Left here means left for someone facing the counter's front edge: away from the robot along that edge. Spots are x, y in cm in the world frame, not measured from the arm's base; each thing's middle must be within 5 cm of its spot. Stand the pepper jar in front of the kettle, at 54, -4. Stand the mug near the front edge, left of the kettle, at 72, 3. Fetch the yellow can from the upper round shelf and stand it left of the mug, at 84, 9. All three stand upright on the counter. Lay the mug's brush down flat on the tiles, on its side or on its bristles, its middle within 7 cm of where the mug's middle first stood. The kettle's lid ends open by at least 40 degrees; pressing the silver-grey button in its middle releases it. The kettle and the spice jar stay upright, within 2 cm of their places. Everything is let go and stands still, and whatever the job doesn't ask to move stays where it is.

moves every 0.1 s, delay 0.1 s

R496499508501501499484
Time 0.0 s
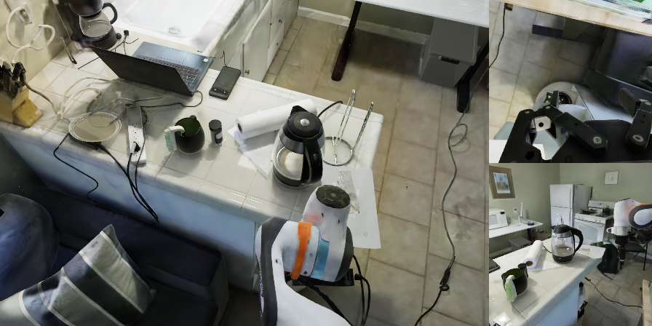C556 R536742324492599486400492499087e516636223

R492497515502503499484
R485495528503505498487
R478493539505508497500
R475491546505509497500
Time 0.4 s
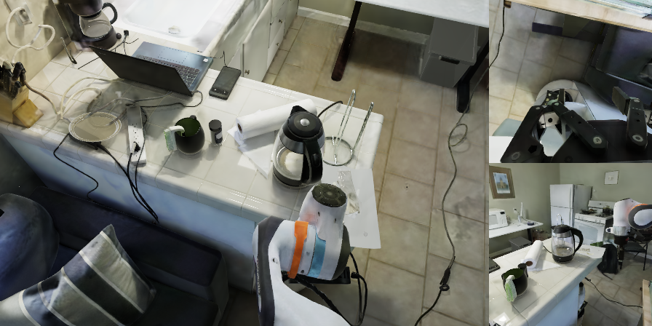C556 R534741327493599488400493501071e516635225

R474491549505510497500
R474491550505510498500
R474491551505510498500
R480493542504508499500
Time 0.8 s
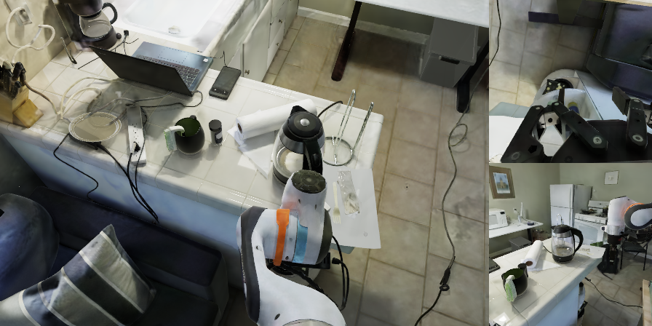C556 R526739341497600495400497509071e516634231

R479493542504508498500
R478493544504509498500
R475491548505510498500
R478493541504508499500
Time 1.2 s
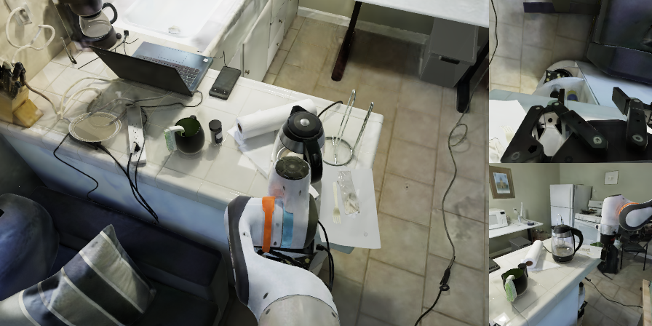C556 R521737350499600499401499515071e516632237

R478493542504508499500
R478493544504509498500
R476492548505510498500
R480493541504508498500
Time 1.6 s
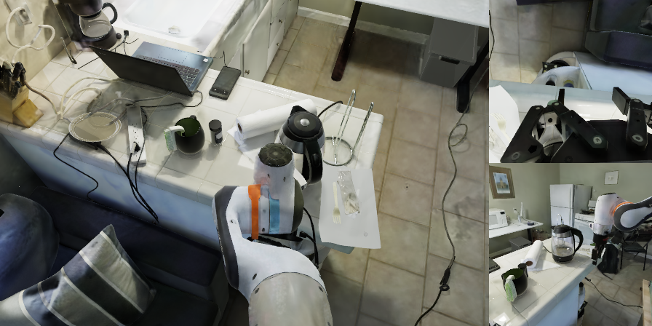C556 R514735360501600503403500523071e515631244

R482493542504508497500
R482493544504508496500
R480492549505509496500
R483494542504508496500
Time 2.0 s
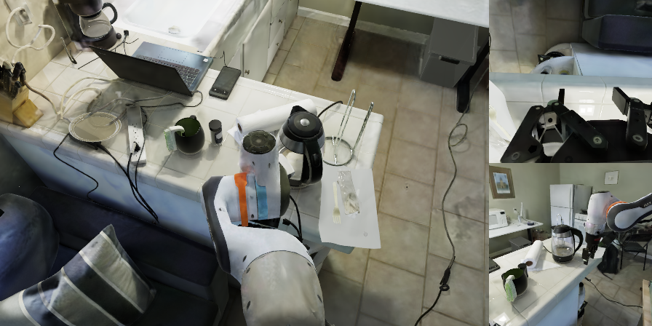C556 R507733372504600508405501531071e515631253

R482494544504508497500
R481493546505508497500
R479492550506509496500
R482493542504507497500
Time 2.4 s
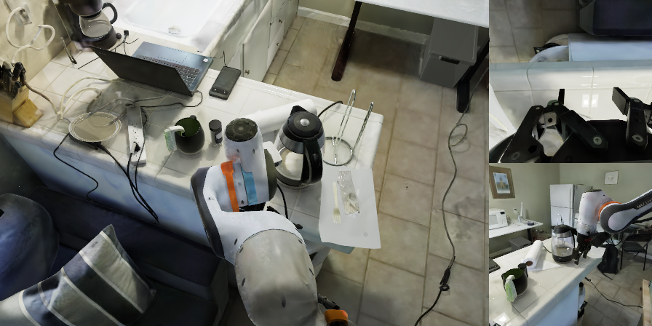C556 R502731383507599513407502538071e514632261

R480494543504508497500
R480493545505508497500
R478492549505509496500
R481494541504508497500
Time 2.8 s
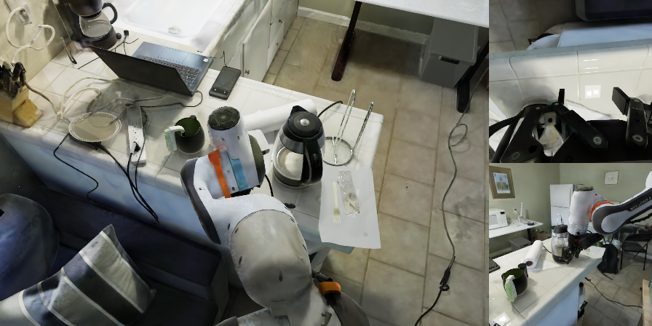C556 R496729394511598517410503544071e514633270

R480494542504508497500
R480493543503509497500
R478491546504510497500
R482493539502508497500
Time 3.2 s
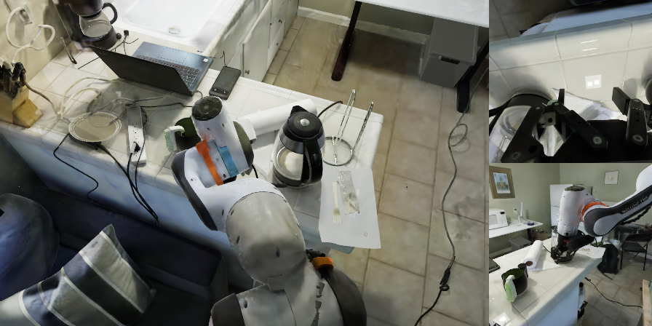C556 R490728403514597521413502550071e514636278

R482493540502508497500
R481493542502509496500
R479491546503510496500
R482493539503509496500
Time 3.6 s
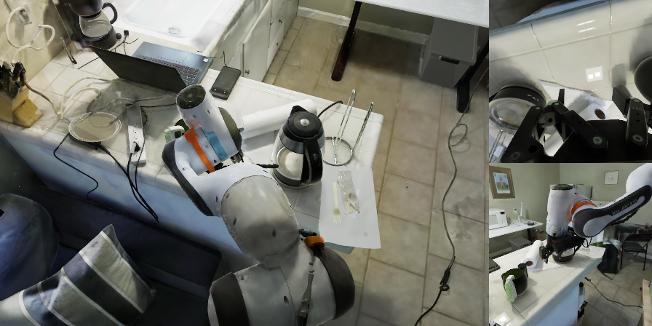C556 R484726413518595524417502555071e513640287

R482494541503509496500
R482493543503509496500
R481492547504510496500
R484493540503509497500
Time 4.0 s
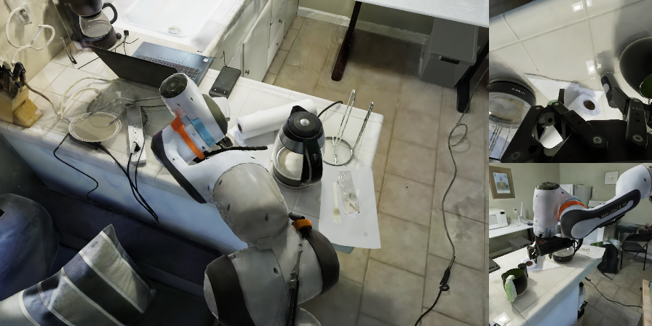C556 R478724424522594527421501561071e510645296

R484494539503509496500
R486494537502508496500
R487494535503508496500
R488494532502507497500
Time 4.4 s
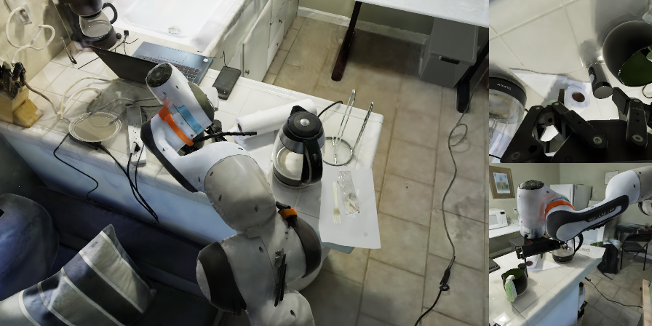C556 R472722434526592529425501567071e505654306

R491496528502506497500
R494496523502506498500
R496496519502505498500
R497496516501505498500
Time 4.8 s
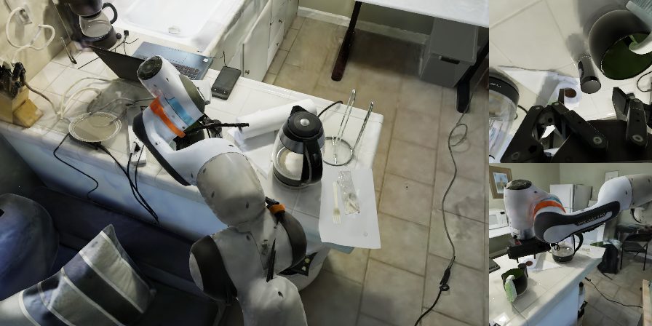C556 R469722440528591530428500569071e501660311

R497495514501504497500
R497496513501504497500
R496496513501504497500
R497497512501504498500
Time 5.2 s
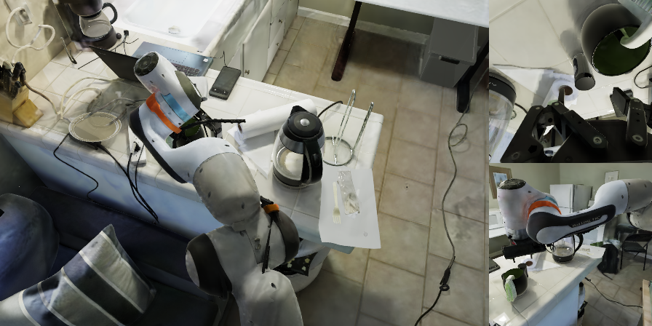C556 R468721443530591530429500571071e499665314

R499497509501503498500
R501498507501503498500
R502498504500503498500
R503497502500503498500
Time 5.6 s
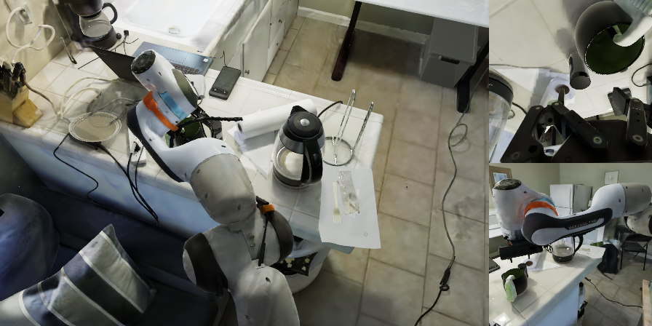C556 R467721445530590530430500571071e497668316

R502497501
R502497501
R502498501
hold
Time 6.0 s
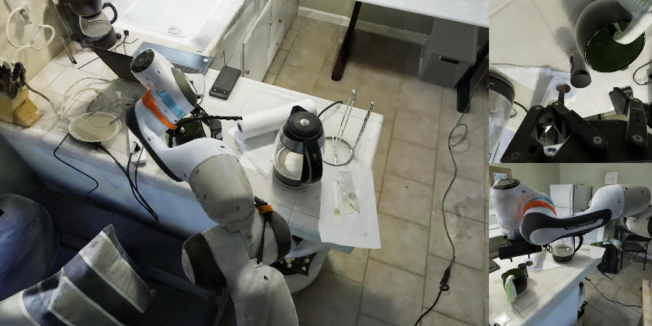C556 R467720445532590530431500573071e496670317

hold
hold
hold
hold
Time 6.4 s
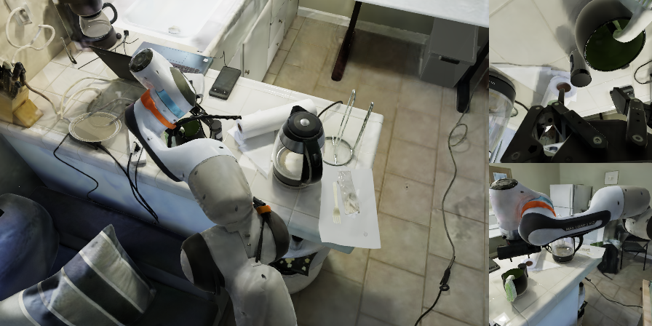C556 R467720446533590530432501573071e495671317

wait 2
R502505501
R505511503499499501500
R510524507498499502500
R514535511498499503500
R512531511498499503500
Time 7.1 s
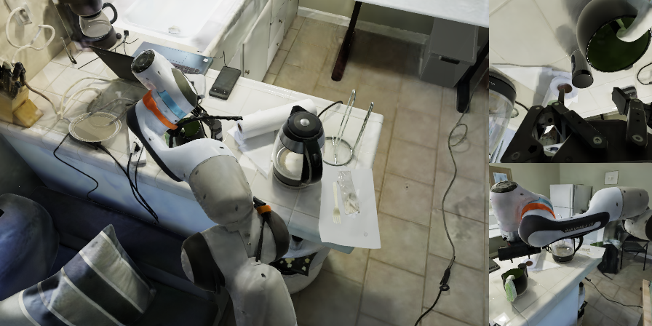C556 R469724446533590528433502574071e496673319

R511536513499498504500
R510538514500498504500
R505530512500497504500
R506530511500497504500
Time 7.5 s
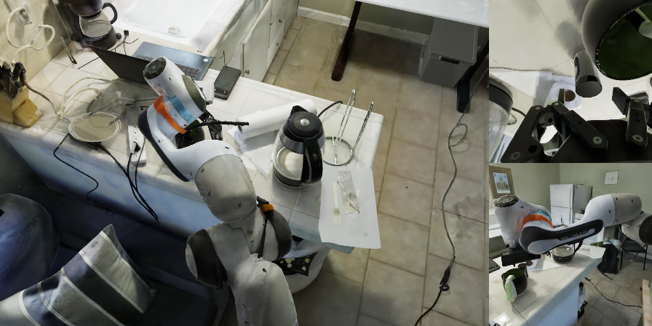C556 R473733449533590527433503574071e497676321

R505530510500497504500
R503522508501497503500
R502518506500497503500
R501513505500497503500
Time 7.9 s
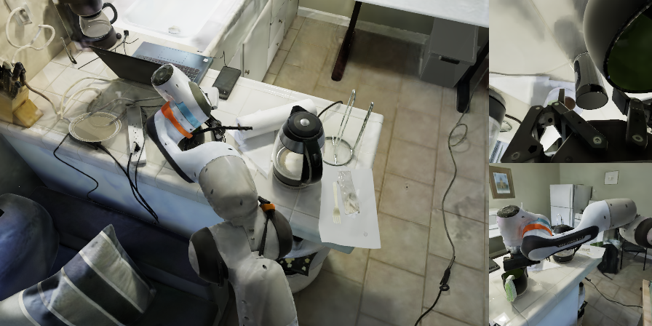C556 R476741452533591526433503574071e498679323

R499508503500497503500
R499505503501497504500
R498504503501497504500
R498504502501498503500
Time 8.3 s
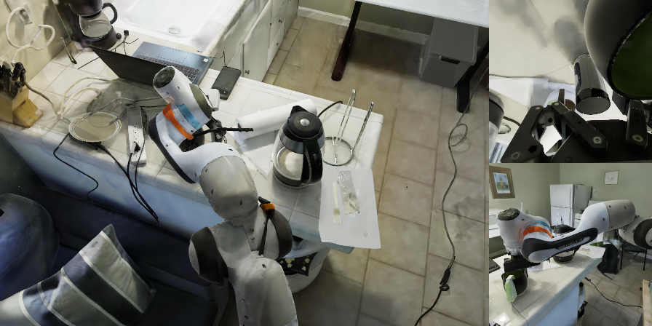C556 R476742452533591527433502574071e498680323

R498504501500498503500
R498504501500498503500
R499503500500498503460
R500502499500498502460
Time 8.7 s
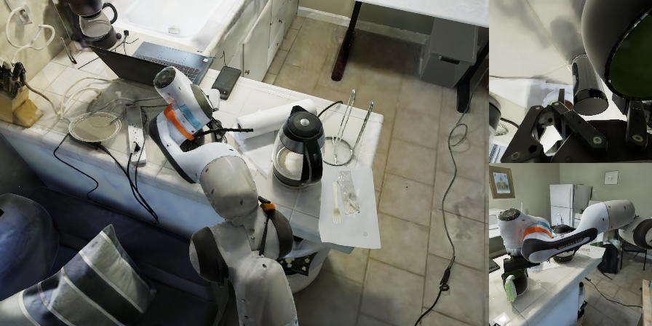C556 R475743453531591528432501574069e498680323

R501500498499499501460
R500497496499499500460
R499495497499499500460
R499496497500500500460
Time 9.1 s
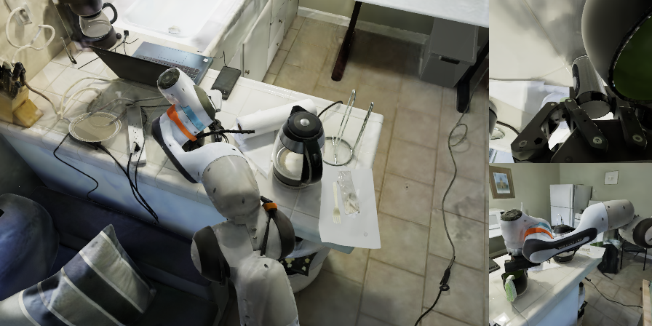C556 R476744453530591528431500573044e499679323

R500497498500500500460
R500498499500500500460
hold
hold
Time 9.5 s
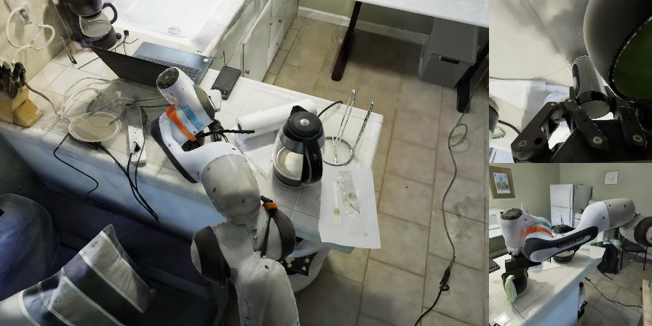C556 R475743452530591527431501573044e499678322

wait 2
R501496501
R502492500
R504483500
R505475499
R505474498
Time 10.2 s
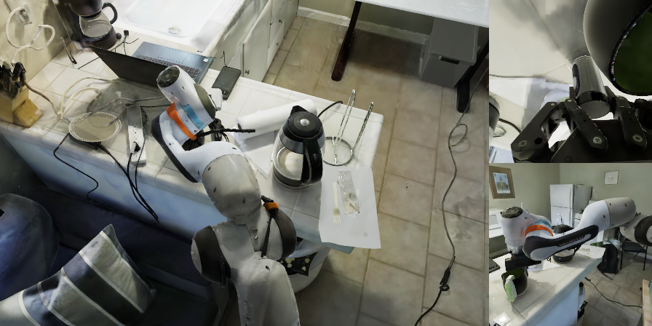C556 R476740453529591528431499573044e500677322

R505477496
R504485495
R503493496
R502498496
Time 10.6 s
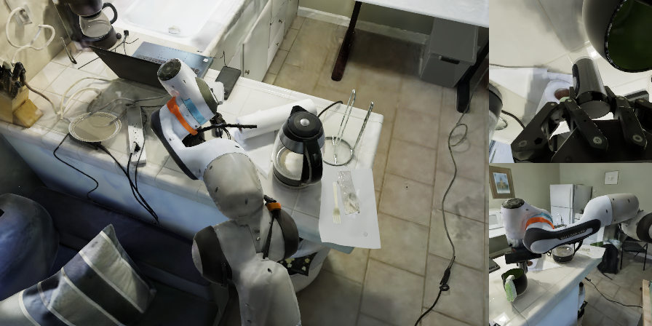C556 R477735453529591530431498572044e500675321

R502500497
R502501497
R502500497
R501500498
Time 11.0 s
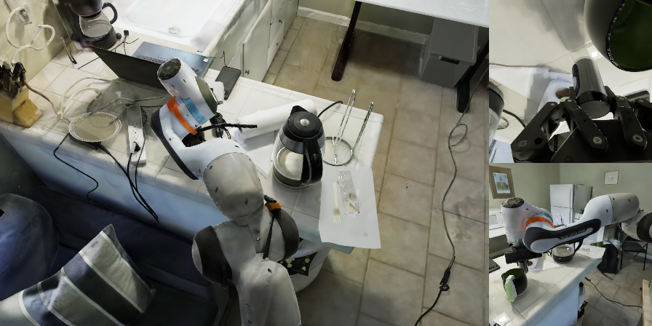C556 R478735452529591528431500573044e500675321

hold
R499499501
R498499502
R498500502
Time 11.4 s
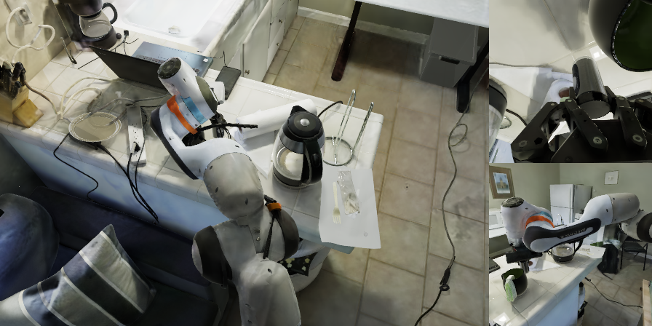C556 R478734452530592527431501573044e500675321

R497501502
R498502502
R498503502
R499502502
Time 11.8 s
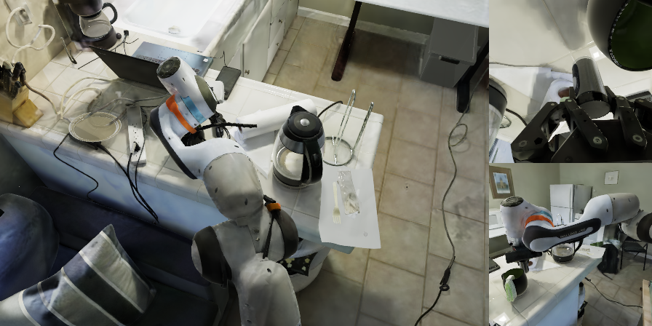C556 R478734452530592527431500573044e500675321

hold
hold
hold
hold
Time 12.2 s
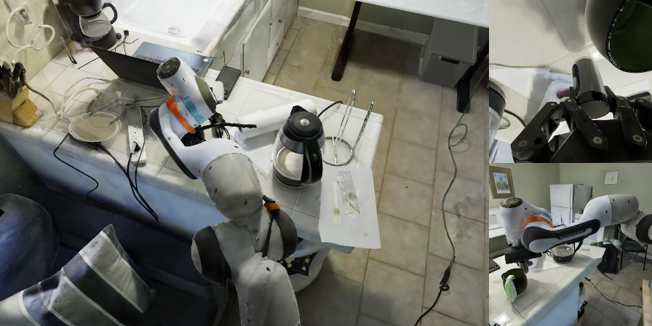C556 R477735452529592527431500573044e500676321

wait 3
R505500493
R509500486500499499490
R517500473500498499490
R524498462500497500490
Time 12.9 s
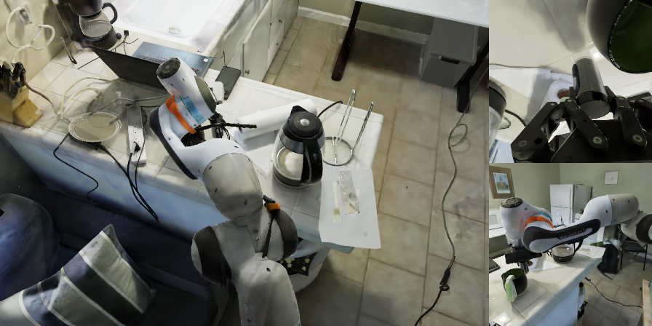C556 R478735451530592527431501572044e501673320

R527496457501497500490
R530496448501497500490
R529497442501497501490
R528499438501497501490
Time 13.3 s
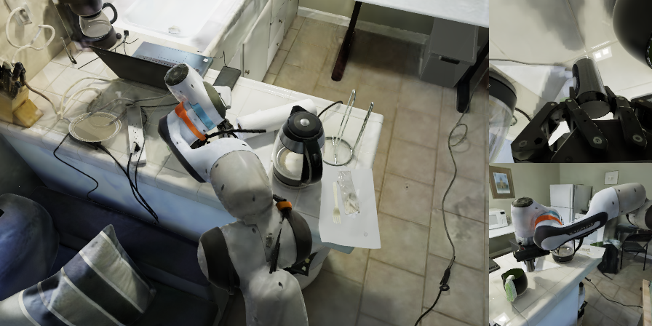C556 R484734445530591528429502570044e505663314

R528500435501497501490
R528500434501496501490
R528501434501496502490
R528501434501496502490
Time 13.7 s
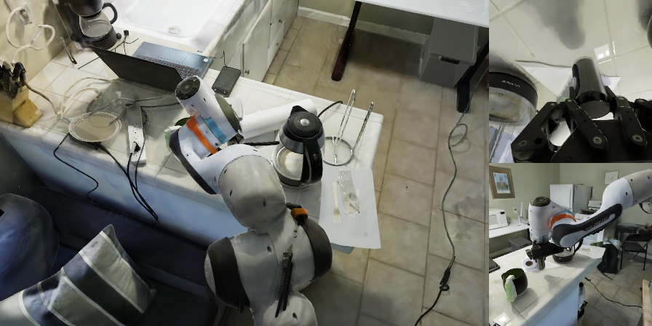C556 R492734433529591528427502569044e510650303

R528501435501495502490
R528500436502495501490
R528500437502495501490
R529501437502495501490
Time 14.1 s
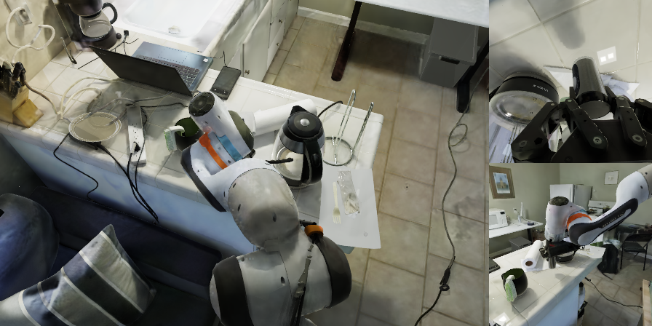C556 R500734420528592529425502566044e514641291

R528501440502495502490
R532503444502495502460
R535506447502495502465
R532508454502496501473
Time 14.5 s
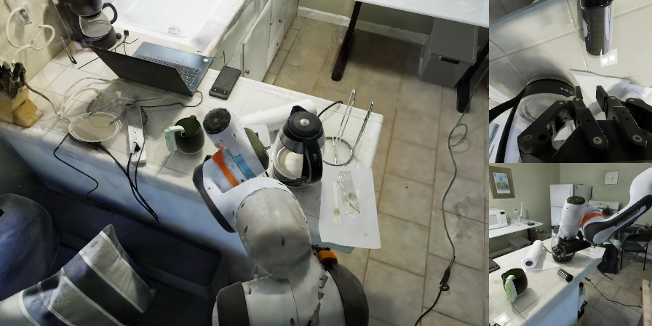C556 R509733408527592530422502563023e516636279

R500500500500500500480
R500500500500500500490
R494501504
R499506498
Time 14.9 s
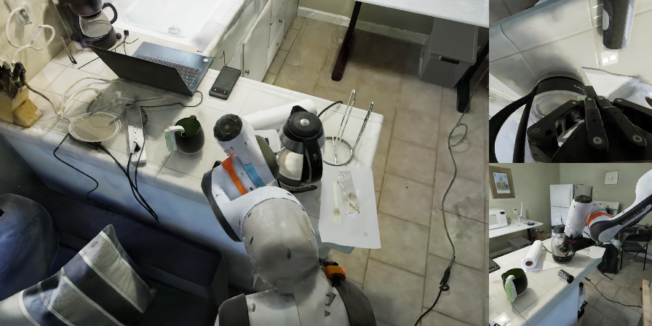C556 R513732405527591531421502562000e516634274

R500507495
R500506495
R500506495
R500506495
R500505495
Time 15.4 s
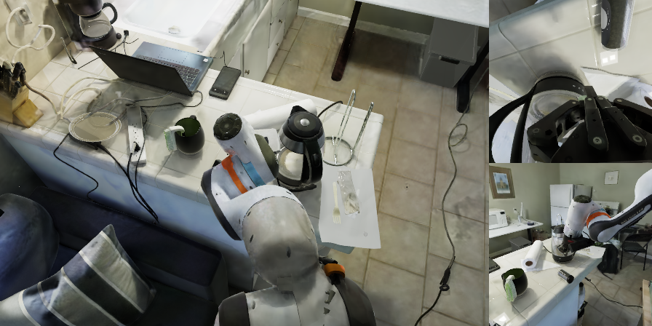C556 R513732405527591531421502562000e516634275

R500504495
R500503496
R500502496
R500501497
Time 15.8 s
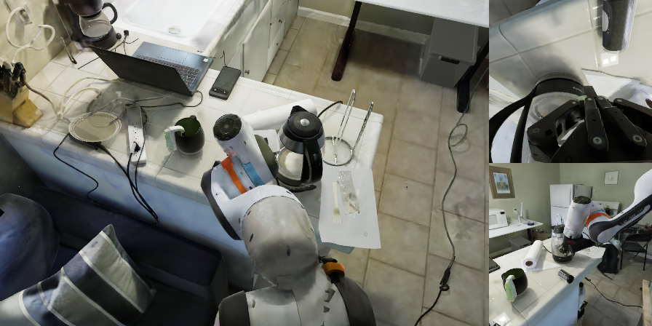C556 R513733405527592530421503562000e516635275

R500500497
R500499498
R500499498
R500498499
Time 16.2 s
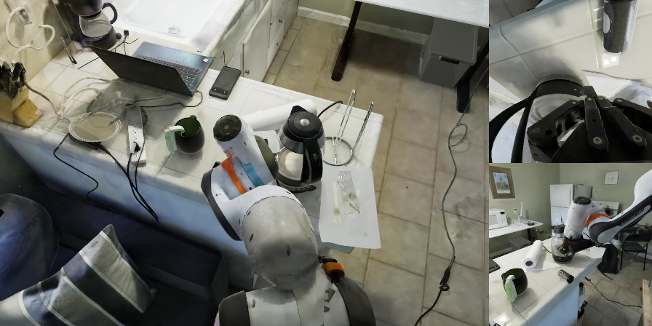C556 R513734404527592530422503562000e516635275

R500498499
R495499496502499500540
R489500492503498499540
R478504485505495498540
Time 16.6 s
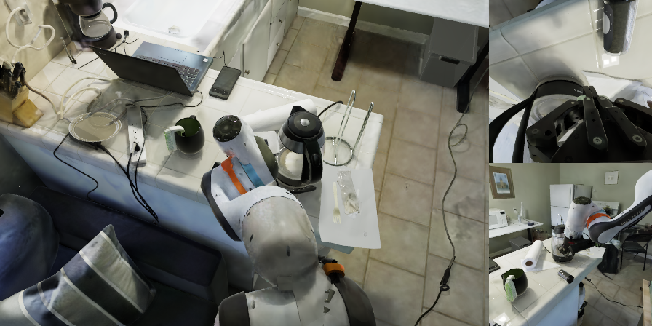C556 R513734404527592530422503562008e516634274

R469506480507493496540
R473505482507493496540
R469505480507492496540
R469505480508492496531
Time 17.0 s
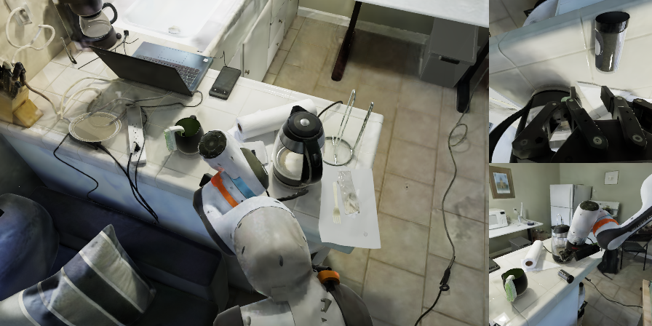C556 R504736398528590535418502558050e515633270

R471504481508492497522
R472504482507493497512
R476503484506493498500
R479501488506494498500
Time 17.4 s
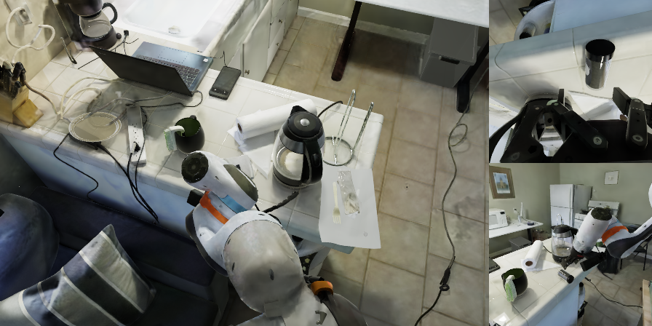C556 R496738393528587541416502554072e514632266

R482501491506495498500
R485500493505495498500
R487500495504496499500
R488499497504496500500
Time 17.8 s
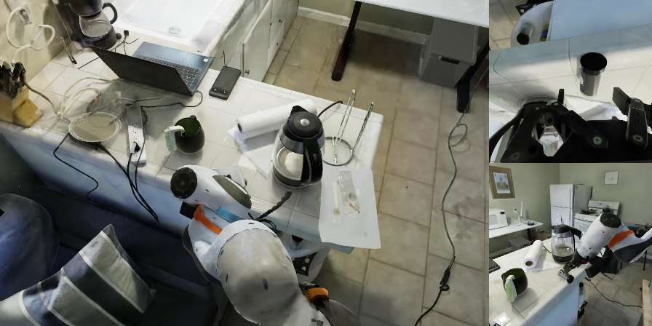C556 R492739389528585545414502551072e513632263

R489499498504496500500
R489499498504496499500
R488499497504496499500
R489499498503496500500
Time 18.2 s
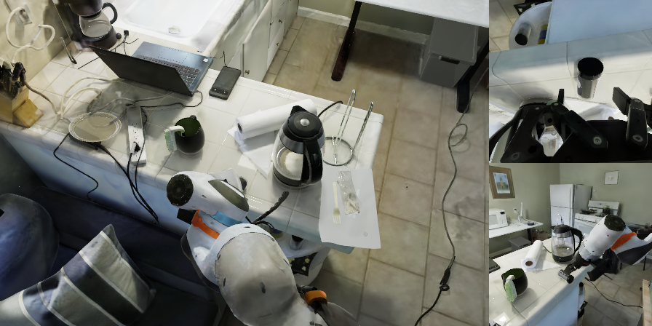C556 R490740387528584547413502549072e513632262

R491498499503497500500
R494497501502497500500
R495497502502497500500
R495497503502497500500
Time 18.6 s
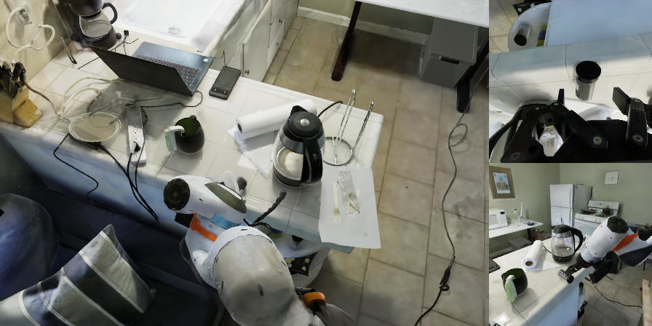C556 R488740386528583547413502549072e512632261

R495497503502497500500
R496498502
R498498502
hold
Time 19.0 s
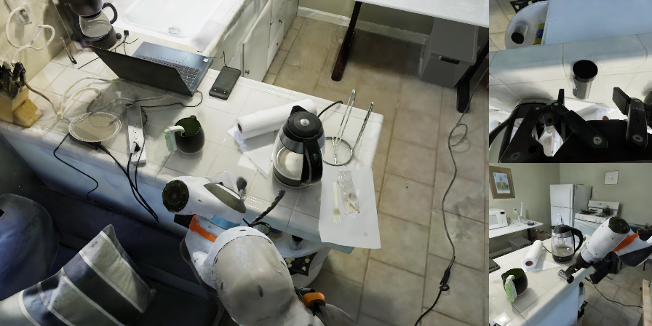C556 R487740387527583549411501546072e512632261

hold
hold
hold
hold
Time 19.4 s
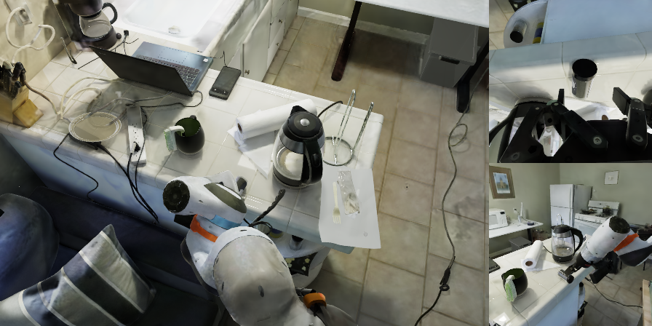C556 R487739387527582550411501546072e513632261

hold
R501504503
R503508507
R507517514501501501500
R509525521
R511534526
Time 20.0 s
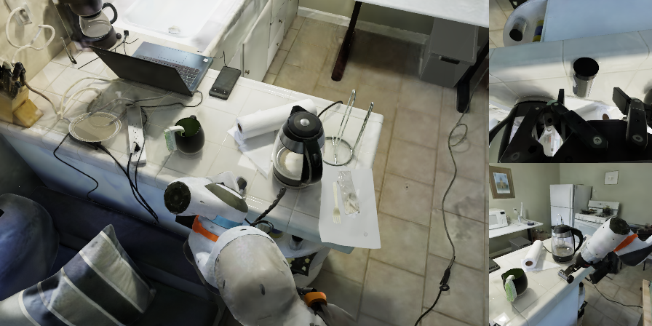C556 R488740388527582551411501546072e513632262

R511539529
R509536530
R506533530
R503524526
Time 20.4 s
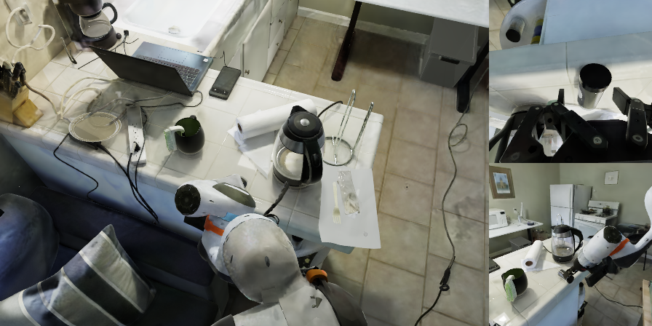C556 R493751393527582551412501547072e514634271

R501518522
R499510518
R499506515
R499504513
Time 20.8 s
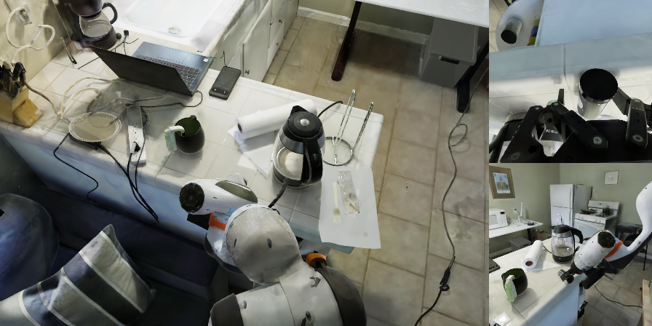C556 R493754395527582550412501547072e514635276

R499503512
R499503511
R499504511
R499504509500500500460
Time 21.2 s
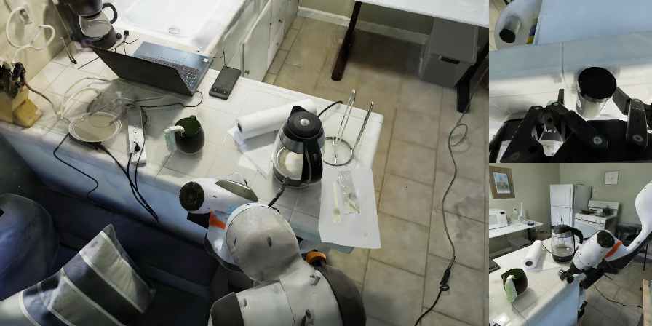C556 R493754397527582551412500547072e514635278

R499504507500500500460
R499503504500500500460
R498500501500500500460
R499499499500500500460
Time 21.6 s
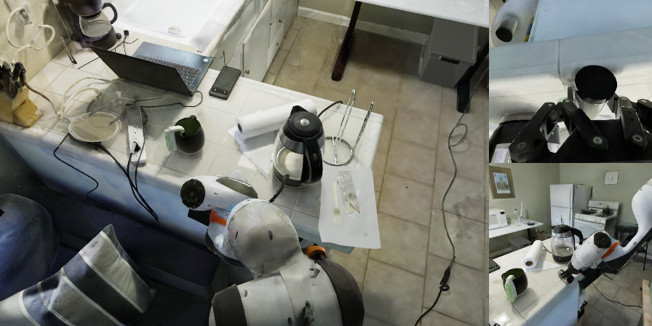C556 R493755399527582550412500547046e514636280

R499498498500500500460
R500498498500500500460
R501498498500500500460
R501498498
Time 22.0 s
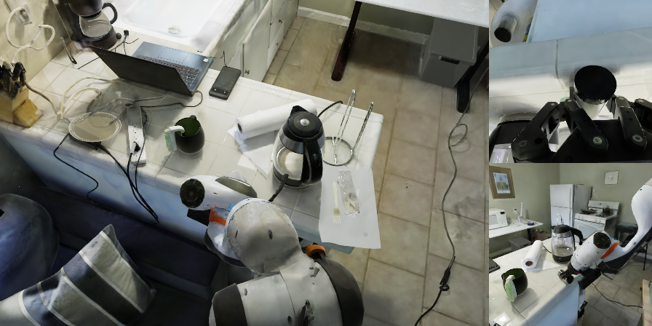C556 R493755399527582550412500547044e514636280

R501498498
R501498498
R501498498
R501494498
R501490498
R501481498
R501473498
R501472497
R502474496
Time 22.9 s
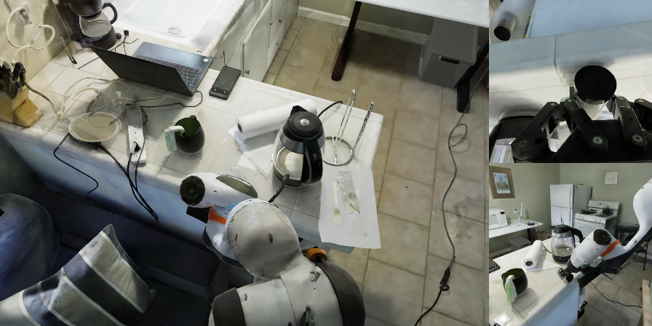C556 R492752399526582551412498547044e514636278

R503483495
R504491493
R505497493498500497490
R505500492498500497490
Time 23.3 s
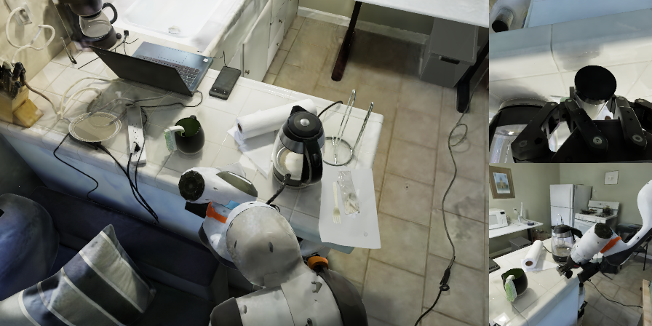C556 R492746400525582552412497547044e514635275

R505500493498500497490
R505499493498500497490
R505498494
R503497495
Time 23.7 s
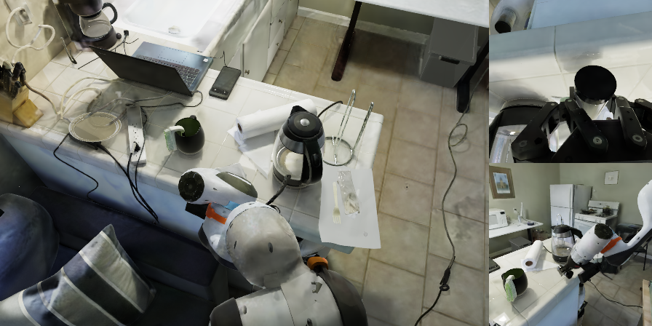C556 R492747399526582551412499547044e514635275

R502498497
R500499498
hold
hold
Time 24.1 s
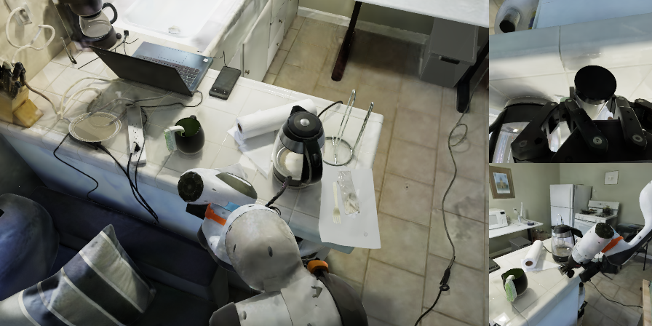C556 R493746398527582551412500547044e514634273

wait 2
R501500501499498499490
R502499501498496497490
R505498500497491493490
R507497499496487489490
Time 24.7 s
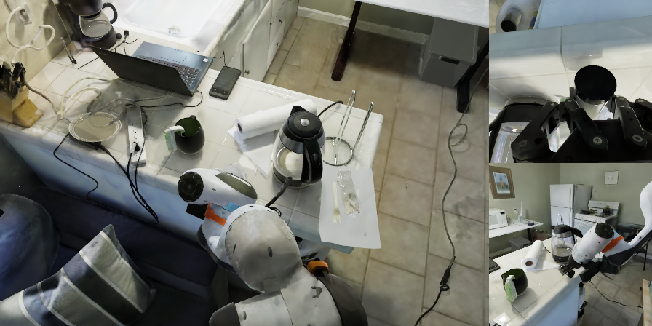C556 R493746398527582550410503543044e514634273

R510495498495483486490
R511494498495481485490
R513493498495479484490
R514493498495478483490
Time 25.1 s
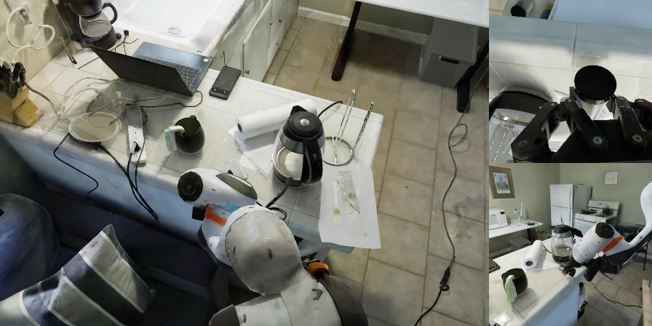C556 R495746397529582550406516529044e514634272

R516493498495478482490
R516493498496478482490
R515493498496478482490
R515492497496478482490
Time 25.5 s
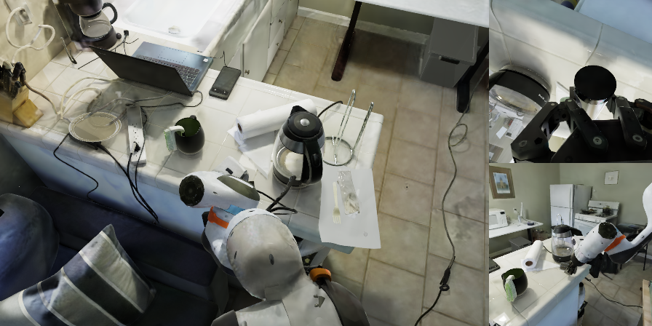C556 R498744396532580552406533507044e514633270

R515492497495478483490
R515492498495478483490
R514492498495478483490
R513493499495477483490
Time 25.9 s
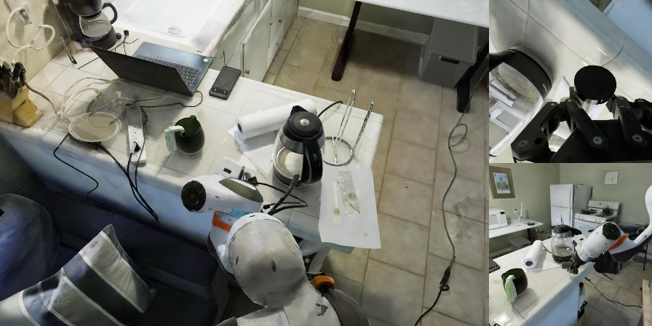C556 R502742395534577554415550482044e514633267

R512493498495477483490
R512493498496477484490
R511493499496477484490
R510493499495476485490
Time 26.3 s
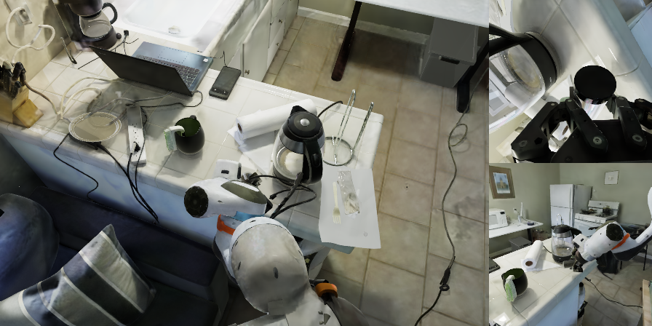C556 R506741394537574556432563462044e515632265

R509494499495476485490
R509494499495476486490
R509494498495476485490
R509495498494476485490
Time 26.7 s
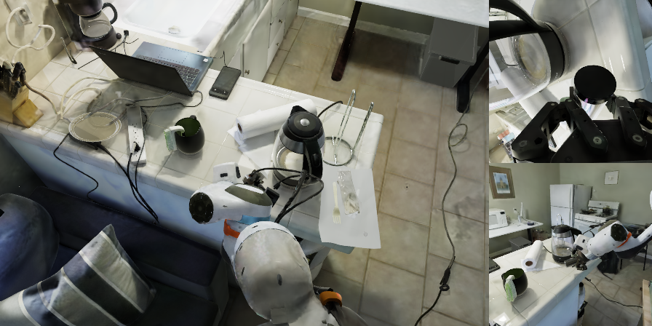C556 R509740393537572558450569447044e515632263

R509496498494477485490
R509497499494478484490
R508498499493479484490
R508499500493479483490
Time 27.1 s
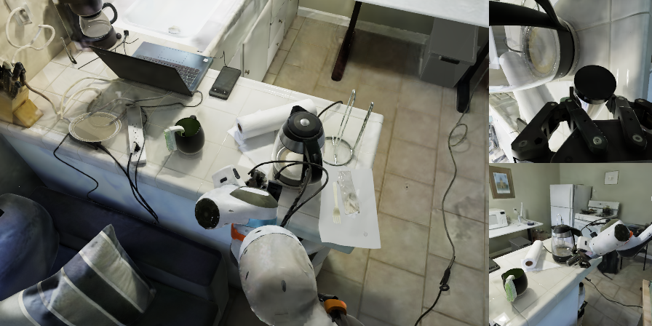C556 R513739392538570561478571433044e515632261

R508499500493479483490
R509499500493479483490
R510499500493480483490
R510498500493480482490
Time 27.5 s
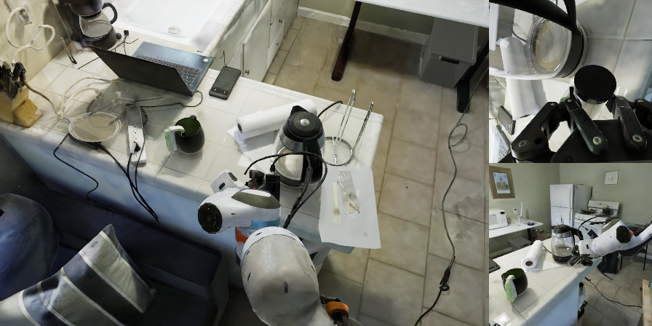C556 R516739392540568562504566425044e516631260

R510498499493480482490
R510499499492480482490
R510499499492480482490
R510499499492480482490
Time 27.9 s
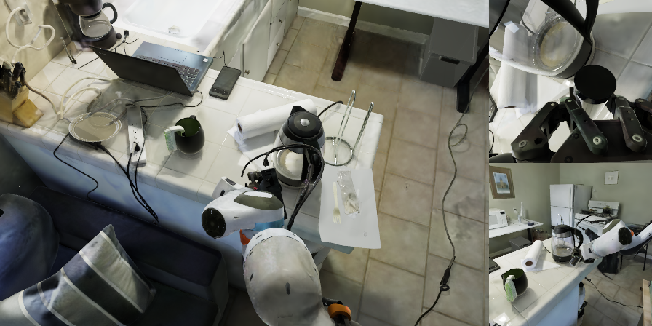C556 R519739391542565564531556423044e516631259

R510499499493480482490
R510499499493480482490
R510499499492480483490
R510499498492480483490
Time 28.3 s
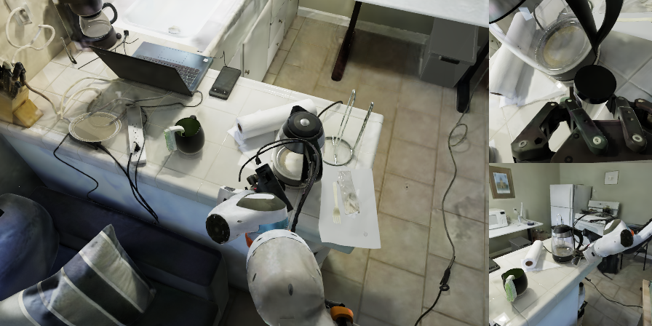C556 R523738391543562566554541426044e516631259

R509500498492480483490
R508500498492480483490
R508501498491480484490
R507501498491479484490
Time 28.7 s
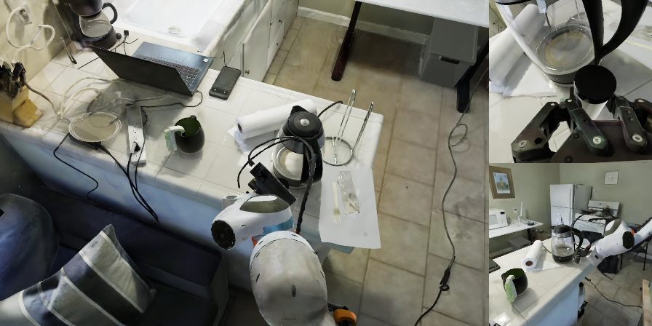C556 R526738391544559568571524433044e516631259

R507504499492480485490
R507507500492482486490
R505514502494486491490
R503518505495490495490
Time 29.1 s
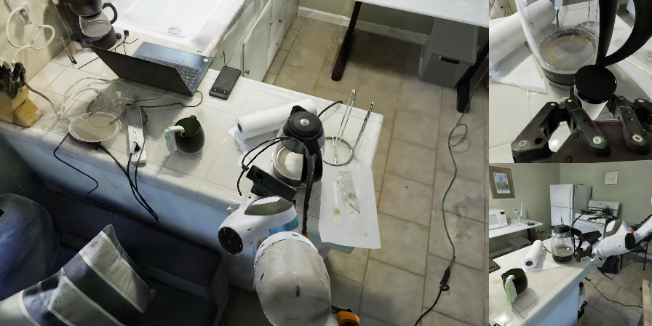C556 R530738391543555571584503446044e517631259

R501522507496492499490
R500524507497495501490
R499522508498496503490
R498520509499497504490
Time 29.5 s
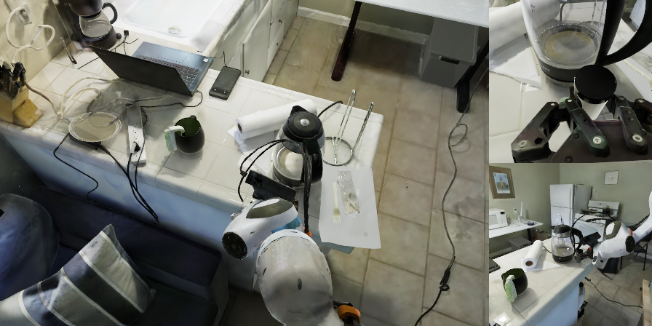C556 R531742390543556571587498450044e517631261

R498518510500498504490
R498515511500499504490
R498515510500499504490
R498514510501499504490
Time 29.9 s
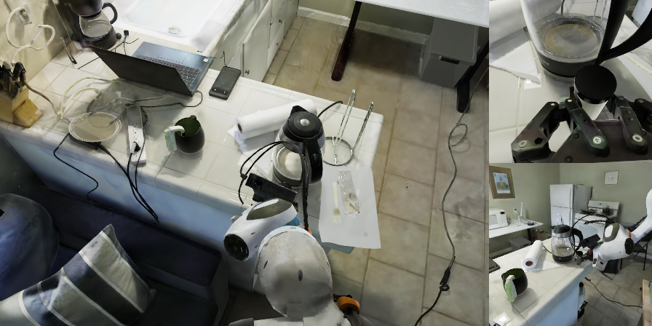C556 R531745390542557571587497451044e518632264

R498512510501499504490
R498510509501499504490
R498508509501499503490
R498507509501499503490
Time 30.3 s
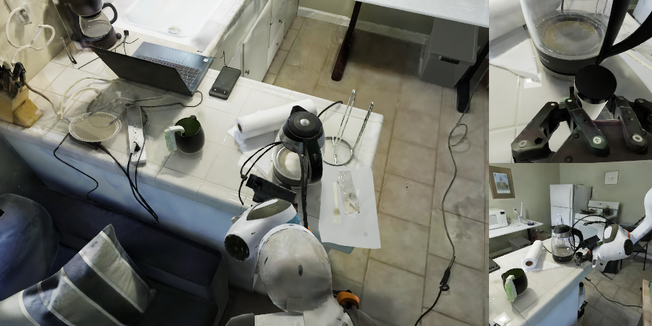C556 R531747391541557571587498451044e518632265

R498506509501499503490
R498506508501499503490
R498507507500499503490
R498506505
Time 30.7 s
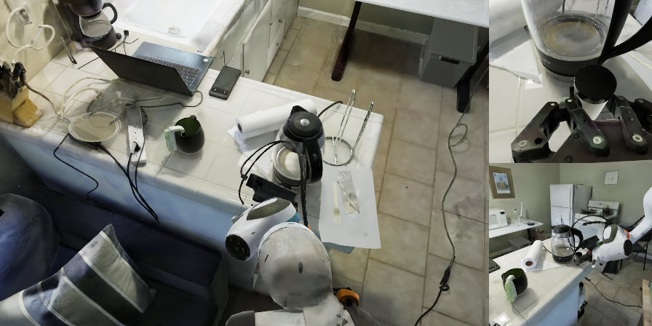C556 R531747392541556572588499452044e518632266

R498504503
R497504500
R497503498
R497503497
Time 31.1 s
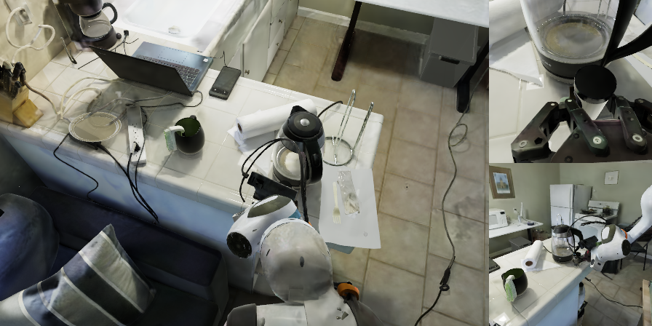C556 R531747394540556572588500452044e519633268

R497503497
R497503497
R498503497
R498503497
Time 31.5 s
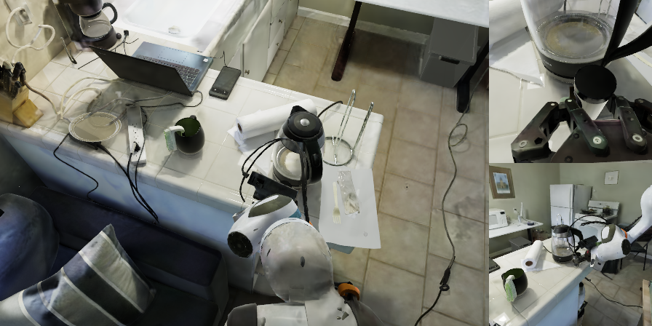C556 R531748394539557572588500452044e519633268

R498503497
R499503497
R499503497499500500522
R499503497499500500522
R499503497499500500522
R502499499500501500515
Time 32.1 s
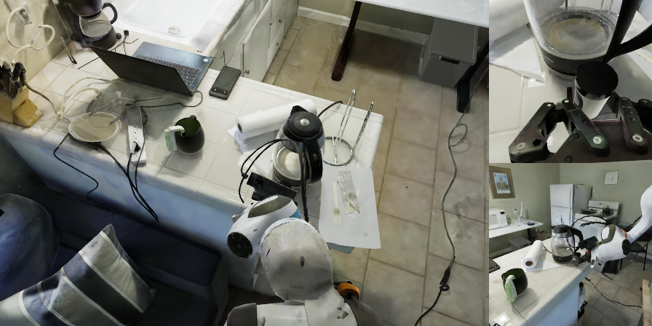C556 R529750392538559572588500453060e519633268

R504494502502501499505
R505491503
R504491503
R504491503
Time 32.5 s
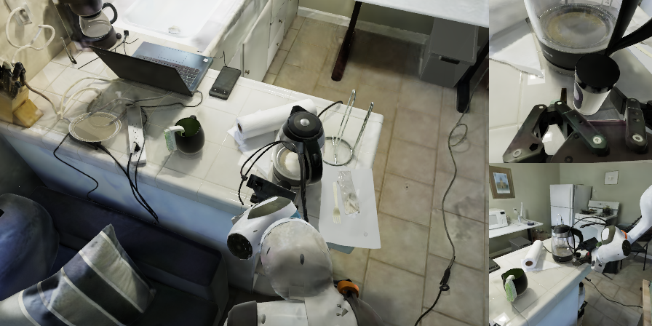C556 R530750392538559571588500453065e519633269

R503492503
R503494502
R502496501
R502498500
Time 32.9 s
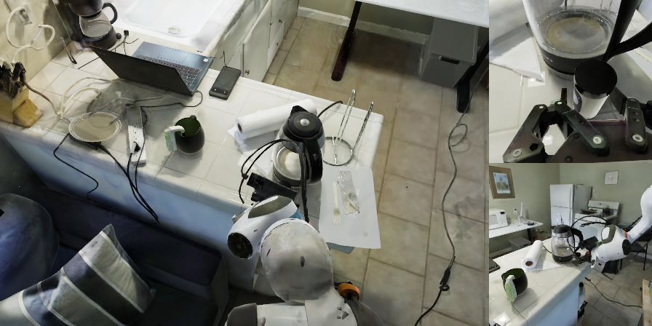C556 R530748393539558572588500452065e519633268

R498496494
R494493489
R488485477
R481478464500501501500
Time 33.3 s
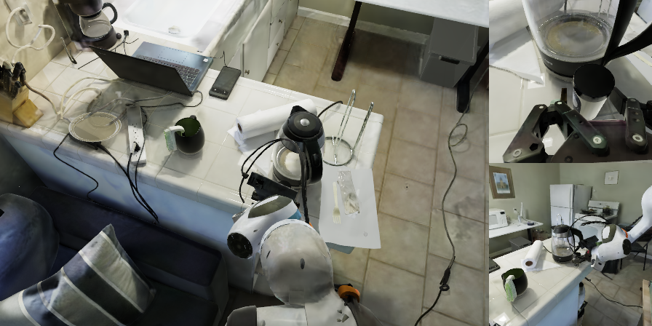C556 R530747393539557572588501452065e518632266

R480473461500504505500
R481470461501506508500
R488471471503509513500
R493474479504511517500
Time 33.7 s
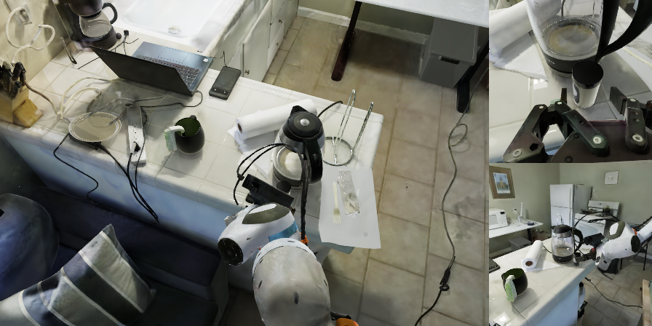C556 R526738385540557572584509446065e516631254

R496478487504512520500
R498481491504513522500
R500483494504514523500
R499483495505514523500
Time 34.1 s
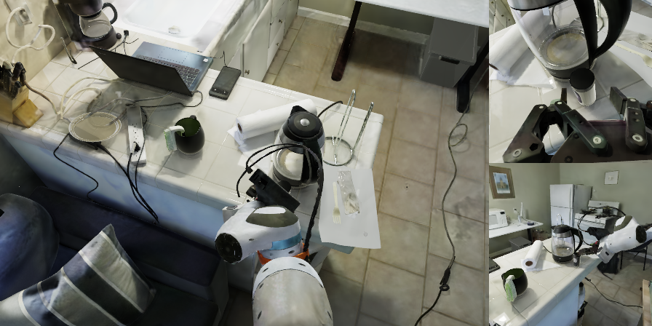C556 R525731383539560570574525437065e516631245

R499483495505514523500
R498482495506514524500
R497482496506515524500
R496482496506515524500
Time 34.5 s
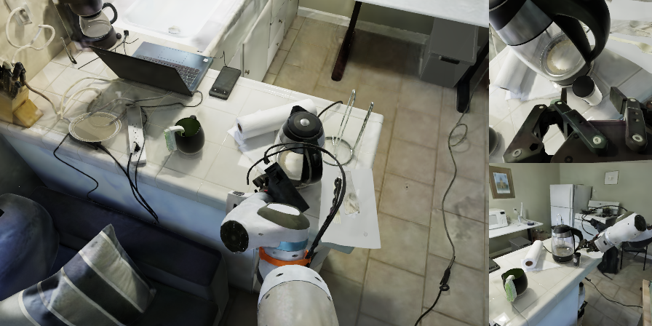C556 R527724383536564567552546428065e516632240

R495482496506514524500
R495482496507514524500
R495482496507514524500
R496482497507515525500
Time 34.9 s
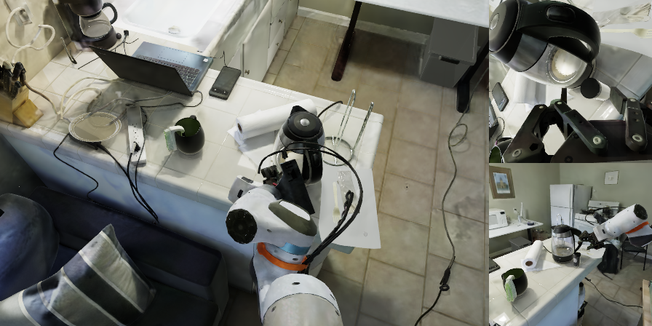C556 R527718383533567566528560425065e518632236

R495482497507515525500
R495482498507515525500
R496482498507515524500
R497482499507515524500
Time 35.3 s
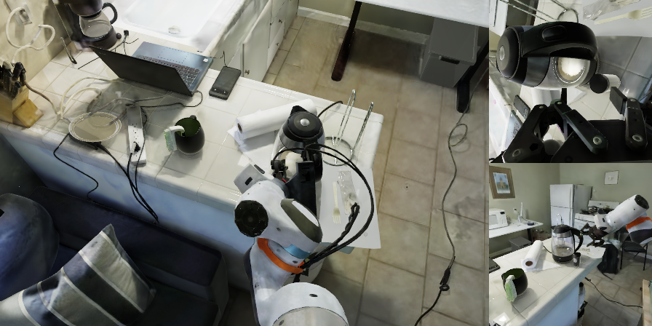C556 R527712383528569567504569427065e519633233

R498482503506516523460
R500481507505517523460
R502481513503518522460
R505481518502519521460
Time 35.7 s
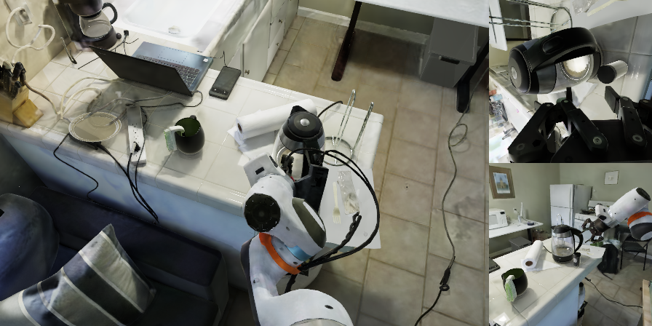C556 R528706384523570567476571434047e521634230

R506481522501519520460
R507483526500520520468
R507485529499520520478
R507486531499520521488
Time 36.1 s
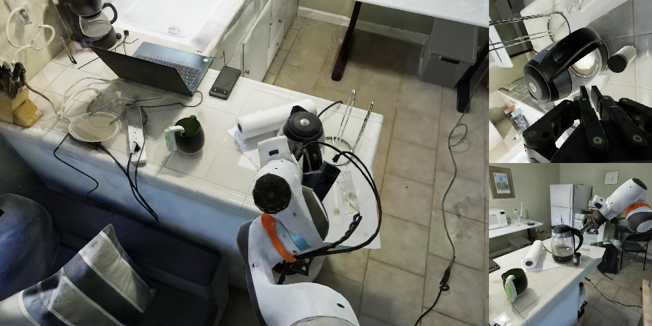C556 R530699387521572566449566444007e522633231

R506486532499520521500
R506486532499520520500
R506486531499520520500
R506486531499519520500
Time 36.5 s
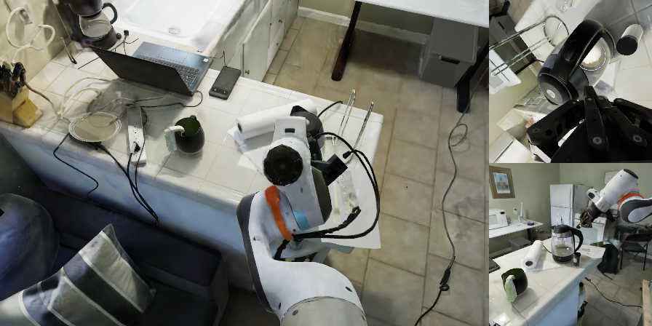C556 R533693394519575563427554458000e522632237

R506486531499519521500
R506486531498519521500
R506486532498519521500
R505487533499519521500
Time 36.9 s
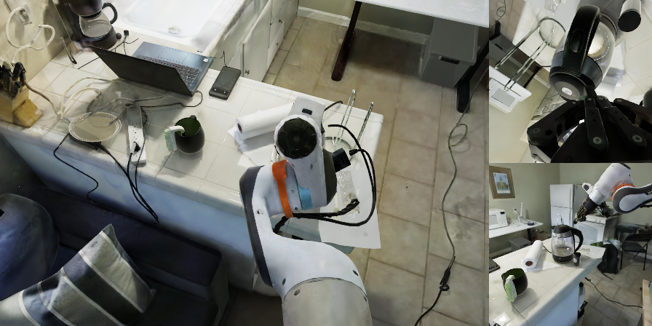C556 R536687400516578561410537476000e522631243

R505490534499519520500
R504494533499517518500
R503498529498514515500
R502501527498511513500
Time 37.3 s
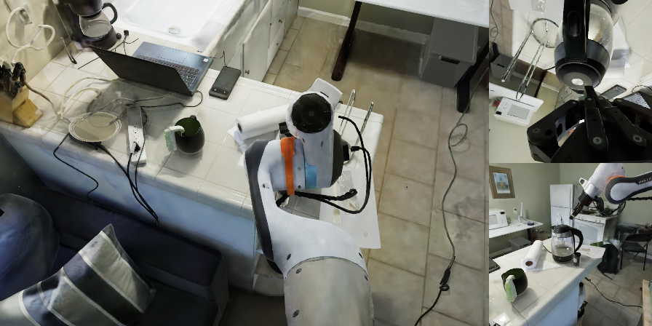C556 R538683407512579560402519494000e522631250

R502502524498510511500
R502503521498508510500
R502503519498507509500
R501503518498506508500
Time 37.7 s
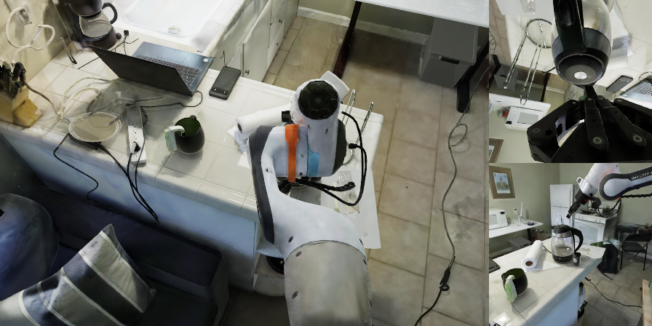C556 R539682411510580559400509504000e522631255

R501503517497506507500
R501503517497506507500
R500504515498504506500
R500504513498502504500
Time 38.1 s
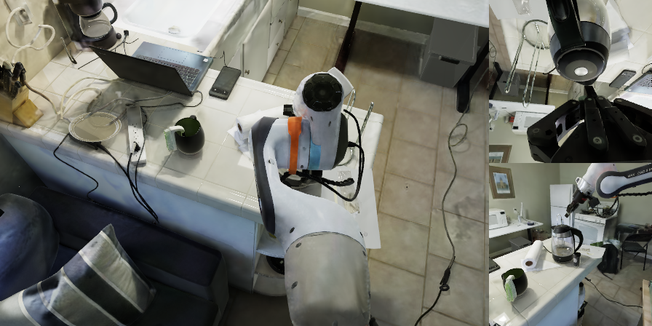C556 R540681414508581559401502511000e522631258

R500505510498501503500
R499505508497500502500
R499506507497500502500
R499506507497500502500
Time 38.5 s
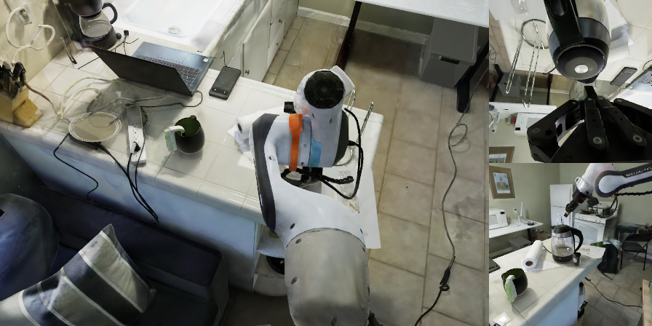C556 R540681415508581558401501513000e522631260

R499505507
R500504506
R500502503
hold
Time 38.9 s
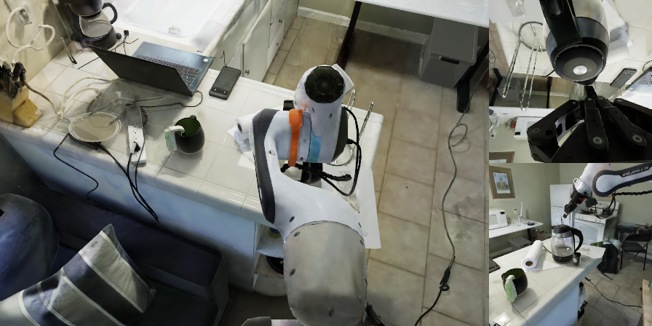C556 R540682417507582557401499513000e522632262

hold
R500498498
R500499498
R500500498
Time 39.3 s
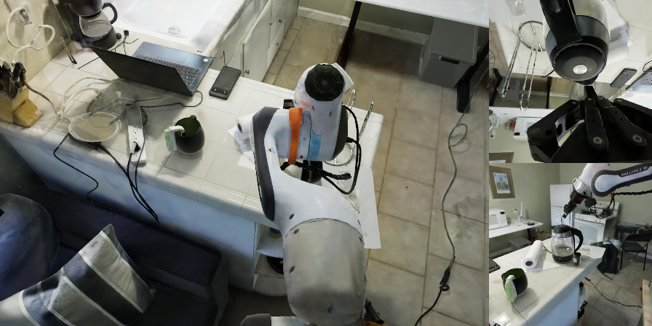C556 R540682418507582556401500513000e522632263

R500500497
R500500497
R500500498
R499500498
R499500498
R500503500
R501507501
R503516506
R505523511
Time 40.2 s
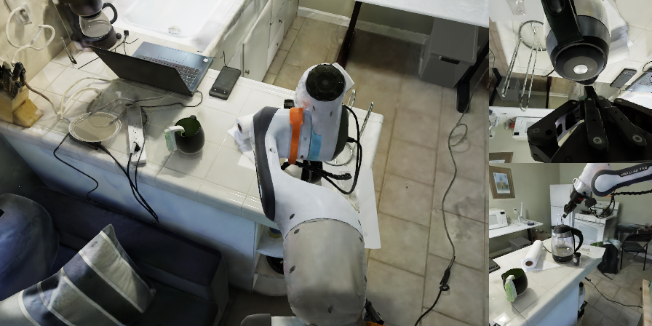C556 R540682417507582556401500512000e522632263

R505521512
R505522515
R505520515503500499500
R504517514503500499500
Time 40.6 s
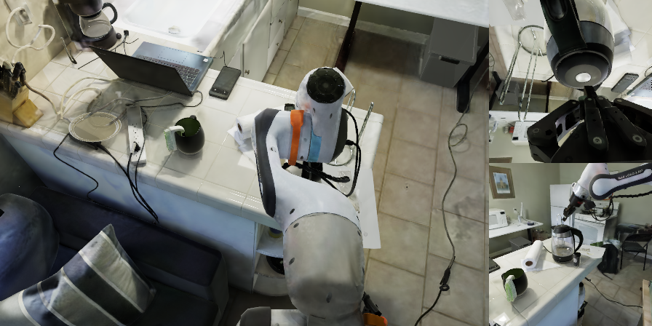C556 R541688419506584554401499512000e522632265

R504516511503500499500
R503514509503500499500
R502512508503500499500
R502511507503500500500
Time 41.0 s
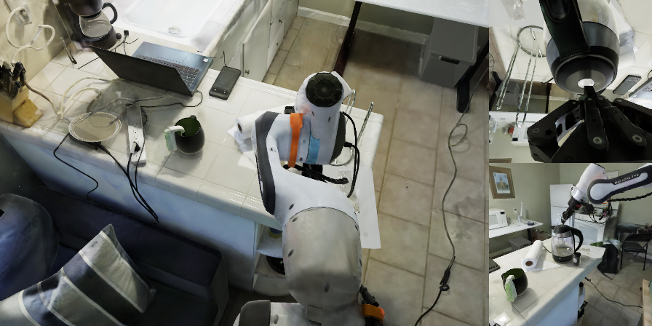C556 R542692420507584554401500512000e522633267

R502512507503500500500
R502511506503500499500
R502510506503500499500
R501509506503500499500
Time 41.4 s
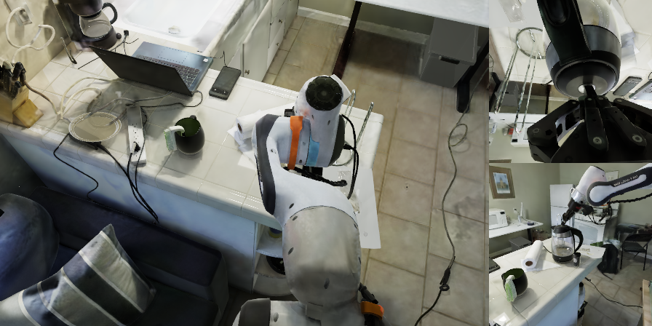C556 R542695420506584554401499512000e522633268

R501507506503500499500
R501507506503500499500
R501507506
R501507505
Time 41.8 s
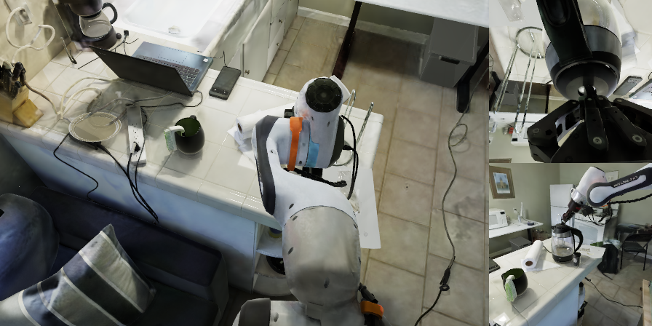C556 R542695420506583555401500512000e522633268

R501507505
R501507505
R501507504
R501506504
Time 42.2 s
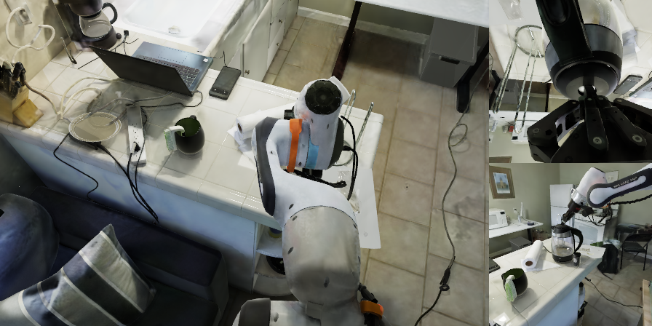C556 R542695421507582556401500512000e522633268

R501504503
R501503501
R501503500
R501503500
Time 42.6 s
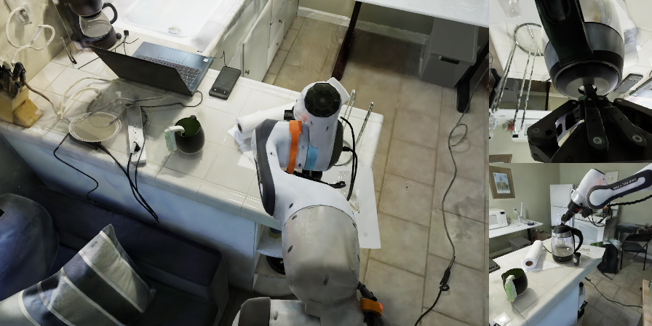C556 R542696422507582557401500512000e522633268

R501503500
R501503500
R501503500
R500503500
R500503500
R500503500
R501503500
R500499500
R500495500
R498483497
R496471494498500499500
R490458487496501498500
R484448481494502497500
R469454482493503498530
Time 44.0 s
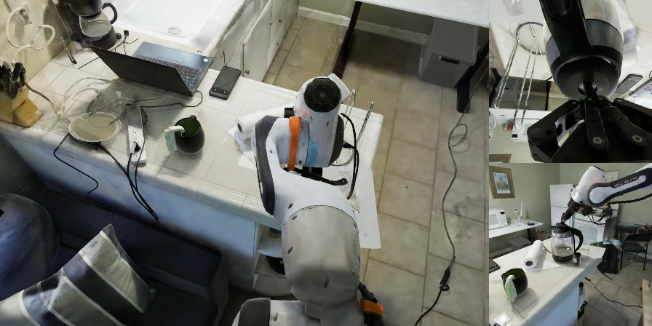C556 R542692421508583556401502511000e522633268

R458465487493504498530
R452483495494505498527
R452497503495505498517
R455505508495505498508
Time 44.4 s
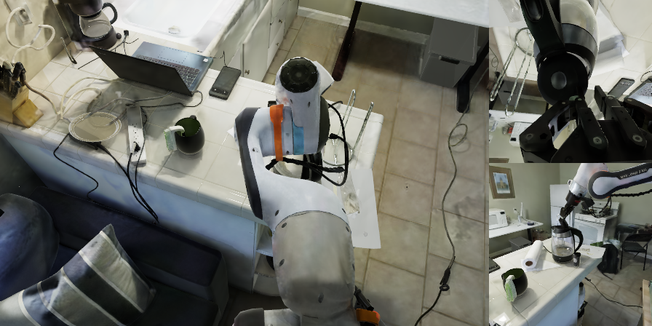C556 R528686418511586550401505512030e520632267

R470503509497505498500
R472502511497505498500
R471501511497505498500
R464501512496505498500
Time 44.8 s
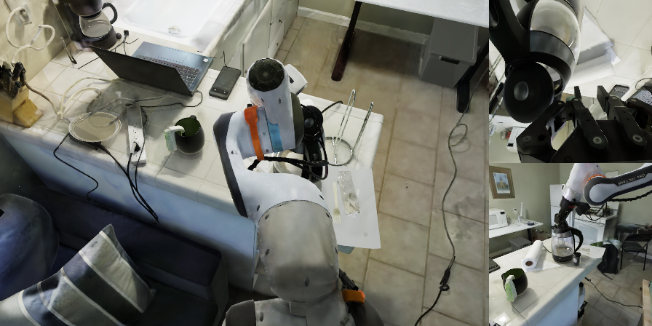C556 R519692420513588547401507513030e518633271

R470496509497505498500
R469497511497505498500
R468498511497505497500
R464500513497505497500
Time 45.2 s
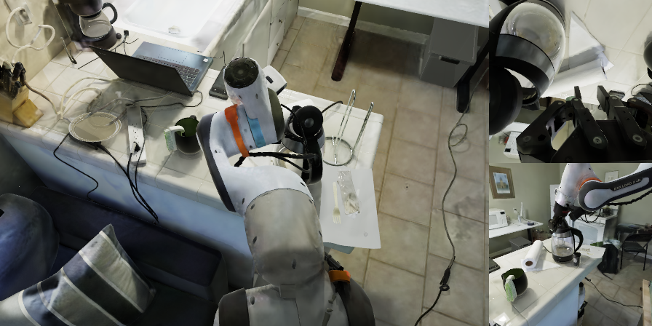C556 R509698423515589543401510514030e516635277

R471496511498505498500
R469497512498505498500
R468498512497505497500
R464500513497506497500
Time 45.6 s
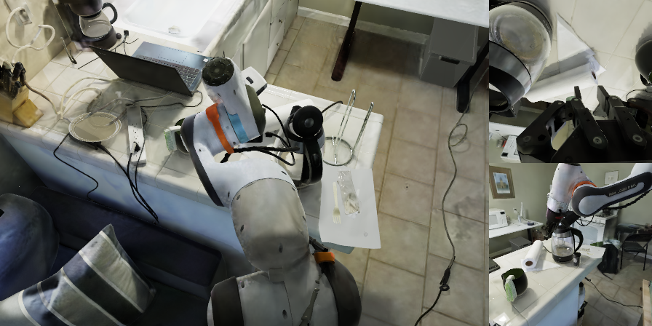C556 R499703426517590540402512514030e513638283

R470496511498505498500
R469497513498505498500
R468498514498505497500
R464499515497506497500
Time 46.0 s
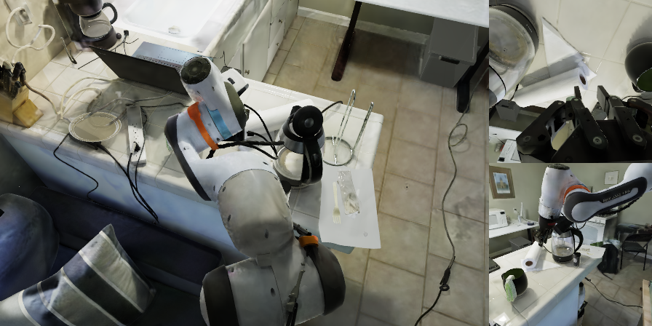C556 R489708428519591536402514514030e509641289

R470495512498506498500
R468496514498506498500
R468497515498506497500
R463499516498506497500
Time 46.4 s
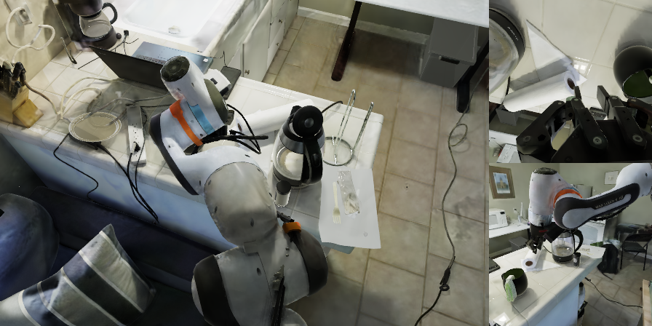C556 R479713431521592532403517515030e505646296

R470496513499505498500
R471495513499505498500
R475493513499505498500
R476491512500505498500
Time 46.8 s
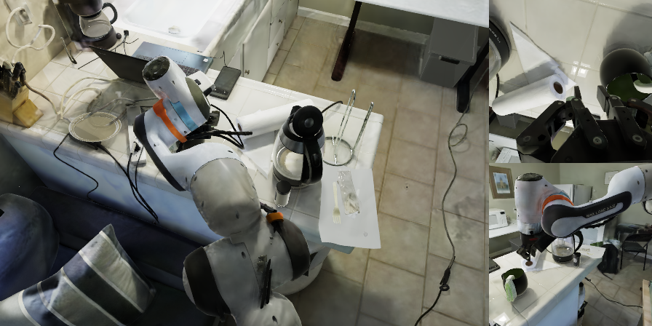C556 R470719434523593529403520516030e500653303

R478490511500505498500
R481489509500505498500
R485487507500505499500
R488485507501505499500
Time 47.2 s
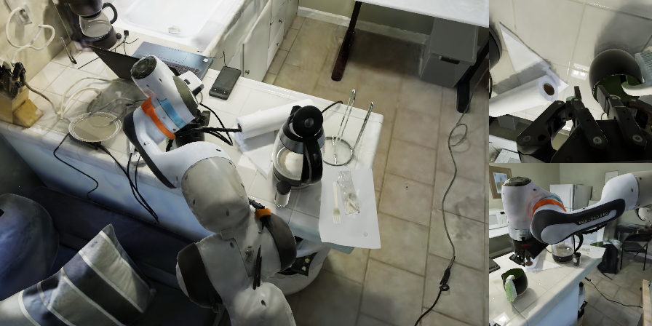C556 R463722436525593527404522516030e496659308

R490484505501505499500
R491484504501505499500
R491484503501505499500
R491484503501505499500
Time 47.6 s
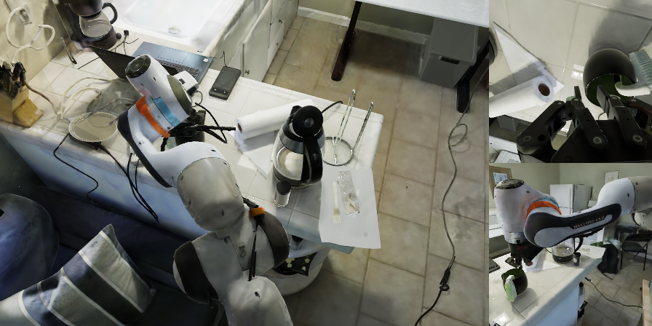C556 R460723437526593526404522516030e493664311

R493484503501504500500
R495482502502504500500
R498481501502504500500
R499480500502504500500
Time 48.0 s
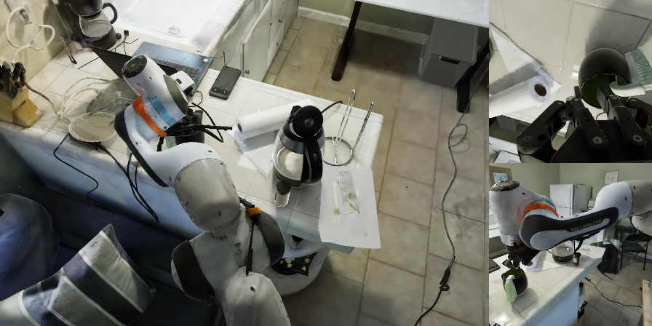C556 R458724438526593525404523516030e492666313

R499480499501504500500
R500480498501504500500
R499482498501504500500
R499488499
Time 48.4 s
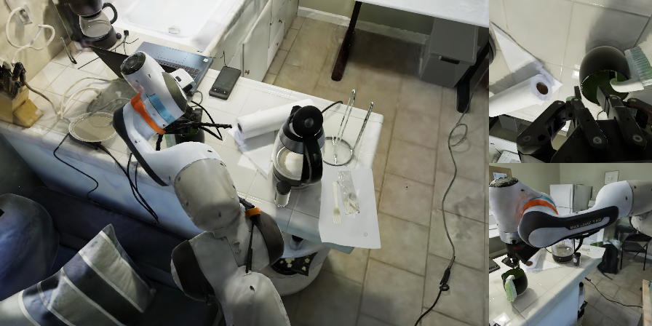C556 R459721438527593525404523518030e492667313

R499495500
hold
R500503501
R500503501
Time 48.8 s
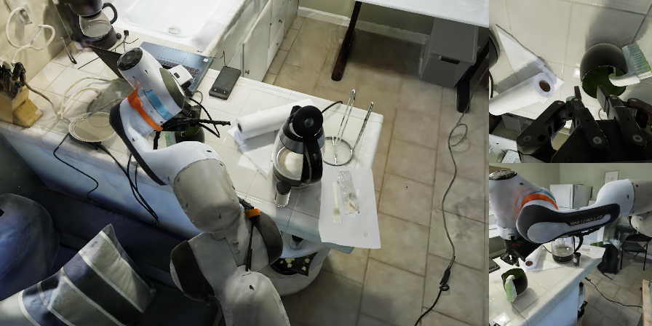C556 R458719438527593525405522521030e491667313

hold
hold
R500498499
R500498499
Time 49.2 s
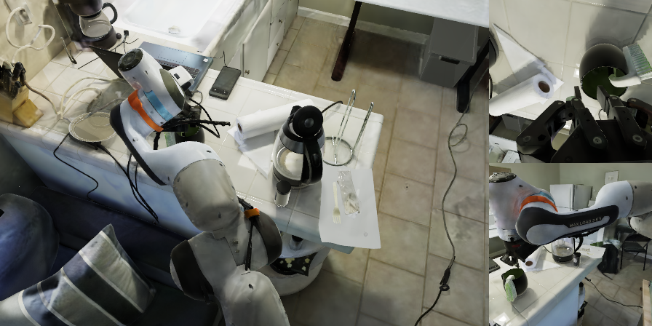C556 R458719438527593525405523521030e491668314

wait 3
R503505500
R505511501
R510525505
R514538508
R516545513
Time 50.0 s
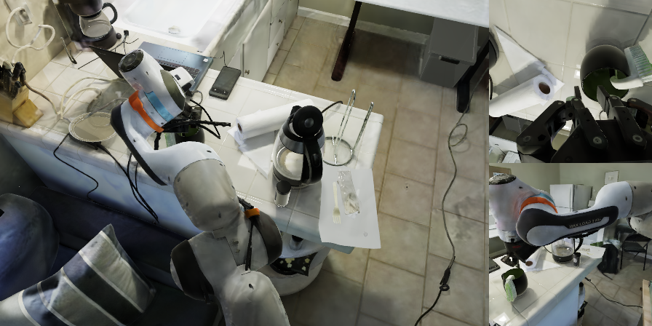C556 R459722438528593524405523521030e491668314

R515546515
R511534512
R508523509
R506515507
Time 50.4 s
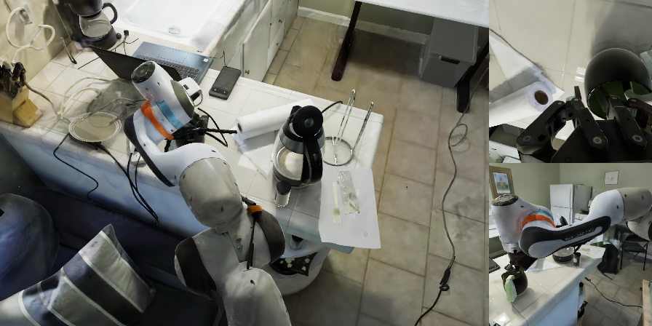C556 R463734441528593523405524520030e493670316

R504509505503499501500
R504506505503499501500
R504505504
R504503503
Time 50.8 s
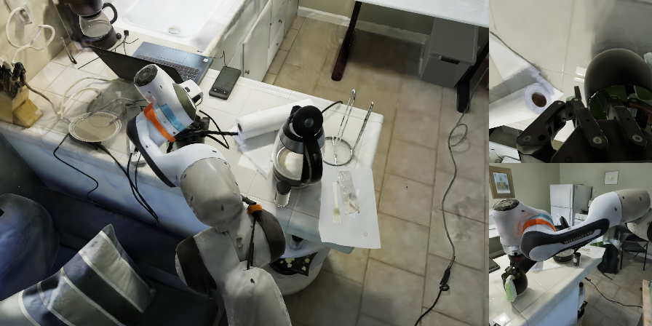C556 R463736442528593524405523520030e493671316

R504503503
R504502503
R504502501502500500470
R503501499501500500470
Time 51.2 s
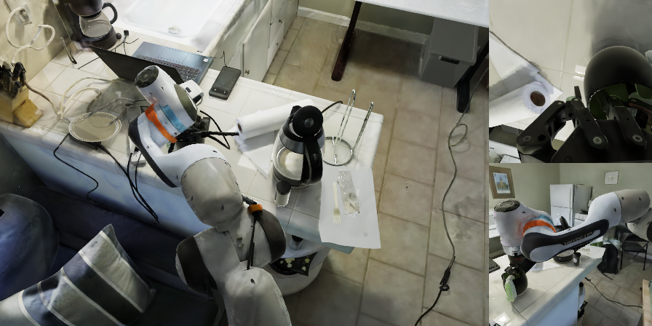C556 R463737443527593525405523520028e493671316

R502499497500500500473
R501498497500500500483
R500498497500500500492
R500500498499500500493
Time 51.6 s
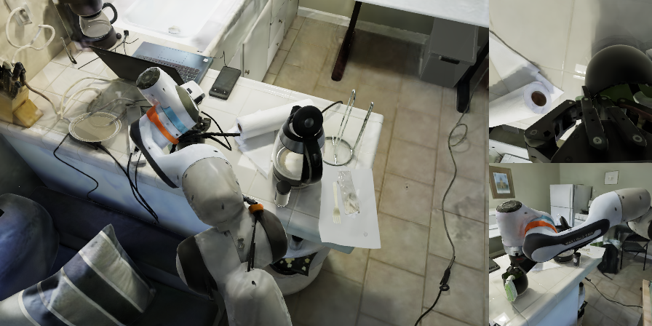C556 R464737443527593526405522520007e494669316

R500500499499500500493
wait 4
R500496500
R500492500
R500482500
R500473500
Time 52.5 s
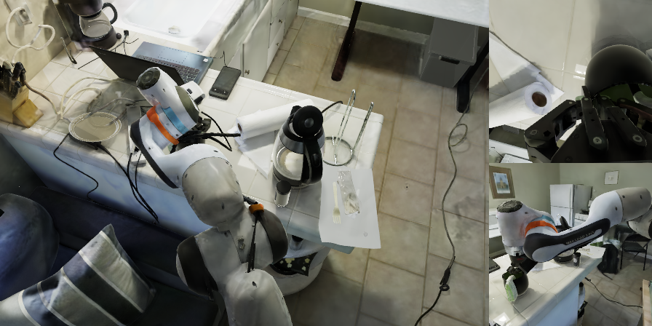C556 R464737442527593526405523520007e494669315

R498470501
R497469502
R495476502
R494483502
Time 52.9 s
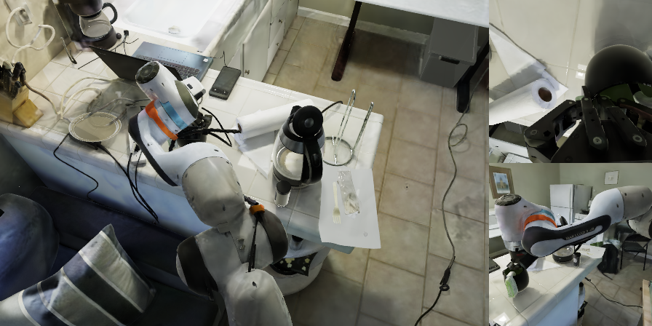C556 R465732442528593525405523521007e494669315

R494488501
R494490501
R494491501
R494491501
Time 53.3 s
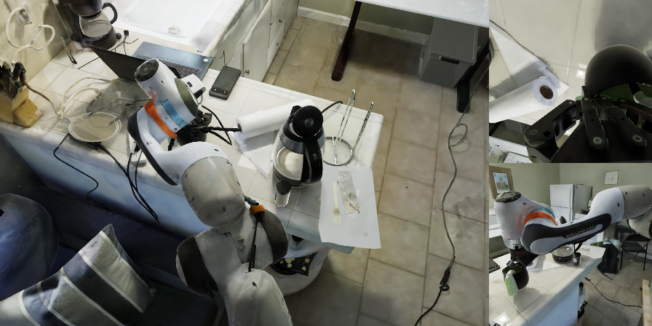C556 R465730442529592525405524521007e494669315

R494492501
R495494502
R497498502
R499501502
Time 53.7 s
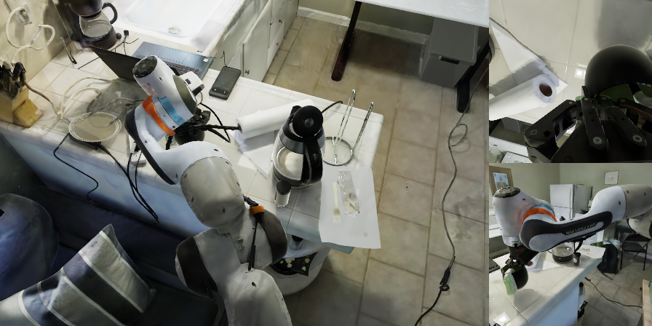C556 R464727442527593525405523520007e493669315

R499504502
R500504502
R500503502
R500501502
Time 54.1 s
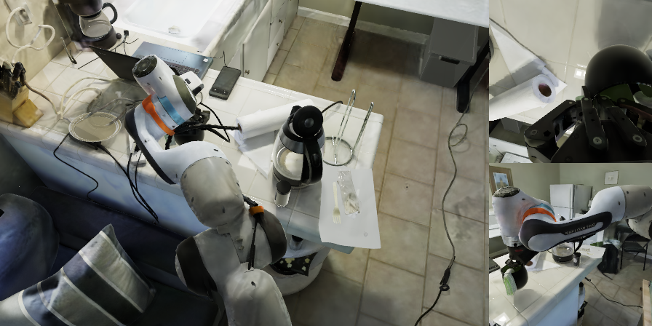C556 R464728442527593525405523520007e493669315

hold
hold
hold
hold
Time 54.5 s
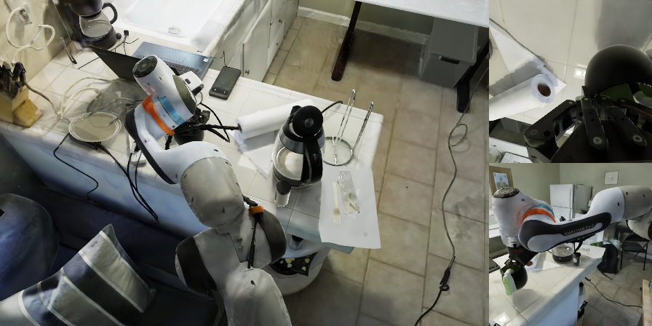C556 R464728443527593525405522520007e493670316

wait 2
R506500495500498500493
R512501491500495500493
R523501482500490500493
R533501472501485500493
R533499468501485500493
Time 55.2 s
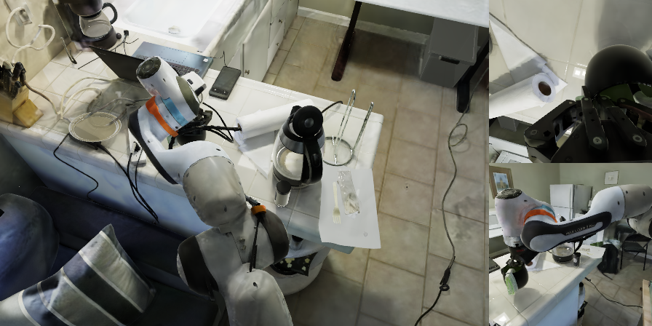C556 R466729443526593527404523515007e495667314

R537499459500484500493
R537499453500482500493
R534501452500482500493
R536502450500482500493
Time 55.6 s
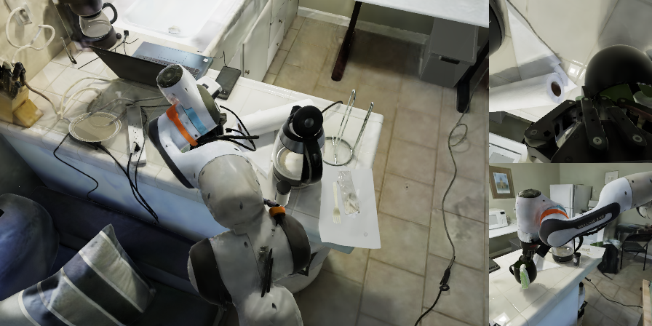C556 R478728437521593531403523498007e503654305

R536503448500481501493
R533503450501482501493
R535503450501482501493
R534503451501483501493
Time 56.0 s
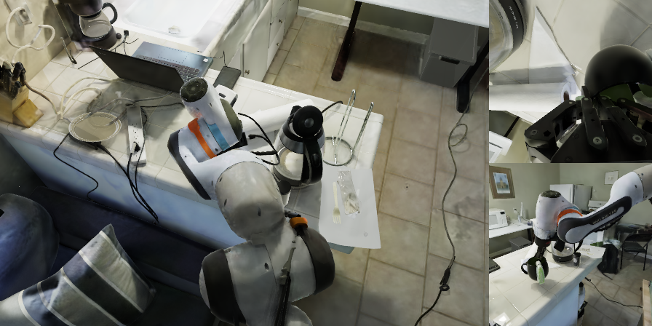C556 R489729429516593533405524481007e510645295

R529503454501484502493
R525506458501488502493
R519507463502491501493
R515508468502493501493
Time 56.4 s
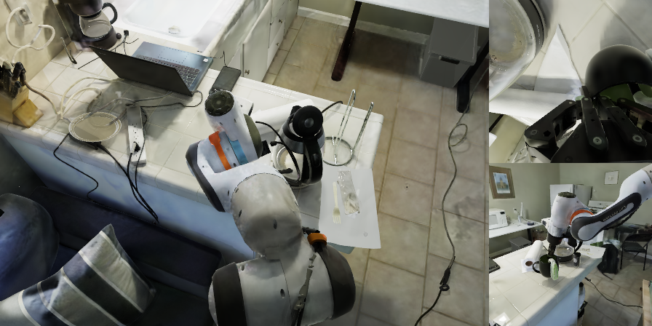C556 R498731421512593534408523469007e514639287

R510508473502495501493
R507508477502496502493
R505507481502498502493
R504507483502498501493
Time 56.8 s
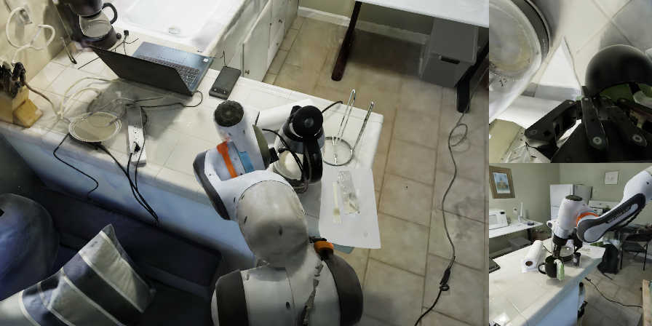C556 R500733418511593534409523466007e515638284

R504507485
R504505486
R503504487
R503504488
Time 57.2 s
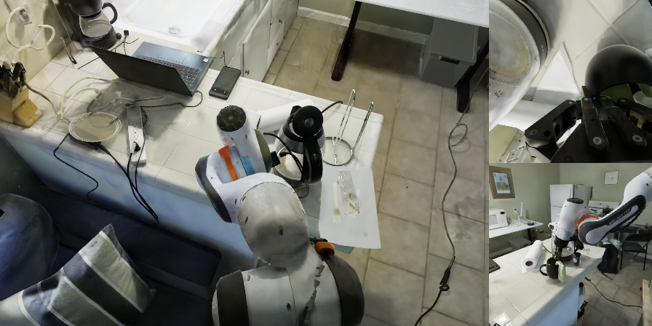C556 R501736416510593534409522465007e515638284

R503503489
R503501489
R503501489
R502501489
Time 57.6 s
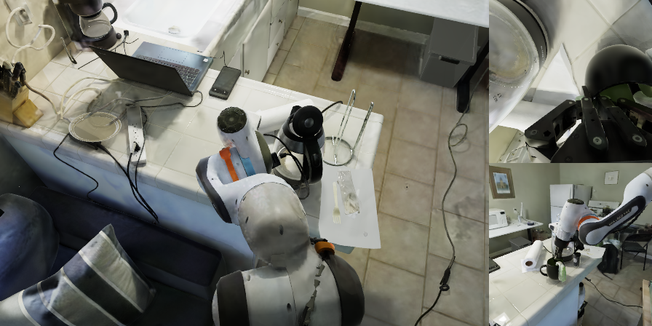C556 R501736416510593534409522465007e515638284

R502501489
R503501489
R503501489
R503501490
R502501492
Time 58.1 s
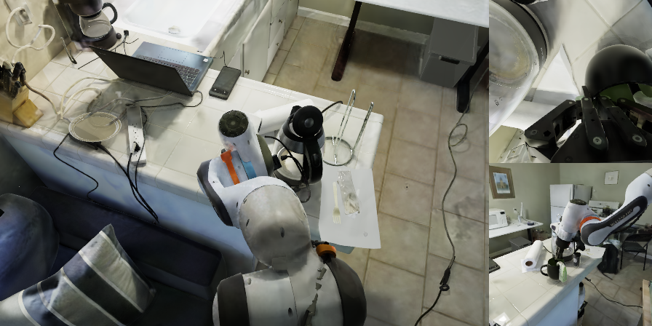C556 R501736415509593536409522465007e515637282

R501501496
hold
R500501502
R500501503
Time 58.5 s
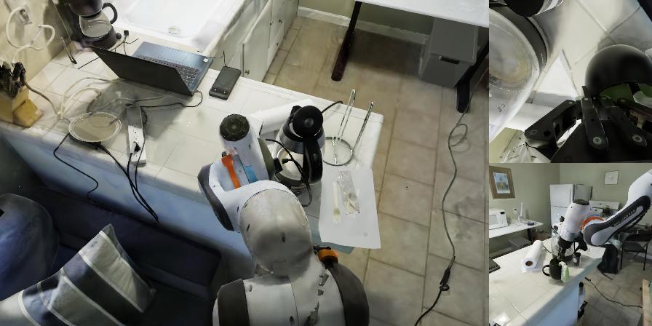C556 R502736413509593536409522465007e516636280

R500501503
R499501503
R499501503
R499501503
R499501503
R499501503
R500501503
R500501503500501501523
R500501503500501501523
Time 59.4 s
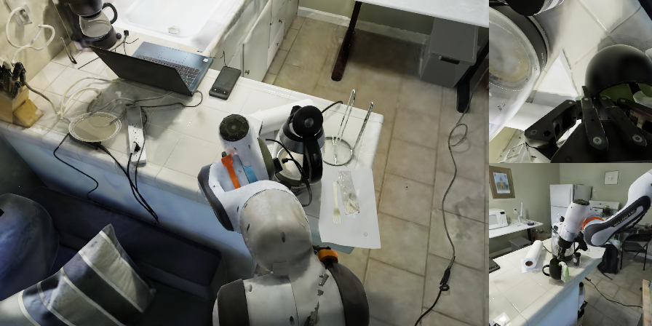C556 R502736413509593536409523465008e516636280

R499502502500501501522
R499504500499501500512
R498507499
R499506499
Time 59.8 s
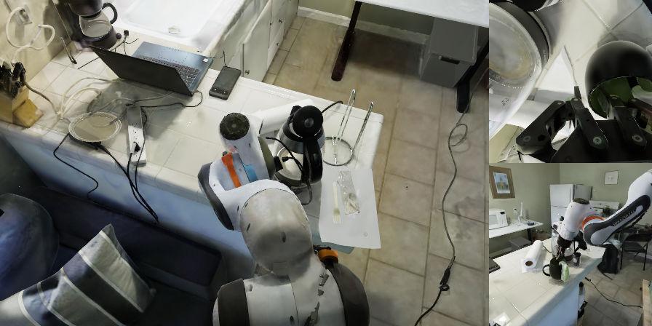C556 R502736414509592537409523465030e516636280

R500504499
R500502499
hold
hold
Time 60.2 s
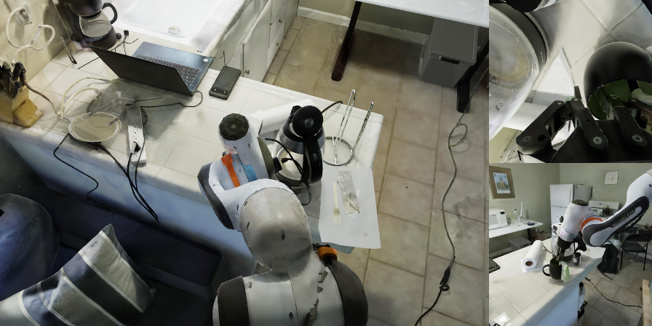C556 R502737414509593536409522466030e516637281

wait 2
R500494496
R499488494
R498477489499501500500
R497467484498502501500
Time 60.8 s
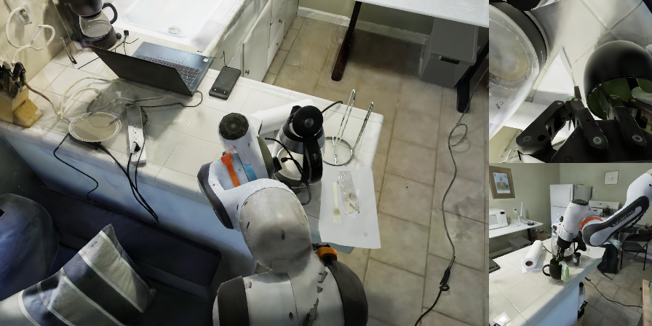C556 R501736414509593537409523466030e516637281

R496465482495507502507
R494467482492511504507
R491476486488515506505
R489484491486518508500
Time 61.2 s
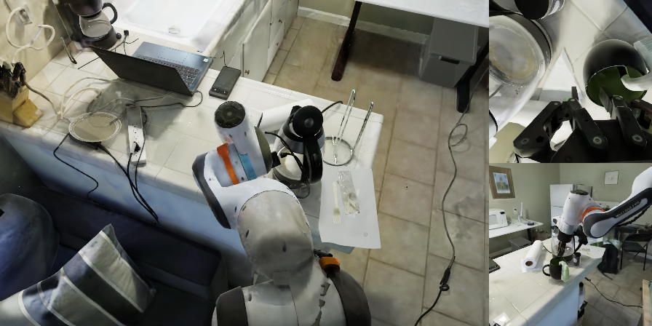C556 R501726410512595530406520473037e515636278

R489490495485519509500
R488494500484520509500
R487496503484520509500
R486497505484521510500
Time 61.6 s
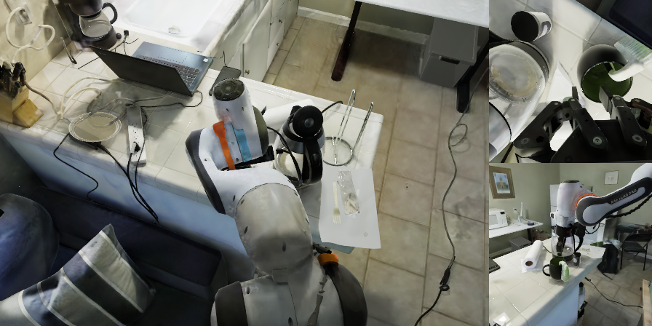C556 R500722408510598516401512488037e515637281

R485496505484521510500
R485495505483521510500
R486494506483521510500
R487494507484521510500
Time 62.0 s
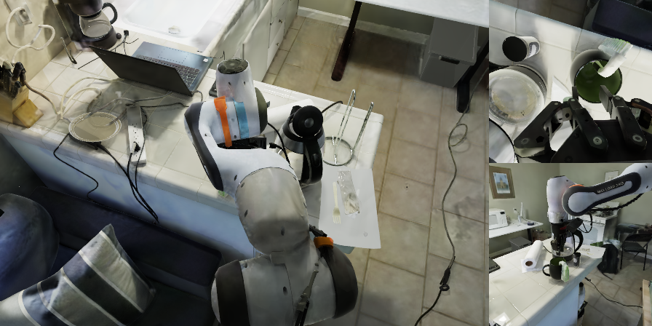C556 R498721407505600499401505509037e514641290

R487494507484520510500
R487493507484520510500
R487493507484521510500
R487492508484521510500
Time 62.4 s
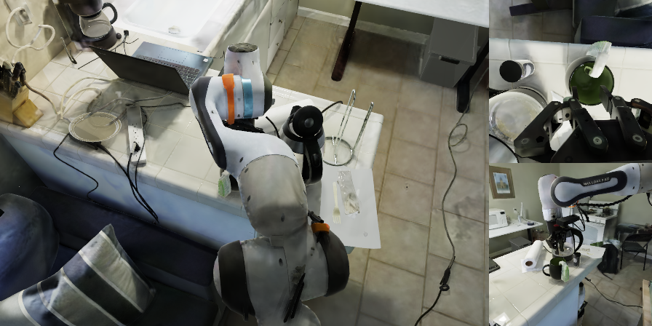C556 R496719406496598483405502530037e514648300

R487492508485520510500
R486492508486519509500
R487493508489515508500
R488494507491512507500
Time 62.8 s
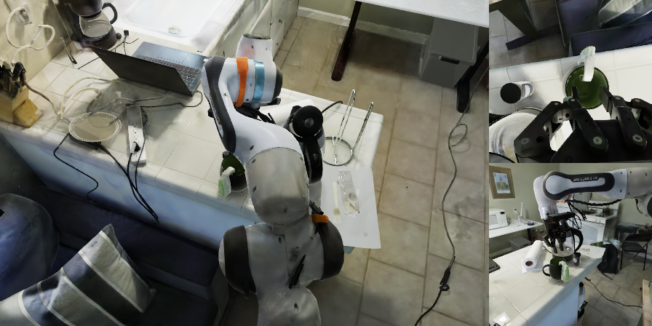C556 R494717407484594469414502550037e516656310

R490496507494507505500
R491496505497504504500
R492497504499502504500
R492496503499501504500
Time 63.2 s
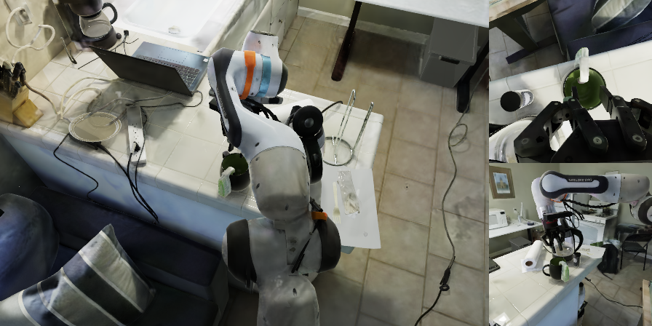C556 R493717408481592466417503555037e516661315

R492496501499500504500
R492496501499500504500
R494498501
R497500501
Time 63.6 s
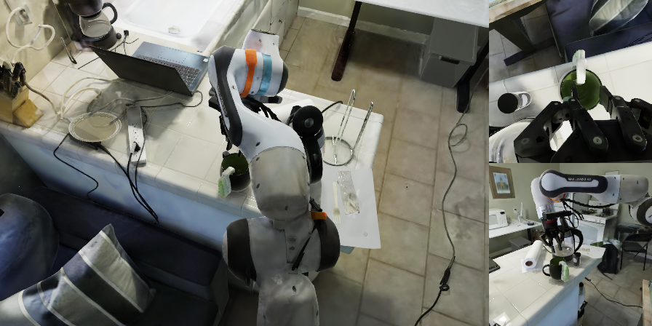C556 R492716408478591466417501556037e516662316

hold
hold
hold
hold
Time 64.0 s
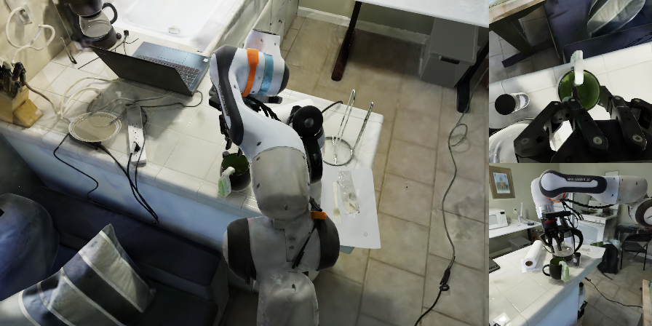C556 R491716408477591465417500556037e516663316

hold
R499502497
R498505494499498500500
R496512487497497502500
R494519480496496503500
R494525476495495503500
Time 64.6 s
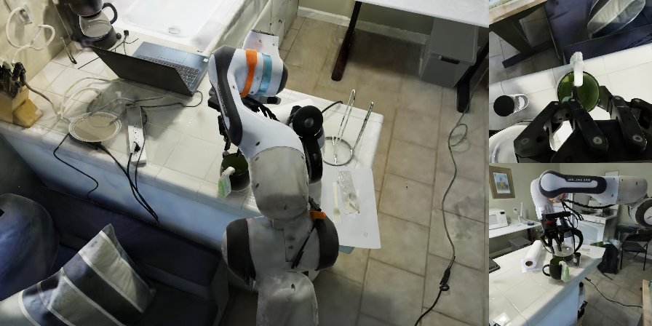C556 R490717408477590464417501555037e516663316

R494528475496495503500
R494525478499496502500
R493522481
R495515484
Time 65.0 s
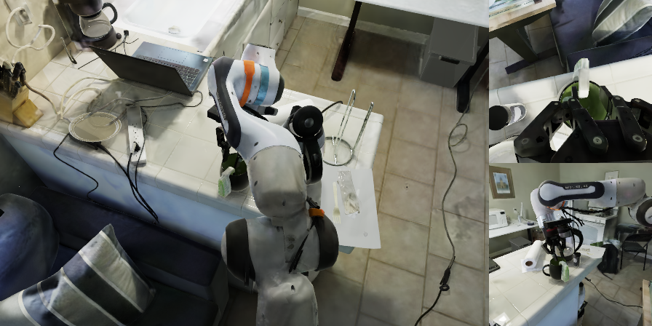C556 R488726403476587458415502552037e516662315

R496509485
R498504488503499501500
R499502491503499501500
R500501492503499501500
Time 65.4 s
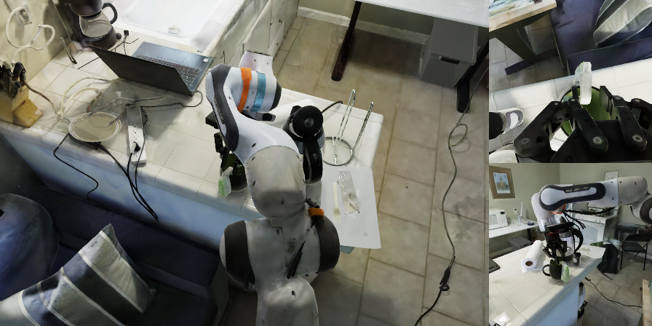C556 R487728401477587457415502552037e515660313

R500502494503499501500
R500502494503499501500
R500502495503499501500
R500502493502499501463
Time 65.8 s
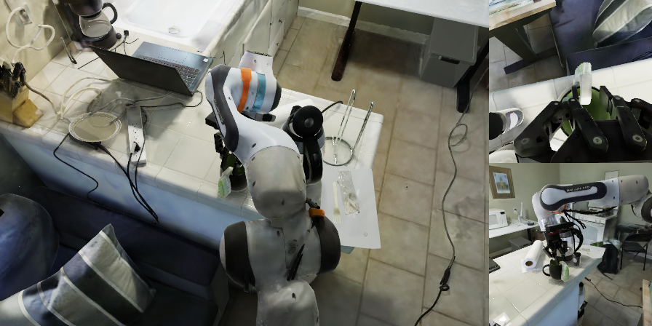C556 R487728401476588459414501552037e516659312

R500504491500499500463
R500507491498500500466
R500510493497500500476
R500509496498500500487
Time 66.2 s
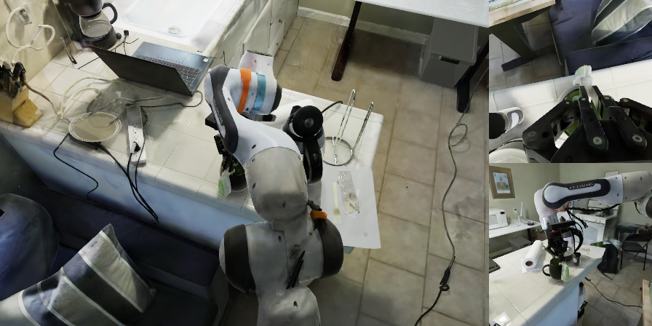C556 R487726399476589461414500551004e516656310

R500508499
R500507500
R500505501
R500504502
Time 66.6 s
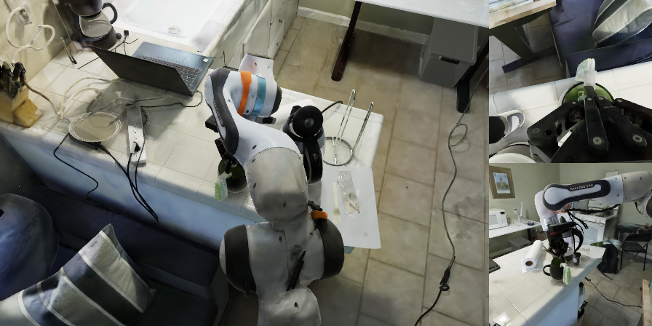C556 R487728398476588460414500551000e516655309

R501502503
R501501503
R501501503
R500501503
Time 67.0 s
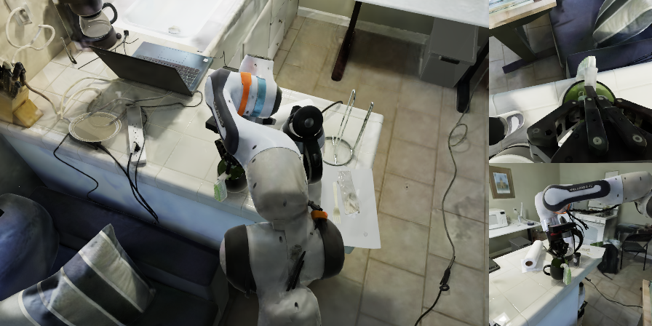C556 R487728398476588459414500551000e516655309

R500497502
R499492501
R498481499
R497471496
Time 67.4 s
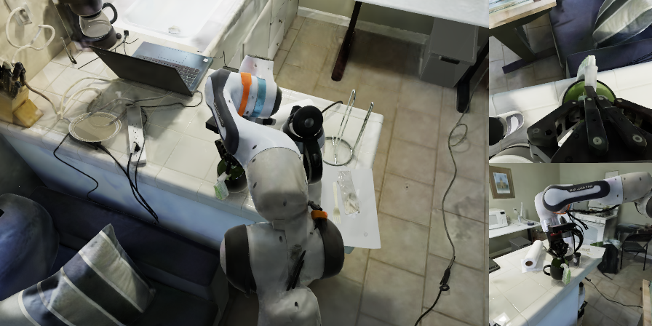C556 R487728399476588460414500551000e516655309

R496458493
R496448488
R496441487
R496438487
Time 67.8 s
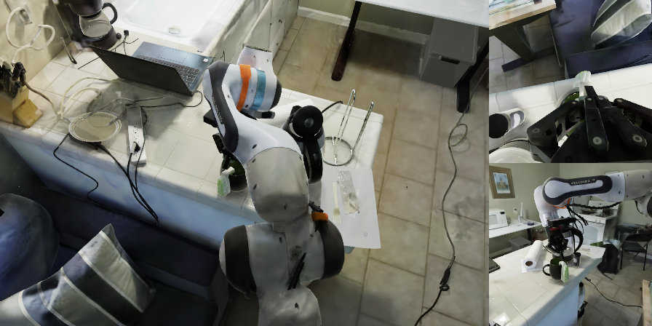C556 R486720398476589461413499550000e516655309

R496447489
R497457490498502499500
R497472492497502500500
R498482493497502500500
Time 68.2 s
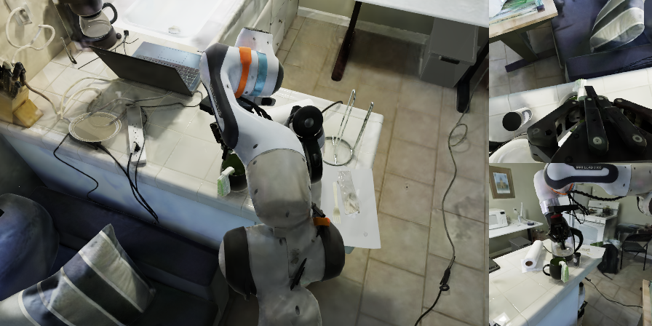C556 R486707397477589461413499550000e516654308

R497489494497502500500
R497491495497502500500
R497492495497502500500
R497492495497502500500
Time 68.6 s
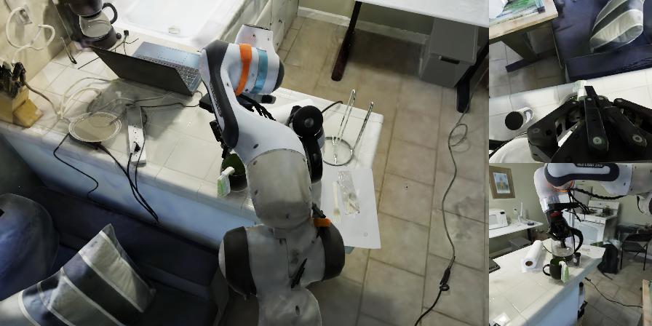C556 R485705396477589461413499550000e516654308

R498493496498502500500
R499495498
R500498500
hold
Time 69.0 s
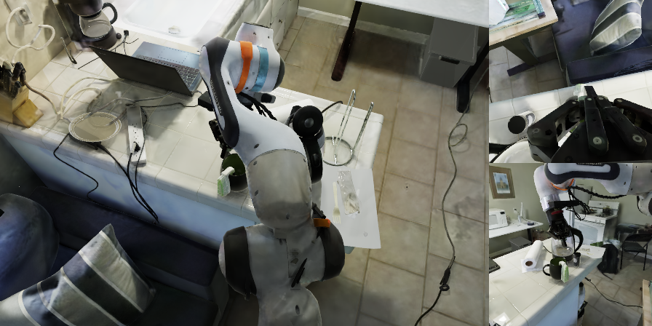C556 R485703395476588460414500551000e516654308

hold
hold
hold
hold
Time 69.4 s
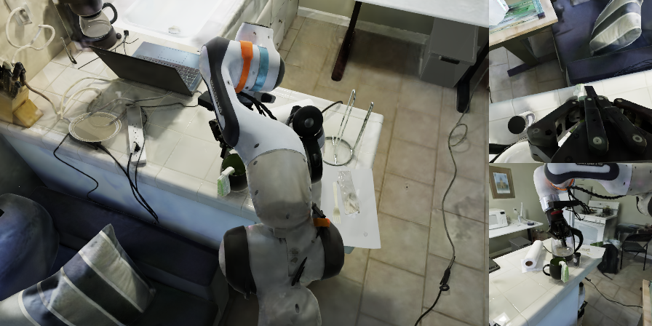C556 R485704395476588459414500551000e516655309

hold
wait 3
R502503502500499499536
R504507506501499499536
R509515514502499498534
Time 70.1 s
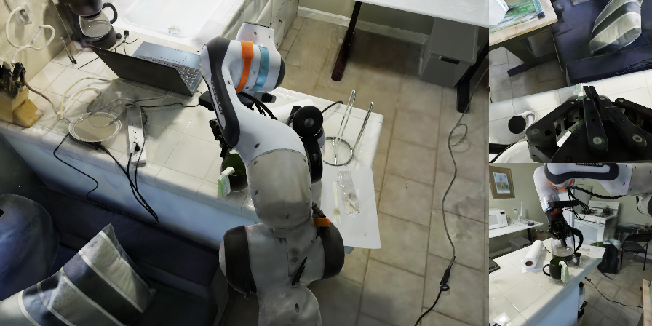C556 R485704396476588460414500552013e516655309

R512521520503499498524
R512521522504499498514
R512522524505498498505
R512520523505498497500
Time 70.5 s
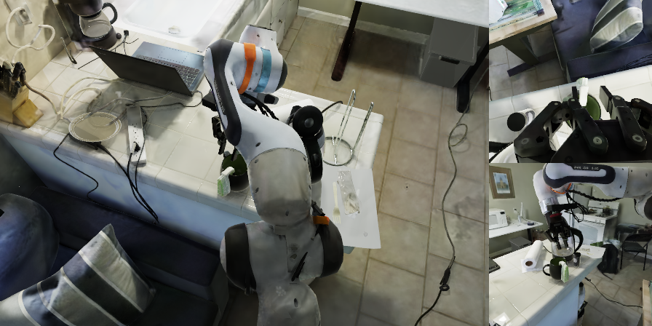C556 R487708398476588460415501553037e516657311

R512517522505498497500
R512515520505498497500
R511513519505498497500
R510511517505497498500
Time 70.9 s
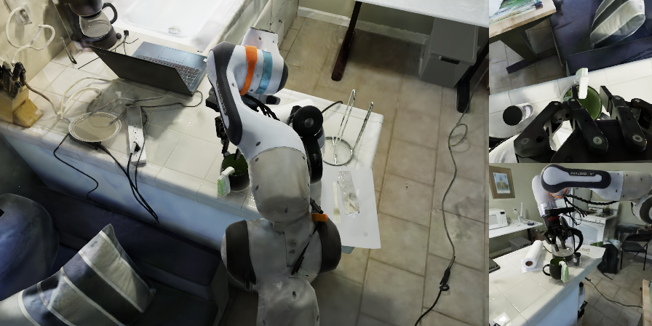C556 R489712402476589461415501553037e516660314

R509510516505497498500
R509510515505497498500
R510511515505498498500
R510510515505498498500
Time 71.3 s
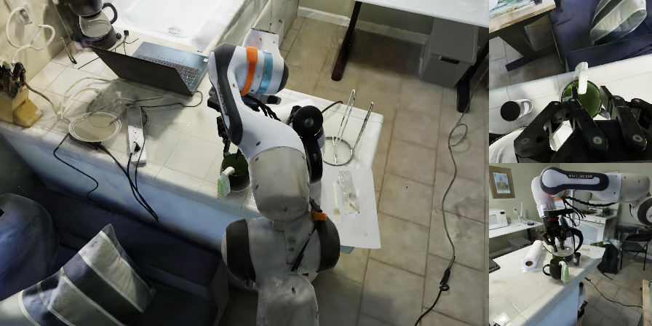C556 R490714404477589462415501553037e516662315

R509509513504498498500
R508507511504497498500
R507506510504497498500
R506505509504497498500
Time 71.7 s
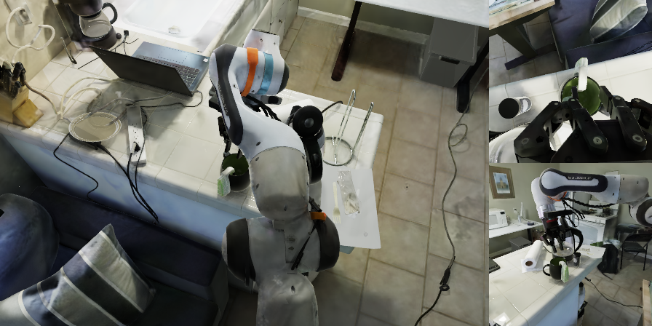C556 R491715405477590462415501553037e516662316

R506504508504497498500
R506504508504498498500
R504504506503498499500
R502503504
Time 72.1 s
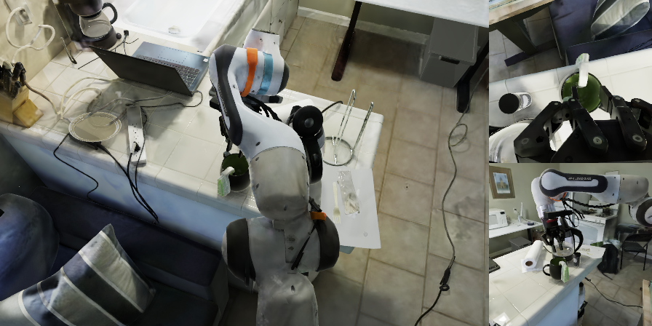C556 R492715407479591464415500552037e516663316

R500502501
hold
hold
hold
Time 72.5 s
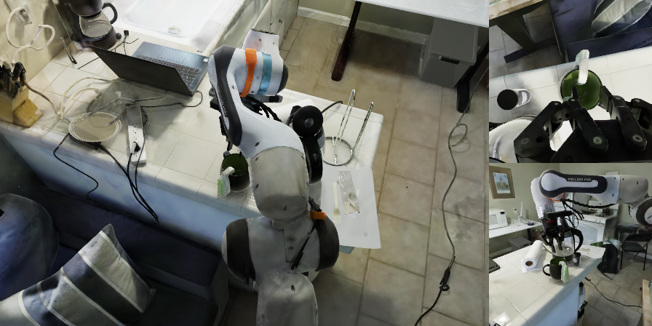C556 R492716408479591465414500551037e516663316

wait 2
R499504496499501500500
R497508494498502501500
R493517488496503502500
R491521483495505503500
R491517483495505503500
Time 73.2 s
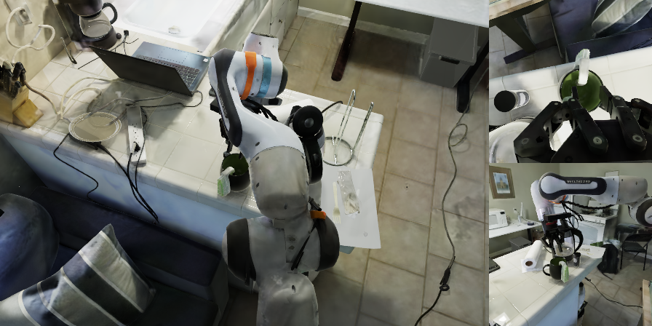C556 R492721407479591463414501551037e516662316

R490514482496505503500
R489509482497505503500
R489507482498505503500
R490504483498505502500
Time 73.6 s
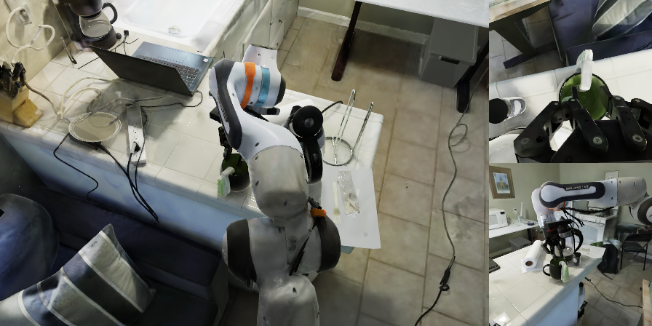C556 R490726405477589461415501552037e516661315

R491503484498504502500
R492502486498504502500
R492502487499504502500
R492502488499504502500
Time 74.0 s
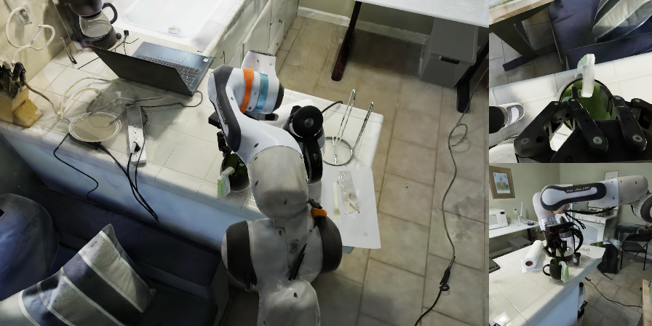C556 R489729403477589460415501553037e516659313

R493501489499504502500
R493500489499504502500
R494499490499504501500
R494499491499503501500
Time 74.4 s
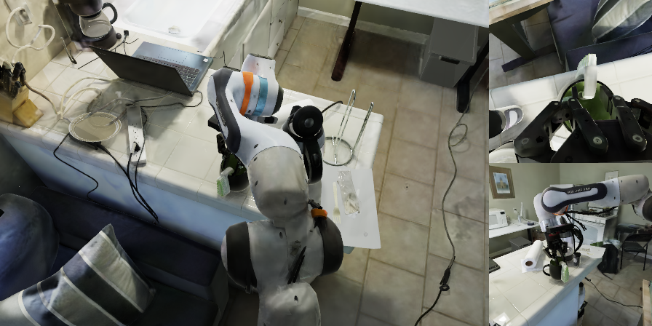C556 R489730402476589461415501553037e516658312

R494499492499503501500
R494498492499503501500
R494497493499503501500
R494496493499503501500
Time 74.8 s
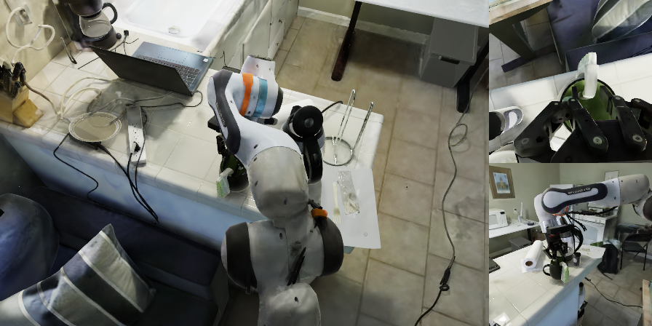C556 R489731401476589461416501553037e516657311

R495496494499503501463
R496496495499503501463
R498497497500502500466
R500499499500501500476
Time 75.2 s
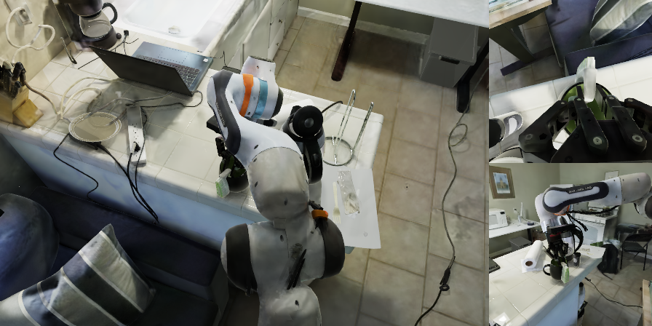C556 R487730400474588461417500556017e516656310

R501501500500500500483
R501502501500500500484
R501502501500500500484
R501502501
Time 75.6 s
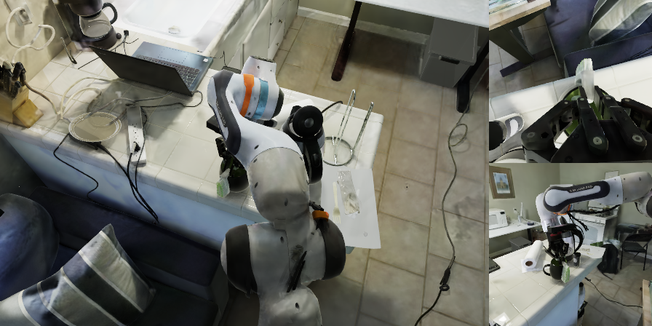C556 R487730399474588461417500556016e516655309

R501502501
R500502501
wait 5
R500497501
R500493500
R499482499
R499472498
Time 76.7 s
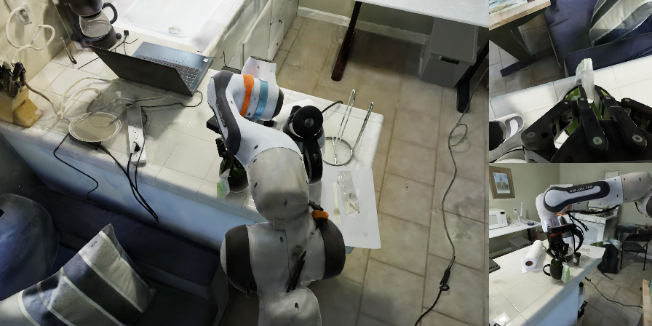C556 R487730399474588461417500556016e516655309

R498456497
R497444494
R496436492
R496433492
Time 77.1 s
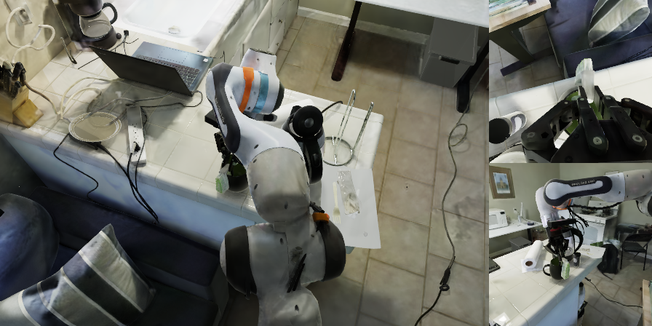C556 R486719399474589462417499556016e516654308

R497443493
R498454494
R499471496
R500482497
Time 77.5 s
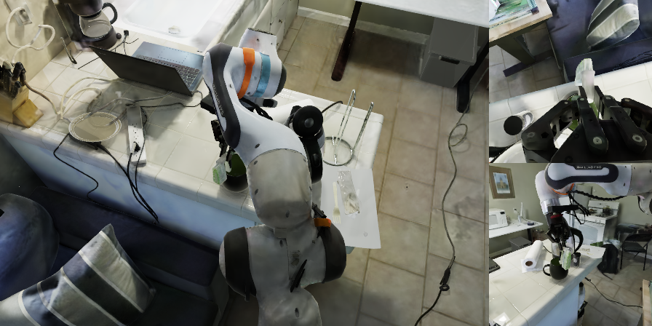C556 R486706397474589463417499556016e516653307

R500489498
R500491498
R500491498
R500491498
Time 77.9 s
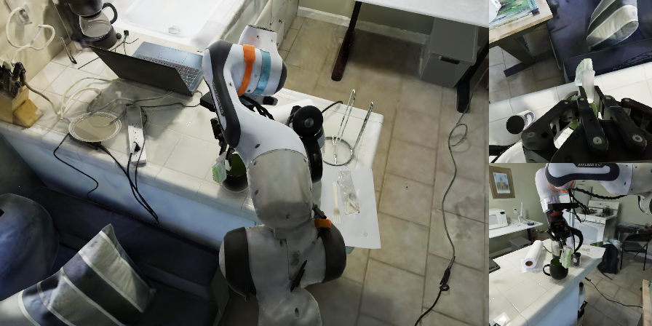C556 R486706397474589462417499556016e516653307

R499492500
R499494502
R500495503
R500497502
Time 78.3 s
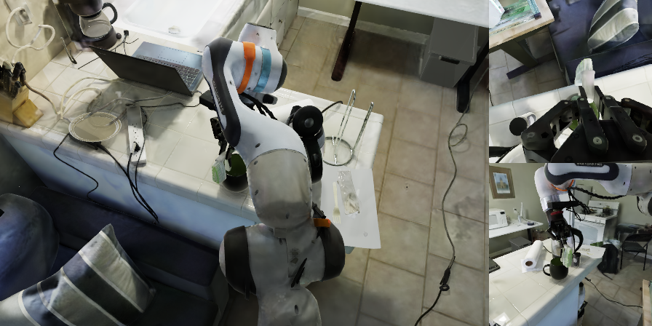C556 R485704396474588461417501556016e516654308

R501499501
hold
hold
hold
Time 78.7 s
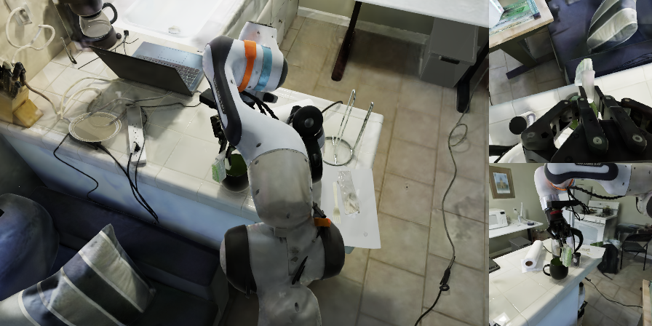C556 R486704397474588461417500556016e516655309

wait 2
R496502502502499499490
R494504505505499498490
R487508511511498495490
R481513518517497491490
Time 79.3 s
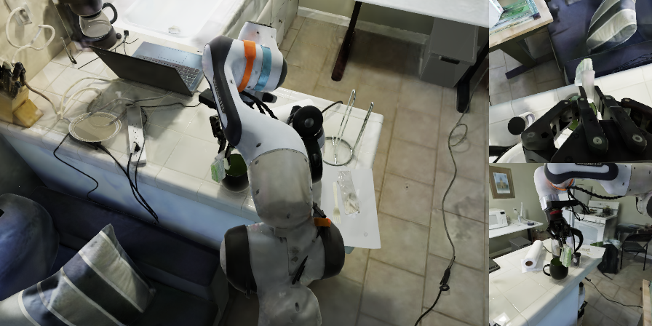C556 R484704398474589462417499556016e515655309

R477517519522496488490
R475517517524495486490
R476516515525494485490
R479516513526495485490
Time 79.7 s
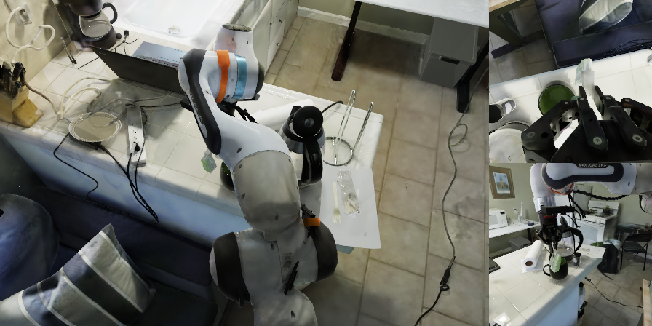C556 R475708406481596479415495553016e511652305

R481516513526495485490
R482517513526495485490
R483518513526494486490
R484519513526494486490
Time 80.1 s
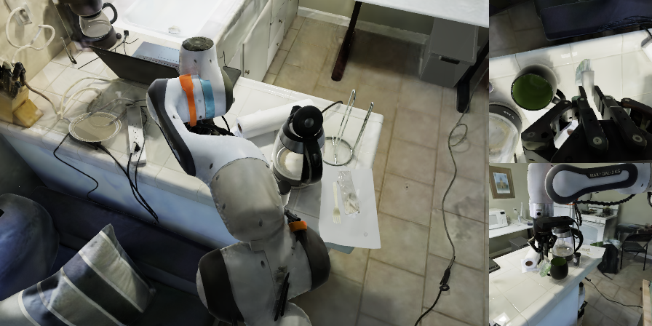C556 R466713414494600503413493549016e507647298

R486521513526494486490
R488523513526494486490
R488524514526493486490
R489524514526493486490
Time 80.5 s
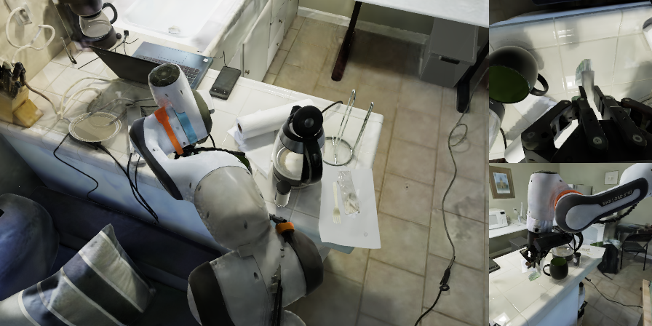C556 R458721422507595530410493543016e503645294

R489523514526492487490
R487523515526492487490
R485524516525492487490
R482525517525491488490
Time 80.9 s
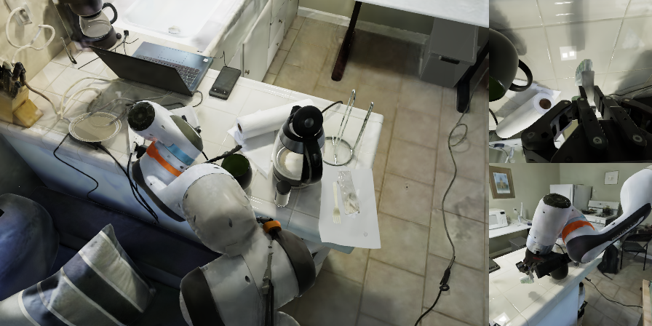C556 R455728428517583554408494539016e499646293

R479527518524491488490
R477527519524491488490
R476527519523490488490
R476525519522490489490
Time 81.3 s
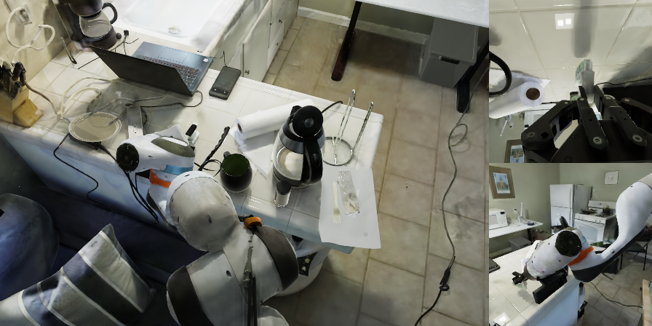C556 R451735433523567571406496535016e494649296

R479517515516491491490
R482515513512492493490
R484513511509493494490
R487511510508493494490
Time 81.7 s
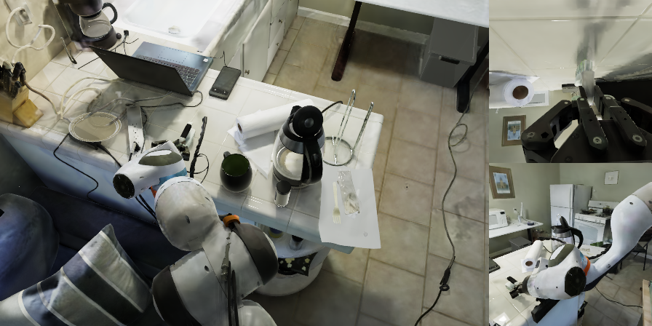C556 R446742437525552582405497531016e487654299

R490512506505494495490
R493511503503495495490
R494510501501495495490
R495509500501495495490
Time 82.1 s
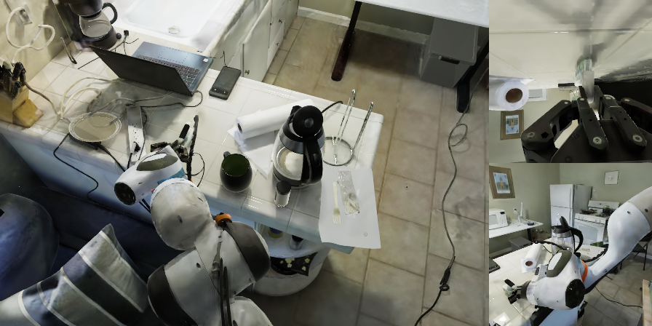C556 R445746439525548584405496530016e484658300

R495506500501495496490
R495508499501495496490
R496510498500495496490
R496510497500495496490
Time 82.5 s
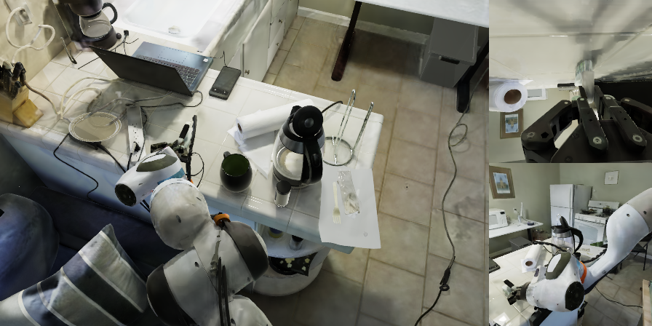C556 R445746440524547585405496529016e484658301

R496510497499496496490
R496510496499496496490
R496510496499496496490
R496510496499496496490
R496510496499496496490
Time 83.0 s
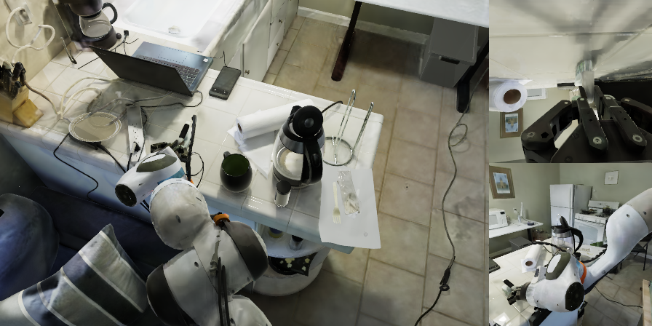C556 R445746440524546585404496529016e483659301

R496510496499496496490
R497510496498497497490
R498510496498497499490
R498510496498498499490
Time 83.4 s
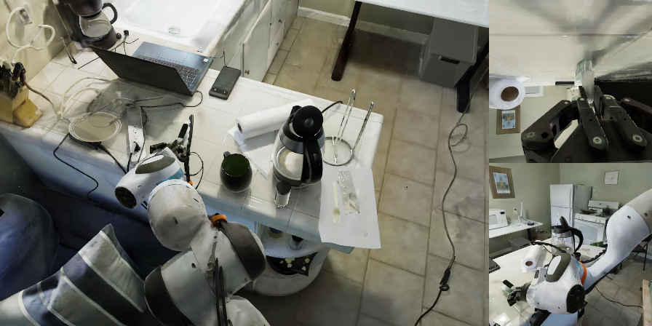C556 R444746440524545586404499527016e483659301

R498510496498498500490
R499510496
R499510496
R499507496
R499503496
R499503496498499500526
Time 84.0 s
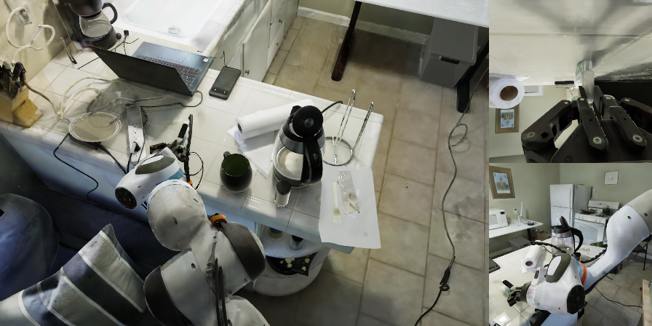C556 R444746440524544586404499527016e482659301

R499503496498499500526
R499503496498499500525
R499500496498499501517
R500495498499499501507
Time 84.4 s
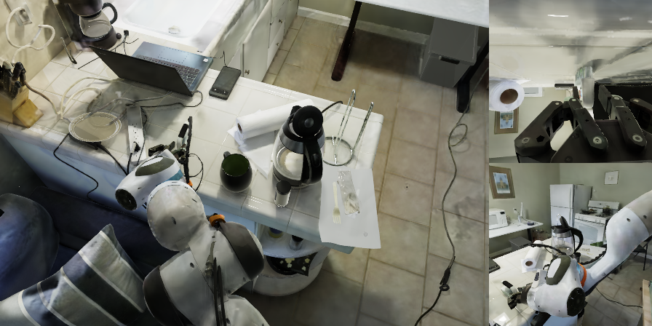C556 R444749440524545586404501527038e482660301

R500492498
R501492498
R502492499
R503494498
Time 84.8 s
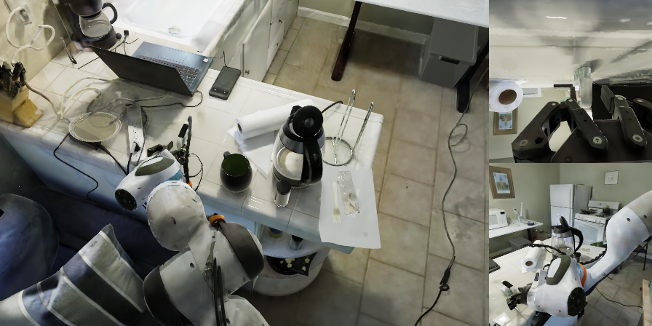C556 R443747440523545586403500526042e482659301

R503498498
R503501497
R502503497
R500500493
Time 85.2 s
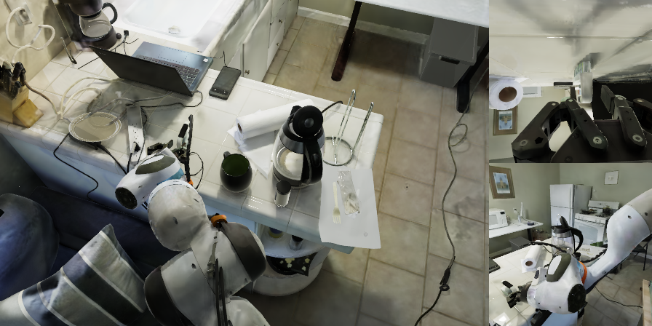C556 R443746440523546586403499526042e483658300

R498496490
R494491478499499497500
R490487467498497494500
R489489456497495488500
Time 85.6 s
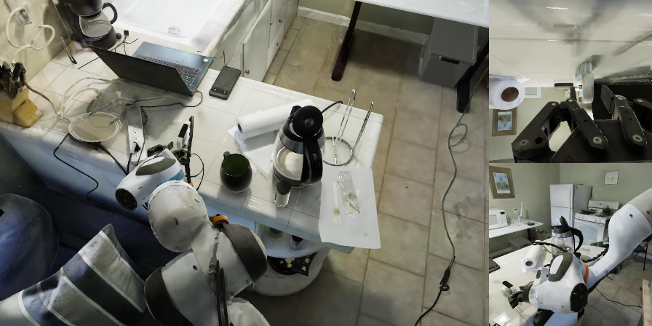C556 R442746436522547586403501524042e483656298

R490490449497494483500
R496493458498496485500
R497494457498496483500
R498495457498495481500
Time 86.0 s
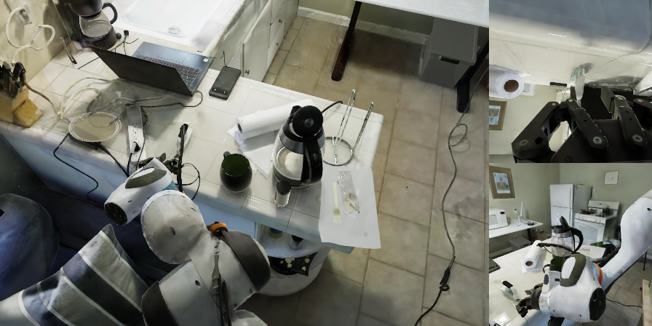C556 R439745424521548585402514517042e484651292

R500495465499496483500
R498494461499494482500
R497493459499493480500
R498492466499495482500
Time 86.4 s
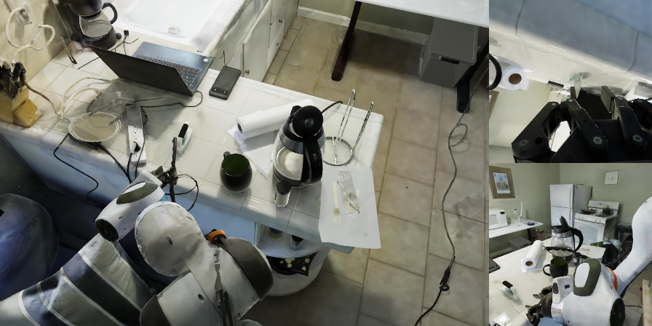C556 R437746411524548584406532508042e485647286

R498492463499494481500
R499493460499493479500
R501494470500495483500
R509498471499494482533
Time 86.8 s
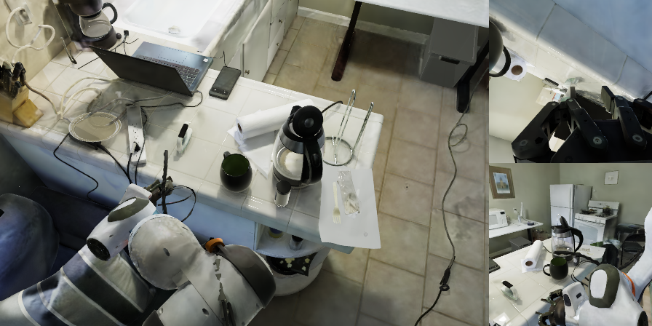C556 R436747402525547584412547500042e487644282

R518502474499493480533
R529508477499492477530
R535511480499491476520
R528507487500492481511
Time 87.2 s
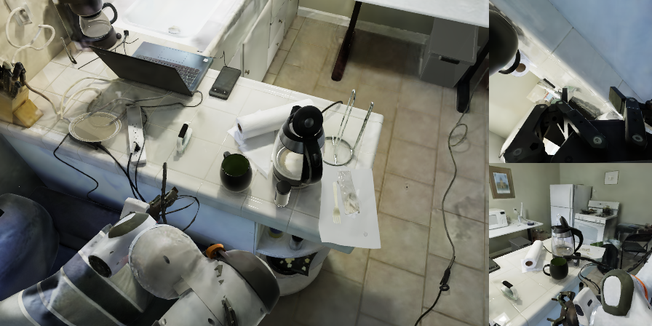C556 R441751393528547584422562491068e488642279

R529507489500492482500
R531506491500491481500
R527503494501492484500
R530505493501492482500
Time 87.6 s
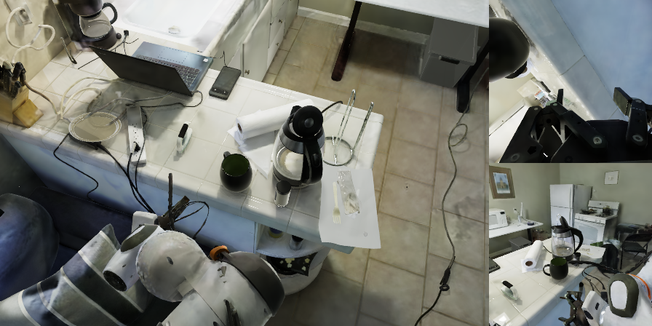C556 R450758388529546584436575481074e490641278

R532506493501491481500
R526503496502493484500
R528505495501492483500
R529506494501491481500
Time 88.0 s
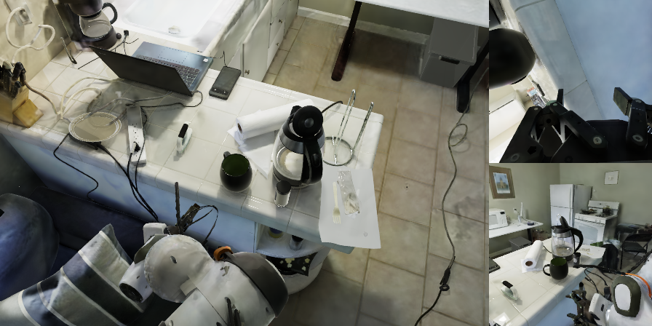C556 R460764383530544584453584473074e491641278

R524503497501492484500
R527505496501491483500
R529506496501490482500
R524503499502492485500
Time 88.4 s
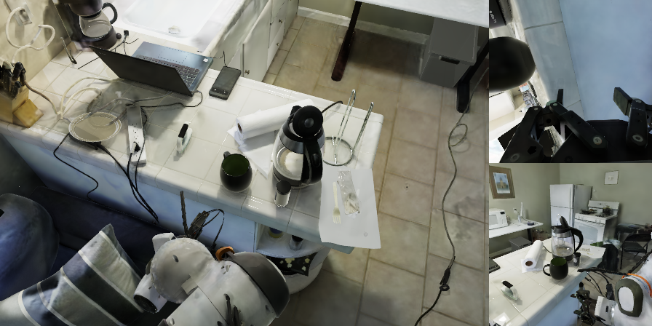C556 R468769379531543585469589467074e491641279

R526506499502491483500
R526509499502489481500
R527512500503486478500
R528516501504485477500
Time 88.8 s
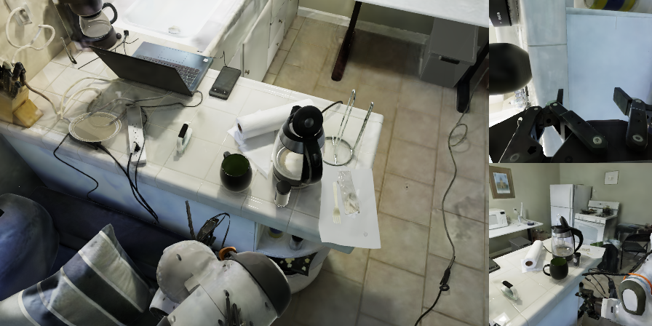C556 R479774374530540587491592461074e491642280

R527517503504484477500
R525518504504484477500
R524518505505484477500
R523518505505483477500
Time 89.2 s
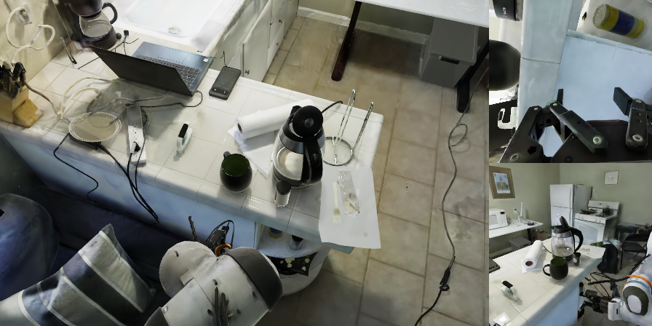C556 R488780371526534590516591461074e488644283

R522519505505483477500
R522520505504482477500
R521521505504482477500
R520521505504481478500
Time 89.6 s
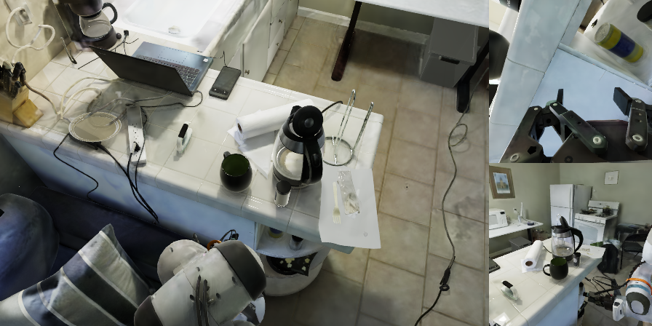C556 R499787368520528594546582466074e481652289

R519522505504481478500
R518523505504481478500
R517524504504481479500
R516525504504480479500
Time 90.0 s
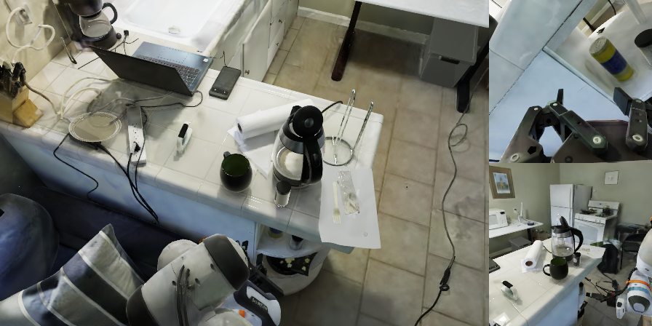C556 R508793366513524596566570473074e475660295

R516526504503480479500
R516527503503479479500e455573510
R515528503502479479500e454580505
R513529503502478479500
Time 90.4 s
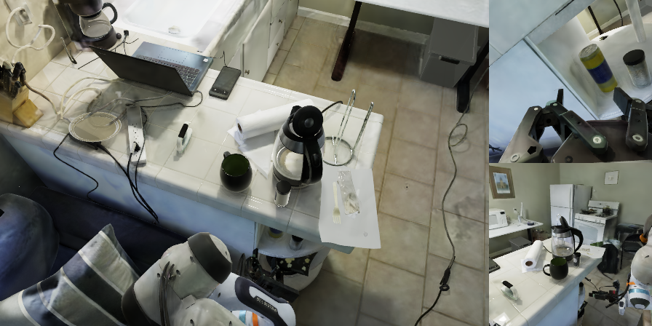C556 R518799364506522597584552483074e467675301

R510530507502477479500
R512531511501477479500e465594494
R514529518501478480500e471593491
R511526523500479481500
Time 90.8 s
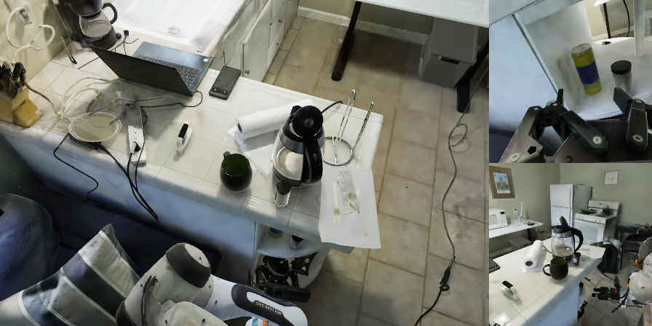C556 R527805362497522598595530496074e458694301

R504523523500481486500
R500521523500482489500e487567486
R498518522500484492500e491558486
R496517520499486493500
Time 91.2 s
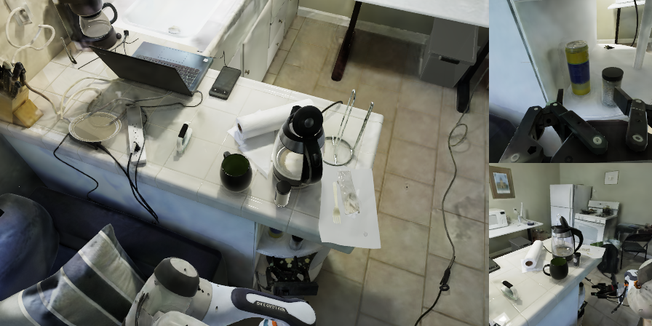C556 R534808365490523597599512507074e453711299

R493515518499487495500
R492514517499488497500
R490513515499490499500
R490513515499490499500
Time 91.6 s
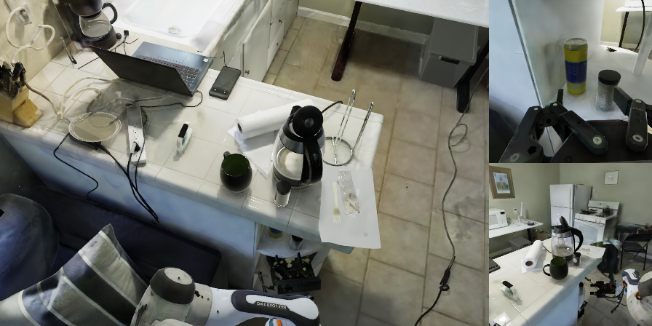C556 R537810368486525596599502514074e452721296

R490513515499490499500e502526497
R491512515499490499500e503526497
R489512513499491500500
R487511511499491502500
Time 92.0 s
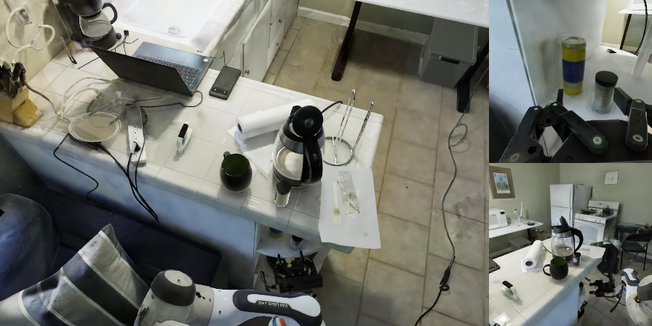C556 R539811369485525596599498516074e452725296

R484511510498492503500
R484509510499493503500
R483509510499493504500
R483508510499493504500
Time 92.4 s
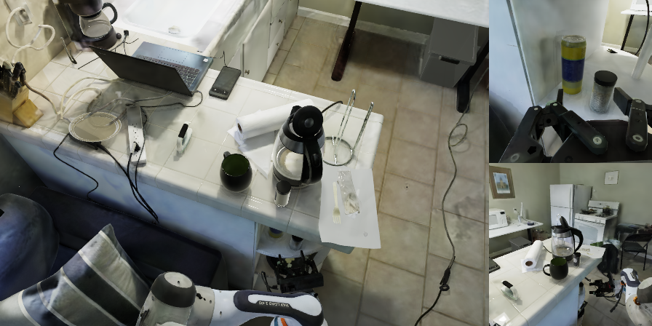C556 R539812369483525595598497518074e452727296

R487508508499494504500
R493505505499497503500
R498503502499499502500
hold
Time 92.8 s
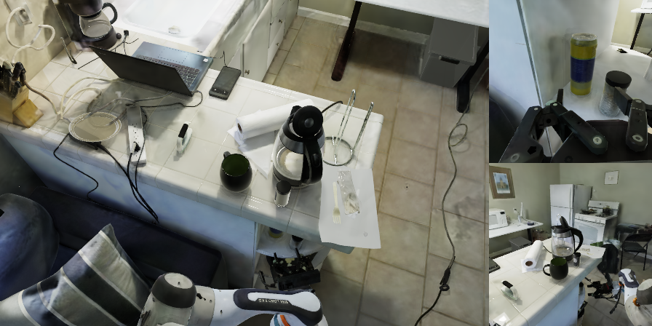C556 R535814372478525594597499523074e452728295

hold
hold
hold
hold
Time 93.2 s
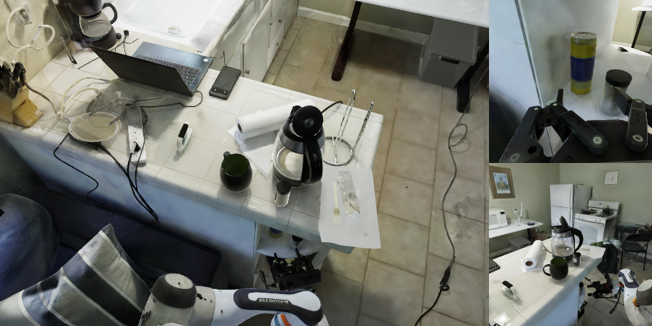C556 R536814372478526594597500523074e452729295

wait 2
R500495501501500501500
R500492504503501501500
R501483509507501502500
R501476513511502502500
R501473520513502503500
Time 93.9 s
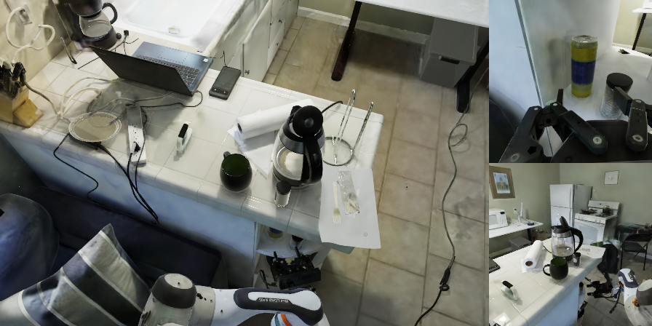C556 R535812373477524594597500524074e453729296

R501475525514503503500e511486520
R500482532511503503500e513483522
R500488538509504502500
R499492541507504501500
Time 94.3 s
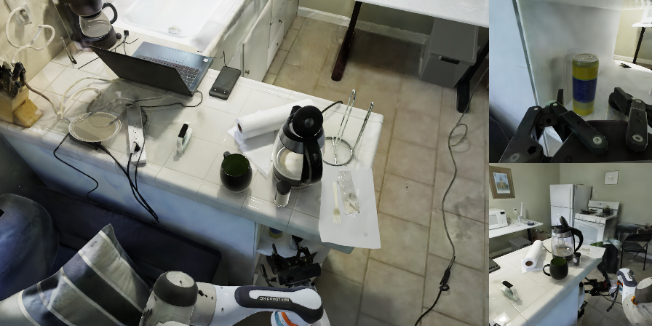C556 R534806379475514596597501525074e453728297

R497498542504504500500
R498503541502505499500
R498505540501505499500
R499506537501505499500
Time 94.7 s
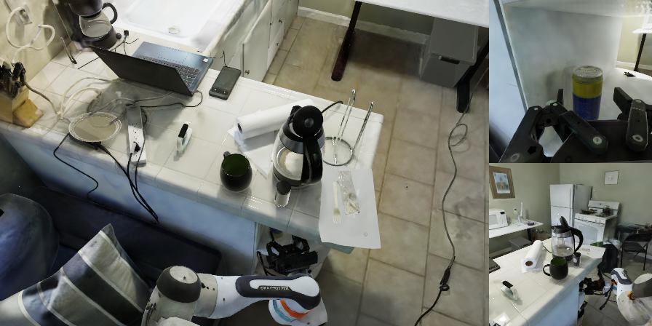C556 R531805391475510596597502525074e455727300

R501506533501505499500
R503506525501505498500
R504505521501505498500
R504505518501504498500
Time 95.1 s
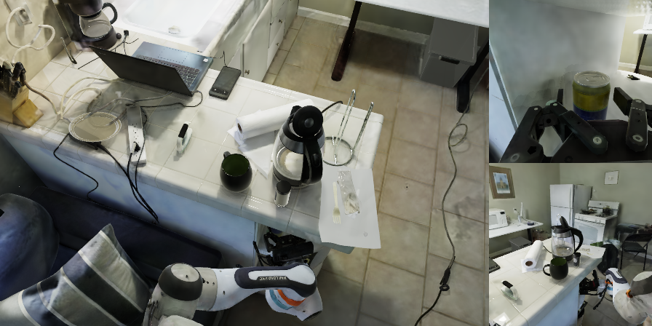C556 R529805398475510596597502525074e456726301

R504505516500504499500
R504505514500504499500
R505505512500504498500
R505505510500504498500
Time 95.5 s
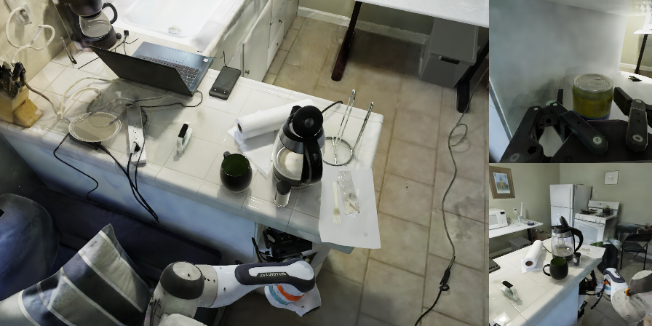C556 R529806401475509596597502525074e457726302

R505505508500504498500
R506504506500504498500
R506504505500504498500
R506504505500504498500
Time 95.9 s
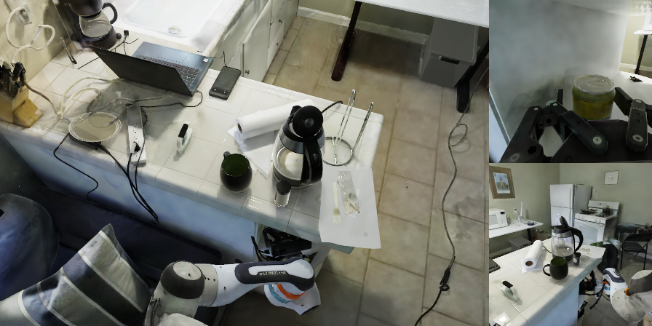C556 R529806402475510596597501525074e457726303

R505503505500504499500
R503501504501503500460
R501500502501502500460
R499500499500501501460
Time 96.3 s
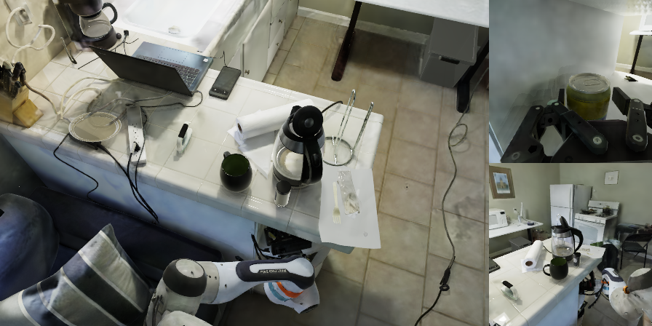C556 R530807404478510597597500522066e458725304

R499502497500501501460
R499502497500500501460
R498502497499500500460
R498502497499500500460
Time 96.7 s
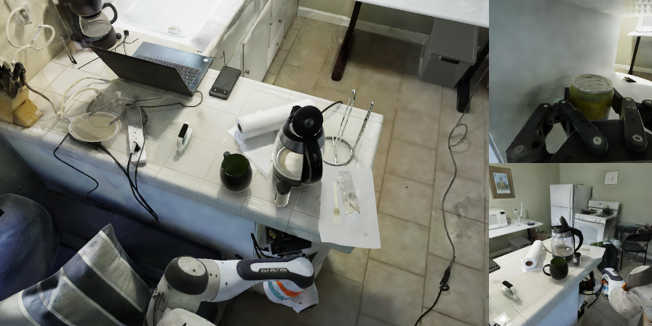C556 R531806404479509597598500521057e459724305

R498502497
R498502497
R498502497
R498502497
R498501497
R498499497
R499496497
R499493498
R499492499
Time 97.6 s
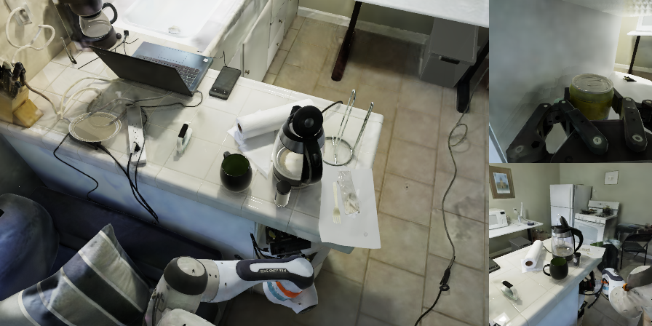C556 R530806403479510597598500521057e458723305

R500491500e495502494
R501491501e496502495
R501491502
R502491503
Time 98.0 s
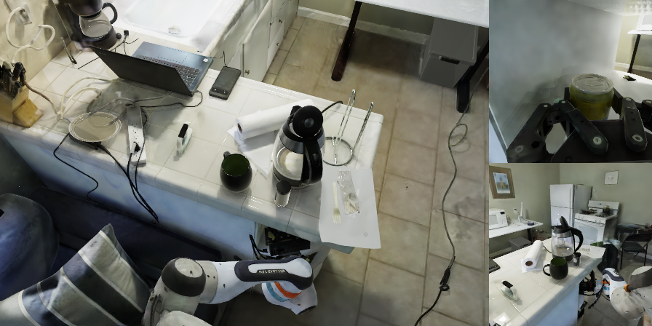C556 R530807402479511597598499521057e457723304

R502490504
R503490504
R502491504
R502491504
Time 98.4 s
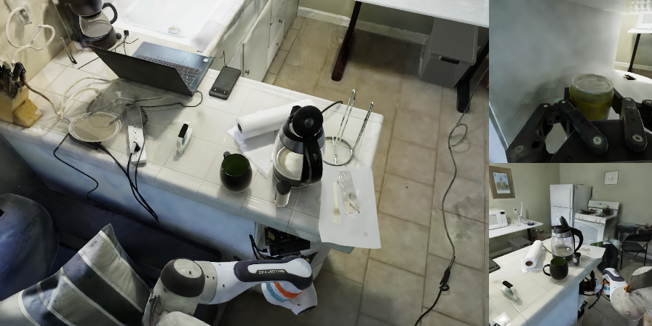C556 R530806402479511597598500521057e457723303

R502491504
R503493503
R502496502
R501499501
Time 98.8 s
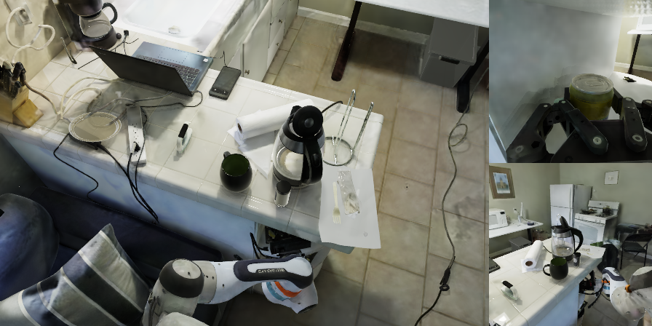C556 R530804403479511597598501521057e457723303

hold
hold
hold
hold
hold
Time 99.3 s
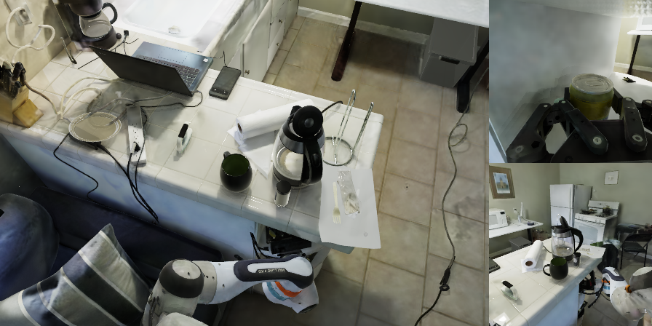C556 R530804403479511597598500521057e457723303

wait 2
R499499496
R498498491
R495497478
R492496466
R489494454
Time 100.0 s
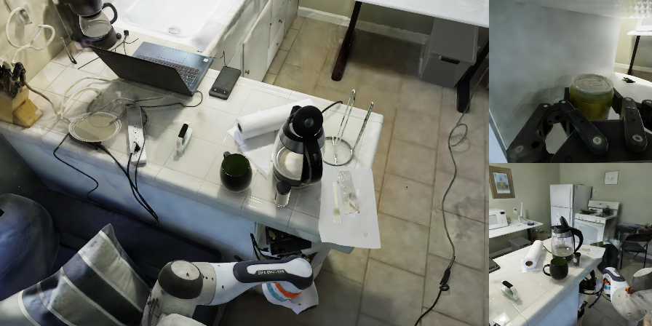C556 R530804400479510597598500521057e455723301

R487492447
R488490453
R486487453
R485485453
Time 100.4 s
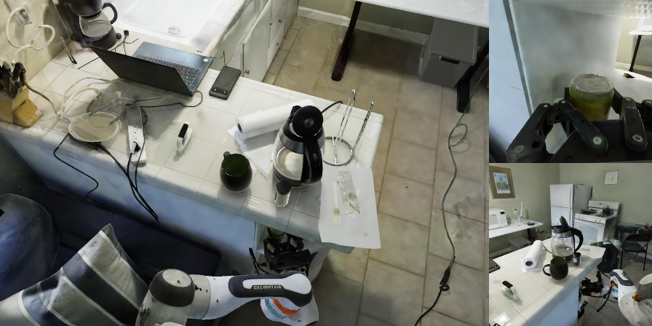C556 R527804388478511597597499522057e451723295

R484484453
R482482450
R479481449
R479481453
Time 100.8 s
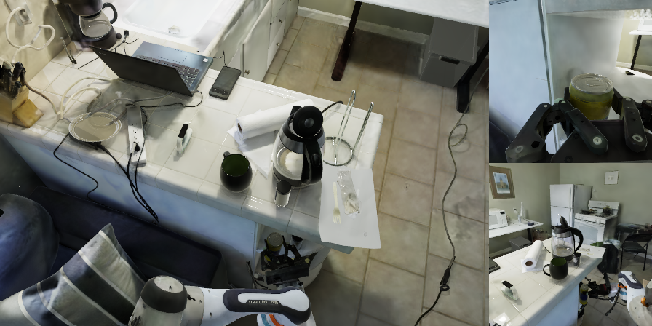C556 R524802377478511597597500522057e448720291

R471471461501504500490
R464461469501506500490
R454447483502509499490
R448438492501513500490
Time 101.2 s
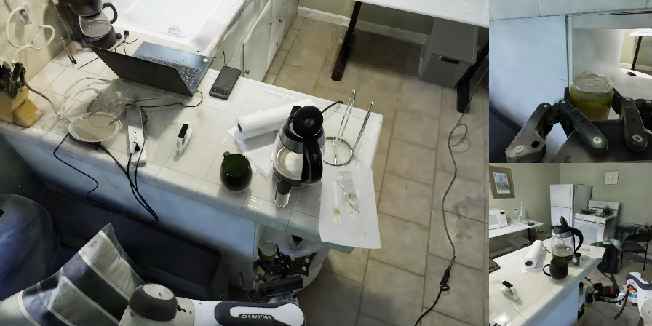C556 R515795368479509597598500521057e444706280

R445432499500515500490
R446429501499516501490
R449431500497517501490
R451435499496517501490
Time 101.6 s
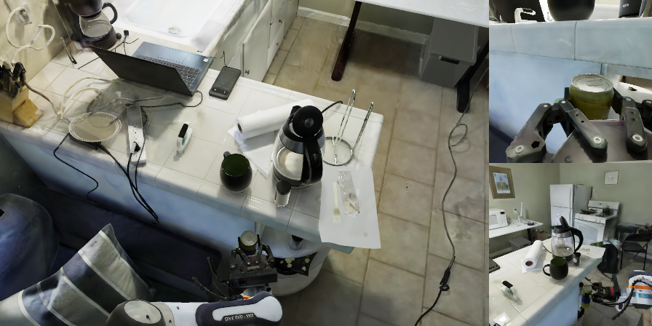C556 R500778371488505599599499512057e447680267

R452439500495516502490
R453442501494515502490e623391496
R454444505493515502490e631410511
R454446510493515501490
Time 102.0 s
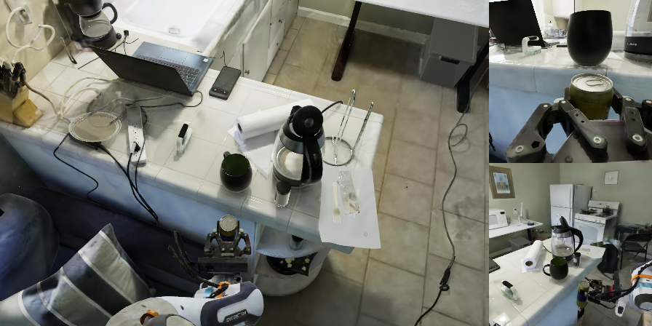C556 R484755375503503600600500497057e471649258

R452447514492514501490
R450448517492513501490e615466542
R450445520493512500490
R450438522495512500490
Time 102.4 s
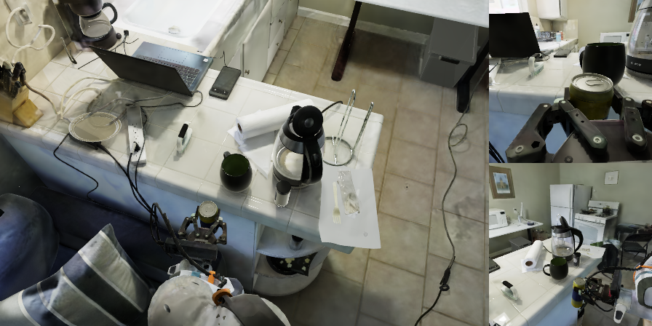C556 R471742378516506599599501484057e493636261

R451432526497511499490
R450430528499510499490
R460442535500508498490
R468455542500505497490
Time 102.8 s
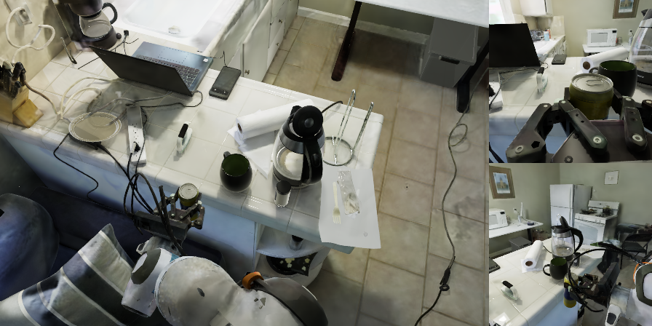C556 R458724385530511595595504470057e501634265

R476470539500502496490
R485482544501500495490
R490490548502499494490e441520492
R494495553502498494490
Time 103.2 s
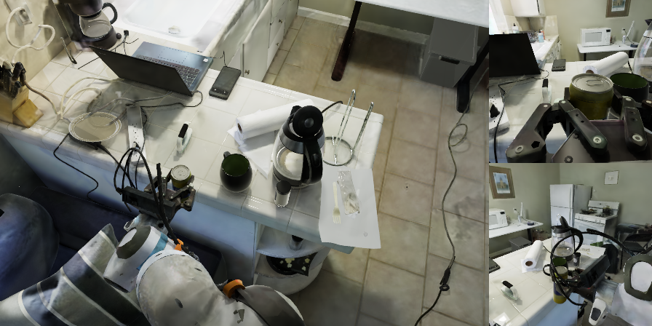C556 R456719395533513593594504466057e493636263

R492496545502498495490
R491498545502497496490
R489500547502497497490
R490501551502497497490
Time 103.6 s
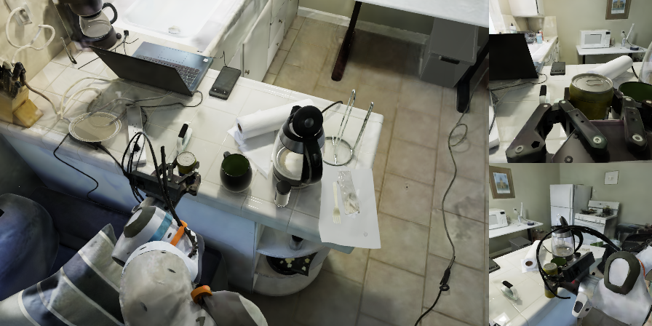C556 R458720406534512593594502465057e482641264

R490500544502497497490
R491503542501497497490
R489505537501497497490
R489506534500497498490
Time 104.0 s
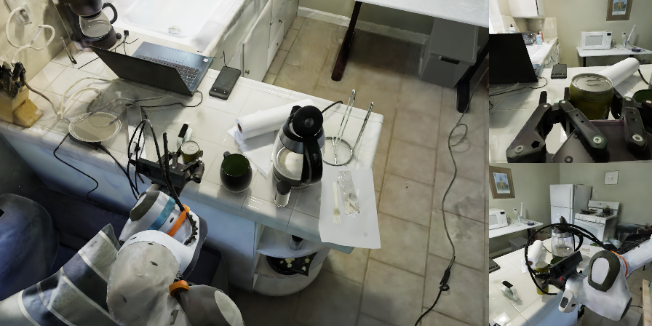C556 R460721417534510593594502465057e474647268

R489505531500497498490
R488503525500497498490
R488504520500497498490
R488505516500497498490
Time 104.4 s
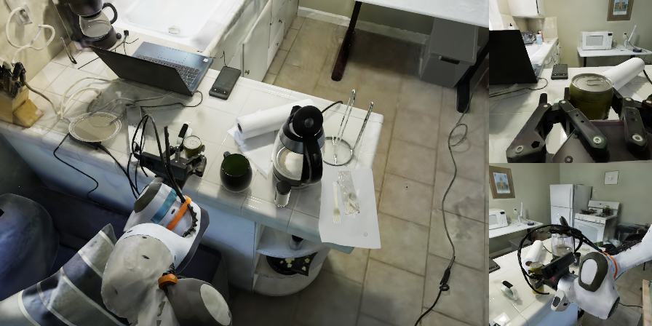C556 R461724423534510593594502465057e469651272

R488506514500497499490
R489507513500497499490
R489506513500497499490
R489506512499497498490
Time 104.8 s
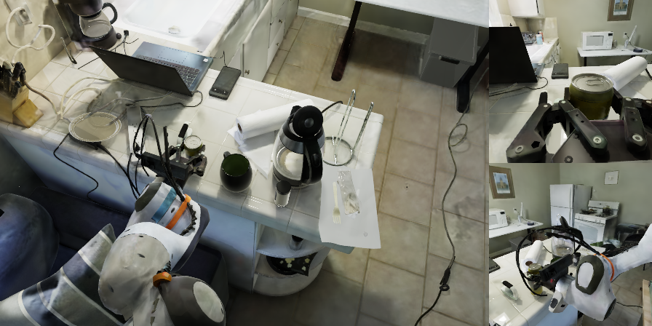C556 R461727425534509593594502465057e467654274

R488505511499497498490
R488504509499497499490
R489504508499497499490
R489504507499497499490
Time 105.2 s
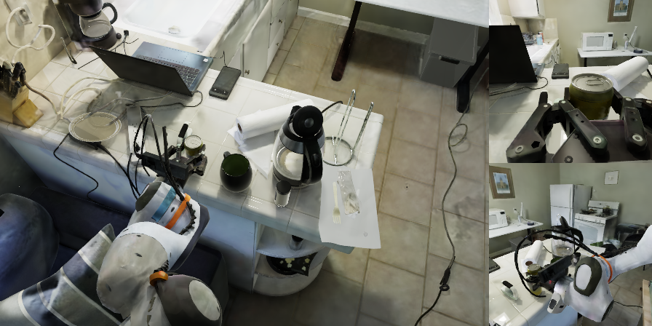C556 R461727426534509594594501465057e466655274

R489504506499497499490
R489504506499497499490e503500507
R489504506498497499490e503500507
R490504505498497499490
R492504502498497499490
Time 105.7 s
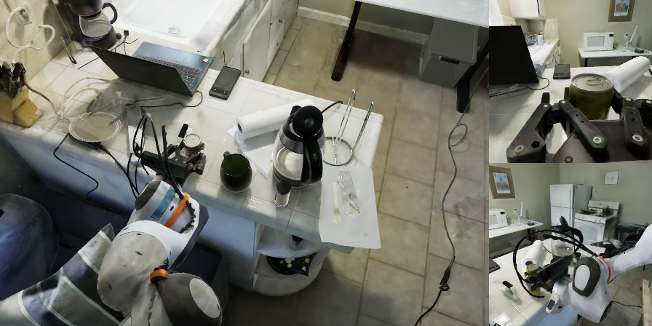C556 R460727428534509594594502466057e466656275

R495504500498498499490
R497504499
R498503498
R499503498
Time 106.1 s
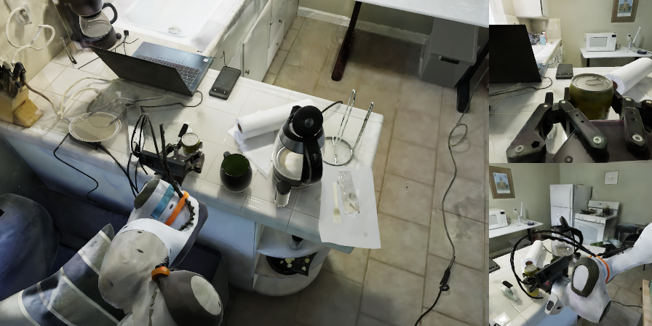C556 R458727428532508594595501468057e466656276

R500503497
R500503497
R500503497
R500503497
R500503497
R500503497
R500503497
R501503497
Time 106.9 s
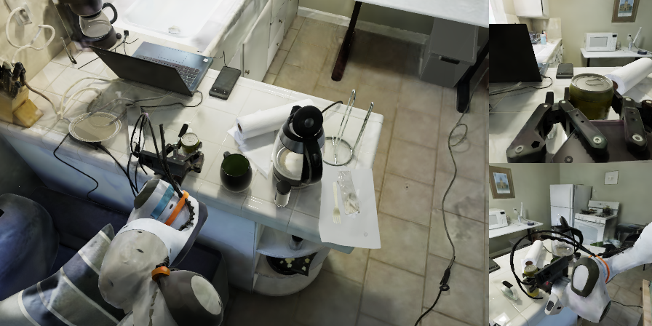C556 R458727428532509594595500468057e466656276

R501503498
R501503498
R501503498
R501503498500500500517
R501503498500500500517
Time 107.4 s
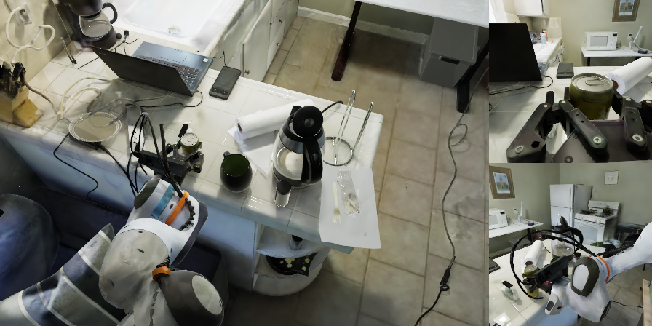C556 R458727428532509594595500468057e466656276

R501503498500500500517
R504498499501501500511
R507491502503501500500
R507489504503501500500
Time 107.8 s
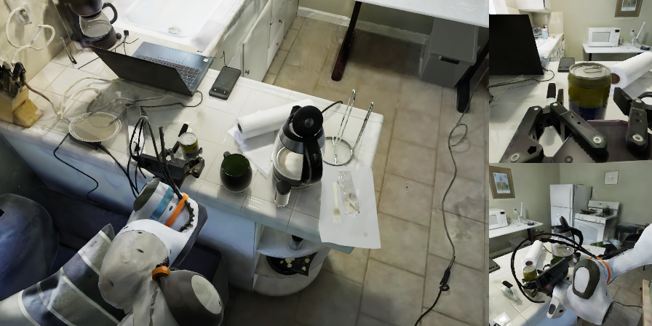C556 R457731427531512594595500469074e466656276

R506489503503501499500
R504490502
R501493501
R499495500
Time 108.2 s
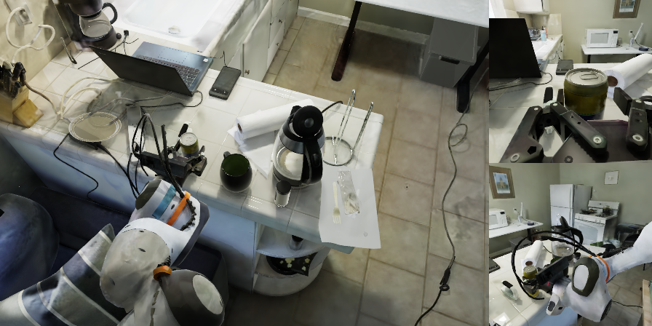C556 R458729428532511594595500468074e466655276

R498497500
R498498499
R495498494
R494497488
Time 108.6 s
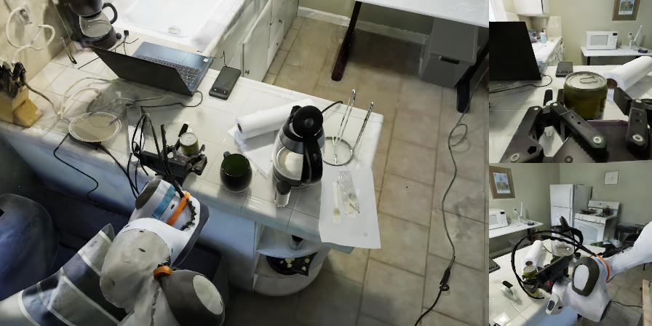C556 R458728428532510594595500468074e467655276

R491495475
R491494466
R494495466
R496496467
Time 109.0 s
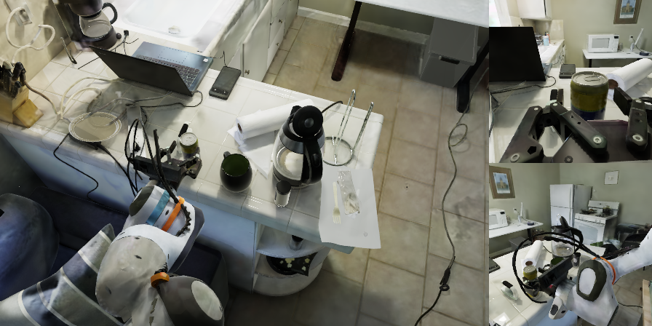C556 R454726423530507595595501470074e467653273

R500497471497502500500
R502498474497502500500
R503498477497503500500
R504499480497503500500
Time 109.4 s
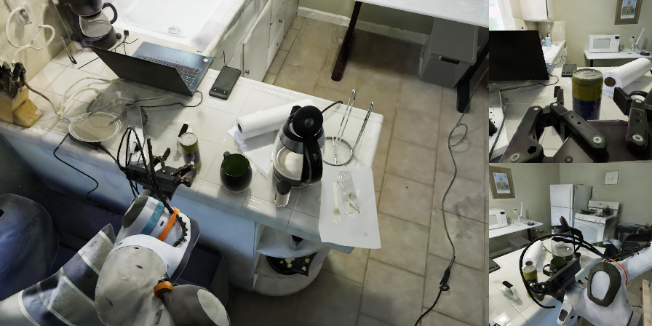C556 R451724415529507595596502470074e470650268

R504500484497503499500
R505500486497503499500
R505500487497503499500e513490497
R505499487497503499500
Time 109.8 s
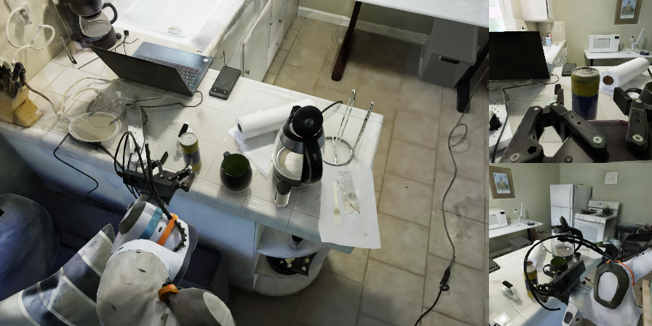C556 R450724411529507595596502471074e473647266

R504499487497503499500
R504501489497503500500
R504502491497503500500
R504503493497503499500
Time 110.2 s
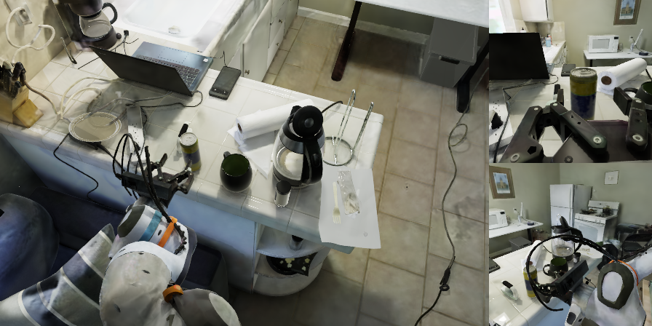C556 R450723409530507595595502470074e474646265

R505503495497503499500
R505503496497503499500
R505503496497503499500
R503502496498502500500
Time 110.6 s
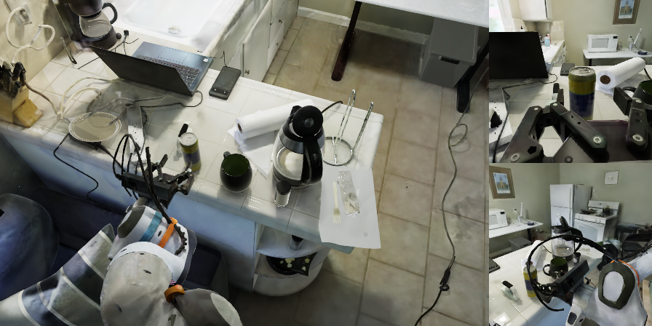C556 R451723409530508595595501469074e475645265

R502501498
hold
hold
hold
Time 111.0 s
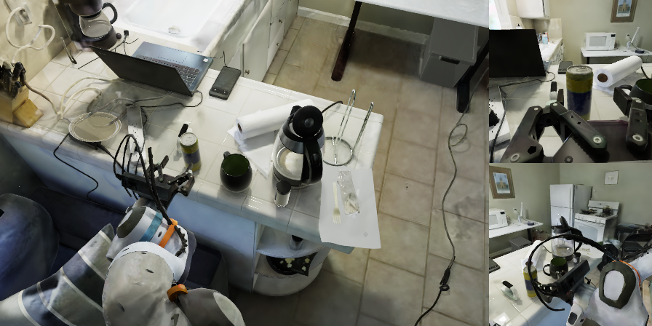C556 R451724408532509594595501468074e476645265

hold
hold
hold
hold
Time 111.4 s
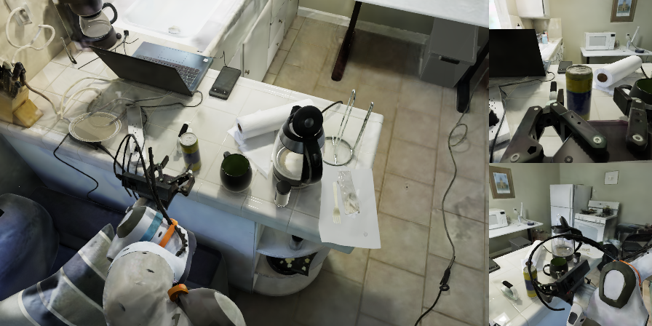C556 R451724408532509594595501468074e476645265

hold
hold
hold
hold
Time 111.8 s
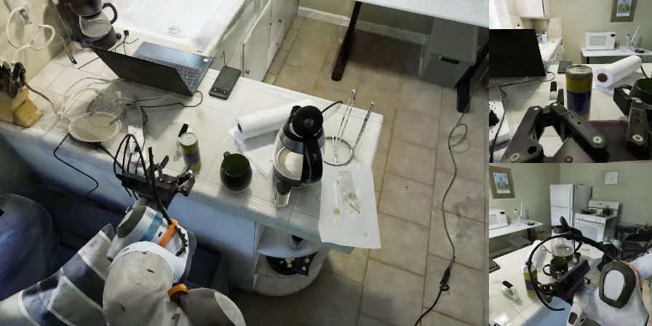C556 R451724408532509594595501468074e476645265

hold
hold
hold
hold
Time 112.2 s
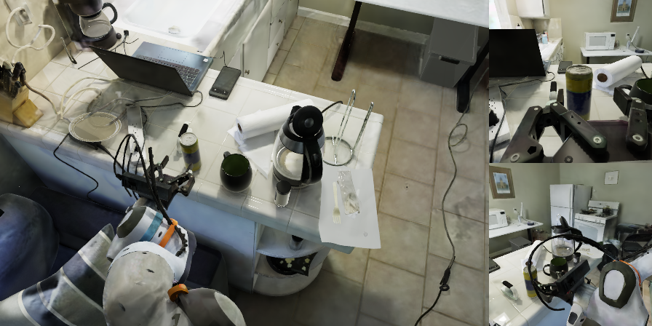C556 R451724408532509594595501468074e476645265

done
